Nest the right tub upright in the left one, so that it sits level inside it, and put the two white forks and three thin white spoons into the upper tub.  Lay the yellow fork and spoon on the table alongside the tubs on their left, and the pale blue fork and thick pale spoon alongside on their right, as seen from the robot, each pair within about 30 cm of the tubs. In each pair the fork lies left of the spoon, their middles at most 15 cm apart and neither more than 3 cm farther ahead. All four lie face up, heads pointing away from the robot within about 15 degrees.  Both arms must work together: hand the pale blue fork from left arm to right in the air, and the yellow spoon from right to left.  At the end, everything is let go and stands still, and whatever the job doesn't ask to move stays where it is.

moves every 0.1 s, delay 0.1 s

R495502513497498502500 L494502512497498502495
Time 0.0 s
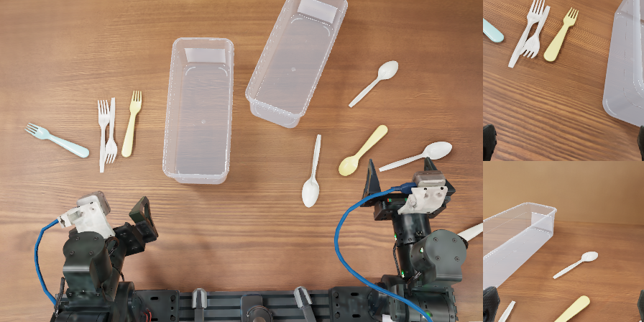C572 R574677307498515599600496503094 L449696290498557582594473521094

R490504527495497504500 L487504523494496503495
R486511535488498507490 L482511529486497506486
R486511536484500509490 L481513528481501509488
R488499538486504509488 L483506531481505509484
R489490541490507509492 L483494537484508509489
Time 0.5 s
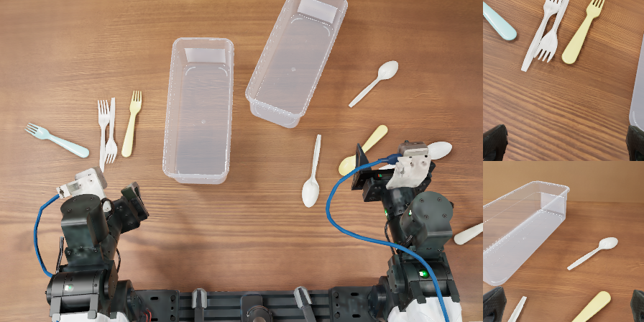C572 R569684319492534594600503507081 L442702300491573568594483530073

R489490541490509508490 L482491539486510508483
R490491542490511507493 L482492540486512507488
R490491542491512506490 L482493541486513506483
R491492542491513505492 L482493542486514505488
R490495542491514504489 L481495541486515503484
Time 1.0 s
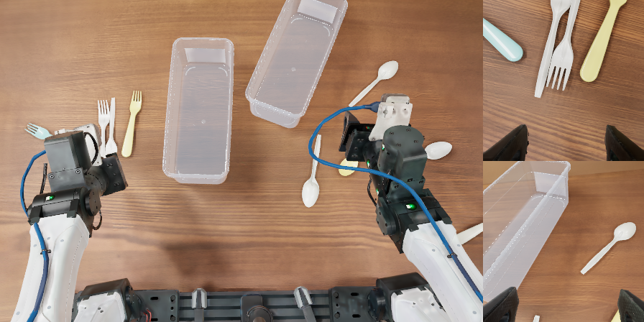C572 R563686335498553585599509497064 L435704313492589545597497523046

R490495543491515503493 L481496541486516502488
R489494543492516501490 L481497542488516500484
R490493543494516500492 L481498542489516499489
R489493543495516499489 L483505539494511500495
R490495543495517498493 L485512538500507500500
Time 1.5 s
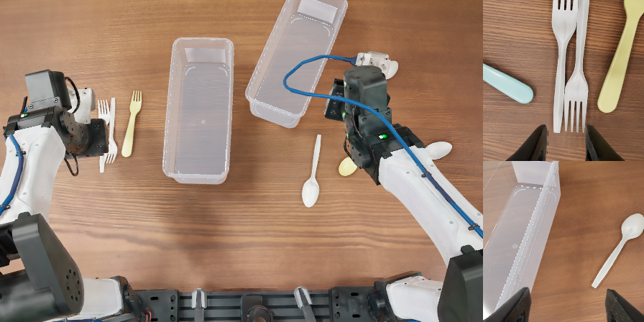C572 R557688351511568573598506479046 L427706327498597524600500508025

R490495541497516498490 L490508525502504500500
R491494537499514498493 L493501516503502500500
R493494530500512498500 L495494512503502500500
R495493521501509498500 L496493512504502500500
R495494518503506499500 L496494511504502500500
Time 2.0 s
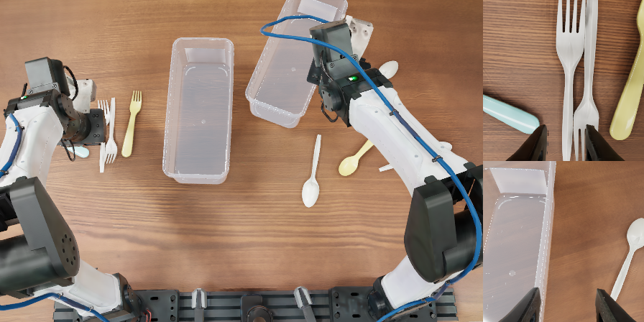C572 R554689363524573564594500465037 L426710331499597523600500506025

R495495516503504499500 L497495510503501500500
R494497516502503499500 L497496508
R494498514 L498498506
R493497513 L499500502
R494497512
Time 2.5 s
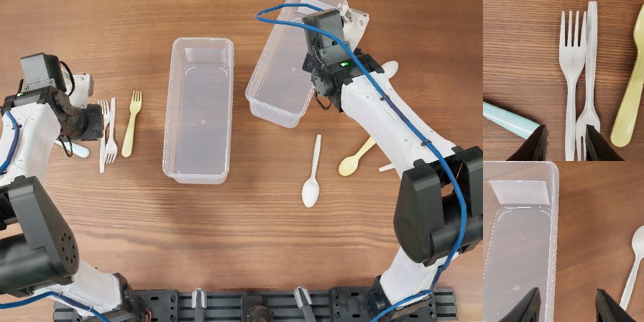C572 R553690368525573564593500463037 L425708333499597526600500505025

R493497513
R494498512
R495498509
R496497506
R496497505
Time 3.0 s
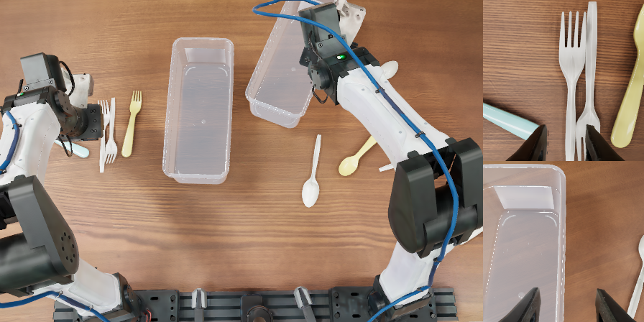C572 R552690370525572564593500463037 L425708333499597526600500505025

R496497505
R496497505
R496497504
R498498503
R499499502
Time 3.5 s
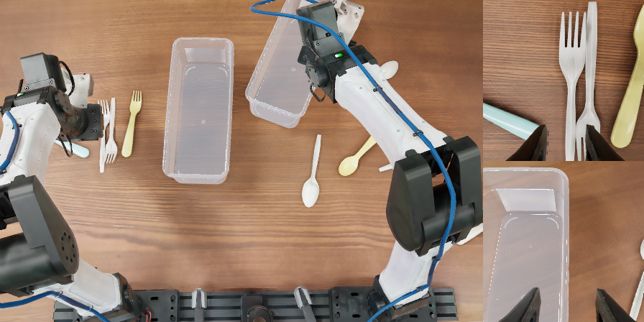C572 R551689371526572565593500462037 L425708333499597526600500505025

hold
hold
hold
hold
R499508500494499503500 L501515496498500499500
R499516500488498505500 L502527494496501499500
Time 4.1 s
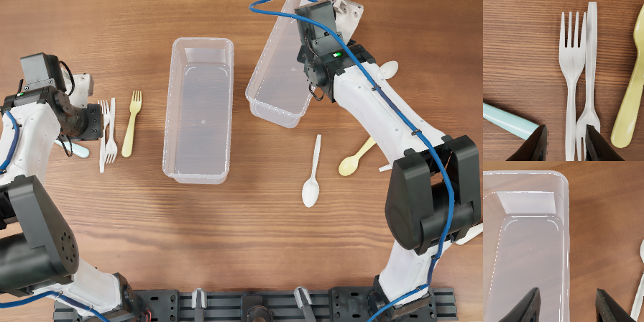C572 R551689371527572563592499462037 L425709334499596527600500505025

R498518502488498507500 L504532488494501498500
R497521503486498510500 L506534484493501498500
R499522502484499512500 L505530486494501498500
R499518503487500512500 L505524488495501498500
R498517503491500511500 L504517490496501499500
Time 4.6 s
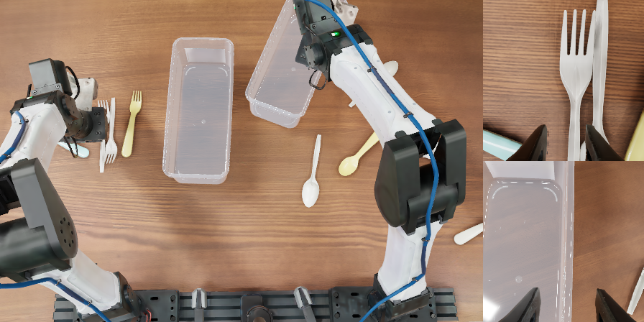C572 R550696371523585548593496463037 L424717335499597526600500505025

R497514502495500509500 L504510492498501499500
R499513501496500507500 L503508493
R501512500496500506500 L503507493498501499500
R502511500496500505500 L503506494
R502511500496501505500 L502506496499501500500
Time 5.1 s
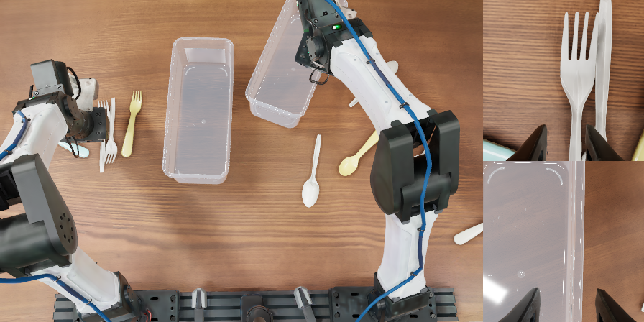C572 R549701371517589542593499464037 L424718336499596526600500505025

R502511500496501505500 L502505497
R502509500496501505500 L502504497
R503506500497500504500 L503505495
R502503501499500504500 L503504495
R502502501499500503500 L503504495
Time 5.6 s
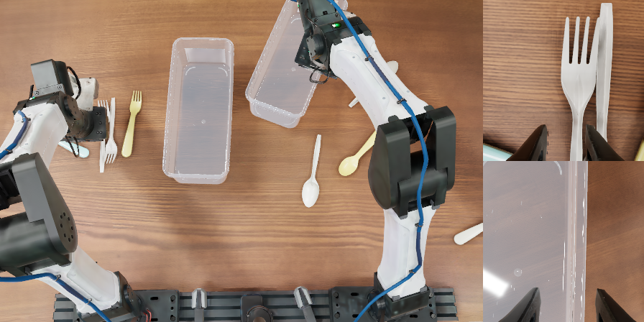C572 R549704371516591539593500463037 L424718337499596527600500505025

R503502500499500503500 L502503495
R503502501499500503500 L503504495
R503502500 L503503495
L502503495
L502503495
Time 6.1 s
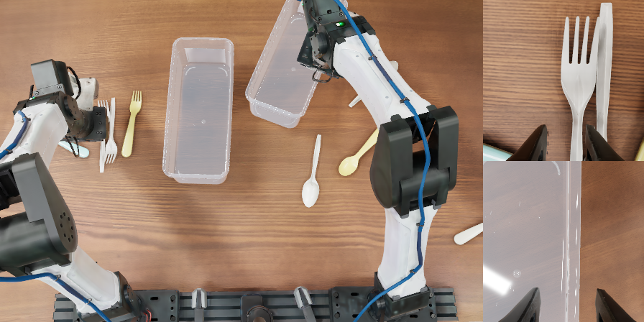C572 R550704371514591538593502463037 L424718337499596527600500504025

L502503495
L502503496
L502503496
L501502497
L501502498
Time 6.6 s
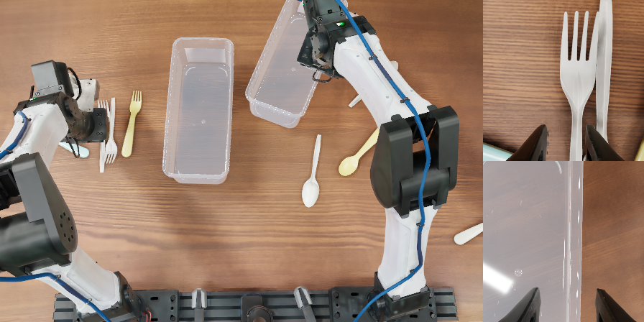C572 R549704371513592538593502463037 L424719336499597526600500504025

hold
hold
hold
R500501500500500500463
R500501500500500500463
R500501500500500500489
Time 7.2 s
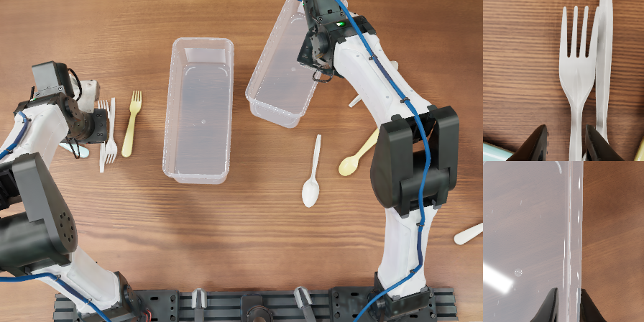C572 R549704371512592538593503463007 L424719335499597526600500504025

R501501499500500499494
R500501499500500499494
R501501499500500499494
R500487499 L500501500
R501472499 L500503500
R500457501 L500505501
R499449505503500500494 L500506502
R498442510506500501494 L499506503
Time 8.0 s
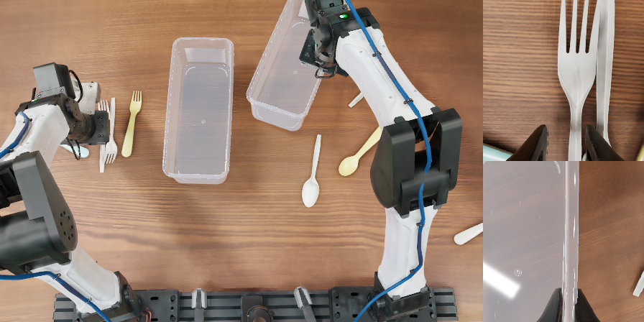C572 R550699369514593534593500463003 L425720335499597525600500504025

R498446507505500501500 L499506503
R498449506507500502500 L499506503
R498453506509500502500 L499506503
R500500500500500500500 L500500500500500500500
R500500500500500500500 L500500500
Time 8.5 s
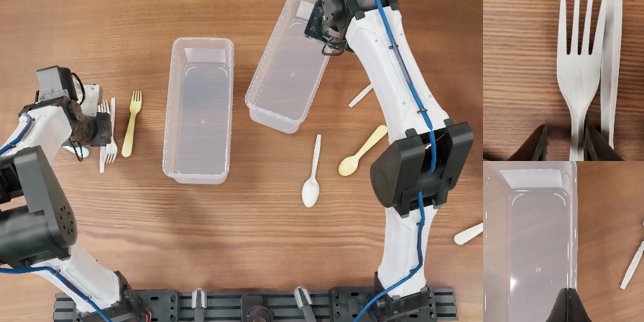C572 R550681371512591539593503463000 L425723335500597524600499504025

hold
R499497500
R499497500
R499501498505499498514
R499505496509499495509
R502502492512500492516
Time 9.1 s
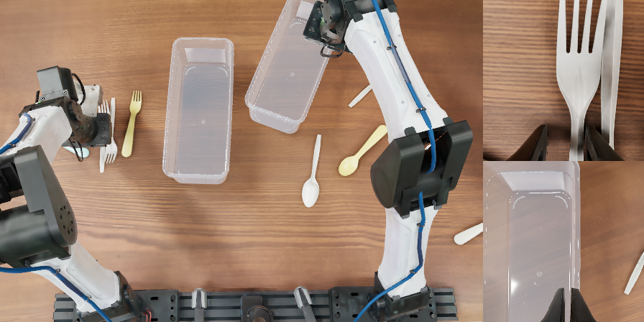C572 R550687372513590541593503463011 L425724335500597524600499504025

R501487492517500490509
R499476493521501490517
R501476493521502489512
R503483491515502491511
R504489490509502493505
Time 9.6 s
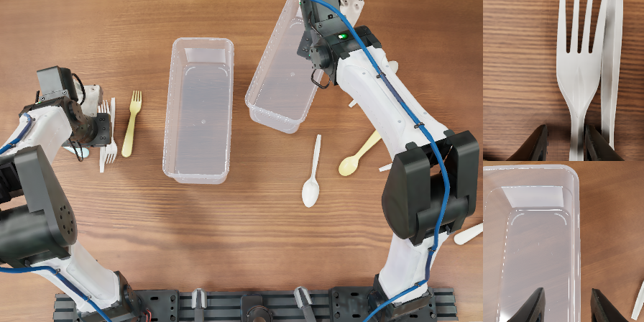C572 R549688372521578559593503463032 L425724335500597524600499504025

R502491491507501495500
R500488493507501497500
R498487493507500498500
R497484494507500499500
R498483495506500499500
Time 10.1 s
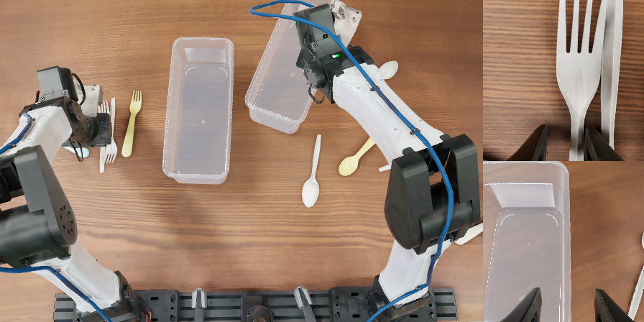C572 R551692369526574562592499462036 L425724335500597524600499504025

R497481497505500499500
R497481498505500500500
R497481498505500500500
R497481498505500500500
R498483499504500500500
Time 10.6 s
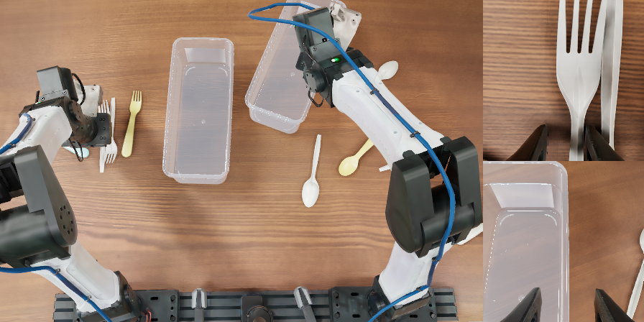C572 R550690369526572564593500462036 L425724335500597524600499504025

R499491499
R500498499
hold
hold
hold
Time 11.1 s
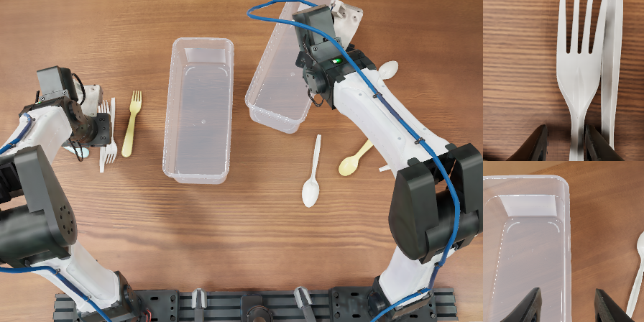C572 R550687369527571565592500462036 L425724335500597524600499504025

R500509500494499502500
R500518501488498505500
R499523503484498508500
R495527509483498511500
R497533508482499512500
R496533507483499512500
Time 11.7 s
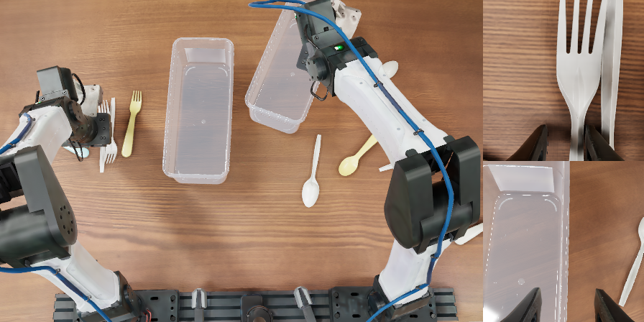C572 R550693367522583551594497465036 L425724335500597524600499504025

R496526506487500511500
R495522506492501509500
R496520506494501508500
R498520505495502506500
R500520505495502506500
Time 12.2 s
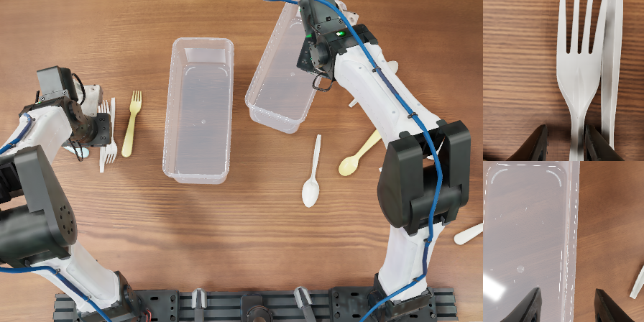C572 R549699367516589543594499467036 L425724335500597524600499504025

R501520505495502505500
R501520505495502505500
R501519505496502505500
R500516505497502504500
R500513505497502504500
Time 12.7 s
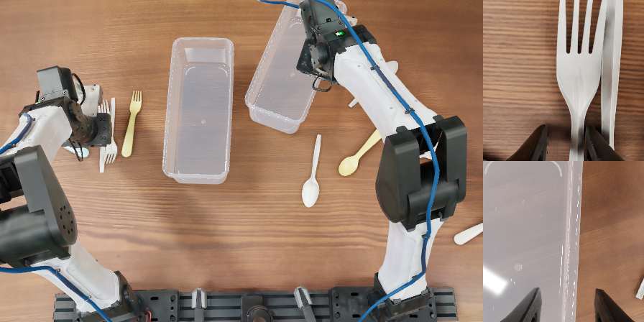C572 R549702367514590540594500467036 L425724335500597524600499504025

R501513505497502504500
R501513506497502504500
R501513506498502503500
R501512506498503503500
R501509504498502503500
R500504503
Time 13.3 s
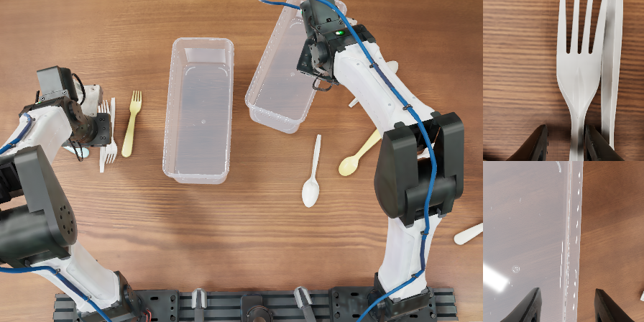C572 R549705367513592538594501465036 L425723335500597524600499504025

R499500502
hold
hold
hold
hold
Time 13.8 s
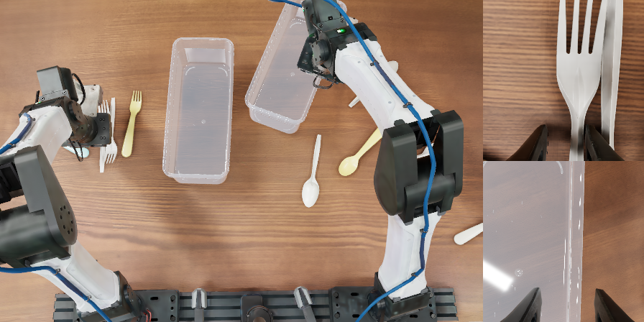C572 R549705368512592538593503464036 L425723335500597524600499504025

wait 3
R501500499500500499465 L500500500500500500476
R501500499500500499465 L500500500500500500476
R501500499500500499488 L500500500500500500494
R502501499500500499494 L500500500500500500494
R502501499500500499494 L500500500500500500494
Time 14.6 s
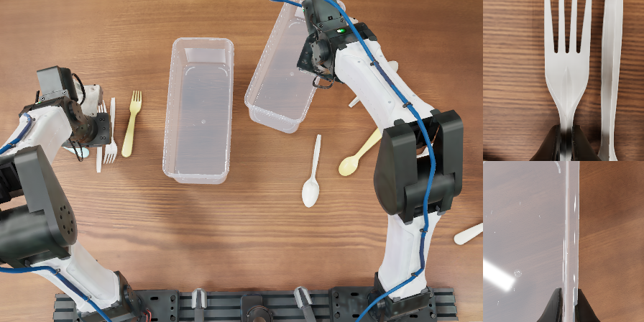C572 R549705368511592538593503464007 L425723335500597524600499504007

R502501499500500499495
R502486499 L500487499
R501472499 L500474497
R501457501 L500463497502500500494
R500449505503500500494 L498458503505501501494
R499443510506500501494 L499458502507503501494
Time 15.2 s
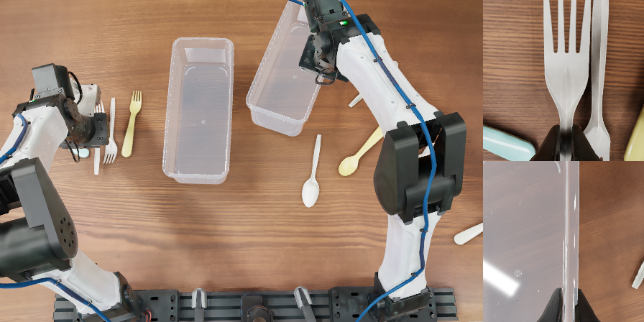C572 R550699366513594533593500464007 L425716332500597523600499504004

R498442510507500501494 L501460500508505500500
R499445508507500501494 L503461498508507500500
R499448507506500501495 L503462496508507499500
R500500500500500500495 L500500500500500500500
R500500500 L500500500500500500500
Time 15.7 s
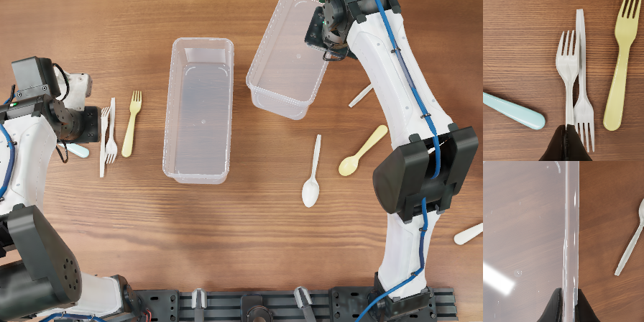C572 R549680368512592538593503464007 L426700331499594535600501499000

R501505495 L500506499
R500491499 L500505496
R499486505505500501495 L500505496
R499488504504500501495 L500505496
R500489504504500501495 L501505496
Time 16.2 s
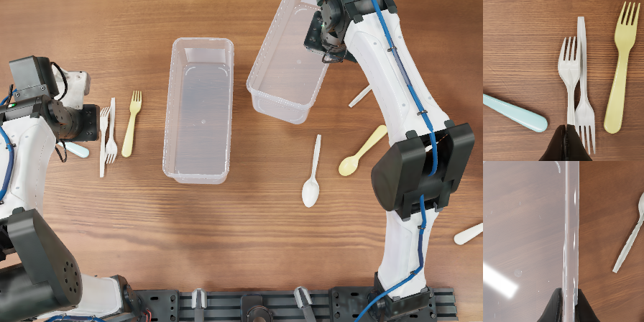C572 R550684366513594532593499464007 L426700332499594535600502499000

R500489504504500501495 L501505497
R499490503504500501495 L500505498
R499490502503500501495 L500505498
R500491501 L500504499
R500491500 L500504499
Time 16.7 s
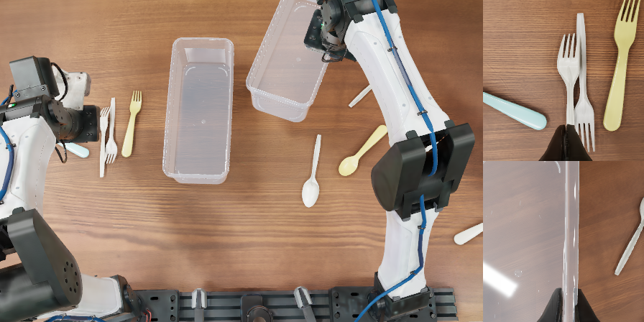C572 R549682367513593534593500464007 L426700331499594534600501499000

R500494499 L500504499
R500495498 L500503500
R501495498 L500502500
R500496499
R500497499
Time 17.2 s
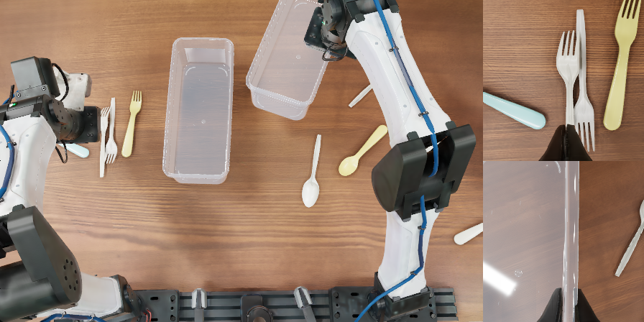C572 R549681367513593535593501464007 L426701331499594533600501499000

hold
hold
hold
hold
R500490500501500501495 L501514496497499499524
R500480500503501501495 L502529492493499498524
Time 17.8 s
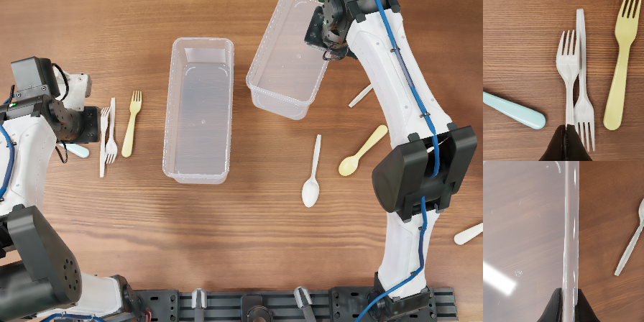C572 R550680367513593535593501464007 L426702331500595532600501499009

R499475501504501502495 L502539488491498498515
R497469501507501503495 L502541489491497498500
R495464500509501505495 L500538492492497498500
R484469494508499505495 L499534497494497499500
R472476489505496505495 L500532498495497499500
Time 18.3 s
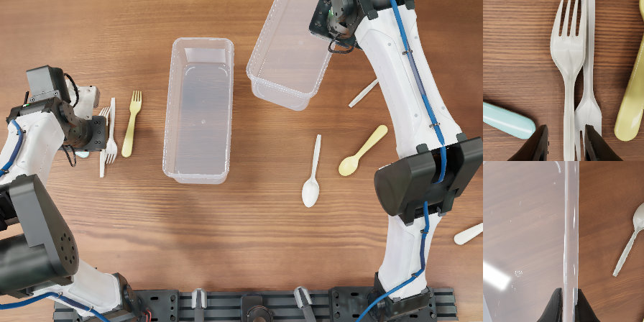C572 R549669367511590542593506464007 L426715329501597522600498501024

R460490485501493504495 L499518504500498500500
R453500484498491503495 L497505510504498501500
R453505483498491503495 L497499507504499501500
R454505484501492504495 L499500503
R455505483502492505495
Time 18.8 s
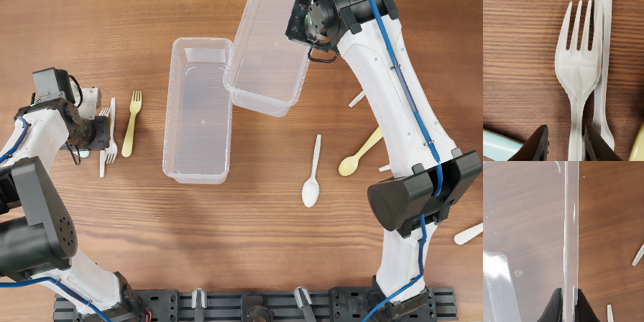C572 R536663361504589546596510474007 L425720331501597523600499503024

R456507481501492505495
R457510480500492505495
R456512481499492505495
R455514480499492505495
R455513480499491505495
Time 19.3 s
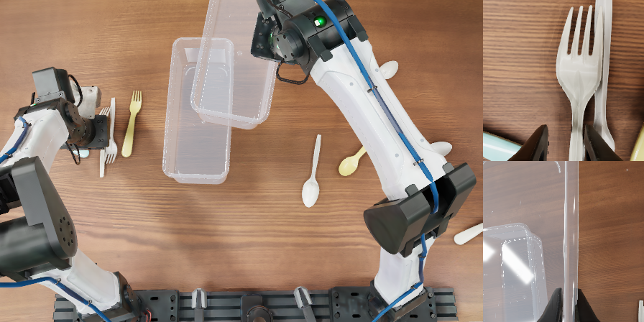C572 R517662355493585552598516487007 L425720332500597524600499504024

R469512485498494504495 L500501498
R472512486498495504495 L501501498
R474512488499496504495
R472512486499495503495
R477512487498496502495
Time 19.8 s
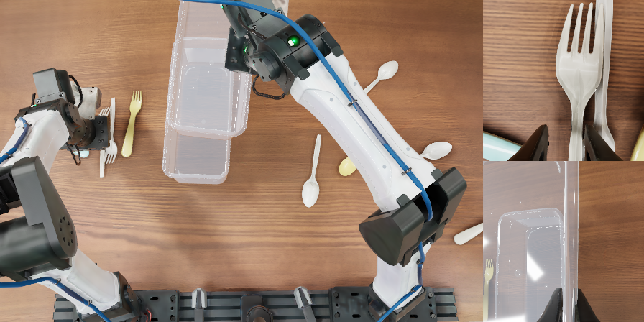C572 R506662350485584553598521495007 L425720332500597524600499504024

R483515490498497502495
R486519493498498503495
R488521492497498502495
R487520491497498502495
R487518491497498502495
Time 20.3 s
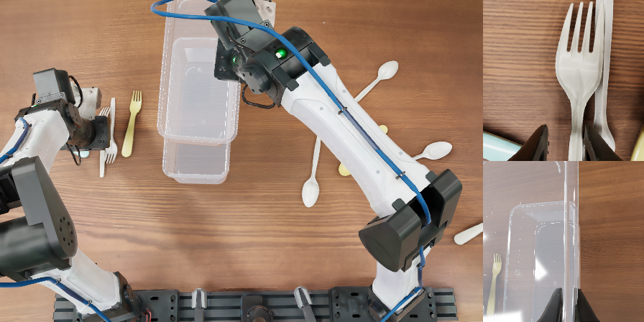C572 R503665349483583553598522498007 L425720332500597524600499504024

R487517491498498502495
R488517491498498502495
R489516491497498502495
R491514492497498502495
R492513494497498502495
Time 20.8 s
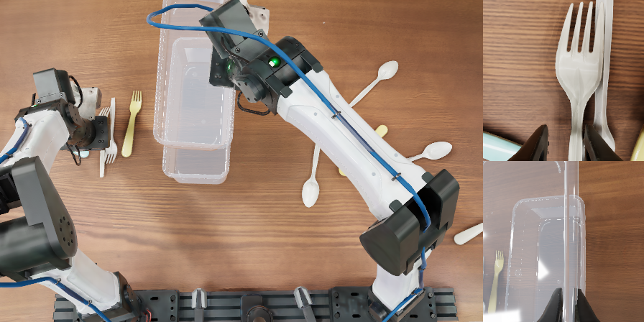C572 R501667348481582554597523499007 L425720332500597524600499504024

R493512494497499501495
R493511494497499501495
R494511494497499501495
R493511494497499501495
R494510495
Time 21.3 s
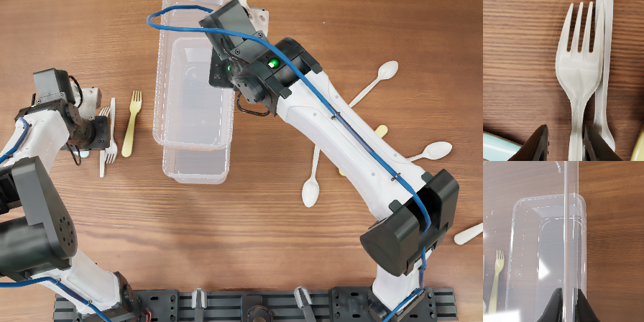C572 R500668347481583553597524499007 L425720332500597524600499504024

R496507497
R498505499
R500504500
R500503500
R500502500
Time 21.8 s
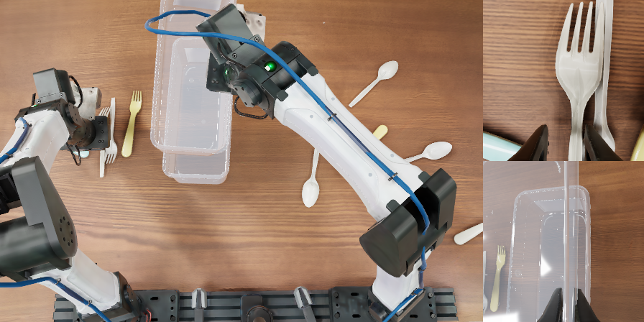C572 R499670346480583552597524499007 L425720332500597524600499504024

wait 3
R499507497498499498495 L500499502
R499512494496498496495 L500499504
R499520494496498496495 L500499504
R500527496497498497495 L500499504
R502531497498499497495 L500500504
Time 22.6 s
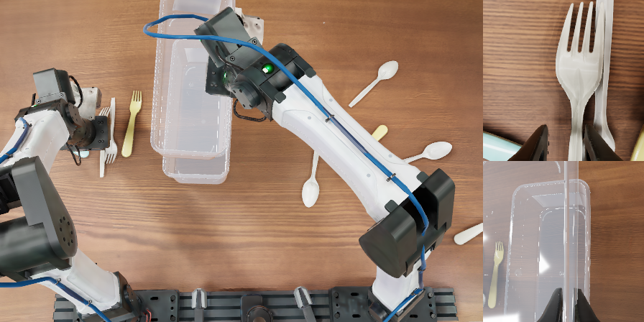C572 R499672345480584550597523499007 L425720332500597524600499504024

R505527495498499498495 L500501504
R509516491 L500503504
R512506488 L500504504
R513496489 L500505504
R514492491 L501507502
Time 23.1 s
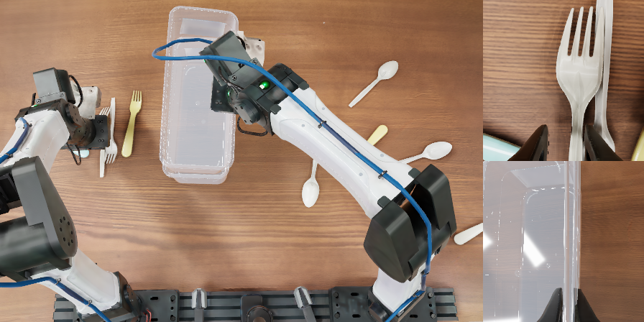C572 R501683341481586547598522499007 L425720332500597525600499504024

R510496496500499498495 L501509502
R507502499498499495495 L501511501
R503506502496500492495 L501513499
R498508506495500490495 L501514498497500499500
R491511512496500489495 L502513497497500499500
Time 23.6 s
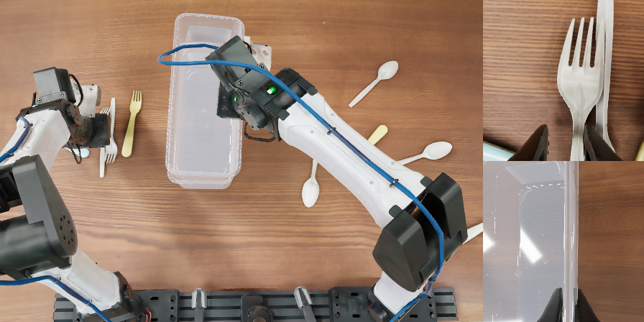C572 R503682339485589543598518498007 L425721334500596526600499504024

R489516513497500487495 L502513497497500499500
R491520512499500489495 L502513496497500499500
R494521512501500492495 L502513496497500499500
R497517510501500494495 L502513495496500499500
R498514510502501496495 L502512494496501499500
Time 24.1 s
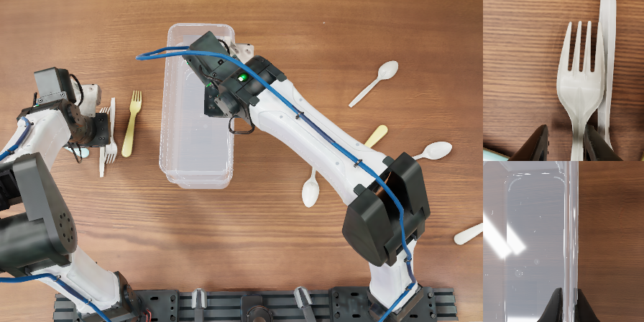C572 R500689340493592538600508499007 L425721334499596527600499504024

R498514509502500497495 L502512494496501499500
R499514508502500497495 L502511495497501499500
R501518505500500496495 L502511495496500499500
R503522503499500495495 L502509495497500500500
R503525502499500494495 L502506497
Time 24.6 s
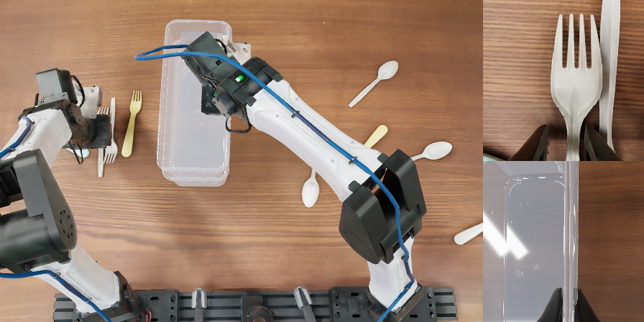C572 R498689342492591541600510499007 L425724334500597525600499504024

R503526502499500494495 L501503497
R504523502498500494495 L501503497
R504519502498500494495 L501503497
R504516502499500495495 L501503497
R504515502499500495495 L501503497
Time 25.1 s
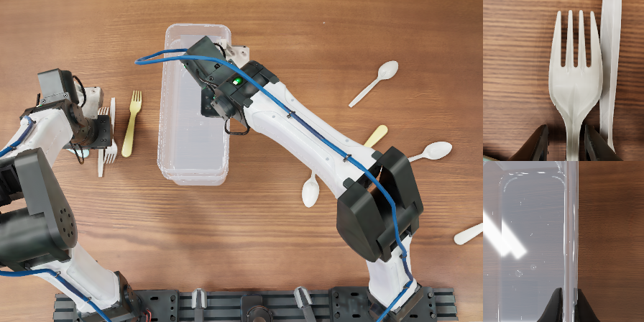C572 R498693343492591541600509499007 L425724334499597524600500504024

R504514502499500495495 L501503497
R504514502499500495495 L501503497
R504513502499500496495 L501503497
R504510501499500496495 L501503497
R504506501 L501503497
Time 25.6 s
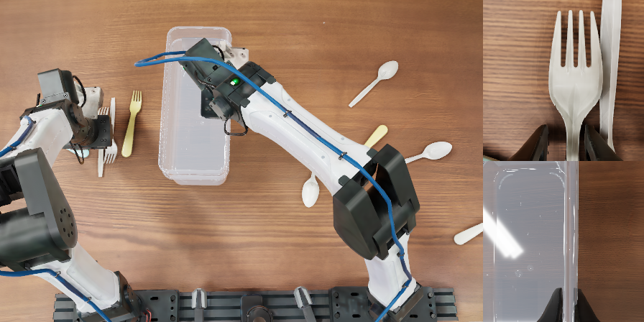C572 R498695343495591540600506499007 L425724334499597524600500504024

R503502501 L501503497
R502500500 L501503497
R502500500 L501503497
R502500500 L501503497
R502500500 L501503497
R502500500 L501503497
R502500501 L501503497
L501503497
L501503497
L501503497
L501503497
L501503497
R501500501501500500531 L501503497499500499476
R501500501501500500531 L501503497499500499476
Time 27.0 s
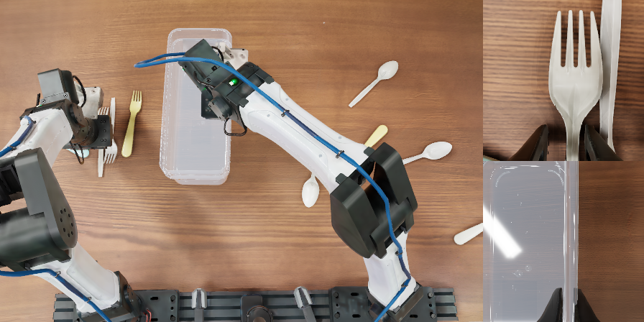C572 R499696343496591540600505499012 L425724334499597524600500504016

R500500500500501501519 L502503497499500499493
R498500498 L502503497499500499493
R497501498499501503500 L502503497499500499493
R497500498 L502503497
R497486498 L502490496
R498471498 L502477494
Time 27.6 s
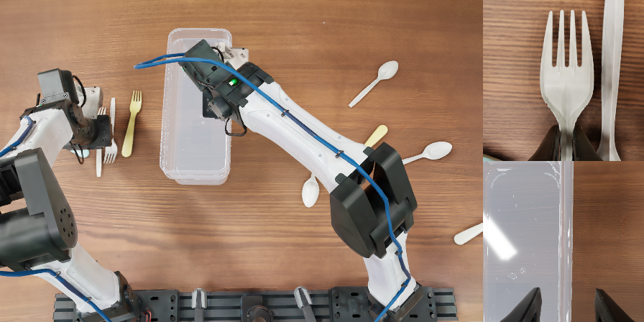C572 R500696343499591540600502500036 L425724334499597524600500504008

R496456500500501503500 L502464495501501499493
R492447504502501505500 L500453502506501500493
R501456498502501505500 L497444510512502501493
R511468492501502504500 L496438514516504502493
R523483482499502502500 L497438513517505502493
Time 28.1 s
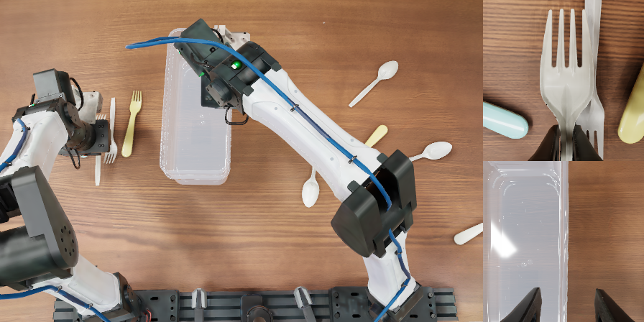C572 R501683342500592539600501499036 L427714327501598521600498503008

R530486476499503503500 L497439510516506502493
R535489476500504504500 L496440508512504502493
R534492477501504504500 L496440507510503502493
R534497476500504503500 L495452510510502502493
R533500476500504503500 L495464511509501502493
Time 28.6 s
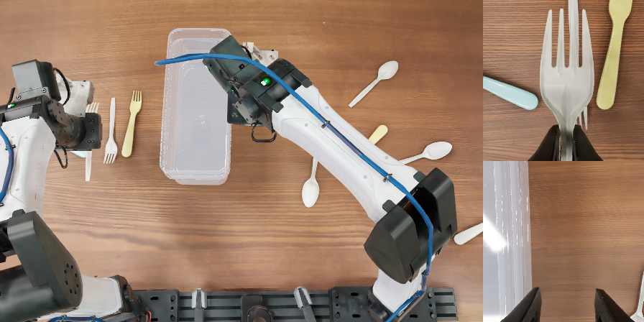C572 R516684332504593536600498496036 L428699327502596528600499499008

R531505478500504503500 L495474510507501501493
R530509478500504503500 L495478509507501501493
R528513479500504503500 L495478509507501501493
R528515479500504503500 L495479509507500501493
R527515480500504503505 L496481508506500501493
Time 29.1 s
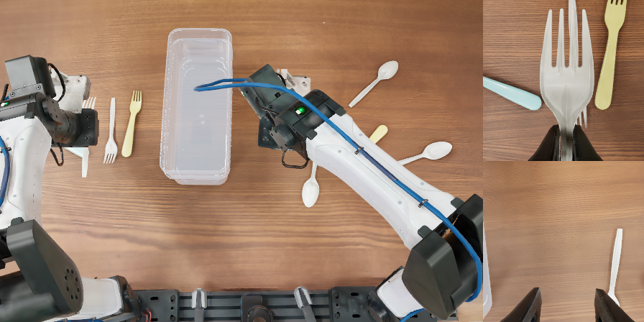C572 R529692323507594533599496490036 L427696328502595531600499498008

R527516480500504503505 L498486505504500501493
R516507487500502504500 L499494501
R514507488500502503500
R513507489501502504500
R515509487501503503500
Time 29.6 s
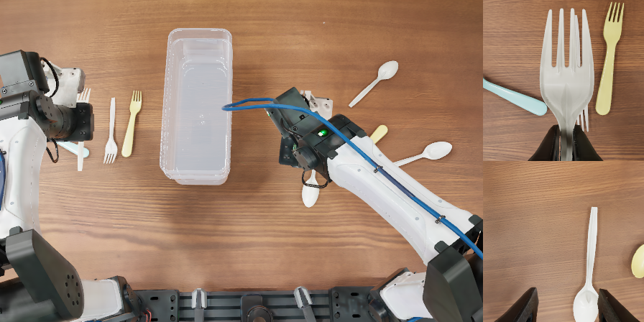C572 R538700317509595531599496485040 L427692329501594534600500498008

R509503492501502503500
R505503495501501503500
R504504498502501504500
R505505497502501504500
R503503497502501503500
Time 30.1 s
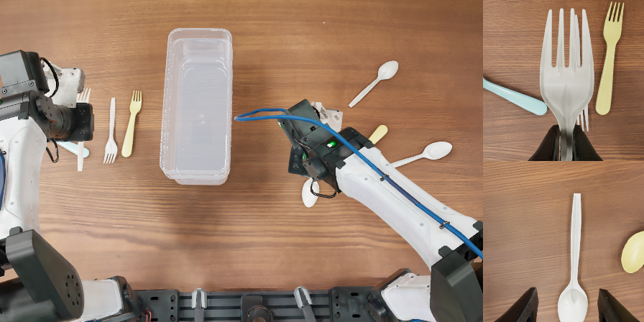C572 R543705314510595530598495482040 L427692329501594534600500498008

R502501497502500503500
R502501498502500503500
R503501498502501503500
R502501498502501503500
R501499499502500503500
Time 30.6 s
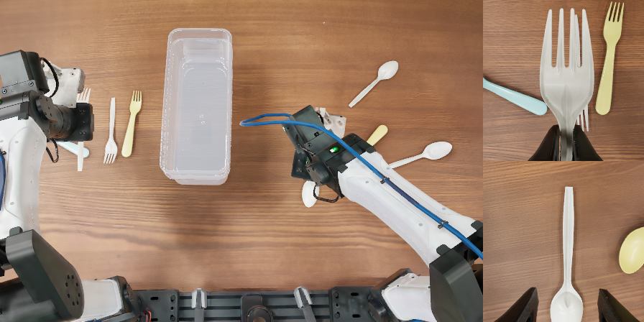C572 R544708313510595530598495481040 L427692329501594534600500498008

R500496500502500503500
R499494500502500503500
R498494500502500503500
R498494500502500503500
R498494500502500503500
R498495500502500503500
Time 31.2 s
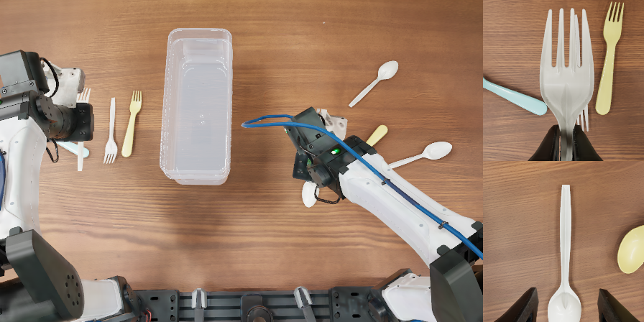C572 R544707313509595531598496481040 L427692329501594534600500498008

R499498500
hold
hold
hold
hold
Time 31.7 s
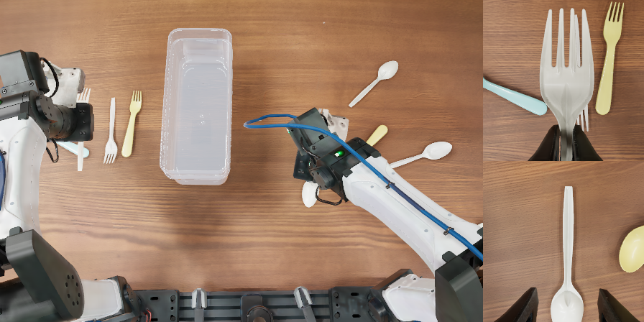C572 R544707313508595531598498481040 L427692329501594534600500498008

R503515501498500499500
R505527501497500498500
R507532499495499497500
R506534497494498497500
R504529499496498497500
R503526499496498498500
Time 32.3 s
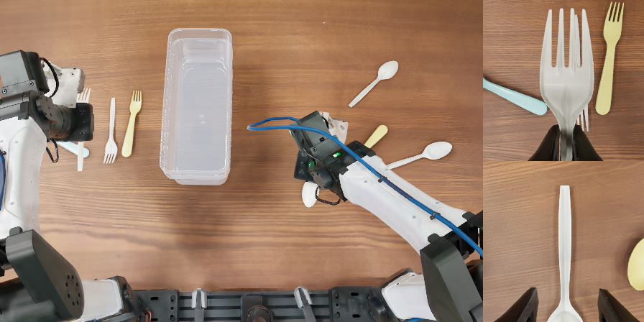C572 R545715315507595532598499480040 L427692329501594534600500498008

R503520497496498497500
R503518497497498498500
R502517498497499498500
R503518497496499498500
R502516497496499498500
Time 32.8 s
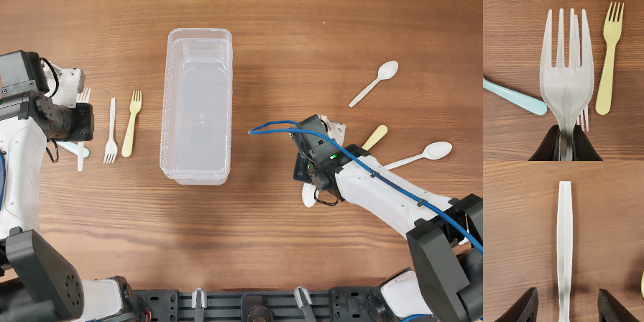C572 R546721316507595531598499481040 L427692329501594534600500498008

R500511500498499498500
R499508502500499499500
R498506504
R499507502499499499500
R500507500
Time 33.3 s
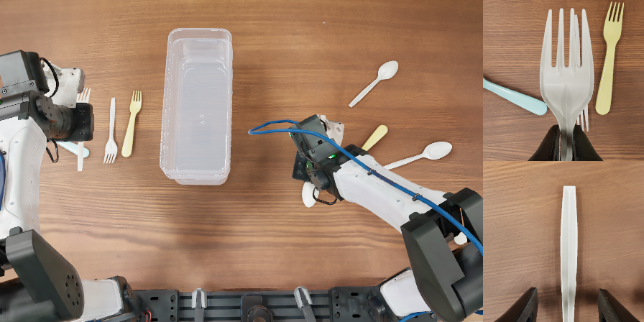C572 R545722317506594533598500481040 L427692329501594534600500498008

R500506500
R501506499
R501506499
R501506499
R500505499
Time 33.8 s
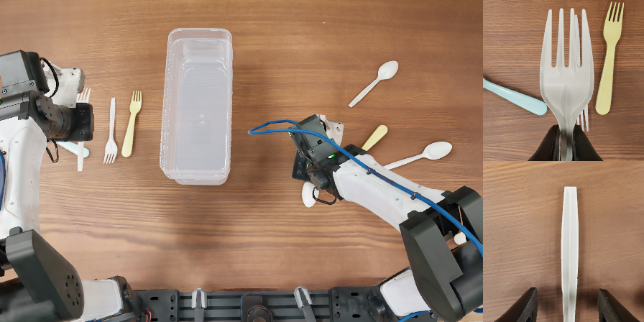C572 R545723317507594532598499481040 L427692329501594534600500498008

R500502500
R500502500
R500502500499500499460
R500502500499500499460
R501503500499500499485
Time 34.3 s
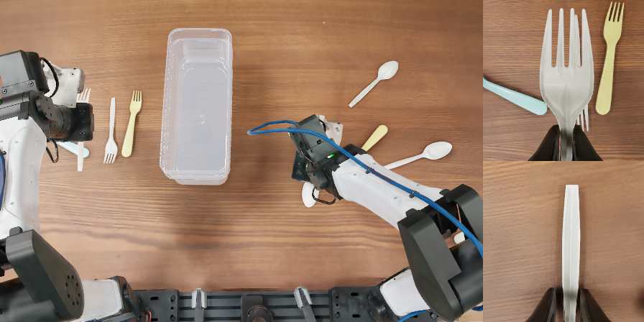C572 R545723317506594532598500481012 L427692329501594534600500498008

R501502500499500499494
R501502499499500499494
R501502500499500499494
R501488497
R500474495499499499493
R496460497
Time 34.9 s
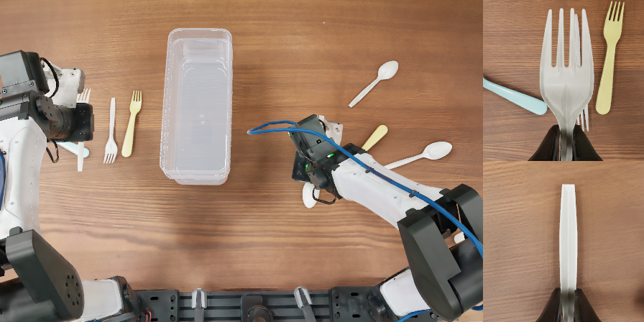C572 R546722314509596527598496482008 L427692329501594534600500498008

R490448504505498502493
R482444512507498504493
R477445513507497504493
R475448513506497504493
R474449512505497504493
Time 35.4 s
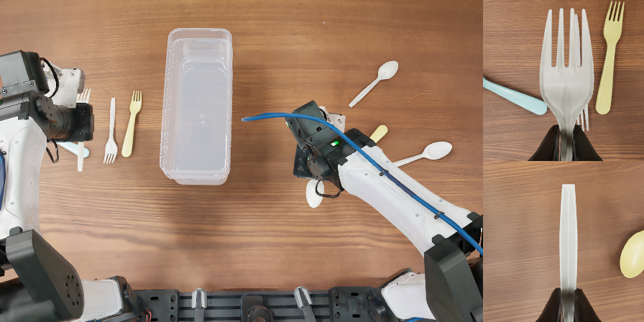C572 R543706315509596526599495486008 L427692329501594534600500498008

R473449512505498504493
R473451512504499504493
R473454511503499503493
R474458510502499503493
R473459509502499503493
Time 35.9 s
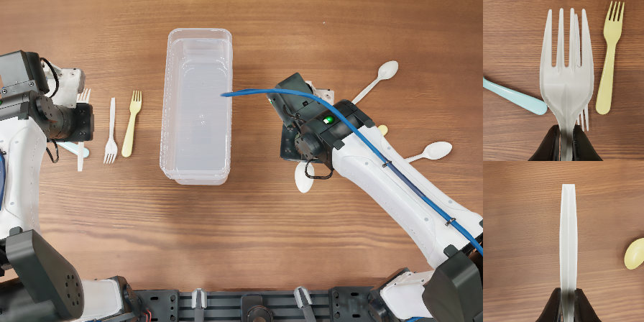C572 R535688319506596527599496490008 L427692329501594534600500498008

R472458509502499503493
R466465510502499503493
R462472511502498503493
R458483511501497502493
R457489512501497502493
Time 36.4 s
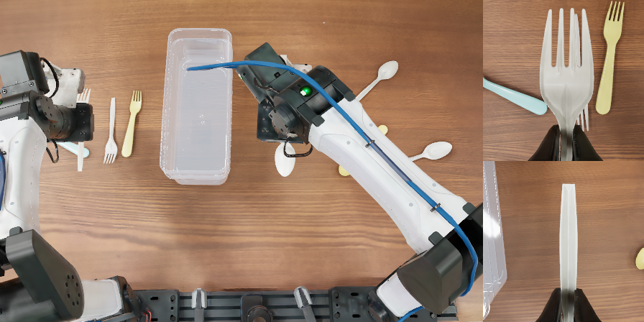C572 R522677323504596527600497495008 L427692329501594534600500498008

R456493512501498502494
R457494511501498503493
R456493511503498505493
R456492510504498506493
R456492509506499508494
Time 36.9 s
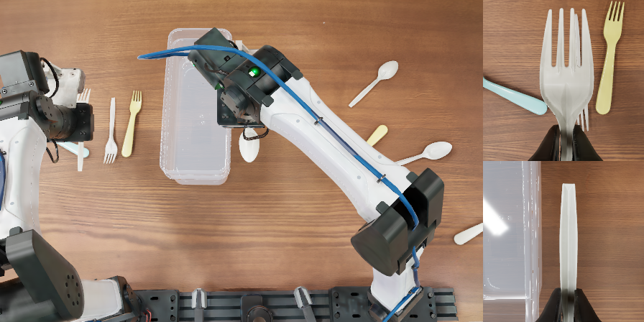C572 R505677330501596529600499501008 L427692329501594534600500498008

R455493509506499509493
R454494510507499510493
R453495511507499511493
R460505508504500508494
R466515505501500505493
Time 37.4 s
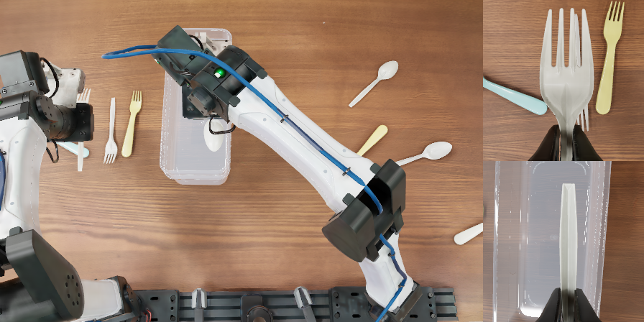C572 R490678335492593535600508504008 L427692329501594534600500498008

R477526502498502501493
R484532499496502499493
R489534497495503497494
R491535497494503497493
R492523496496503498493
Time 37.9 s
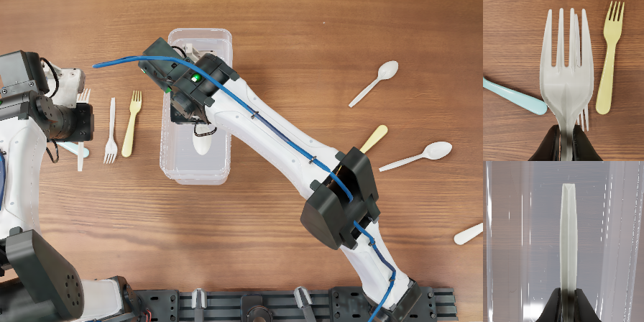C572 R486694336497595530600503502008 L427692329501594534600500498008

R492519496497502499493
R492514497498502500494
R492516497498502500493
R492513497
R492511498
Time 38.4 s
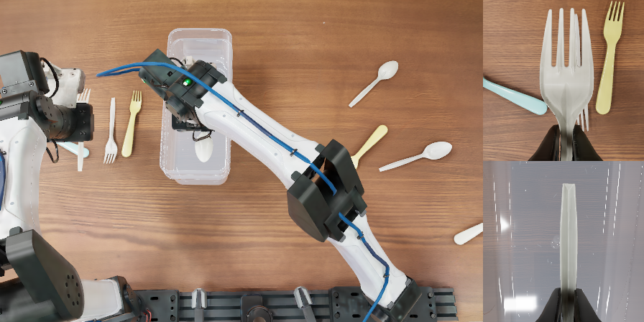C572 R486703336502597525600498501008 L427692329501594534600500498008

R492509497500501501494
R495512495
R496514494
R496515494
R496514494498501499493
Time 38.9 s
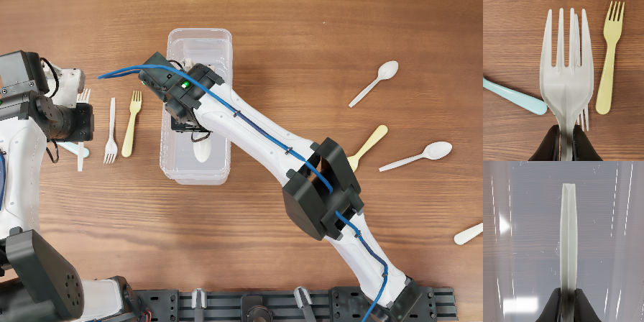C572 R485706337501597526600499501008 L427692329501594534600500498008

R497514494
R496513494
R496509494
R496507494
R496505494
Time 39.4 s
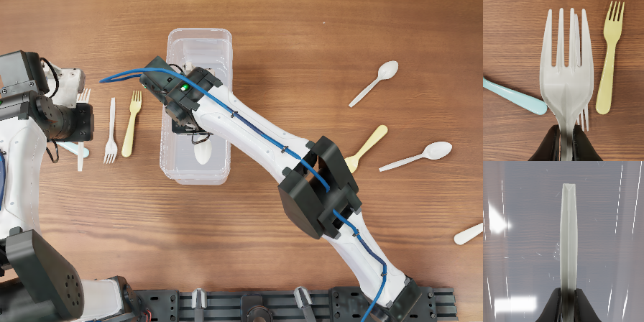C572 R485709337502597525600498501008 L427692329501594534600500498008

R496505494
R496505494
R496505494
R497504495
R497502496
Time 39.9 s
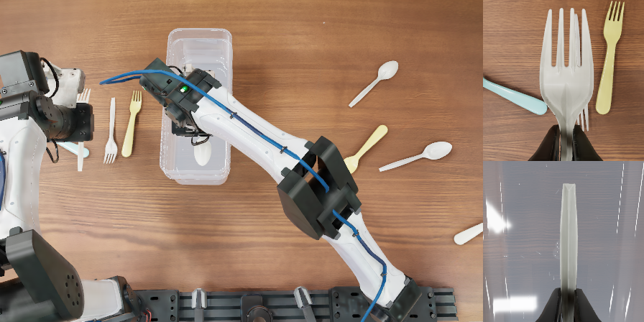C572 R484710336502597525600498500008 L427692329501594534600500498008

R499501498
hold
hold
hold
hold
R500500500500500500520
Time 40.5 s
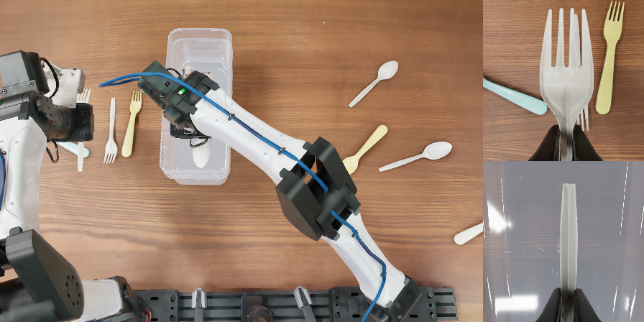C572 R484710335502597524600498500008 L427692329501594534600500498008

R500500500500500500520
R500500500500500500513
hold
hold
hold
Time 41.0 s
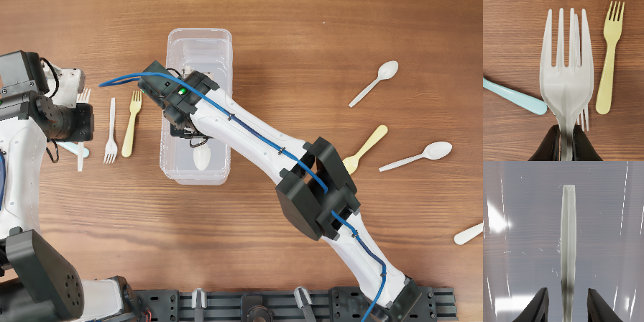C572 R484710335502597524600498500026 L427692329501594534600500498008

R500485500
R500471500501500502500
R497457503504500505500
R494447505508500509500
R495437505510500511500 L511491503500502500493
R497427503511500512500 L522483505499504499493
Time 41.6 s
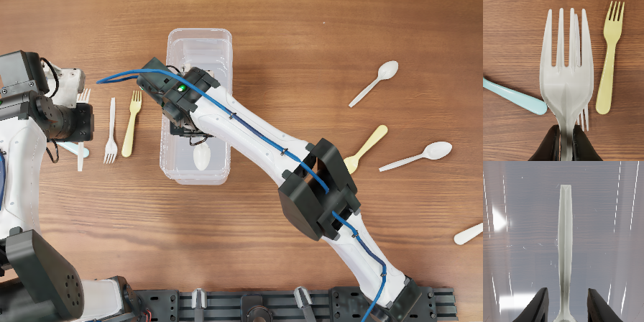C572 R484704335501597525600499500026 L427693328501595533600499498008

R498423503512500512500 L530473509498503499493
R499427502512500512500 L532465517500501499493
R501431502510500510500 L531465519500498499493
R504431502510501509500 L531471518498497499493
R515438506509503507500 L532475517496496499493
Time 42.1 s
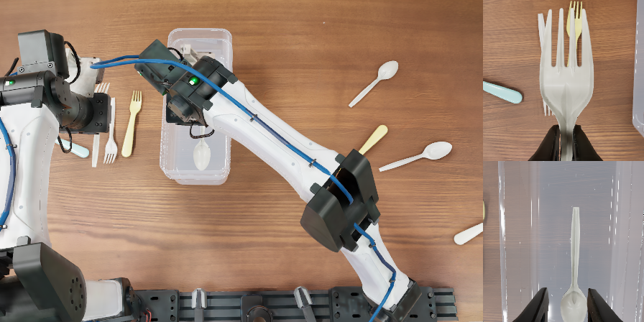C572 R483686335491594533600509500026 L441681329505596527600497494008

R528445510508506506500 L532477516495496499493
R539454514506508503505 L533478517496496500493
R549465516503510500505 L534479518496496501493
R553475516500511497500 L536486517496497501493
R552480514499511496500 L538492518496497501493
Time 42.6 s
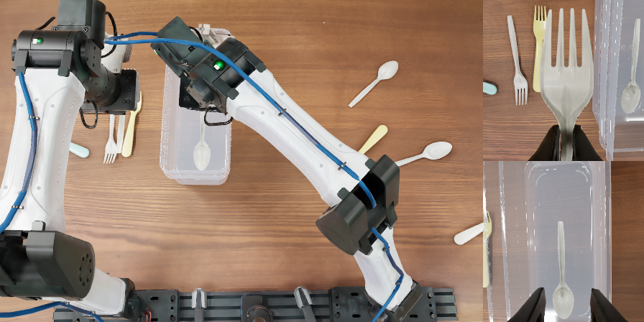C572 R494677339494594534599510492030 L455672332506598518600495495008

R549481514500511496500 L540498516497497501493
R548479515502511497500 L541501517498497502493
R548482515501511497500 L540505515499496502493
R549487515501511496500 L539510515500495502493
R548492514501511496500 L531522512497494503493
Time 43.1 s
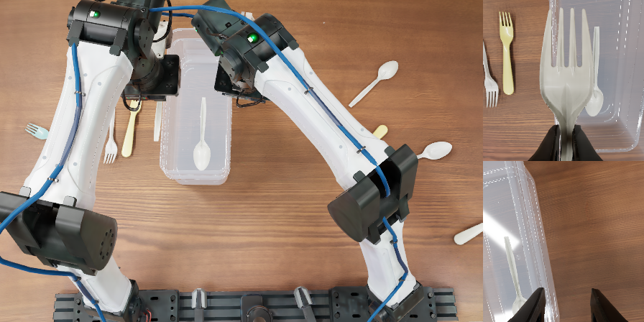C572 R509679343503596528598503480030 L470671335505599515600495496008

R548497512500511496500 L525531511494493504493
R548499511501511497505 L519538512495495504493
R547497512504511498505 L516541512498498503493
R546495512506511499500 L514543507499501502493
R546493511507511499500 L512549502497502502493
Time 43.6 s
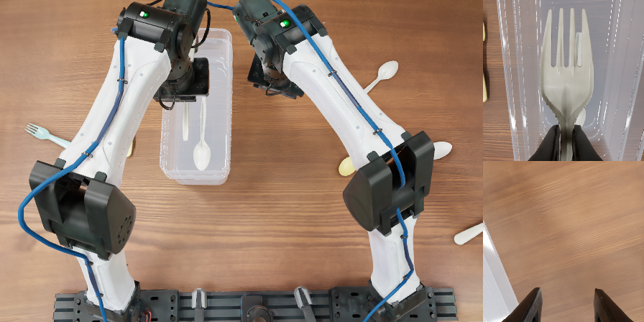C572 R527688348511597521594497466035 L479684339503599511600497500008

R547493512507511499500 L510550500497502502493
R547495512506511498500 L508551499497502503493
R547496512506511498500 L505552498496501503493
R547496511506511498500 L503553497496501503493
R546495511506511498500 L502539497496500502493
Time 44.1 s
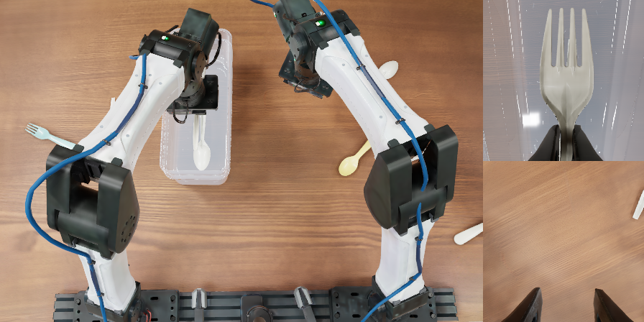C572 R541694352514597521589497454035 L482699340503599512600497499008

R546494512507511498500 L502525496496500502493
R546495512507511498505 L503513499
R546495511506511497505 L503511500
R546495511505511497500 L503511500
R546498512505511497500 L503511500
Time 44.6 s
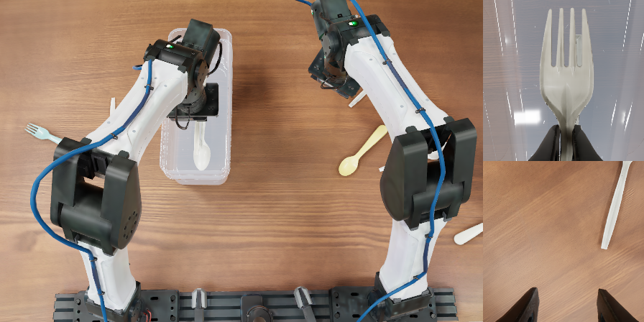C572 R558701357518596521581498441039 L482705339502599510600498499008

R534497508504508497500 L503510499
R532501506503507497500 L502507499
R530503506502507497500 L500503500
R530505506501507497500
R525504504501505497500
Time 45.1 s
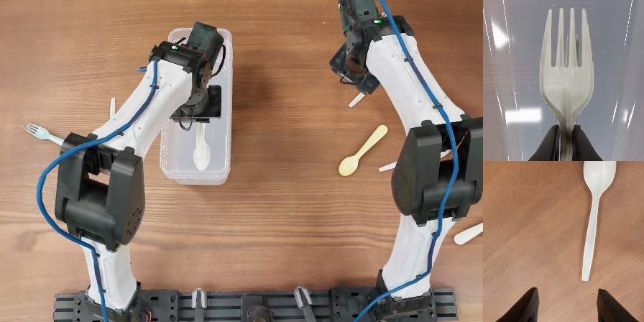C572 R568703360520595522575500434039 L482707339501600508600499499008

R521506504501505497500
R518506503500504497500
R518507503500504497500
R519507502500504497500
R518505502501504497500
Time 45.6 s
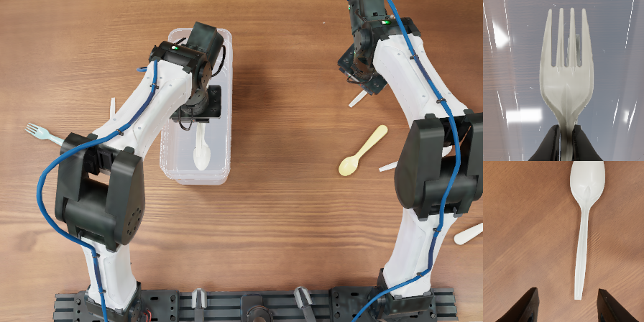C572 R571706361521595522573500431039 L482707339501600508600499499008

R517505502500503497500
R517505502500503497500
R516505501500503497500
R515502501500503497500
R513500500500502497500
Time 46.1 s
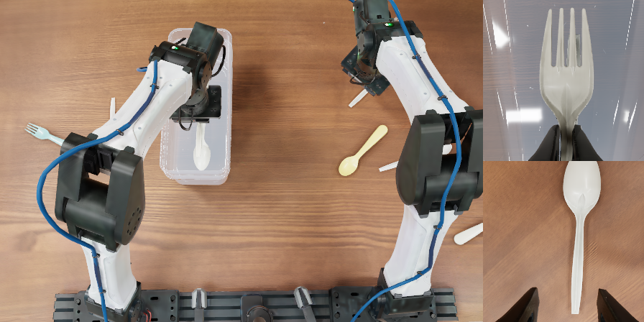C572 R573709362521595522572500430039 L482707339501600508600499499008

R512498500500502497500
R511497501500502497500
R511497501500502497500
R511497501501502497500
R510496501501502497500
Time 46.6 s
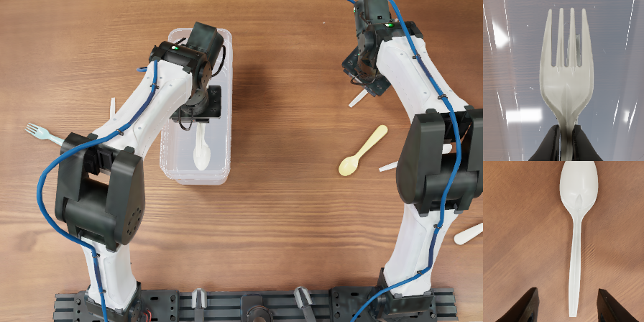C572 R574709362522595521571499430039 L482707339501600508600499499008

R506496501
R503497501
R501497501
R500497501
R500497501
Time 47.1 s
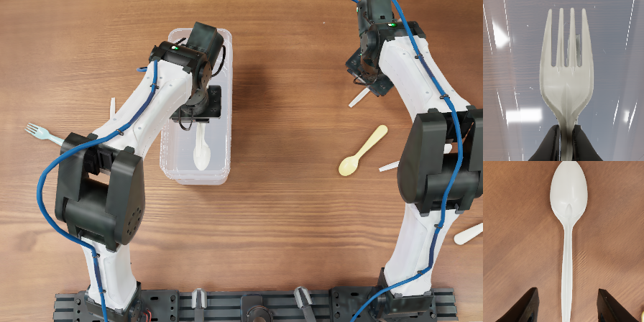C572 R576709362524595521570498429039 L482707339501600508600499499008

R500497501
R500498501
R500498501
R500498501
R500498501
R500498501
R499498501
R499498501
R499498501
R499498501
R499498501
R499498501
R499498501
R499498501 L500500500500501500519
R499498501 L500500500500500500519
R499498501 L501500500500500500514
R499498501
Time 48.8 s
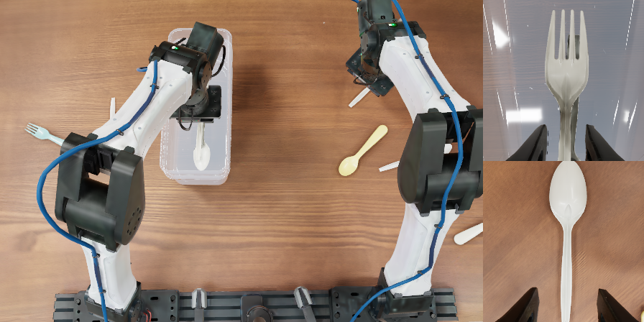C572 R576709362525595521570498429039 L482707339501600508600499499025

hold
hold
R503513501499500500500 L500486501
R506528501498500500500 L500472500
R506529499497500500500 L501471503
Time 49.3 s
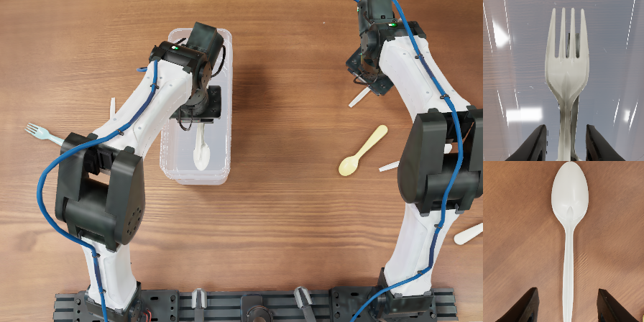C572 R577709365524594525570501428039 L481706337500600505600500499025

R507541492493500500500 L503461510505500499500
R507550489491499500500 L502453509505500499500
R505551489491499500500 L500445511506500498500
R505548487491499501500 L498444512507501498500
R502535491494498501500 L494445512507503498500
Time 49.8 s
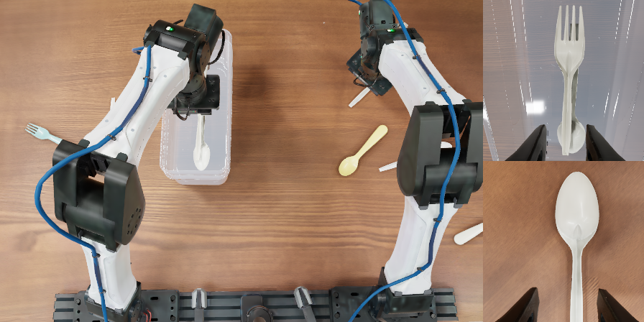C572 R579716366525594525569501427039 L482694338500600505600500499025

R501525494495498501500 L490446513508504497500
R500522492495498501500 L479454512508503497500
R500522491494498501500 L471463510507502497500
R500523491494498501500 L463473505506501498500
R500523490494498501500 L460476504508500498500
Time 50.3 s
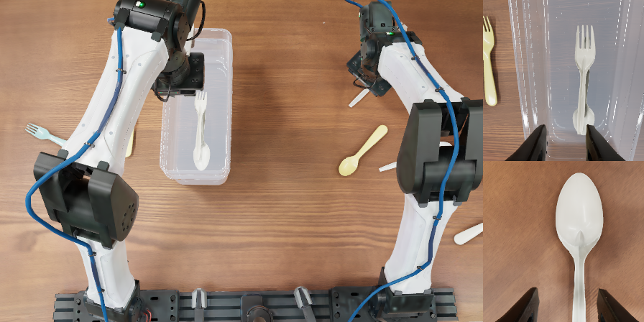C572 R579718367525593526568502427039 L473681342500600509600500498025

R500523490494498501500 L458478500508500498500
R500523490494498501500 L457482498508500498500
R500521489494498500500 L461493496508501498500
R499514492495498500500 L464503494507502498500
R499505497 L469510492506503499500
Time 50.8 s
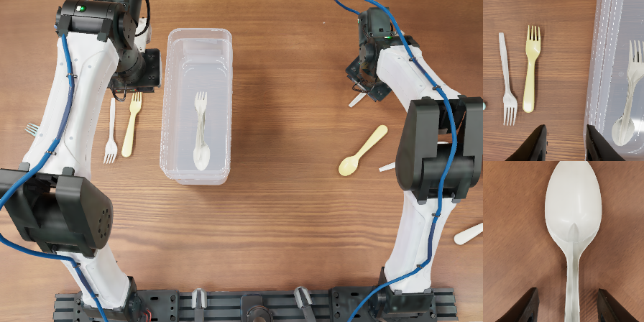C572 R579723365524594522569499428039 L455682343500599516600499503025

R499502499 L472514492506504499500
R499502499 L474515492506504499505
R499503499 L474515491506504499505
R499503499 L474515492507504500500
R499503499 L474515493507504500500
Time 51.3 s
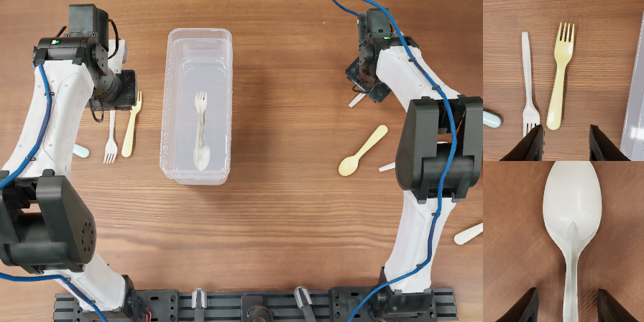C572 R579723365524594522570499428039 L442695341499598520600500502030

R499503499 L484505494505504500500
R499503499 L486503496504502499500
R499502498 L487502499506501499500
R499503499 L485505498505500499500
R499503499 L490500497504501499500
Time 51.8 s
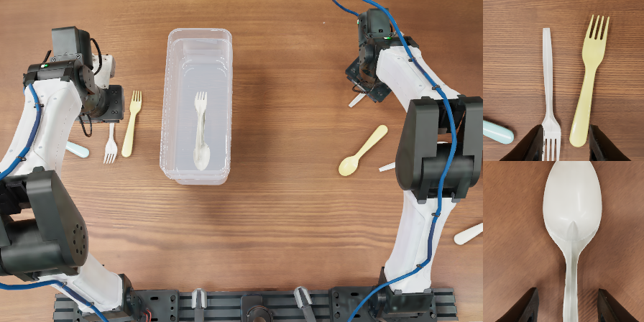C572 R579723365524594522570499428039 L435704339499597522600501503030

R499502499 L494498500504501499500
R499502499 L495499501504501499500
R499502499 L495500501503500499500
R499502499 L495500500
R500502499 L496501501
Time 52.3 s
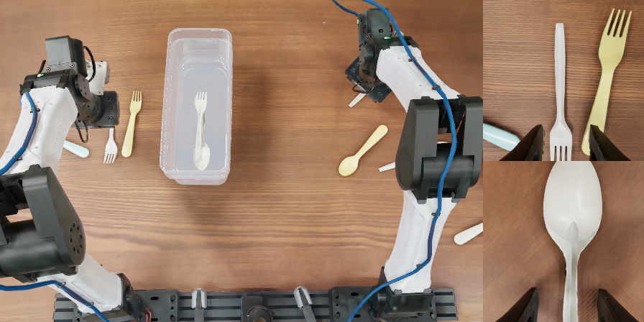C572 R579723365524594522570499429039 L432706339498597524600501504030

R500502499 L496503500502500499500
R500502499 L496505500
R500502499 L496506499
R500502499 L497504499
R500502499 L499502499
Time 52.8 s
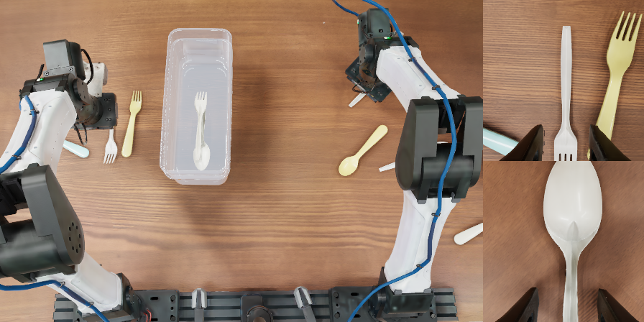C572 R579723365524594522570499429039 L431709339497597526600501505030

R500502499
R500502499
R500502499
R500502499
R500502499
R500502499
R500502499
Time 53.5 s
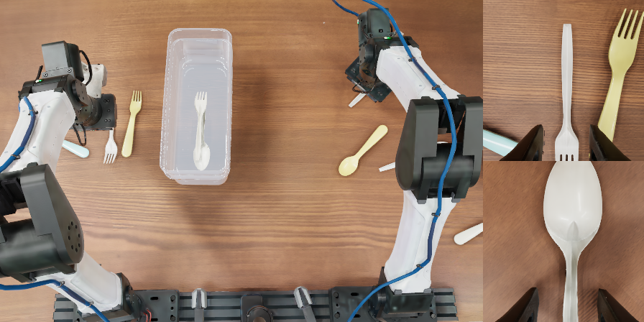C572 R579723365524594522570499429039 L431709339499597526600500504030

R500502499
R500502499
R500502499500501500461
R500502499500501500461
R501502498499501500486
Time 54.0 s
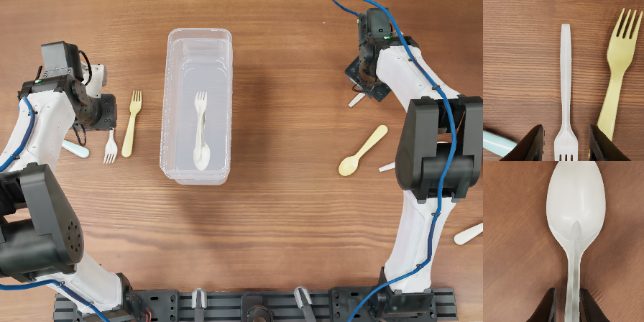C572 R579723366523595523570500429012 L431709339499597526600500503030

R501502497499501499493
R501502498499501499493
R501502498500501499493
R500489497 L500514499499499500500
R498476494499500499493 L501529497497499499500
R498474496 L501529494496499499500
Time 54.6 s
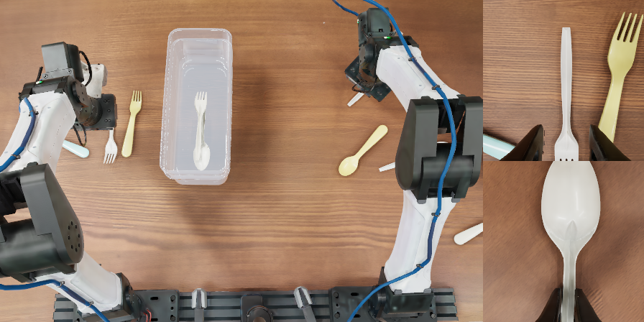C572 R579723365523595521570499429008 L431710339499596527600500504030

R494461500504499500493 L501531495495499499500
R488449501506498500493 L500528500
R477443501507495501493 L500527501
R466438505510492501493 L501525498
R460439506511490502493 L500514502500499500500
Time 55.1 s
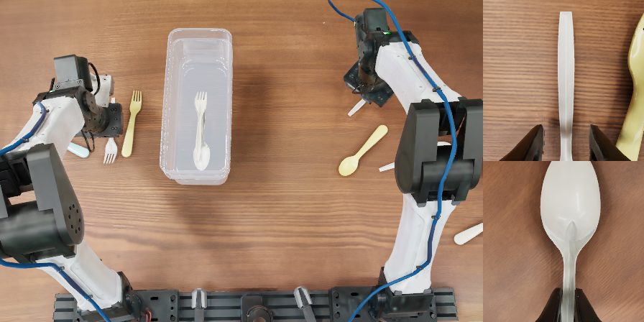C572 R575717358523597513573492432008 L431723339499597524600500504030

R458443503510489502493 L499505507502499500500
R459448501510490502493 L499502505
R459449500510490503493 L500502502
R458448499509490503493 L500503501
R458448498509489503493 L500503501
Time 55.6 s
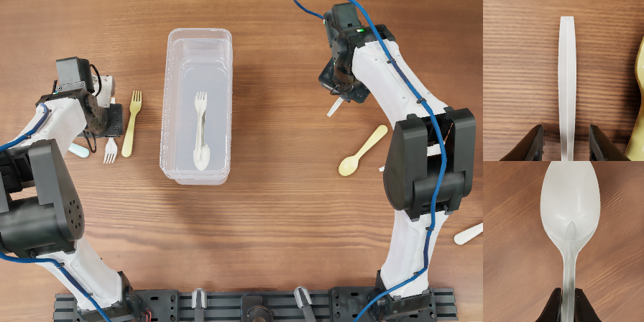C572 R559709354519597514583492444008 L430723341499596526600500504030

R458448499510489503493 L500503501
R458448497510489503493 L500503501
R458448497509489504493 L500502501
R458448496509489504493
R458448496509489505493 L500502501
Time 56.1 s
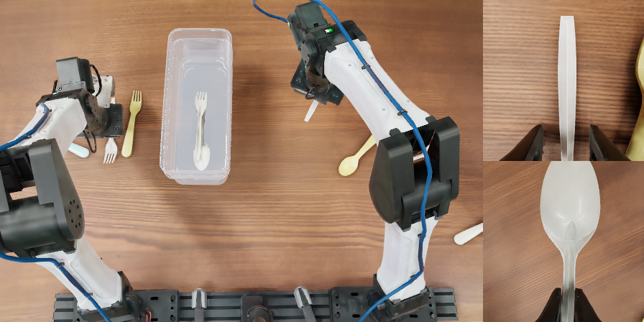C572 R543701350515598515590492458008 L430724340499596526600500504030

R458449495509489505493 L500502501
R458450495508490505493 L500502501
R458452494508490504493 L500502501
R457456494507490504493 L500502501
R458463492506490504493 L500502501
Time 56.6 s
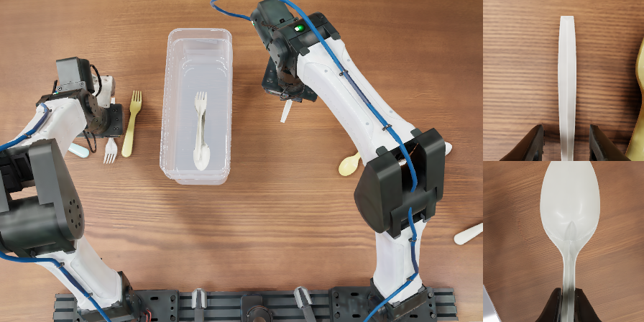C572 R527689345510598518596495472008 L430724341499596526600500504030

R458468492505490504493 L500502501
R459471490505490504493 L500502501
R458470490507490506493 L500502501
R458469490508489507493 L500502501
R458467489509490508493 L500502501
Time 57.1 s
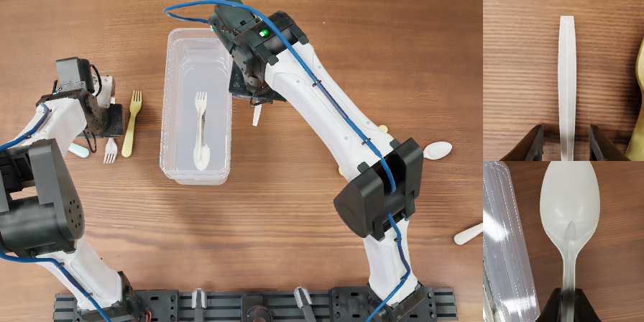C572 R513683341504598521599499485008 L430724341499596526600500504030

R459468488510490509493 L500502501
R458470488510490510493 L500502501
R457468488511490511493 L500502501
R457469487511490511493 L500502501
R455470487510490511493 L500502501
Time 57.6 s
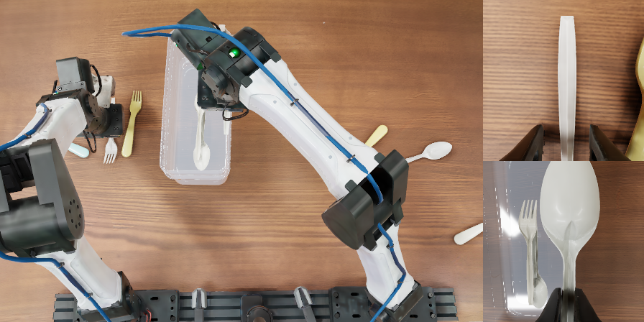C572 R495679336493596528600508500008 L430724341499596526600500504030

R461481488507491509493 L500502501
R465493491505493506493 L500502501
R478512494501495502493 L500502501
R486524497498497498493
R494529498496498496493
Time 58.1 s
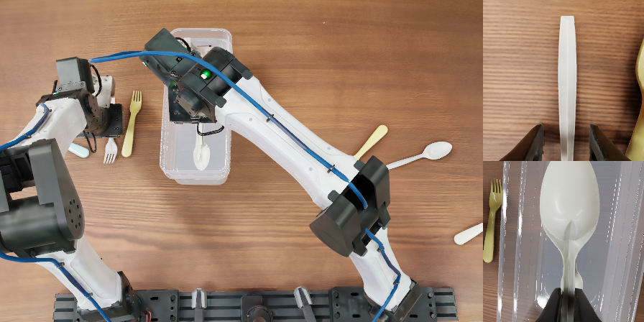C572 R484681332487595529599511509008 L430724341499596526600500504030

R497533497494499495493
R497519497497499497493
R498515498497499498493
R499512498498500498493
R499514498498500497493
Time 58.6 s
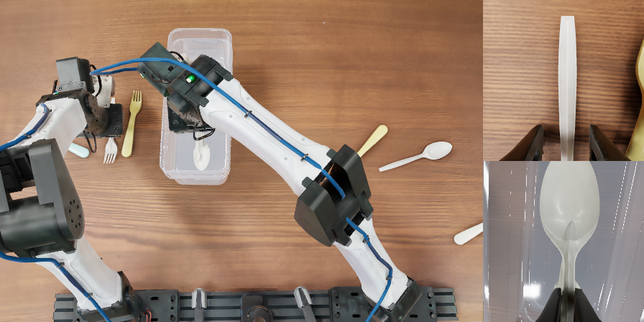C572 R484695332494598520599504510008 L430724341499596526600500504030

R499507499
R498503500500500500493
R497499501501500501493
R497499501501500501493
R497500502501500500493
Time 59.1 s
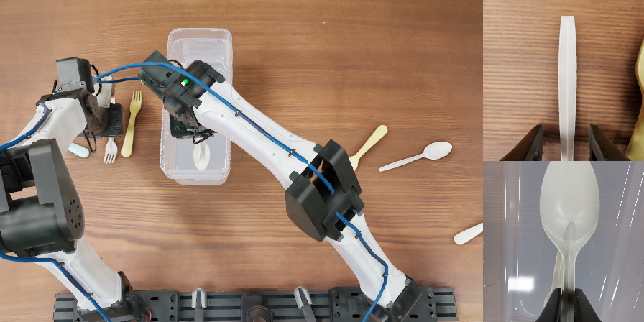C572 R484703331498599516599500510008 L430724341499596526600500504030

R497499502
R497497502502500501493
R497496502
R497499502501500501493
R497499502
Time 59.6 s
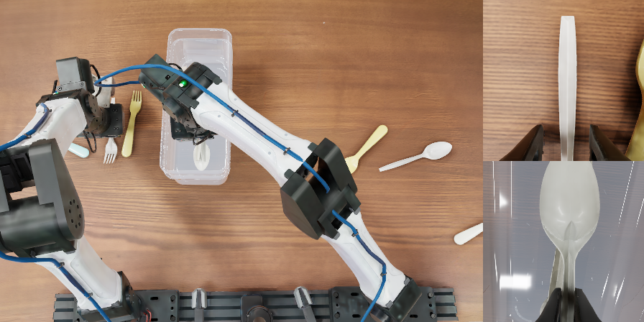C572 R484706331500599514599498510008 L430724341499596526600500504030

R497497502
R497491503
R497491503502501502493
R497491503503501502493 L500502501
R497490503503501502493
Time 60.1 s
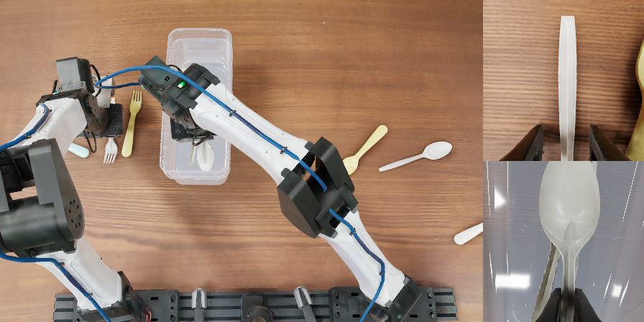C572 R484708331501599514599497510008 L430724341499596526600500504030

R498491502
R497491501
R497491501
R497491501
R498492501
R498493500
R498493500
R499493500
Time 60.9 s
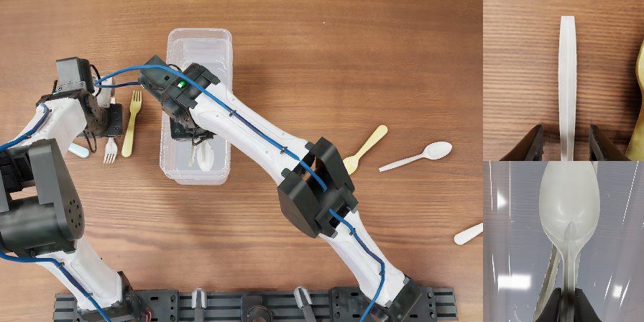C572 R484707331501599514599498510008 L430724341499596526600500504030

R499493500
R499494500
R499496500
hold
hold
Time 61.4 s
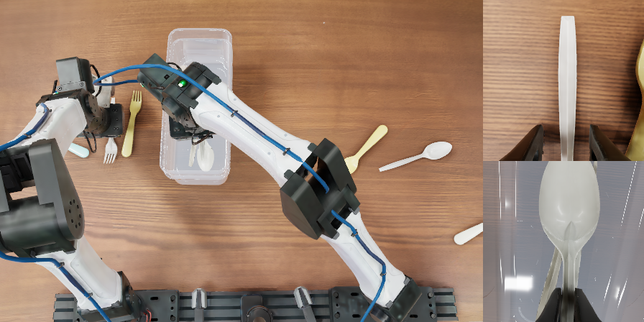C572 R484705331499599515600499510008 L430724341499596526600500504030

hold
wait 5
R501502500500500500519 L500502501499500500470
R501502500500500500519 L500502501499500500470
R502502499499499499514 L502501500499500500492
R503502498 L503501500499501500493
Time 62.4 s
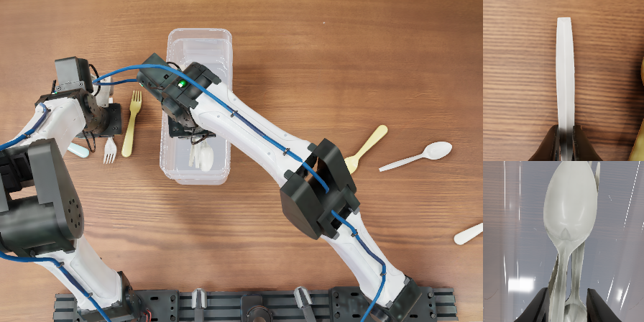C572 R483705332498599516600500510026 L430724341498596526600500505008

R502502498 L503501500499501500493
R502502498 L503501500499501500493
R502487499501500501500 L503486499
R502473499503500504500 L503472497
R501459500506500507500 L504458499501500500493
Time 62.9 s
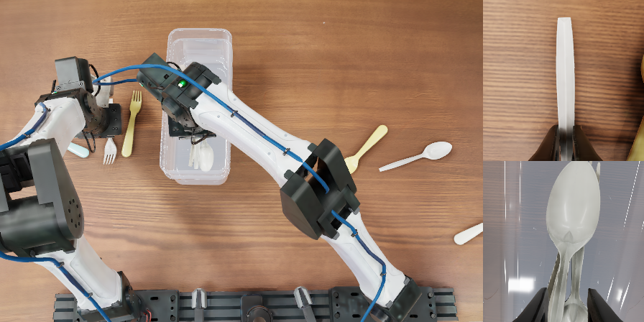C572 R483704332498599517600501510026 L430723339499597523600500505008

R500451500508501508500 L504446503504499500493
R500452500508502508500 L506436510507499501493
R500457500508503508500 L509433514508499501493
R504461500506504506500 L513436513507499501493
R509462500506505505500 L516439511506499501493
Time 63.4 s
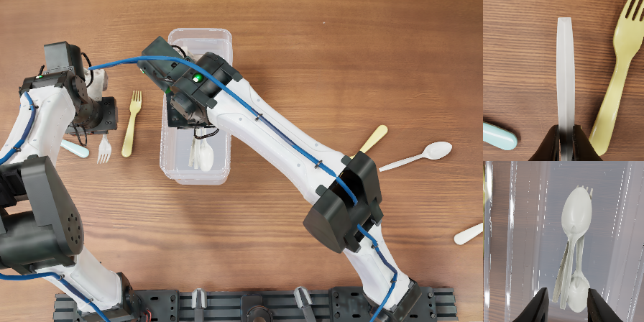C572 R484684331487595527599511509026 L432708336501598518600498507008

R521472500503508501500 L517439510505499501493
R533480499500510497500 L516438510506499501493
R543493499497512494500 L516438510507499501493
R546503501495513492500 L516438507506499502493
R548509502495514491505 L516438506506499502493
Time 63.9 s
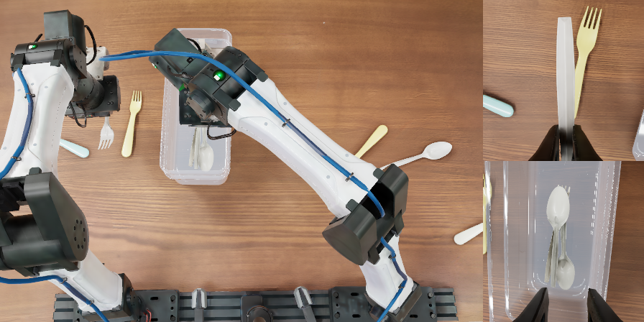C572 R494676328492596526600508500026 L439690337502599514600497508008

R547511502495514491505 L516439506506499502493
R547511500496513493500 L518444505505499502493
R547511500497514494500 L520450505504500502493
R546511500500514496500 L529465504503503501493
R544510502502514498500 L535476504503505502493
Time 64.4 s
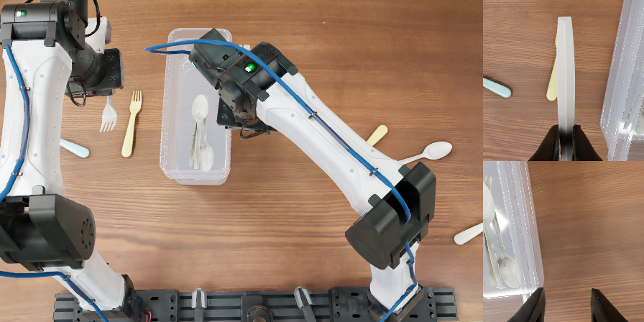C572 R513681326505598519599498485031 L447671339503598517600496507008

R544511501503514498500 L540485501503506502493
R545511501503515498500 L542489501504506502493
R545512501503516498500 L541491500504506501493
R545512501503516498500 L541491501504506501493
R545512501503516498505 L541491502505506501493
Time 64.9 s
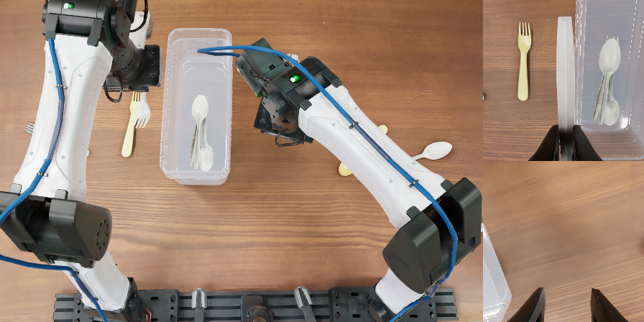C572 R530686324510597520595497468031 L465669339506598517600495496008

R545513500502516498505 L542491503505506501494
R545513500502517498500 L540496502504505502493
R545513500502517498500 L537502503502505502493
R545513499503518498500 L524515502498501503493
R545513499503518498500 L513525502495498504493
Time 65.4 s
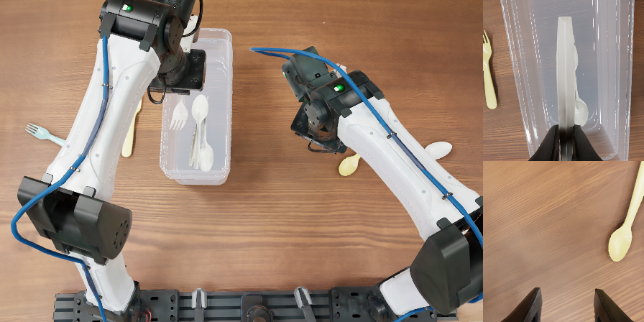C572 R547690323515597520586497449035 L481673339507599515599495488008

R546513498502518497500 L504531501495495504493
R546513498502519497500 L501537499496495505493
R545514498502519497500 L500540495496495505493
R545513498502520497500 L500541494497495504494
R545513498502520497500 L499541494498496504493
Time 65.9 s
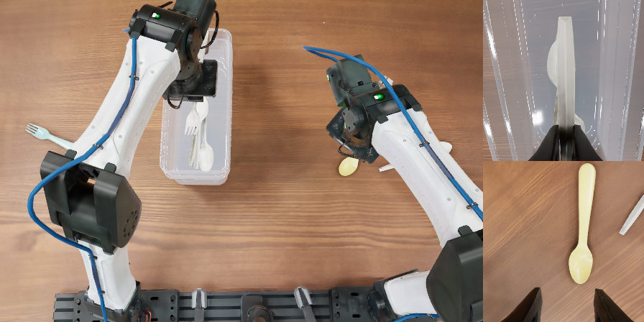C572 R564695321521596518571497430035 L482689341504599510600496495008

R546514497502520497500 L499540494498496504493
R546514496502520497505 L499540493498498504493
R546514496501521497505 L499541493499499504493
R532509498501515497500 L499527493499500504493
R528509498501513498500 L499512493499501503494
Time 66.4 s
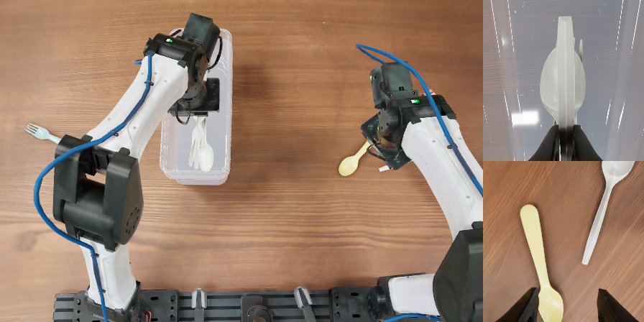C572 R579700320526596514553498415040 L482705340503600509600497499008

R528511498500513498500 L500500496
R530512496500513498500 L500498497
R521510498499510498500 L500497497
R517513497498508498500 L500497497
R515514499498507498500 L500497497
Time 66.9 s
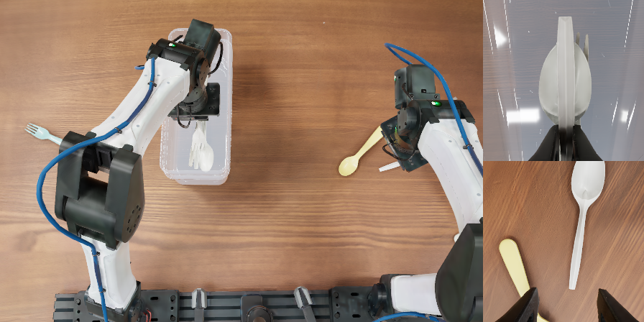C572 R587701320528595513541500409040 L482707340502600508600498499008

R516516498498507498500 L500497497
R514517497497506498500 L500497497
R513517497496505499500 L500497497
R513517497496505499500 L500497498
R513517497496505499500 L501497499
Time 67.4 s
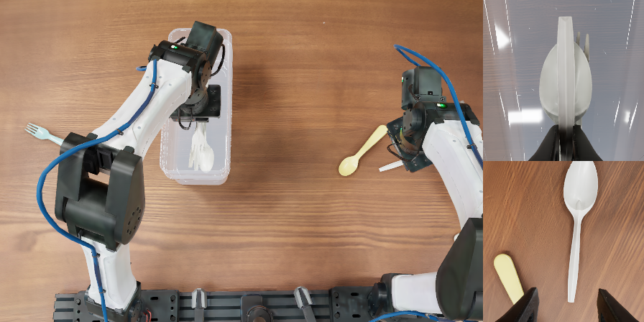C572 R591703320529595513537501407040 L482707339501600509600499498008

R512517496496505499500 L501497500
R510515497497504499500 L501497501
R507513497497503499500 L500497501
R506511497496502499500 L500497501
R506511497496502499500 L501497501
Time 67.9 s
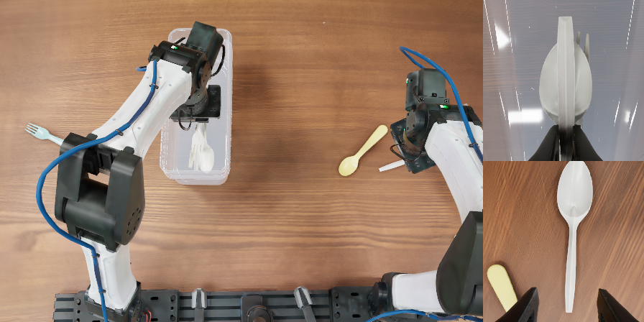C572 R592705319530595512535501406040 L482707339501600509600499498008

R506510498497502499500 L501497501
R506511498497502499500 L501498501
R505508498497502499500 L501498502
R503505498 L500498501
R502502499
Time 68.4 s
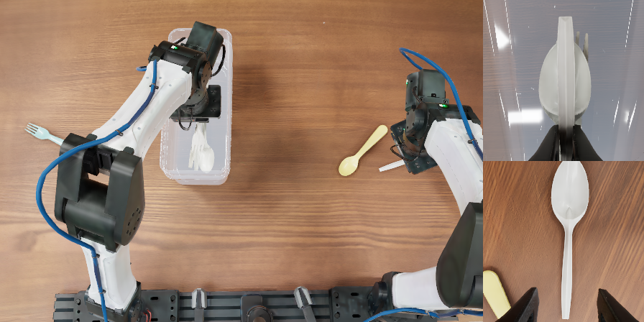C572 R593708319530595509534498406040 L482707339501600509600499498008

L500498501
hold
hold
hold
L500500501500499500519
L500500501500499500519
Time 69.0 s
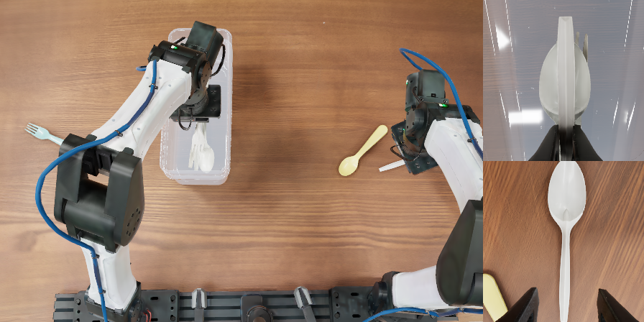C572 R594708319531595508533498406040 L482707339501600509600499498012

L500500501500500500514
hold
hold
hold
R503514499499500500500 L500486502
R506529497498501500500 L500472502
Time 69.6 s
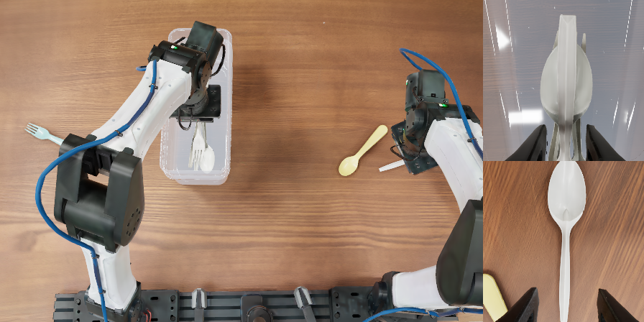C572 R594709319531595509532498405040 L482706338500600507600500498025

R505527494497501500500 L502475505
R504525493496500500500 L502471507503500499500
R504523500 L501467503
R504524500 L502460504
R503522496 L502458506503500499500
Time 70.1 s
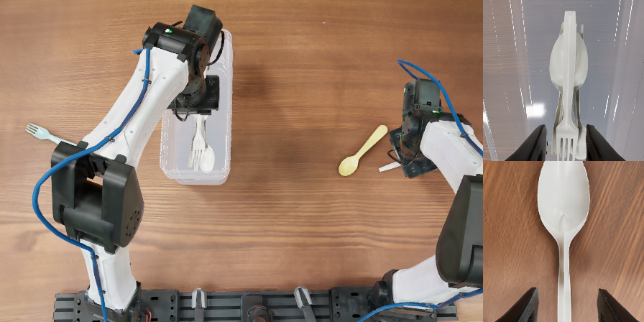C572 R596720319531595507530497405040 L482693338500600506600500498025

R502512501500498499500 L501458506504499499500
R502504506502498499500 L500460506505499499500
R501501505 L490469504506499498500
R501501502 L480475504506499498500
L468485501502499499505
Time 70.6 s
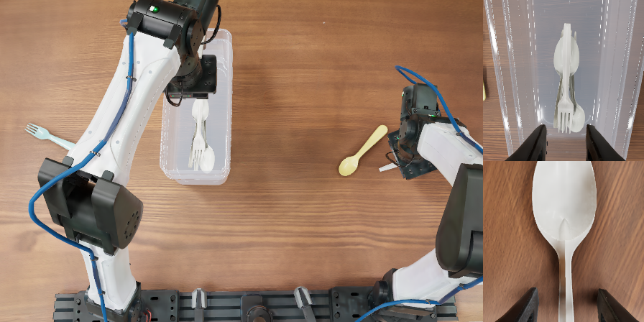C572 R597723320532595508529498404040 L480677339502599513600498499025

L459492500498499501505
L458499500497500501505
L459501501
L460501500501502500500
L459501497501502499500
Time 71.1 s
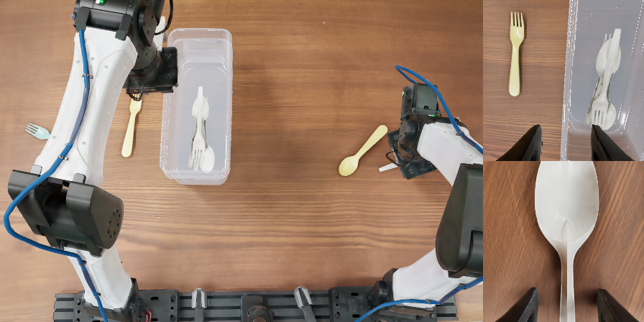C572 R597723320532594508530498405040 L464674339500599511600499504032

L460505497501501499505
L461508497500501499505
L468520497500504500505
L474530497500506500500
L484539496499509500505
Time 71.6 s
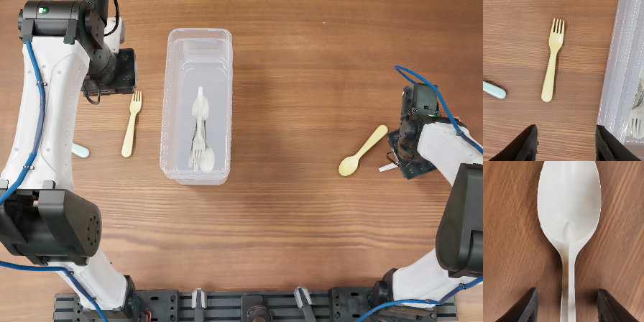C572 R597723320532594508531498405040 L447677339500599516600500506039

L489543495499510499500
L493545494499511499500
L493545493499511500500
L496530493499509500500
L496527493499508500505
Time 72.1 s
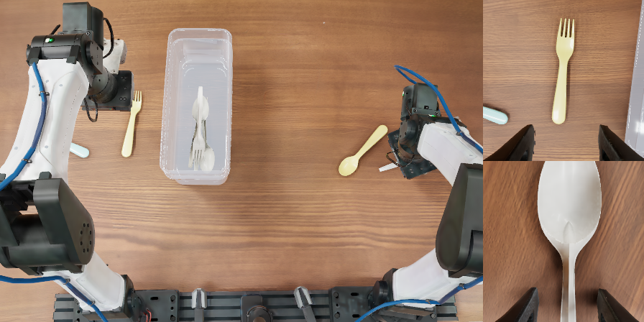C572 R597723320532594509531498405040 L443693339500599517600500495042

L496526497500507499505
L495529495499506499500
L497523494498505499500
L498522494497503499500
L499522496498502499500
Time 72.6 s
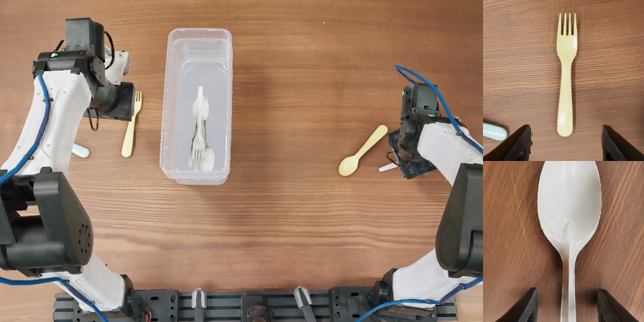C572 R597723320532594509531498405040 L442699339501598519599501490046

L498523495497502499500
L498523494496501499500
L498523494496501499500
L498525495496501499500
L498526494496501499500
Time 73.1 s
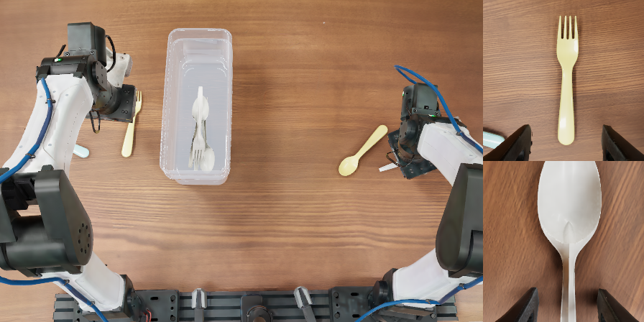C572 R597723320532594509531498405040 L442702340501598521599502489046

L498526493495501499500
L498525492495501498500
L498522493495501498500
L499521493495501499500
L499520493495501499500
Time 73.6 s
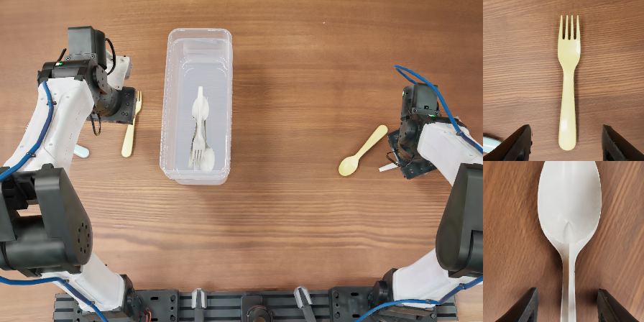C572 R597723320532594509531498405040 L442703340501598522599501489046

L500520493495501499500
L499520493495501499500
L499516494495501499500
L499509497
L500503499
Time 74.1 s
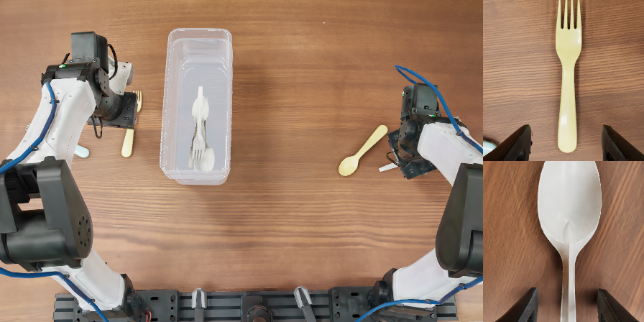C572 R597723320532594509531498405040 L441708338502598518599500489046

hold
hold
R499501499500500500461
R499501499500500500461
R499501497499500501485
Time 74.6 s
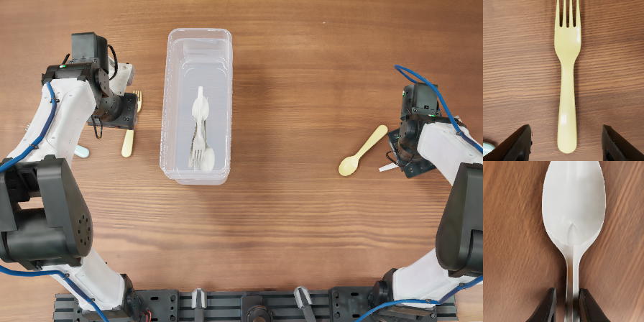C572 R597723321532594510531499405008 L441708338502598517599500488046

R499501496499500501494
R499501496499500501494
R499501496499500501494
R496486496499499501494 L501511499499500500500
R493471495499498501494 L501522497498500499500
R491458499501497500493 L502531494496500499500
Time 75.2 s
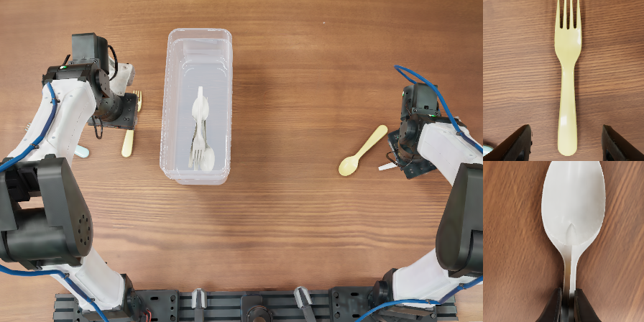C572 R597722316531595503531492405008 L441711339502598518599500488046

R483449516508493500493 L502529495497500499500
R475446525511489500493 L502524498
R469450524510486501493 L501520500
R465455521509485501493 L501516500
R461457521509484502493 L501514500
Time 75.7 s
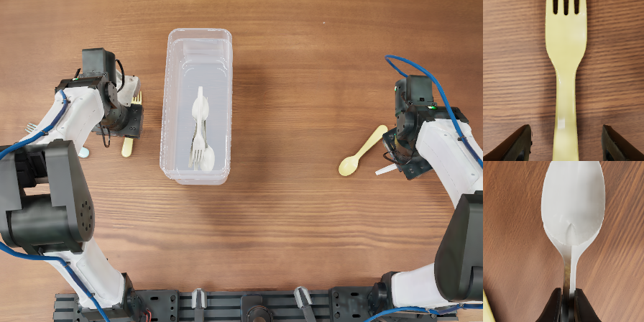C572 R590710316531595504540491409008 L442721338503599515599499488046

R459458520509483502493 L501512501
R458458520508483503493 L501507503
R457458519508483503493 L501503505501500500500
R457459518508483504493 L501502507502500500500
R456459517508484504494 L501502507
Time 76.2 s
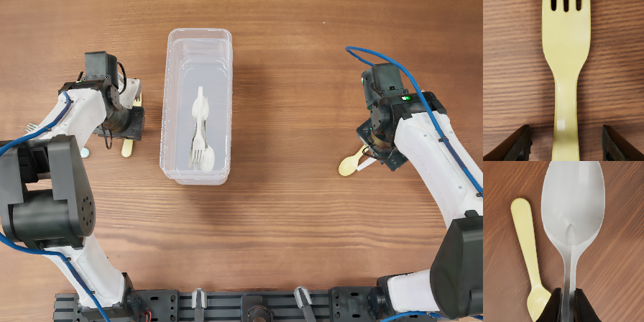C572 R574700319528595511561491421008 L442724338503599516599499488046

R456458516508484504493 L501503505
R455458515508484504493 L501502503
R455460514507484504493 L501502503
R455462512505484504493 L501502503
R455464512504485504494 L501502503
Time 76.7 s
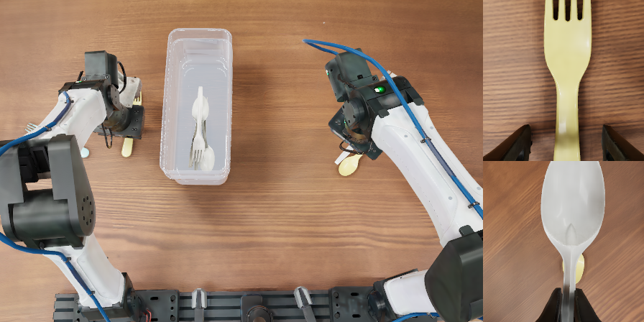C572 R561689322524595518575494434008 L442724339503599517599499488046

R454467511503485504493 L501502503
R453467511504485505493 L501502503
R453468510504485505494 L501502503
R452472508503486505493 L501502503
R450477508503485504493 L501502503
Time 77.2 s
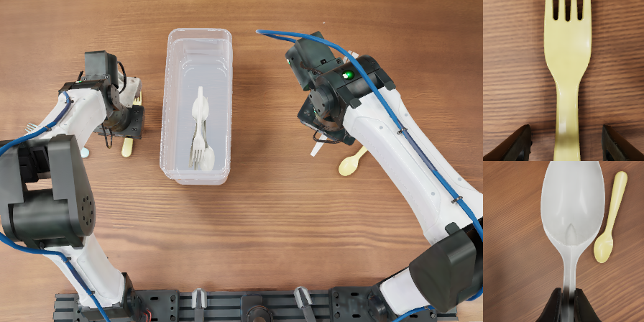C572 R543679325519596522587494450008 L442724339503599517599499488046

R449481507502486504493 L501502503
R449485506502486504493 L501502503
R448486506502486505494 L501502503
R449487505502487505493 L501502503
R448487504502487505494 L501502503
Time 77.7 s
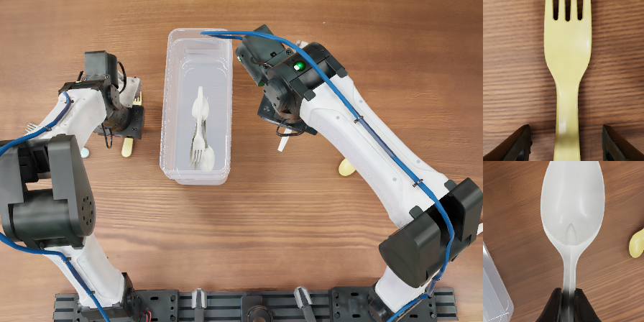C572 R527678328515596523593494464008 L442724339503599517599499488046

R448488504503487505493 L501502503
R448488504503488505493 L501502503
R448488503504488507494 L501502503
R447488503505488508493 L501502503
R448487501506489509493 L501502503
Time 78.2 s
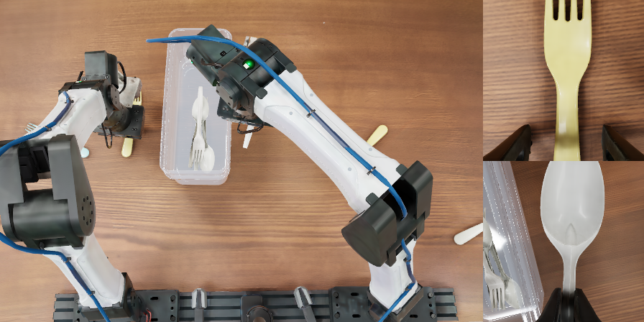C572 R508678330509596526598497480008 L442724339503599517599499488046

R447487503507489510493 L501502503
R445488504508489512493 L501502503
R446488503508489512493 L501502503
R455502500504491508493 L501502503
R464514499501492505493 L501502503
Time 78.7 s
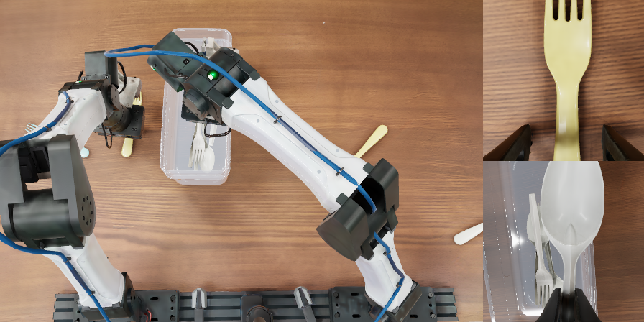C572 R491680332497594533599506491008 L442724339503599517599499488046

R471520499499493503494 L501502503
R480525498497494500493 L501502503
R485530495495494497493 L501502503
R488531494495495497494 L501502503
R488521494496496499493 L501502503
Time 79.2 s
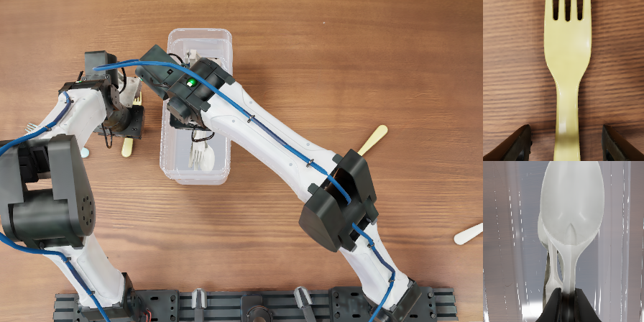C572 R487692333500596529600501495008 L442724339503599517599499488046

R489516494498496500493 L501502503
R489513495499497502494 L501502503
R489514495499497502493 L501502503
R490513494499497501493 L501502503
R490511495499497501494 L501502503
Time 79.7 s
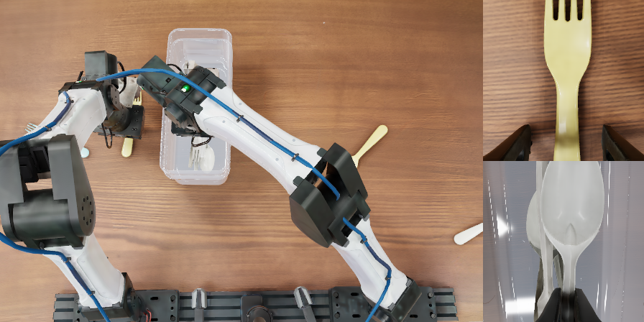C572 R486702333503597525600498496008 L442724339503599517599499488046

R490508495499497502493 L501502503
R489506495500497502493 L501502503
R490505495500498502493 L501502503
R490506495499498502493 L501502503
R490506495499498502493 L501502503
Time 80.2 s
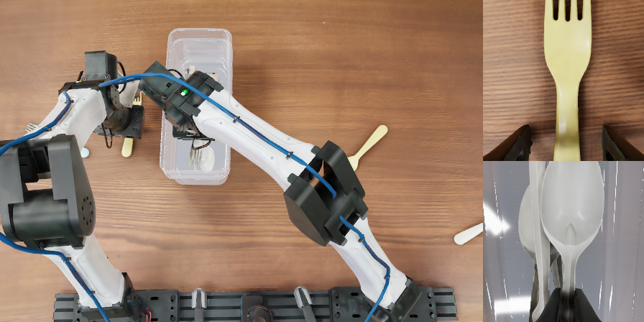C572 R487706332504597524600496497008 L442724339503599517599499488046

R489503496500498502493 L501502503
R489500496500498503493 L501502503
R489497496500498503494 L501502503
R490497496500498503493 L501502503
R490497496500498503493 L501502503
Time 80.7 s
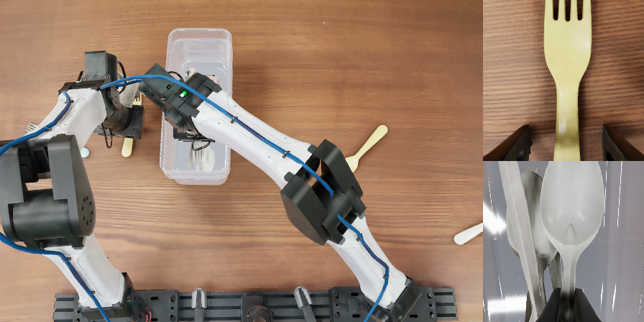C572 R487708332505597524600496497008 L442724339503599517599499488046

R490497496500498503493 L501502503
R490497496500498503494 L501502503
R492497497 L501502503
R495497498 L501502503
R498496500 L501502503
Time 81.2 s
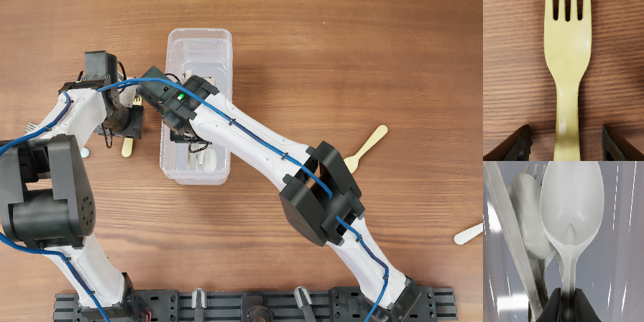C572 R484708331503597523600498498008 L442724339503599517599499488046

R499497501 L501502503
R499497501 L501502503
R500497501 L501502503
R500497501 L501502503
R500497501 L501502503
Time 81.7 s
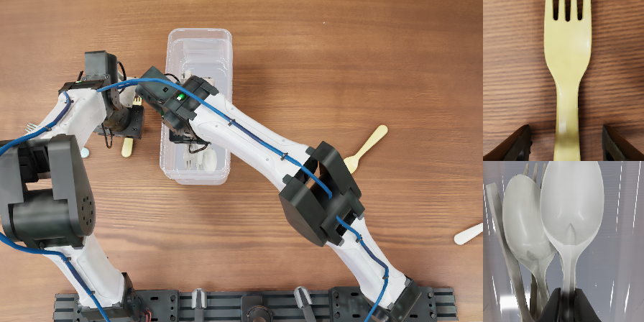C572 R484708331502597523600498498008 L442724339503599517599499488046

R500497501 L501502503
R500497501 L501502503
R500497501 L501502503
R500497501 L501502503
R500497501 L501502503
R500497501 L501502503
R500497501 L501502503
R500497501 L501502503
R500497501 L501502503
R500497501 L501502503
R500497501501500500519 L501502503500499500460
R500497501501500500519 L501502503500500500460
R500497501501500500514 L502503501499500499477
R500497501 L502502499499500499488
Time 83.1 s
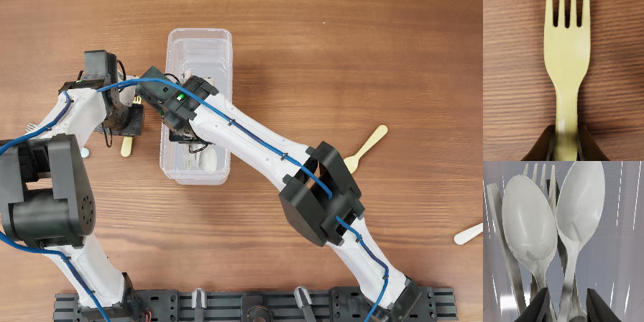C572 R484708331502597523600498499025 L441724340502598518599500488014

R500498501 L502502499499500499488
R500498501 L502502499499500500488
R500483501 L501490498
R500469501502500501500 L501478497
R498459502504500503500 L498466496500498500490
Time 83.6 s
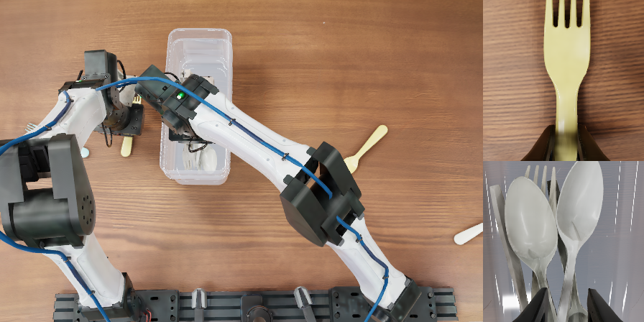C572 R484704331502597523600498499026 L442723338503599515599499488014

R499457501506501504500 L494457499503497500490
R500453501508502505500 L483460499507493501490
R500451500510503505500 L473465500510490501490
R502452500511504505500 L470481496508488501490
R504454500511505505500 L473497489505489501490
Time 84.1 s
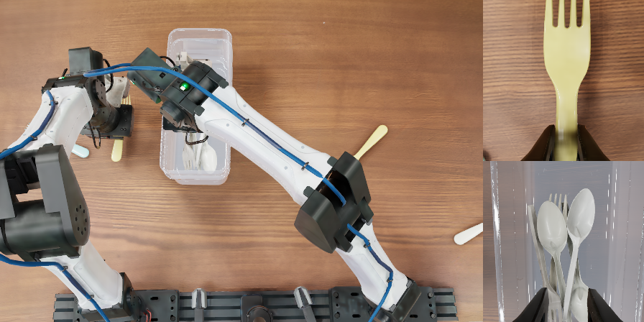C572 R483686332495594533600505499026 L435717335502599515600498496014

R516463499508507501505 L483512491503492501490
R527471497506509498505 L490518495503495501490
R537483496503511495500 L495510498502497501490
R545494495500512492500 L498505495
R551505495498513489500 L498499496
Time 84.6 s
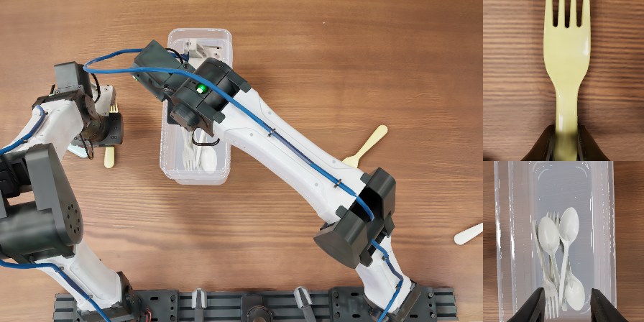C572 R490673329498591541600505494030 L431724333501599517600499502014

R552510496498513488500 L498497497
R553512497501514491500 L498497497
R552512496503514493500 L498497497
R549514497505514496506 L498497497
R548518497506514496506 L498497497
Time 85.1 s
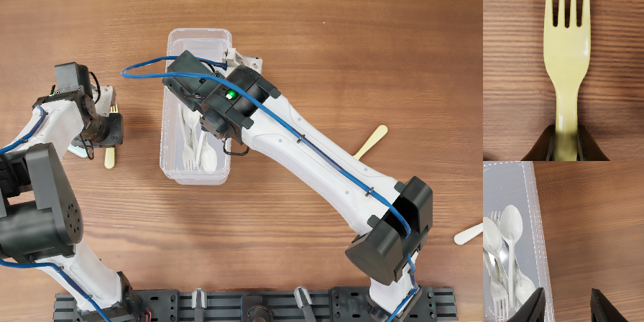C572 R508675327512590542598496481033 L431724333501599517600499503014

R548523496505514496500 L498497498
R548525495505514495500 L498497498
R548525496505514496500 L499497499
R548524495505514496500 L499497500
R549524495505514496500 L500497501
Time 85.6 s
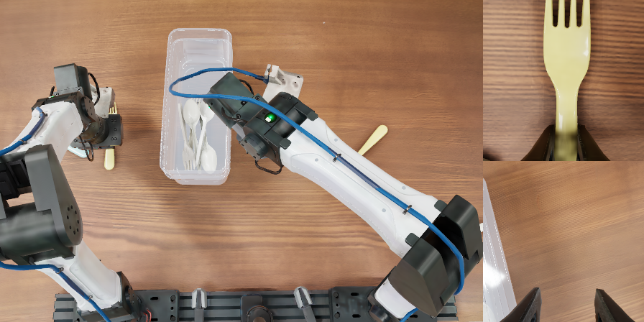C572 R524683325519586547595496468036 L431724332501599517600498504014

R549525494505514495500 L500497501
R548525493505515495505 L500497501
R548526493505515495505 L500498501
R548525493506516496500 L499498502
R549525492506516495500 L500498502
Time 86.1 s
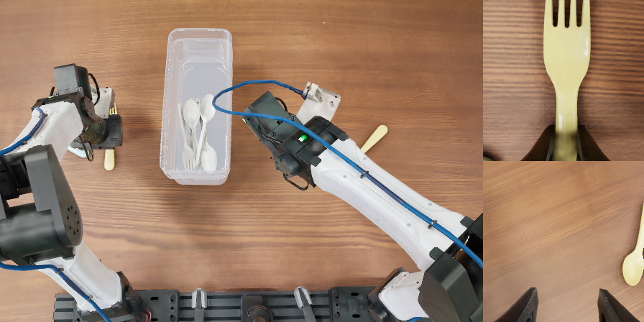C572 R540691323528582550589498454040 L431724332501599517600498504014

R549525491505516495500 L500498502
R549525491505516495500 L500498502
R536519493503512496500 L500499502
R533517492503512496505
R531517493503512496505
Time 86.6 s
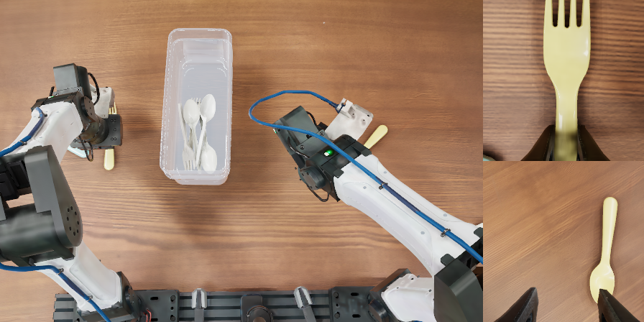C572 R553697322537577551581499442043 L431723332501599517600499504014

R534519492502512496500
R526516493501509497500
R522515493500508497500
R519516495500507498500
R520517495500508498500
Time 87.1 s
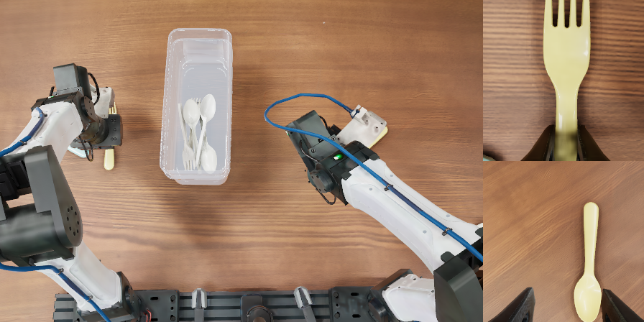C572 R560700322542575550576501435045 L431723332501599517600499504014

R519518493498507497500
R517518493498506497500
R516519493498506497500
R517520492497506497500
R517520492496506497500
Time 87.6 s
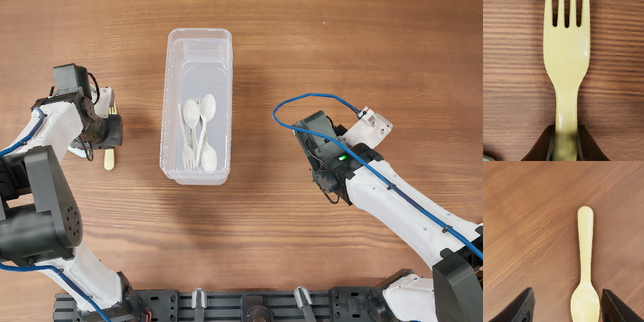C572 R562702322544575550574502432045 L431723332501599517600499504014

R515519492496506497500
R512518492496505497500
R511517492496504497500
R511516492496504497500
R511515491496504497500
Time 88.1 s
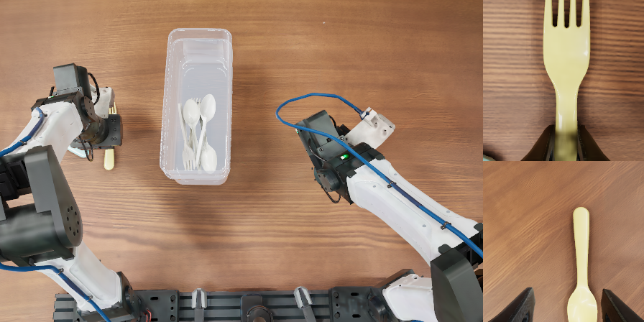C572 R564703322545575549572502431045 L431723332501599517600499504014

R511515491496504497500
R509512493497503497500
R505506496
R502502499
hold
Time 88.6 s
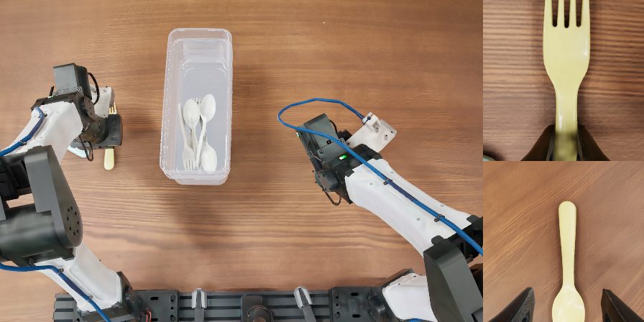C572 R566707320548575545570498429045 L431723332501599517600499504014

hold
hold
hold
R505515500499499500500
R509527500497498500500
R511530496494497498500
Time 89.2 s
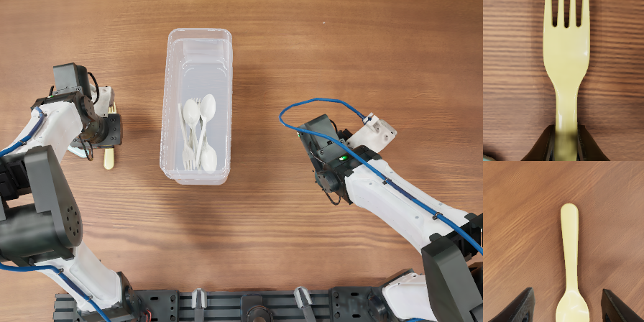C572 R568710321549574547569501427045 L431723332501598517600499504014

R508527498494495499500
R504522502496494500500
R503521502495494500500
R501517500494494500500
R500514500495495501500
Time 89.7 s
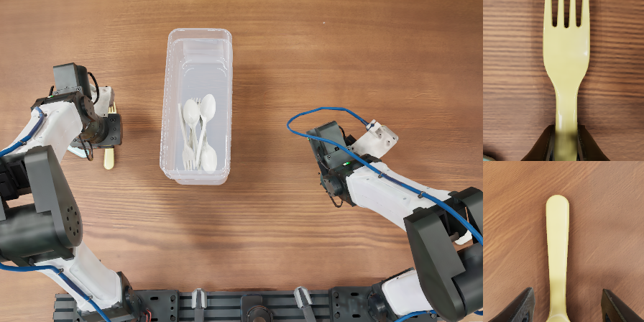C572 R571718322549574546570498428045 L431723332501598517600499504014

R498512502497496501500
R498512502497497501500
R499512501497498501500
R498508503498498502500
R496505505499497503500
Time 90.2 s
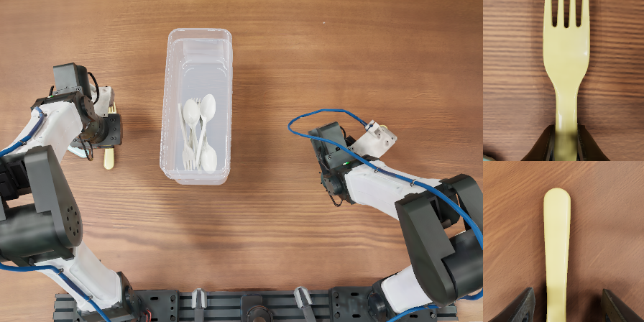C572 R572722323549574545570497428045 L431723332501598517600499504014

R495503505499497503500
R495503503498497502500
R495503502498497502500
R495503502498497502500
R495503502498497502500
R496503502498497502500
R496502502498497502500
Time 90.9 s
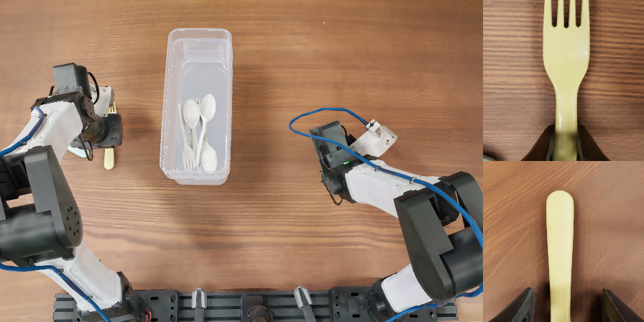C572 R572723324549574546570499428045 L431723332501598517600499504014

R496502502498497502500
R496502501498498502500
R496502501
R496502501499499502460 L500500500500500500518
R496502501499499502460 L500500500500500500518
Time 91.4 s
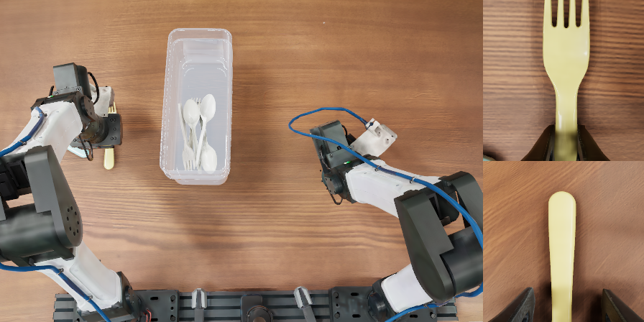C572 R572723325547575547571499430022 L431723332501598517600499504017

R498502499498499501479 L500500500500500500513
R499502498499499500489
R499502498499500500490
R500502498499500500490
R495490494499498501490
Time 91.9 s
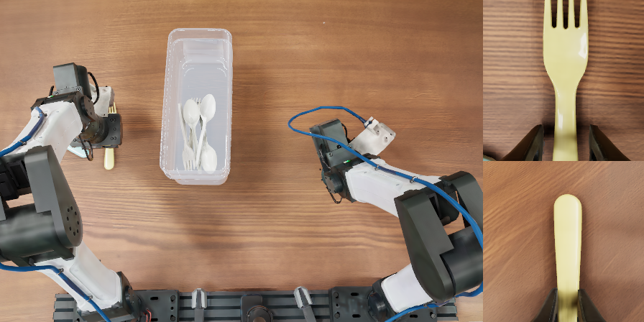C572 R571722325547575547572499430012 L431723332501598517600499504029

R491477490499496501490
R487466489499492502490
R482459496501489503490
R480461500499485504490
R479465504497481504490
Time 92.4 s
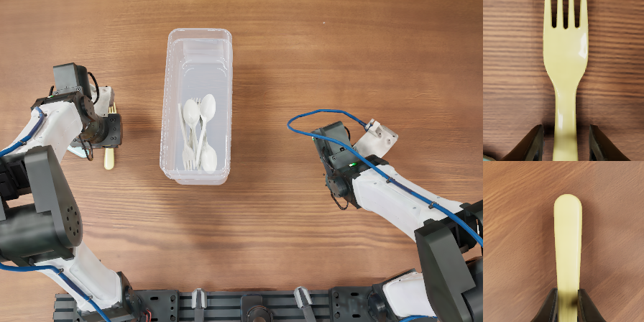C572 R569715319542580543577493437012 L431723332501598517600499504029

R477468506496477505490
R476469505496475505490
R476471505496474505490
R476471505497474505490
R475472506498473505490 L500485498501503499500
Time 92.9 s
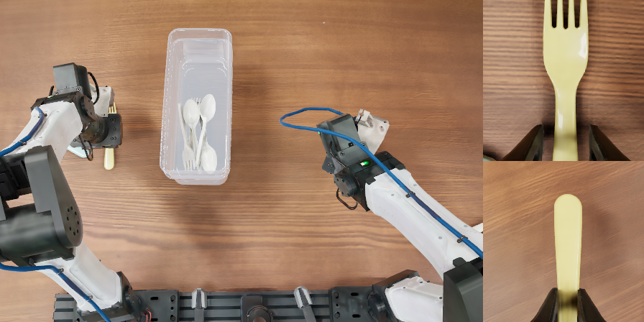C572 R562707318523587544593493464012 L431723332501598517600499504029

R476471505499473505490 L501471497501505498500
R476471505500473505490 L503457497503511496500
R476470504501473505490 L504449501507516495500
R477470504502473505490 L512450502509521494505
R477470504503472505490 L520455499508524493505
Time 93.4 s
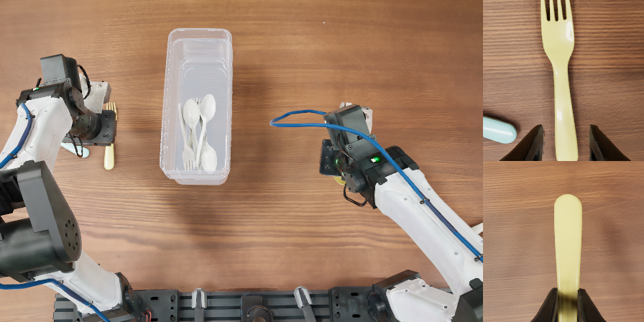C572 R554701318504591542600498496012 L432710331506598517600496492032

R477469504505472505490 L527458497508527492505
R476469503506472506490 L531459497509528492500
R476469502507472506490 L533458498510529492500
R476469502507472506490 L536458497510530492500
R477469501508472505490 L536459497511530492500
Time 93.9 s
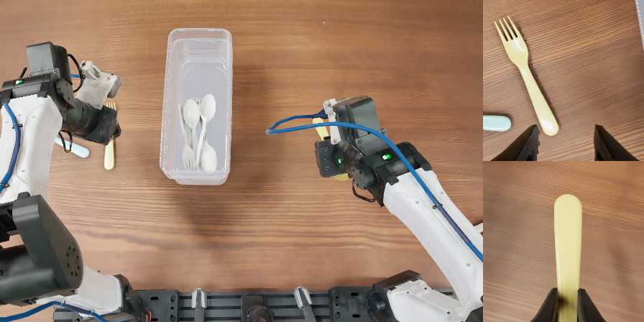C572 R547696318484590541596503529012 L440695329519596519592489462036

R477468501509472506490 L536459497512530492500
R477468501511472506490 L536459496512529492506
R477467501512472506490 L536459495512529492506
R477467500513473506490 L537461494512529492505
R477467500514473507490 L538464494513529491500
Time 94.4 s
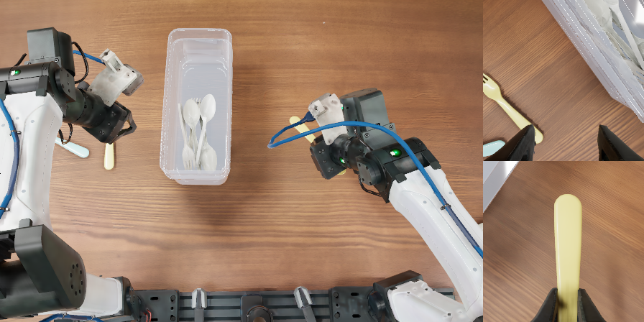C572 R541690319468586538582506557012 L451683327531593521575489435042

R477467500514473507490 L540470493513529491500
R476467500515473507490 L541474491512529491500
R475468501516474507490 L543478490512529491500
R475471500517474507490 L543480489512529491500
R475473500517474507490 L542480489512528491505
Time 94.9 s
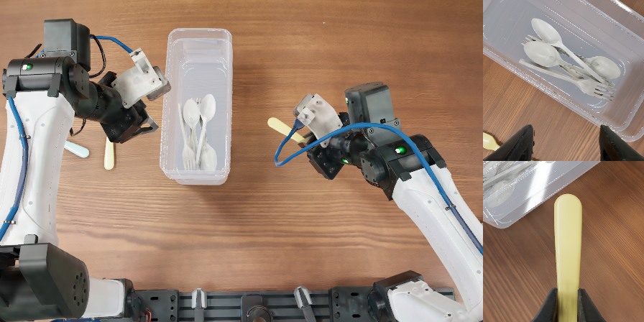C572 R533684318449578535557501582012 L466675326546587518545494411043

R475475499517474507490 L541480488512528491505
R473477499517475507490 L541481488512528490500
R472480499516475508490 L542482487512528490500
R465481497512477506490 L542487488512527489500
R458481495508479505490 L542492489511527489500
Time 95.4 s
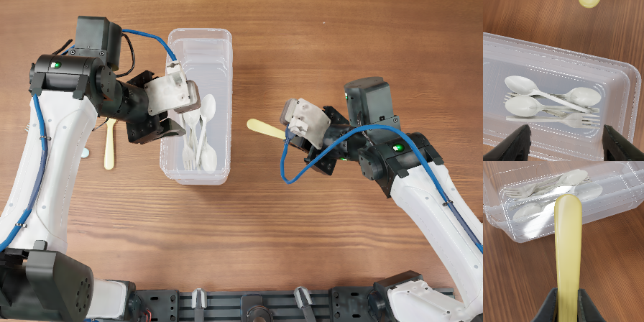C572 R525681319434569529532490594012 L481671323557581511513504401047

R465481496506485504490 L539500491509524490505
R480483498505491504490 L536507491506521491505
R490485499504496503490 L530513491503517493500
R492486499504497503490 L525517490499513495500
R492486500504498503490 L520517489496510496500
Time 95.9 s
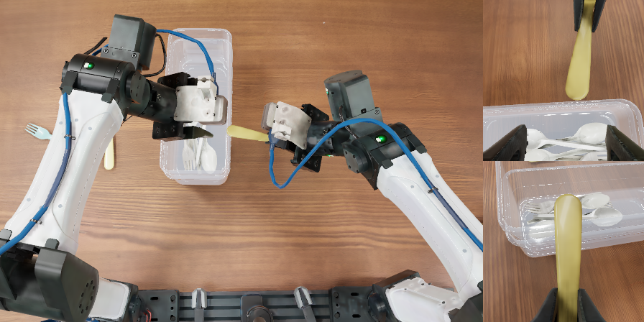C572 R518680318430568523522489597012 L493670323565576507490518402052

R492486500503498503490 L517516489495508497500
R494488499503498502490 L514515490496507497500
R496491499 L513514491496506497500
R498495499 L512514490495505497500
R500496499 L513515490495505497500
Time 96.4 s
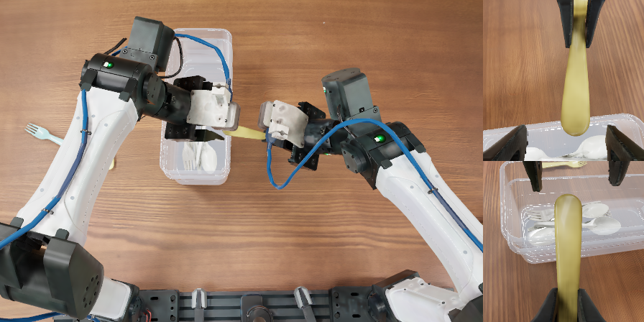C572 R516677318429566523520487597012 L497673322565576503484518403052

R500496500 L512514490495505497500
R500497500 L510513490494504497500
R500497500 L507512490494504498500
L505510491495503498500
L505509491495503498500
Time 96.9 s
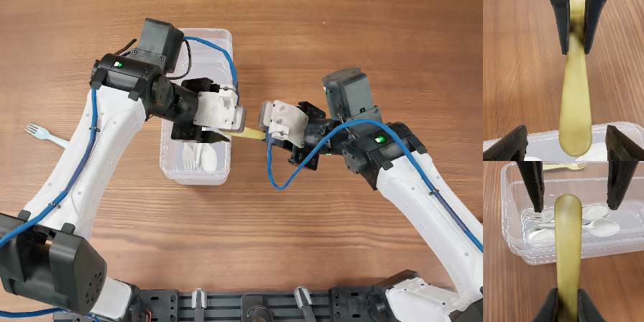C572 R516676318428566524520486597012 L500674322565576501481518403052

L504508491496503497500
L504508491496503497500
L504507492496502498500
L503504495497501499500
L502502497
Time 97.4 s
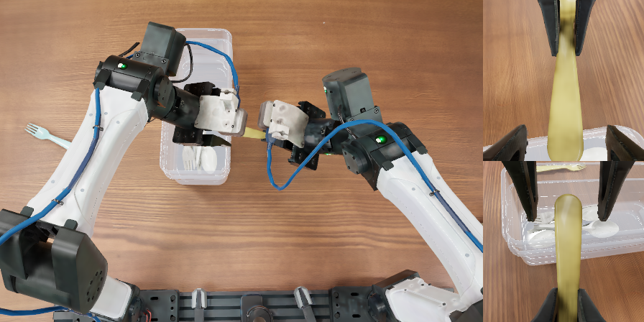C572 R516676318428566524520486597012 L501676320567574498480515403052

L500502498
hold
hold
hold
hold
L500500500500500500460
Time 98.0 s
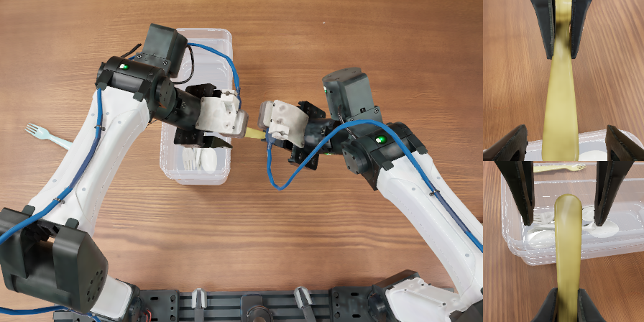C572 R516676318428566524520486597012 L501676320567574497479514403052

L500500500500500500460
L500500500500500500470
L500500499499500500480
L500500499500500500480
L500500500500500500480
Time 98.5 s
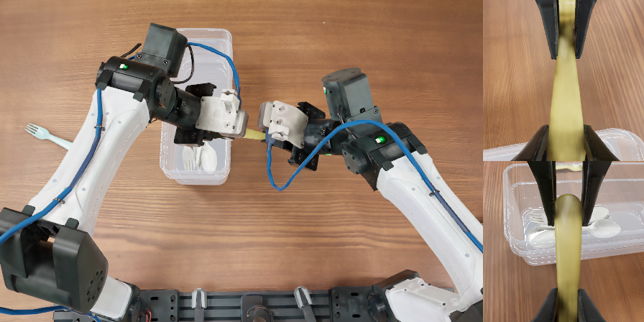C572 R516676318428566523519486597012 L501676320567574497479515403021

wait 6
R501501501500501500535
R501501501500501500535
R501501500499501500522
R501502499
R501502499
R501502499
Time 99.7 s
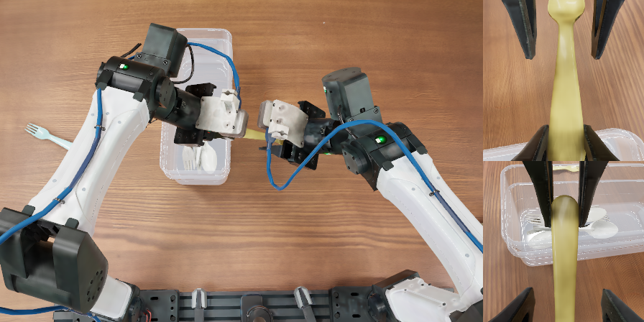C572 R516676318428565524520485597045 L501676320567574497479515403021

R514495496498505499500
R526488493496509499500
R535482490494514498500
R538481492492518497500
R538486494491520497500 L487495499500494501490
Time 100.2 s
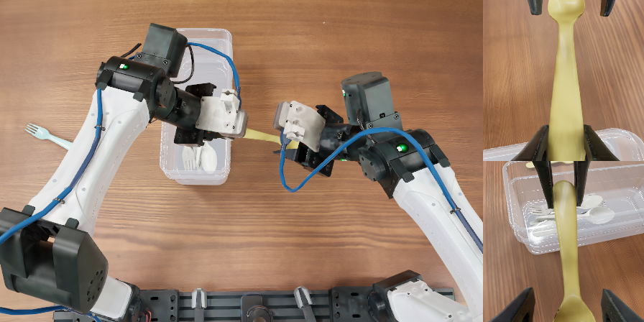C572 R525671314433569528531491595045 L501676320567574497479515403021

R540491495491522497500 L474491499499487502490
R541502493490523497500 L465485499500481504490
R541508492490524496500 L461478501501476505490
R541516491489524496500 L462478501501473506490
R542524488486525497500 L462482500500472506490
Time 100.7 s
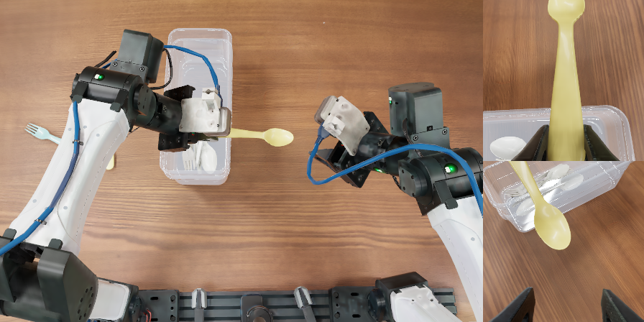C572 R541667311446574540558498582045 L491673318564576507498511401021

R541529486485525497500 L461484501499471506490
R540528486485525498500 L460484502500470506490
R539527486486525498500 L460484502500470506490
R538527486487525498500 L461485502500470505490
R537527485487525498500 L461485502500469504490
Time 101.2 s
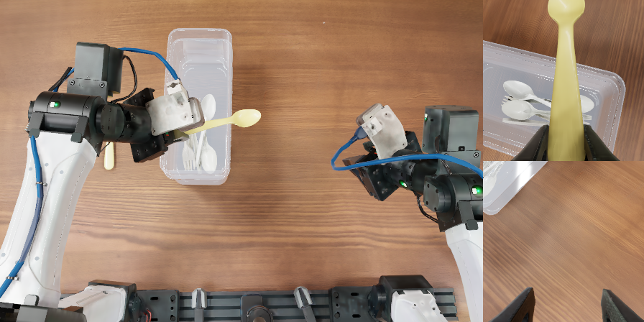C572 R556673307461580545580505560045 L479669318556580524528509404021

R537526484487525499500 L461486501500469504490
R537526484487525499500 L460486501501469503490
R536526484487525500500 L460487501502469503490
R535526484487525500500 L460489501503469503490
R534526483487525500500 L460491502503469502490
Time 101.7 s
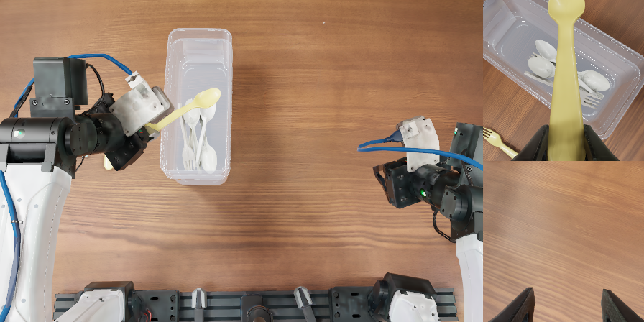C572 R573679303479586547596510525045 L465665317541581541562509422021

R533525483487525501500 L460493501503469502490
R533525482488525501500 L460494501503469501490
R533525482488525501500 L461500500504469501490
R532526482487525502500 L462505500505468501490
R532526482487525502500 L470518499505470500490
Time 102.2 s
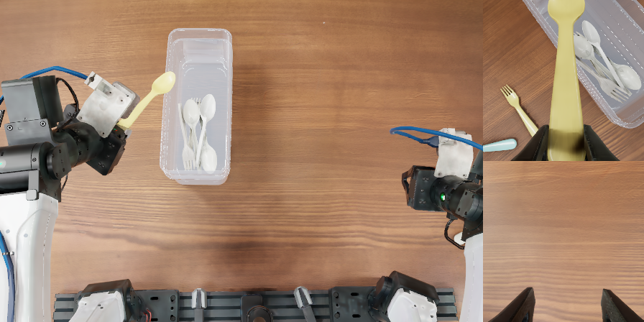C572 R587684298495590543599511490045 L452667317525580555585510448021

R532527482487526503500 L477527499506471499490
R533527482487526503500 L483533498506473497490
R534526482488526503500 L486534498506473496490
R534526482489525502500 L489534499507474495490
R534526482489525502500 L490534499508474495490
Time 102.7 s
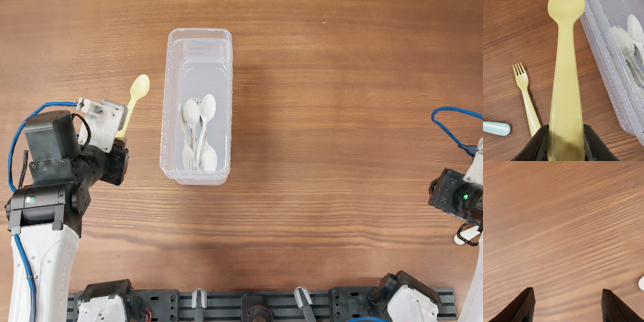C572 R601690294506594533589510456045 L448683318512574566596508474021

R534527481488525503500 L489534499509474494490
R534527480488525504500 L488533499509474493490
R536525481488525503500 L488534499507479494490
R537523482489525502500 L489534499505484496490
R539520483490525502500 L489535500503488498490
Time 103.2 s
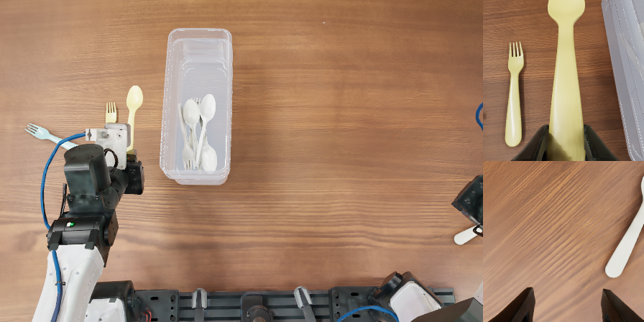C572 R613697289510597520572507430045 L448698317504567574600500494021

R541517484491524501500 L491537500501492500490
R529512489493517500500 L492523500500493501490
R523516491495512500500 L492521502500495502490
R520519493497509500500 L492516508503495502490
R519522491497508500500 L492520507502495502490
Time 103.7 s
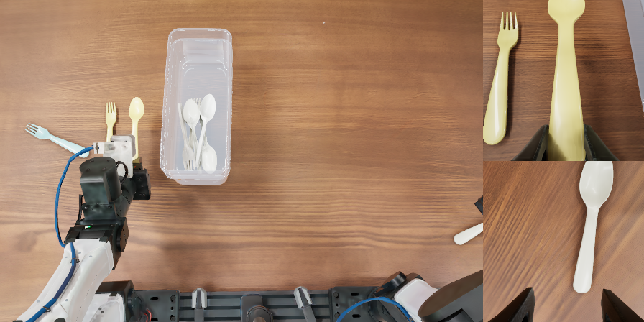C572 R626703285514598511551502414045 L448713318502566575600498499021

R510517492497505501500 L492514503500495502490
R502513492496502502500 L492509505501495502490
R498512492496501503500 L492505508503496502490
R498512493496501503500 L492506508502496502490
R498511493496501503500 L492505506501496502490
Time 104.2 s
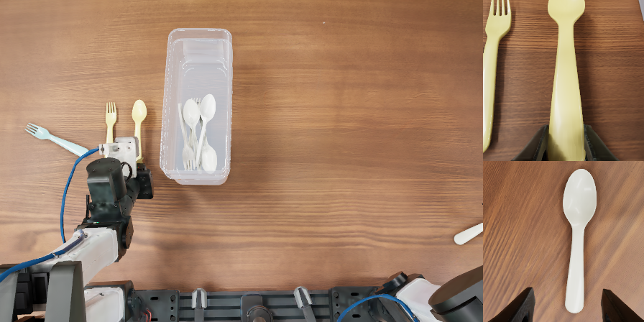C572 R630705285516598510548502412045 L448720319502567574600498500021

R498511493496501503500 L492503508502496503490
R498509494497500502500 L492501509503496503490
R497506495 L492502509503496503490
R497504497 L492501509503496502490
R498503498 L493500506502496502490
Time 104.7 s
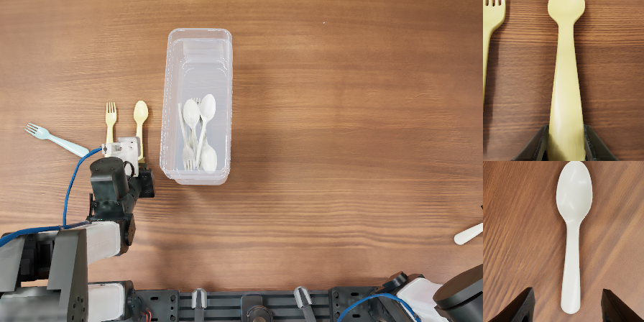C572 R629707283514599508547500412045 L448723322502566575600498500021

L493500504501496502490
L493500503500496502490
L493500502500496502490
L493500502500496502490
L493500502500496502490
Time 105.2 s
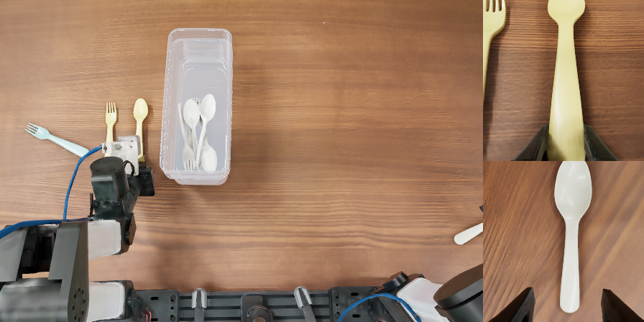C572 R629708283514599507547500412045 L448723322501565576600498500021

L493500502500496502490
L493500502500496502490
L493500502500496502518
L493500502500496502518
L493500502500496502515
L492500501499496502500
L492500501499496502500
L492500502500496502500
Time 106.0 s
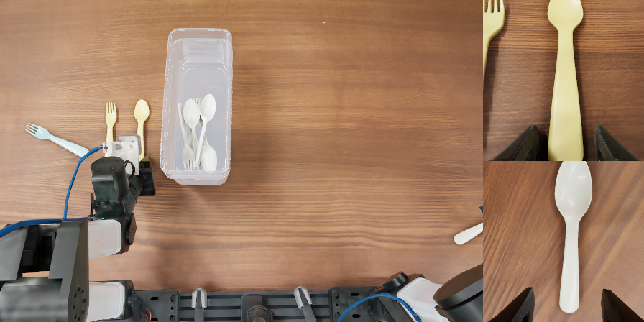C572 R629708283514599507547500412045 L448723322502565576600498499037

R500514498499501501500 L493487495500496502500
R500529496498501503500 L493476488499496502500
R498527494498501504500 L494474492502496502500
R498525496498500503500 L493465498506496501500
R502522500 L492465493502495500500
R500523500 L486460502500490497500
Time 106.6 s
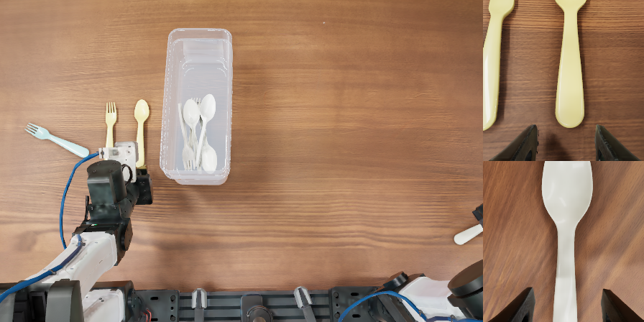C572 R630718282513599506547500412045 L447720312500574567600498502038

R497521499 L478457517500486495500
R502510502501500500500 L472464525498482493500
R506502505502500498500 L470472525496481493500
R506501504 L471480523494481492500
R503501503 L470482523494480492500
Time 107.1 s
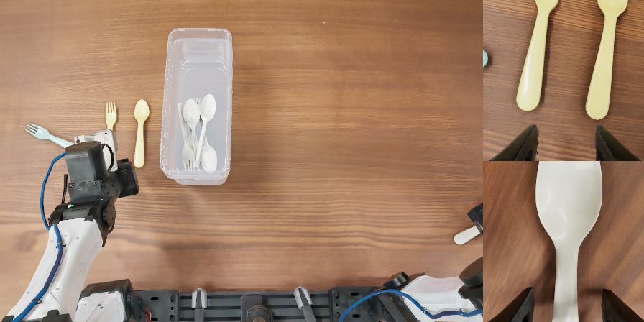C572 R631723283514599507547500412045 L439712314494584553597492523038

L470482524494480492500
L470482524494480492500
L469483524494481492500
L469483524495481492500
L469484524494481492500
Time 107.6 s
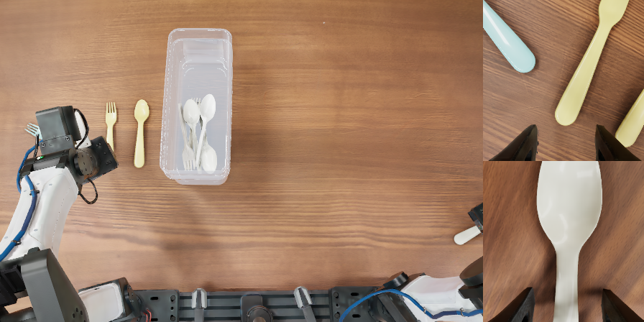C572 R631723283514599507547500412045 L428711318494594533587489548038

L470484524494481492500
L469485524494480492505
L469486524494480493505
L468487523493480493500
L468488523493481493500
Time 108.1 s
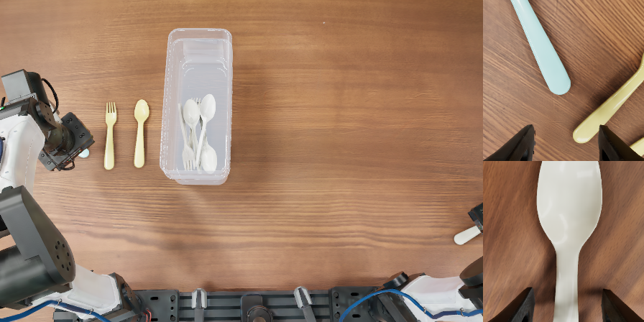C572 R631723283514599507547500412045 L418709323500599512572491569042

L467488523493480493500
L467489523493480494500
L467490523493481495500
L469491521494483496500
L474493519497486497500
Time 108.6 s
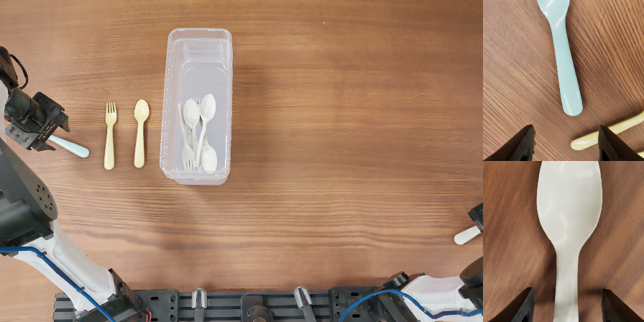C572 R631723283514599507547500412045 L409707328510599495555499583042

L478496516501489499500
L481498514503492501500
L483499511503495501500
L485499510503496501500
L485499509503496501500
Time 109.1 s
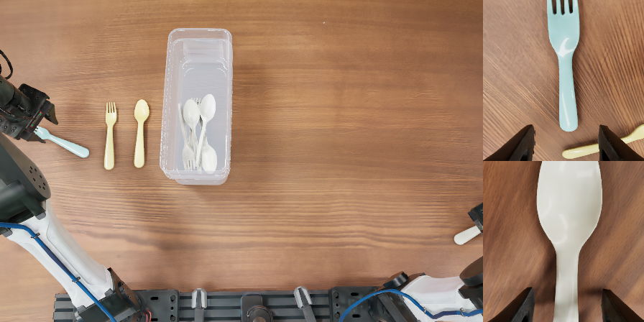C572 R631723283514599507547500412045 L402709331513599492547501588042

L485499508503496502500
L485499508503496502500
L487498508503497502500
L488497507503497502500
L490495506503498502500
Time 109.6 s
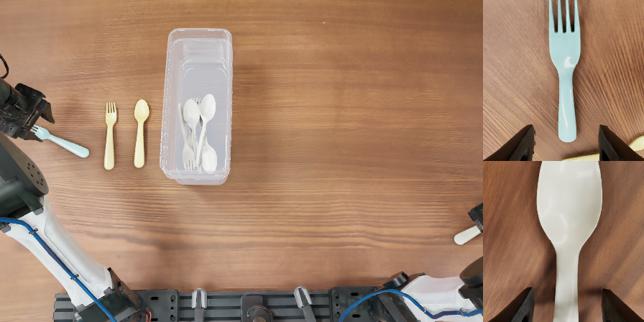C572 R631723283514599507547500412045 L400710333514599492545501589042

L491495505503498502500
L491495505503498502500
L491495505503498502500
L493496504503498501500
L496498503
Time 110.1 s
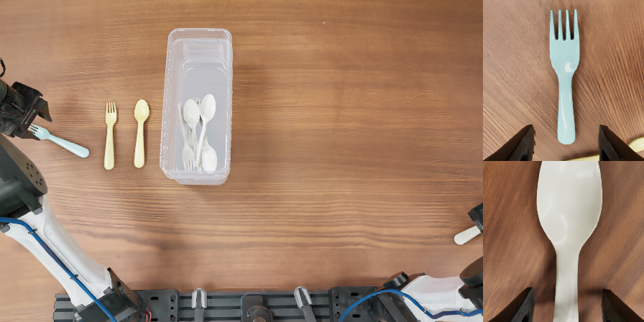C572 R631723283514599507547500412045 L398709333513599494544500590042

L498499502
L500499502
hold
hold
hold
R500501501500500500460
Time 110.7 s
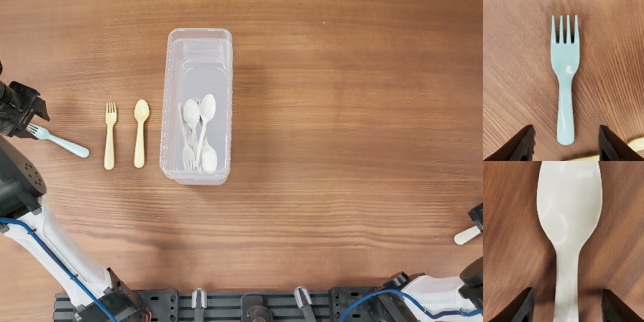C572 R631723283514599507547500412045 L398709333513599495543499590042

R500501501500500500460
R499501499499500501479
R499500499499500501488
R499500499499500501488
R499500499499500501488
R498488498 L503513495498500500500
R496475498 L506527491497499499500
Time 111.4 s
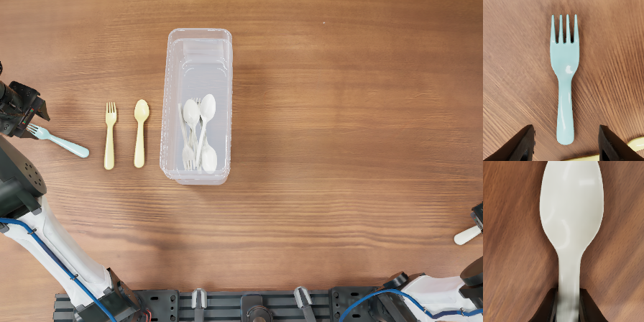C572 R631723283513599508547500412014 L398709334512599496543498590042

R499472500 L509530486495499497500
R501463507503498495490 L510532484494499497500
R499456513504497494490 L508534489495500498500
R487462518504492494490 L509534488495500497500
R479473525504488494490 L509531488495500497500
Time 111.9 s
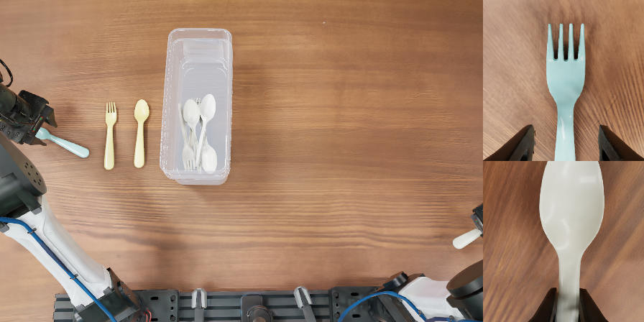C572 R626714282509599505550500413014 L399721333513599495542499591042

R470483526503486495490 L505517495498500499500
R464490522502487497490 L500506502501500501500
R461495518501487499490 L501503501
R460496517501486499490 L503503498
R461496518501486499490 L503503497
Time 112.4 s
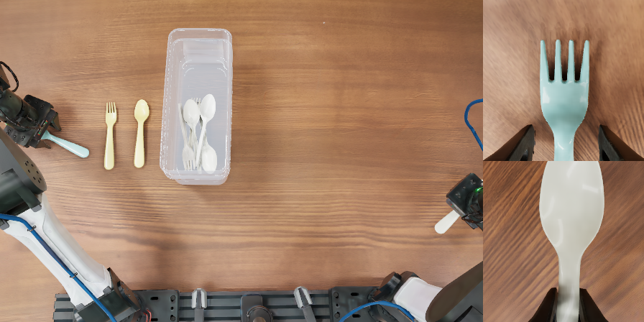C572 R612711292510599509569500428014 L398724333512599496542498591042

R461495518502485499490 L503503497
R461496517502485499490 L503503497
R461496517502485499490 L503503497
R461496517502486499490 L503503497
R461496518502486499490 L503503497
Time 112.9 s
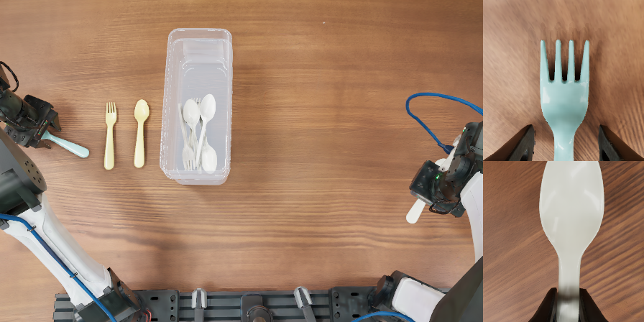C572 R596712300507599511586500449014 L398724333512599496542498591042

R462496519502486499490 L503503497
R463496520502487499490 L503503496
R463496522502487499490 L503503496
R464494527504488499490 L503503497
R464492530505489499490 L503503497
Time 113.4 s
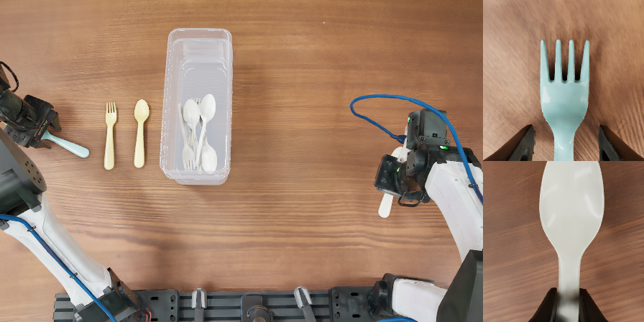C572 R580714305504599510596499470014 L398724333512599496542498591042

R463491530505489500490 L503503496
R462491529504490500490 L503503496
R461491529505490500490 L503503496
R460492529505491500490 L503503496
R460492528505492500490 L503503496
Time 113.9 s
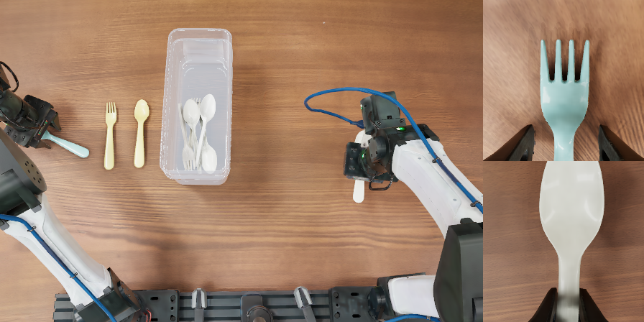C572 R566714313503599511599499487014 L398724333512599496542498591042

R460492528504493501490 L503503496
R459492528504494501490 L503503497
R458492528504495501490 L503503496
R458492527504495501490 L503503496
R471491519504498501490 L503503496
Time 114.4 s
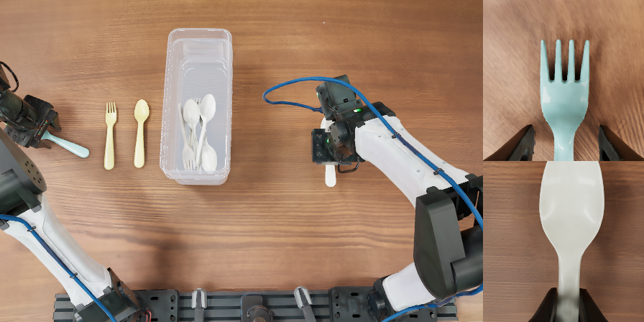C572 R549715323501599512600499501014 L398724333512599496542498591042

R475494516503498500490 L503503496
R476497516503499500490 L503503496
R474499517502498500490 L503503497
R481496512 L503503496
R487498510503501501490 L503503496
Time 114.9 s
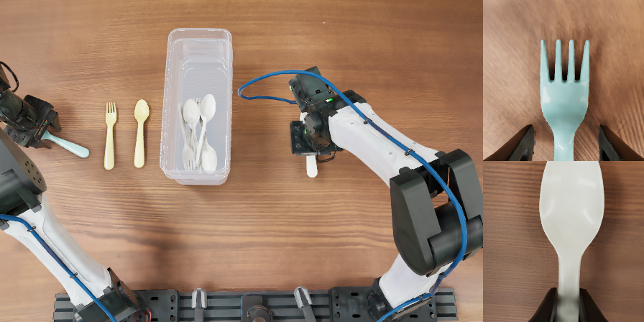C572 R541717327501599512600499506014 L398724333512599496542498591042

R490500509504501501490 L503503496
R491503509503501501490 L503503496
R491504506 L503503496
R492504505 L503503496
R492503505 L503503496
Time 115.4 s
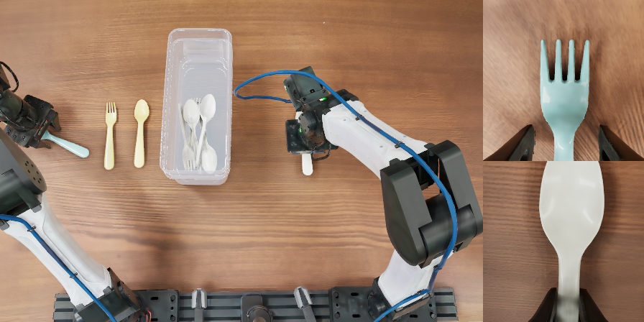C572 R540720328500599513600499505014 L398724333512599496542498591042

R492503504 L503503496
R492503503 L503503496
R493502502 L503503496
R494500501 L503503496
R495498501 L503503496
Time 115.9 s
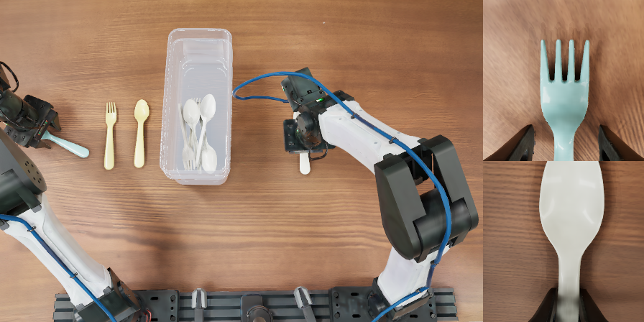C572 R539722330500599514600499505014 L398724333512599496542498591042

R495498500 L503503496
R495498500 L503503497
R495498500 L503503496
R496498500 L503503496
R498498501 L503503496
R499498501 L503503496
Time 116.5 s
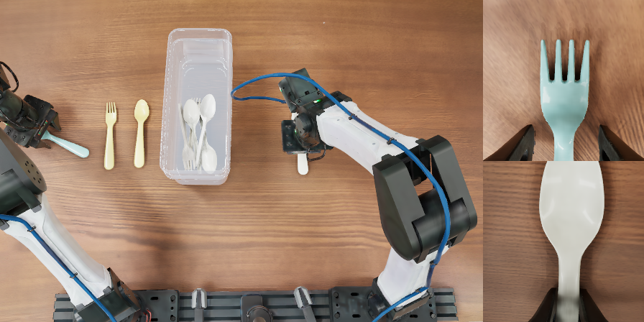C572 R538722329500599514600499505014 L398724333512599496542498591042

R499498501 L503503496
R499498501 L503503496
R499498501 L503503496
R500498502 L503503496
R500498501 L503503496
R499499501 L503503496
R500499501 L503503497
R500499501 L503503497
L503503496
L503503496
L503503496
R500499501501499500518 L503503496498501499460
R500499501501499500518 L503503496498501499460
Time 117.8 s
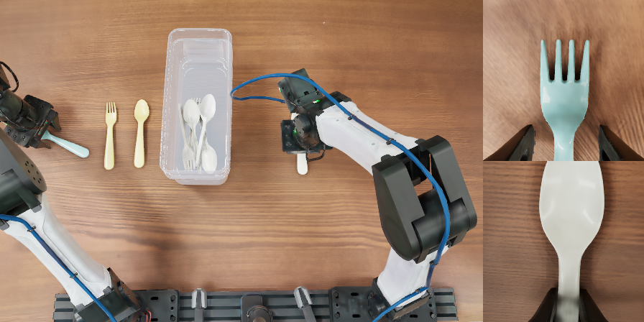C572 R538722330500599515600499504016 L398724333512599496542499591018

R500499500500499500513 L503502498499501499483
L503502498499500499486
L503503498499500499486
L502502498499500499486
L502488498
L501474499
L502461501
L498450511506499502490
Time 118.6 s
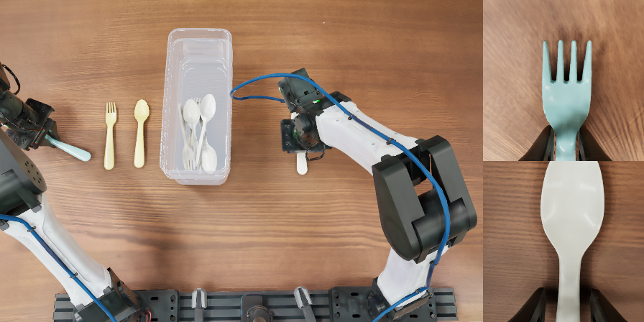C572 R538722330500599515600499505030 L401721330516598490542503591015

L505447513509499504490
L514444512511499505490
L523444511512500505490
L530449505509501503490
L532456502508501501490
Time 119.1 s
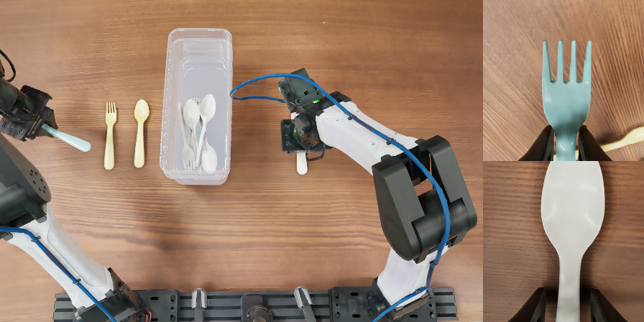C572 R538722330500599515600499505030 L406708332513599497542497590015

L532460500507501500490
L532459499507501500490
L532458499507501500490
L533458499507501500490
L533458498507501500490
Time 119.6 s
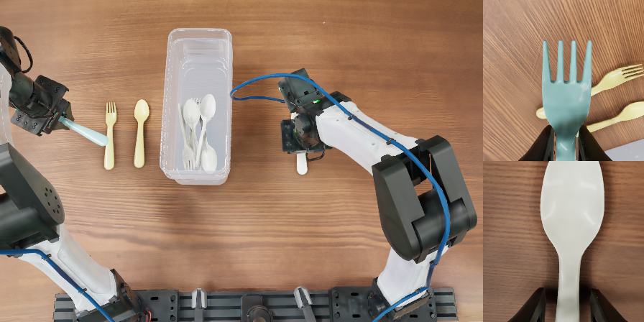C572 R538722330500599515600499505030 L420696332515599503546491588015

L533459498507501500490
L533459498508502500490
L534460497508502499490
L534460496507502499490
R500486499502499499500 L534460496507502498490
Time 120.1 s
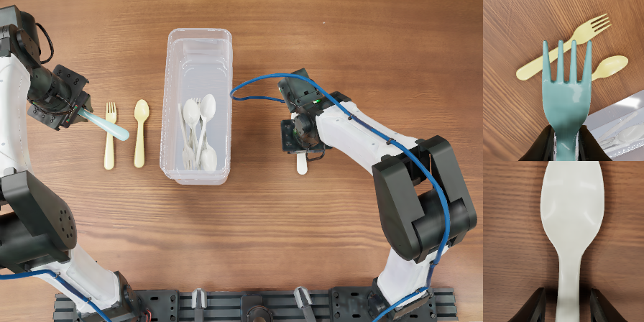C572 R538722330500599515600499505030 L432685332516598508549485586015

R500472498504498499500 L533459498507502498490
R498460499508495498500 L533457500509503498490
R495457500511492496500 L533454502510503499490
R493461494512489494506 L536458502511504498490
R491464490513487493506 L538463501511505498490
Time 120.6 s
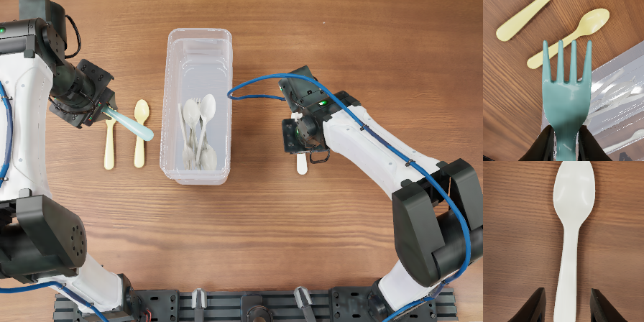C572 R537710327500598521599498510031 L447677330520598508554482582015

R491469483512486492505 L540473499510506497490
R494475476511485491500 L541479498509506497490
R495480474510485491500 L541486497508506496490
R495481475510486491500 L541491494506507496490
R494480475510486491505 L541493494506507495490
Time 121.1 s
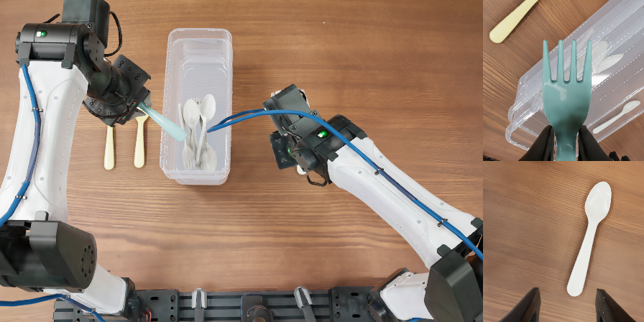C572 R530693320498592540594489531037 L465673329526596512563474574015

R494480475510486491505 L541493494506507495490
R494480476511485491505 L541492494506506495490
R494480477511485492500 L541492494505506495490
R494481477511486492500 L541492494505506495490
R494481477511486492500 L541492494505506494490
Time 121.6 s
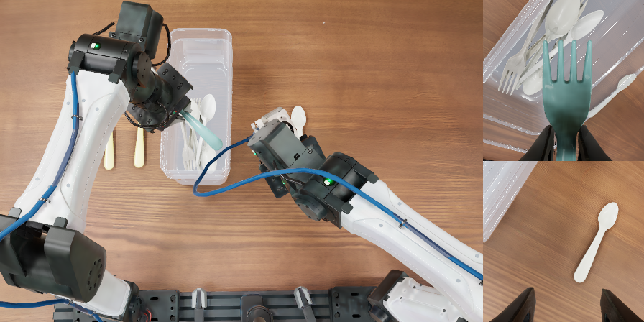C572 R525682310492585551586480547044 L481676328531594513569468566015

R494481478512486493505 L541493494504506494490
R494481479512486493505 L540494494503507494490
R491483484512488494505 L541495494503508496490
R487486490512490494500 L541499495501509497490
R491494497509494494500 L528499497500506499490
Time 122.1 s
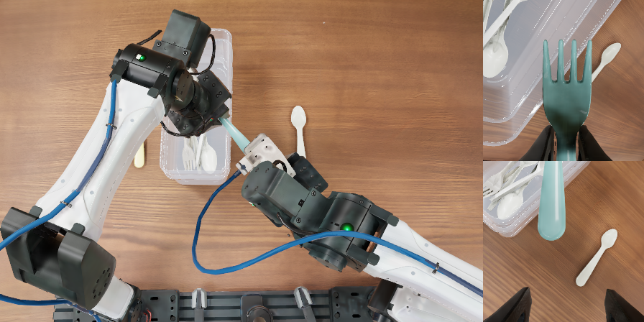C572 R519671300481576562572468561051 L500677325538592511575462555015

R493502511507500496500 L514495503502502499490
R492508521506504498500 L506487507504500498490
R493514523504505497500 L504485507505500498490
R497516517502505495500 L504485507505500498490
R500516516501505495500 L504485507505500498490
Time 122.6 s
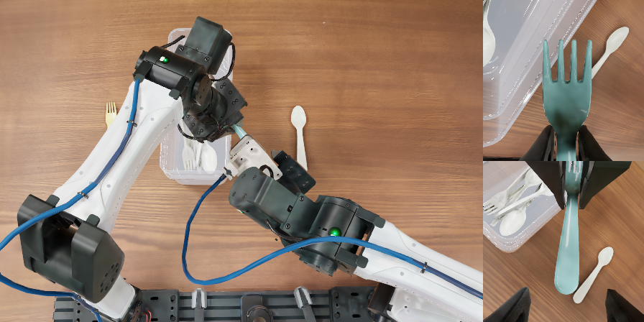C572 R515671304481572567572464560051 L503679324538592508576464554015

R499515516501505496500 L503487506504500498490
R499515516501505496500 L502491503
R499514514500504497500 L501494501
R499512514500504497500 L500496500
R498511514500504497500 L500497500
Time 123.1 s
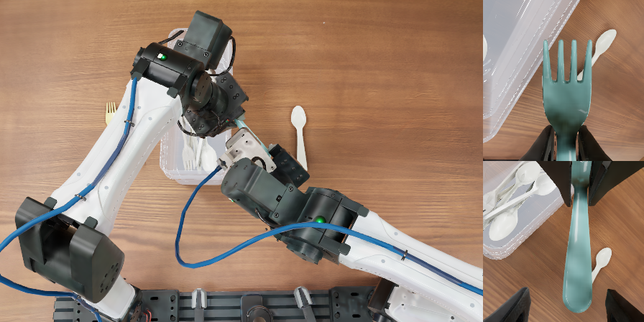C572 R514674307485572567573462557051 L504677326539591510576461553015

R497511513501503498500 L500497500
R496508513501503499500 L500498499
R498506511501503499500 L500498499
R499507509500503498500 L500498499
R499505507 L500498499
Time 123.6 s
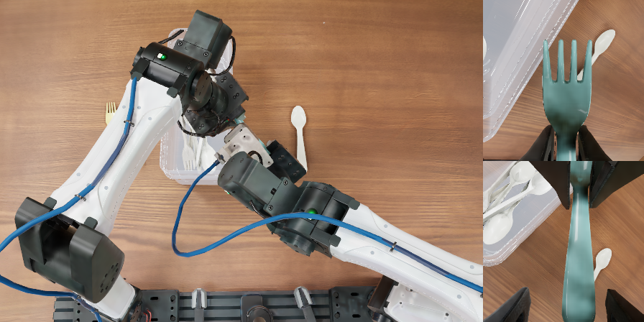C572 R513676309486573567574462556051 L504677326540591511576461553015

R499504507 L500498499
R499503507
R499503507
R499502506
R499500505
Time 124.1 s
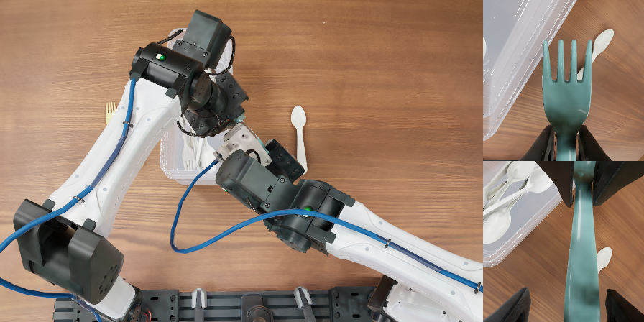C572 R513677310488573567574461555051 L504676326540591511575461553015

R500499503
R500499502
hold
hold
hold
R500500500500500500460
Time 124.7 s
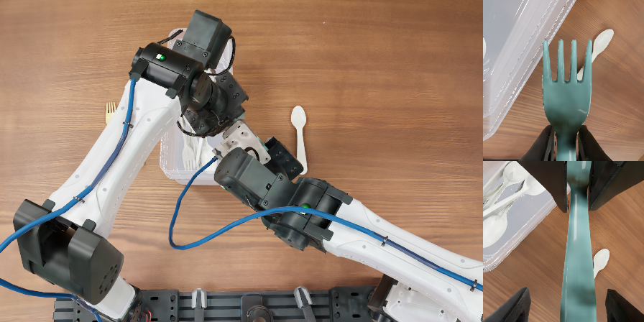C572 R513677311489572568574461554051 L504676326540591511575461552015

R500500500500500500460
R500500500500500500471
R497501497499499501481
R497501497499499501481
R498501498499499501481
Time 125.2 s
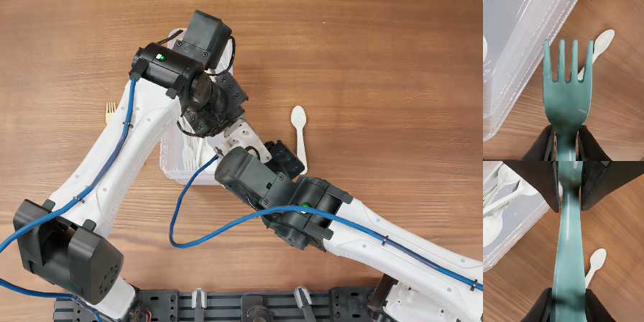C572 R514676312490572569574460553020 L503676326539591511576461552015

R498501498
R498501498
R498501499
hold
L501501500500500500531
L501500500500500500531
L500501500500500500521
L498501500
R502500501 L498501500
L498502501
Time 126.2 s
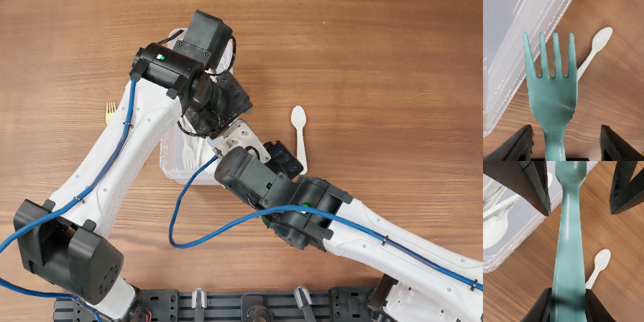C572 R513677311488573568574461555020 L504676325541591511575460553044

L490491504503500501500
L483480507505500501500
L477471509511503501500
L472463513518505501500
R510502504500506502490 L467471505521507502500
R518503508498512505490 L464481498521508504500
R522505508497517509490 L461499487519508507500
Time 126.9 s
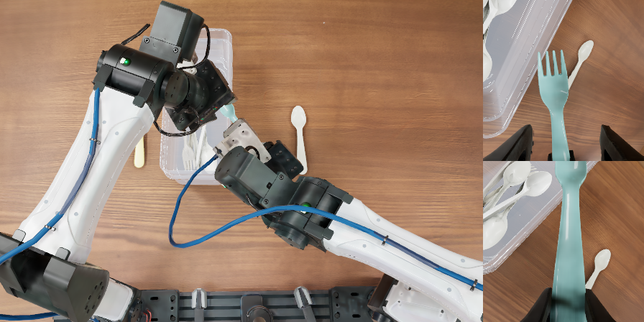C572 R514677312489573568576462553020 L496665327543587525575450543044

R522506507496520512490 L462513483517508509500
R520509503495521514490 L462519481516508510505
R519513501494521515490 L462519480516507511505
R516518498493521516490 L462518480517506512500
R513521497493521517490 L463517480517506512500
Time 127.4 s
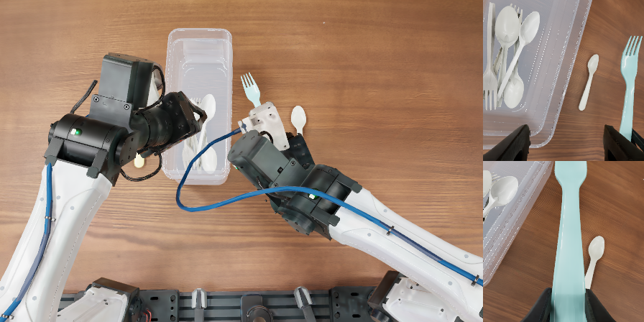C572 R520678316495574568592477532020 L483666320541580544581446522048

R509525496493520518490 L463518481516505513500
R507528496493519517490 L463519481515504514500
R506538494494513512490 L464520481514502515500
R505546494495508506490 L464519481513501515500
R506554492494503501490 L464519481507496512500
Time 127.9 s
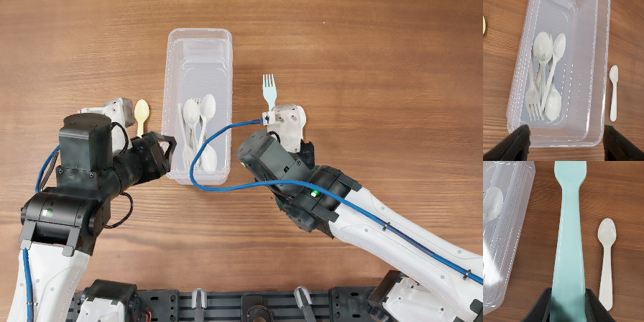C572 R521688317494575566599499510020 L468671310533569564588453506048

R507555492494502499490 L463519481502491509500
R507553493495501498490 L475517488499493506500
R507552493496500498490 L486515493497496504500
R508538492496500497490 L493512497496499503500
R509536493495500496490 L494512498496499503500
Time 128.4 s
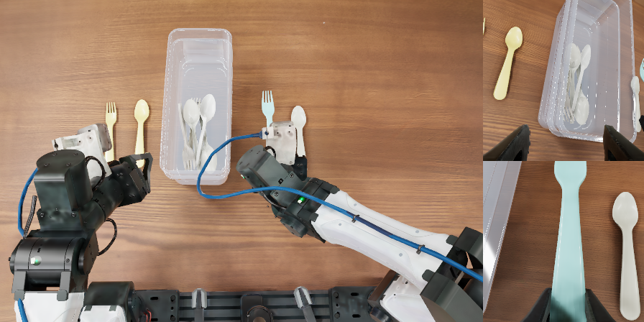C572 R521706316494576565600500509020 L460672306524566571590457510048

R507532497497501498490 L494512499496499503500
R508535497496501498490 L495512499495499503500
R510528494496500497490 L495510499496499502500
R509524495496500497490 L497507500497499502500
R507521496497501498490 L498504500
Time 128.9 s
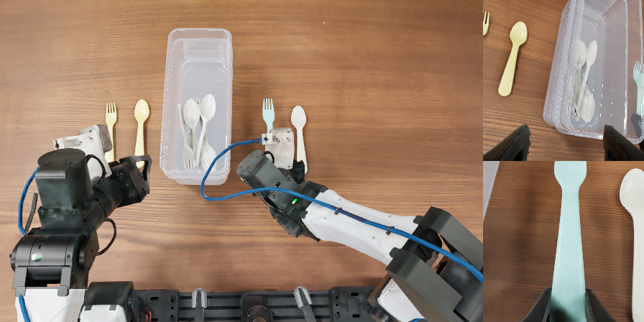C572 R521713318495576565600501507020 L459674305523569569591459511048

R507522497496501497490
R508521496496501497490
R508518497497501498490
R507517497
R508518496497500498490
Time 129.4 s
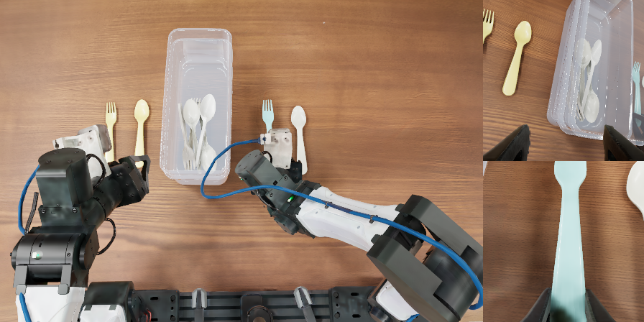C572 R521718320495576565600501506020 L458675305521570568591460512048

R509519495496500497490
R509515494496500497490
R508512493497500498490
R507509493497499498490
R507510493497499498490
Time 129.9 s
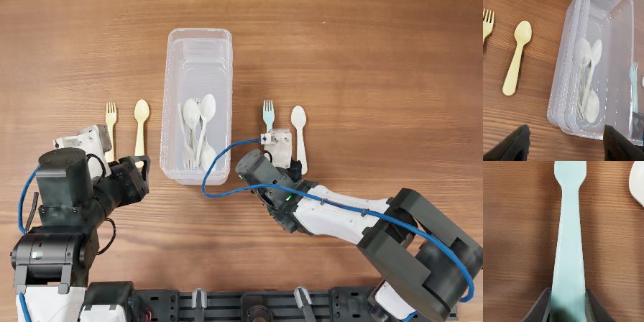C572 R521720320496576565600500505020 L458675305521570568591460512048

R507510493497499498490
R508510493497499498490
R506508494497500498490
R503505497
R501502498
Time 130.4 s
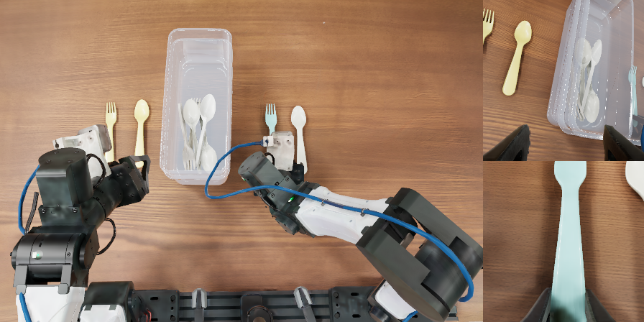C572 R523722319497577563600499505020 L458675305521570568591460512048

R501501498
hold
hold
hold
hold
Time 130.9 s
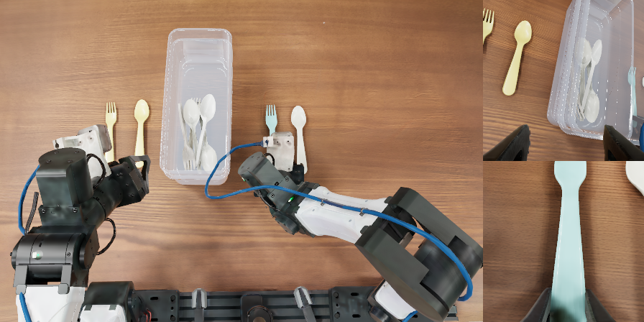C572 R523723318497578563600499505020 L458675305521570568591460512048

R500500500500500500518
R500500500500500500518
R500500500500500500514
hold
hold
hold
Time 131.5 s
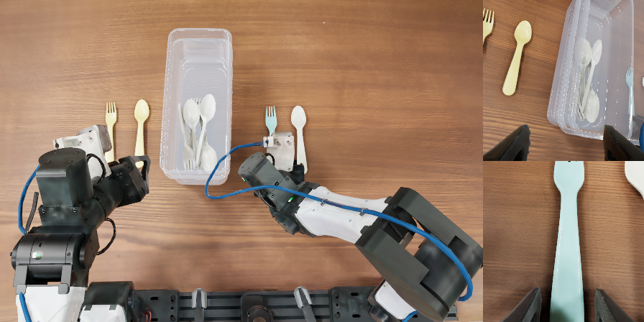C572 R523722319498578563600499505036 L458675305521570568591460512048

R500488494500497501500
R500475489499494502500
R500463487500491504505
R497455490502488507505
R504458492502488507505
R511463491502489506500
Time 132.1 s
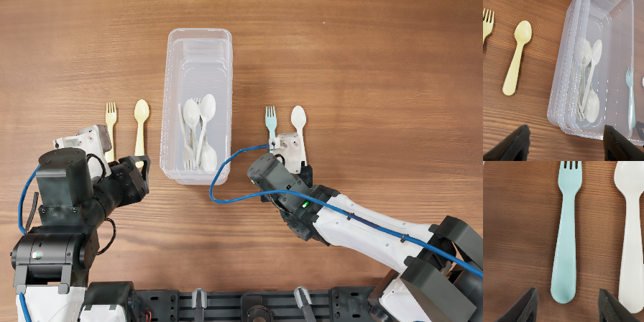C572 R525711313489579560599503514042 L458675305521570568591460512048

R519467494502491505505
R522470495503492505500
R524471496504493505505
R524472496504494504500
R524472496504495504500
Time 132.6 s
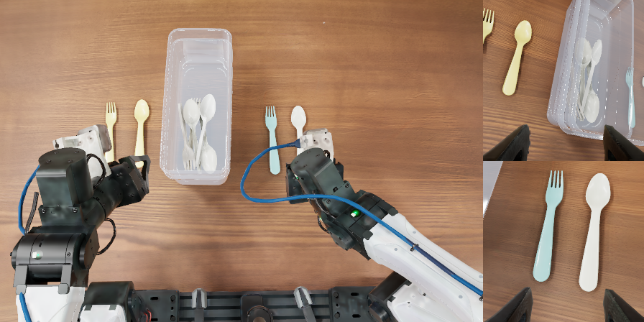C572 R537699311482577561598509517049 L458675305521570568591460513048

R523472496505495504500
R524473496505499503500
R524473496504502501500
R514480498
R504482503504499501500
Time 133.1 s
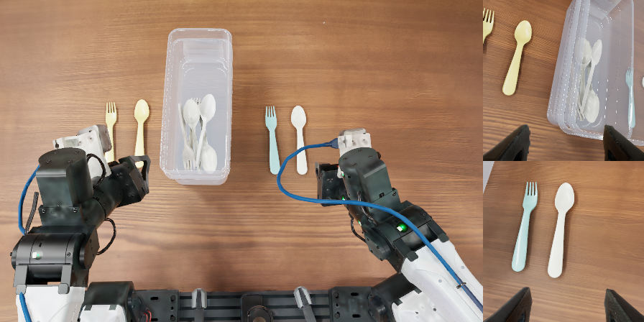C572 R549693308484576562599510513049 L458675305521570568591460513048

R497482506505498502500
R497483506505498502500
R497482507505498502500
R497482507505498502500
R497485505504499501500
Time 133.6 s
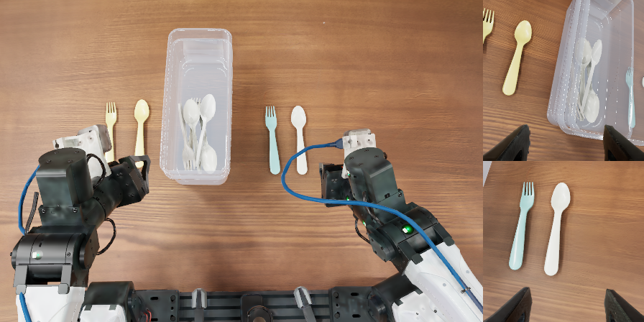C572 R549690309482575564598511514049 L458675305521570568591460513048

R498492503
R499497501
hold
hold
hold
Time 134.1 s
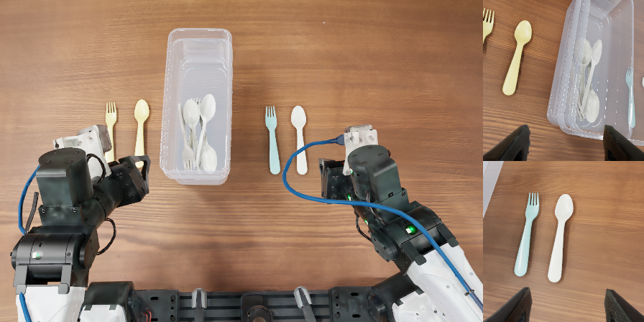C572 R548689310481574565598512515049 L458675305521570568591460513048

hold
hold
hold
hold
hold
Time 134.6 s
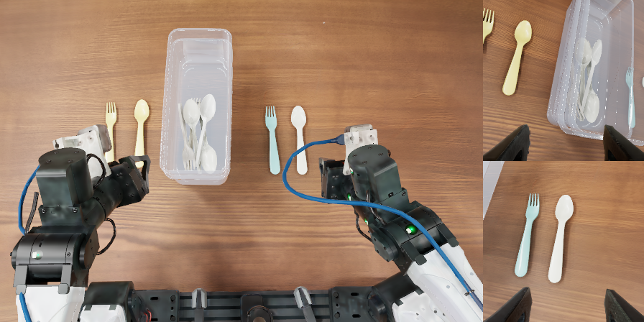C572 R548688310481574565598512515049 L458675305521570568591460513048

hold
hold
hold
hold
hold
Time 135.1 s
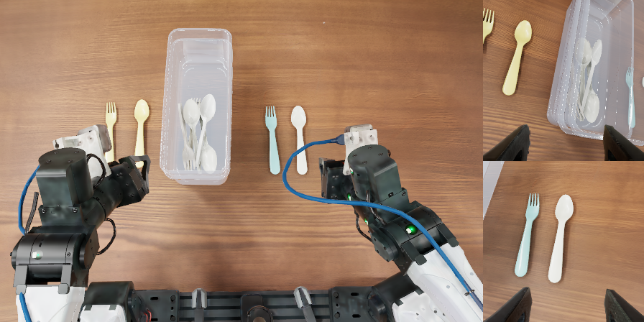C572 R548688310481574565598512515049 L458675305521570568591460513048

done
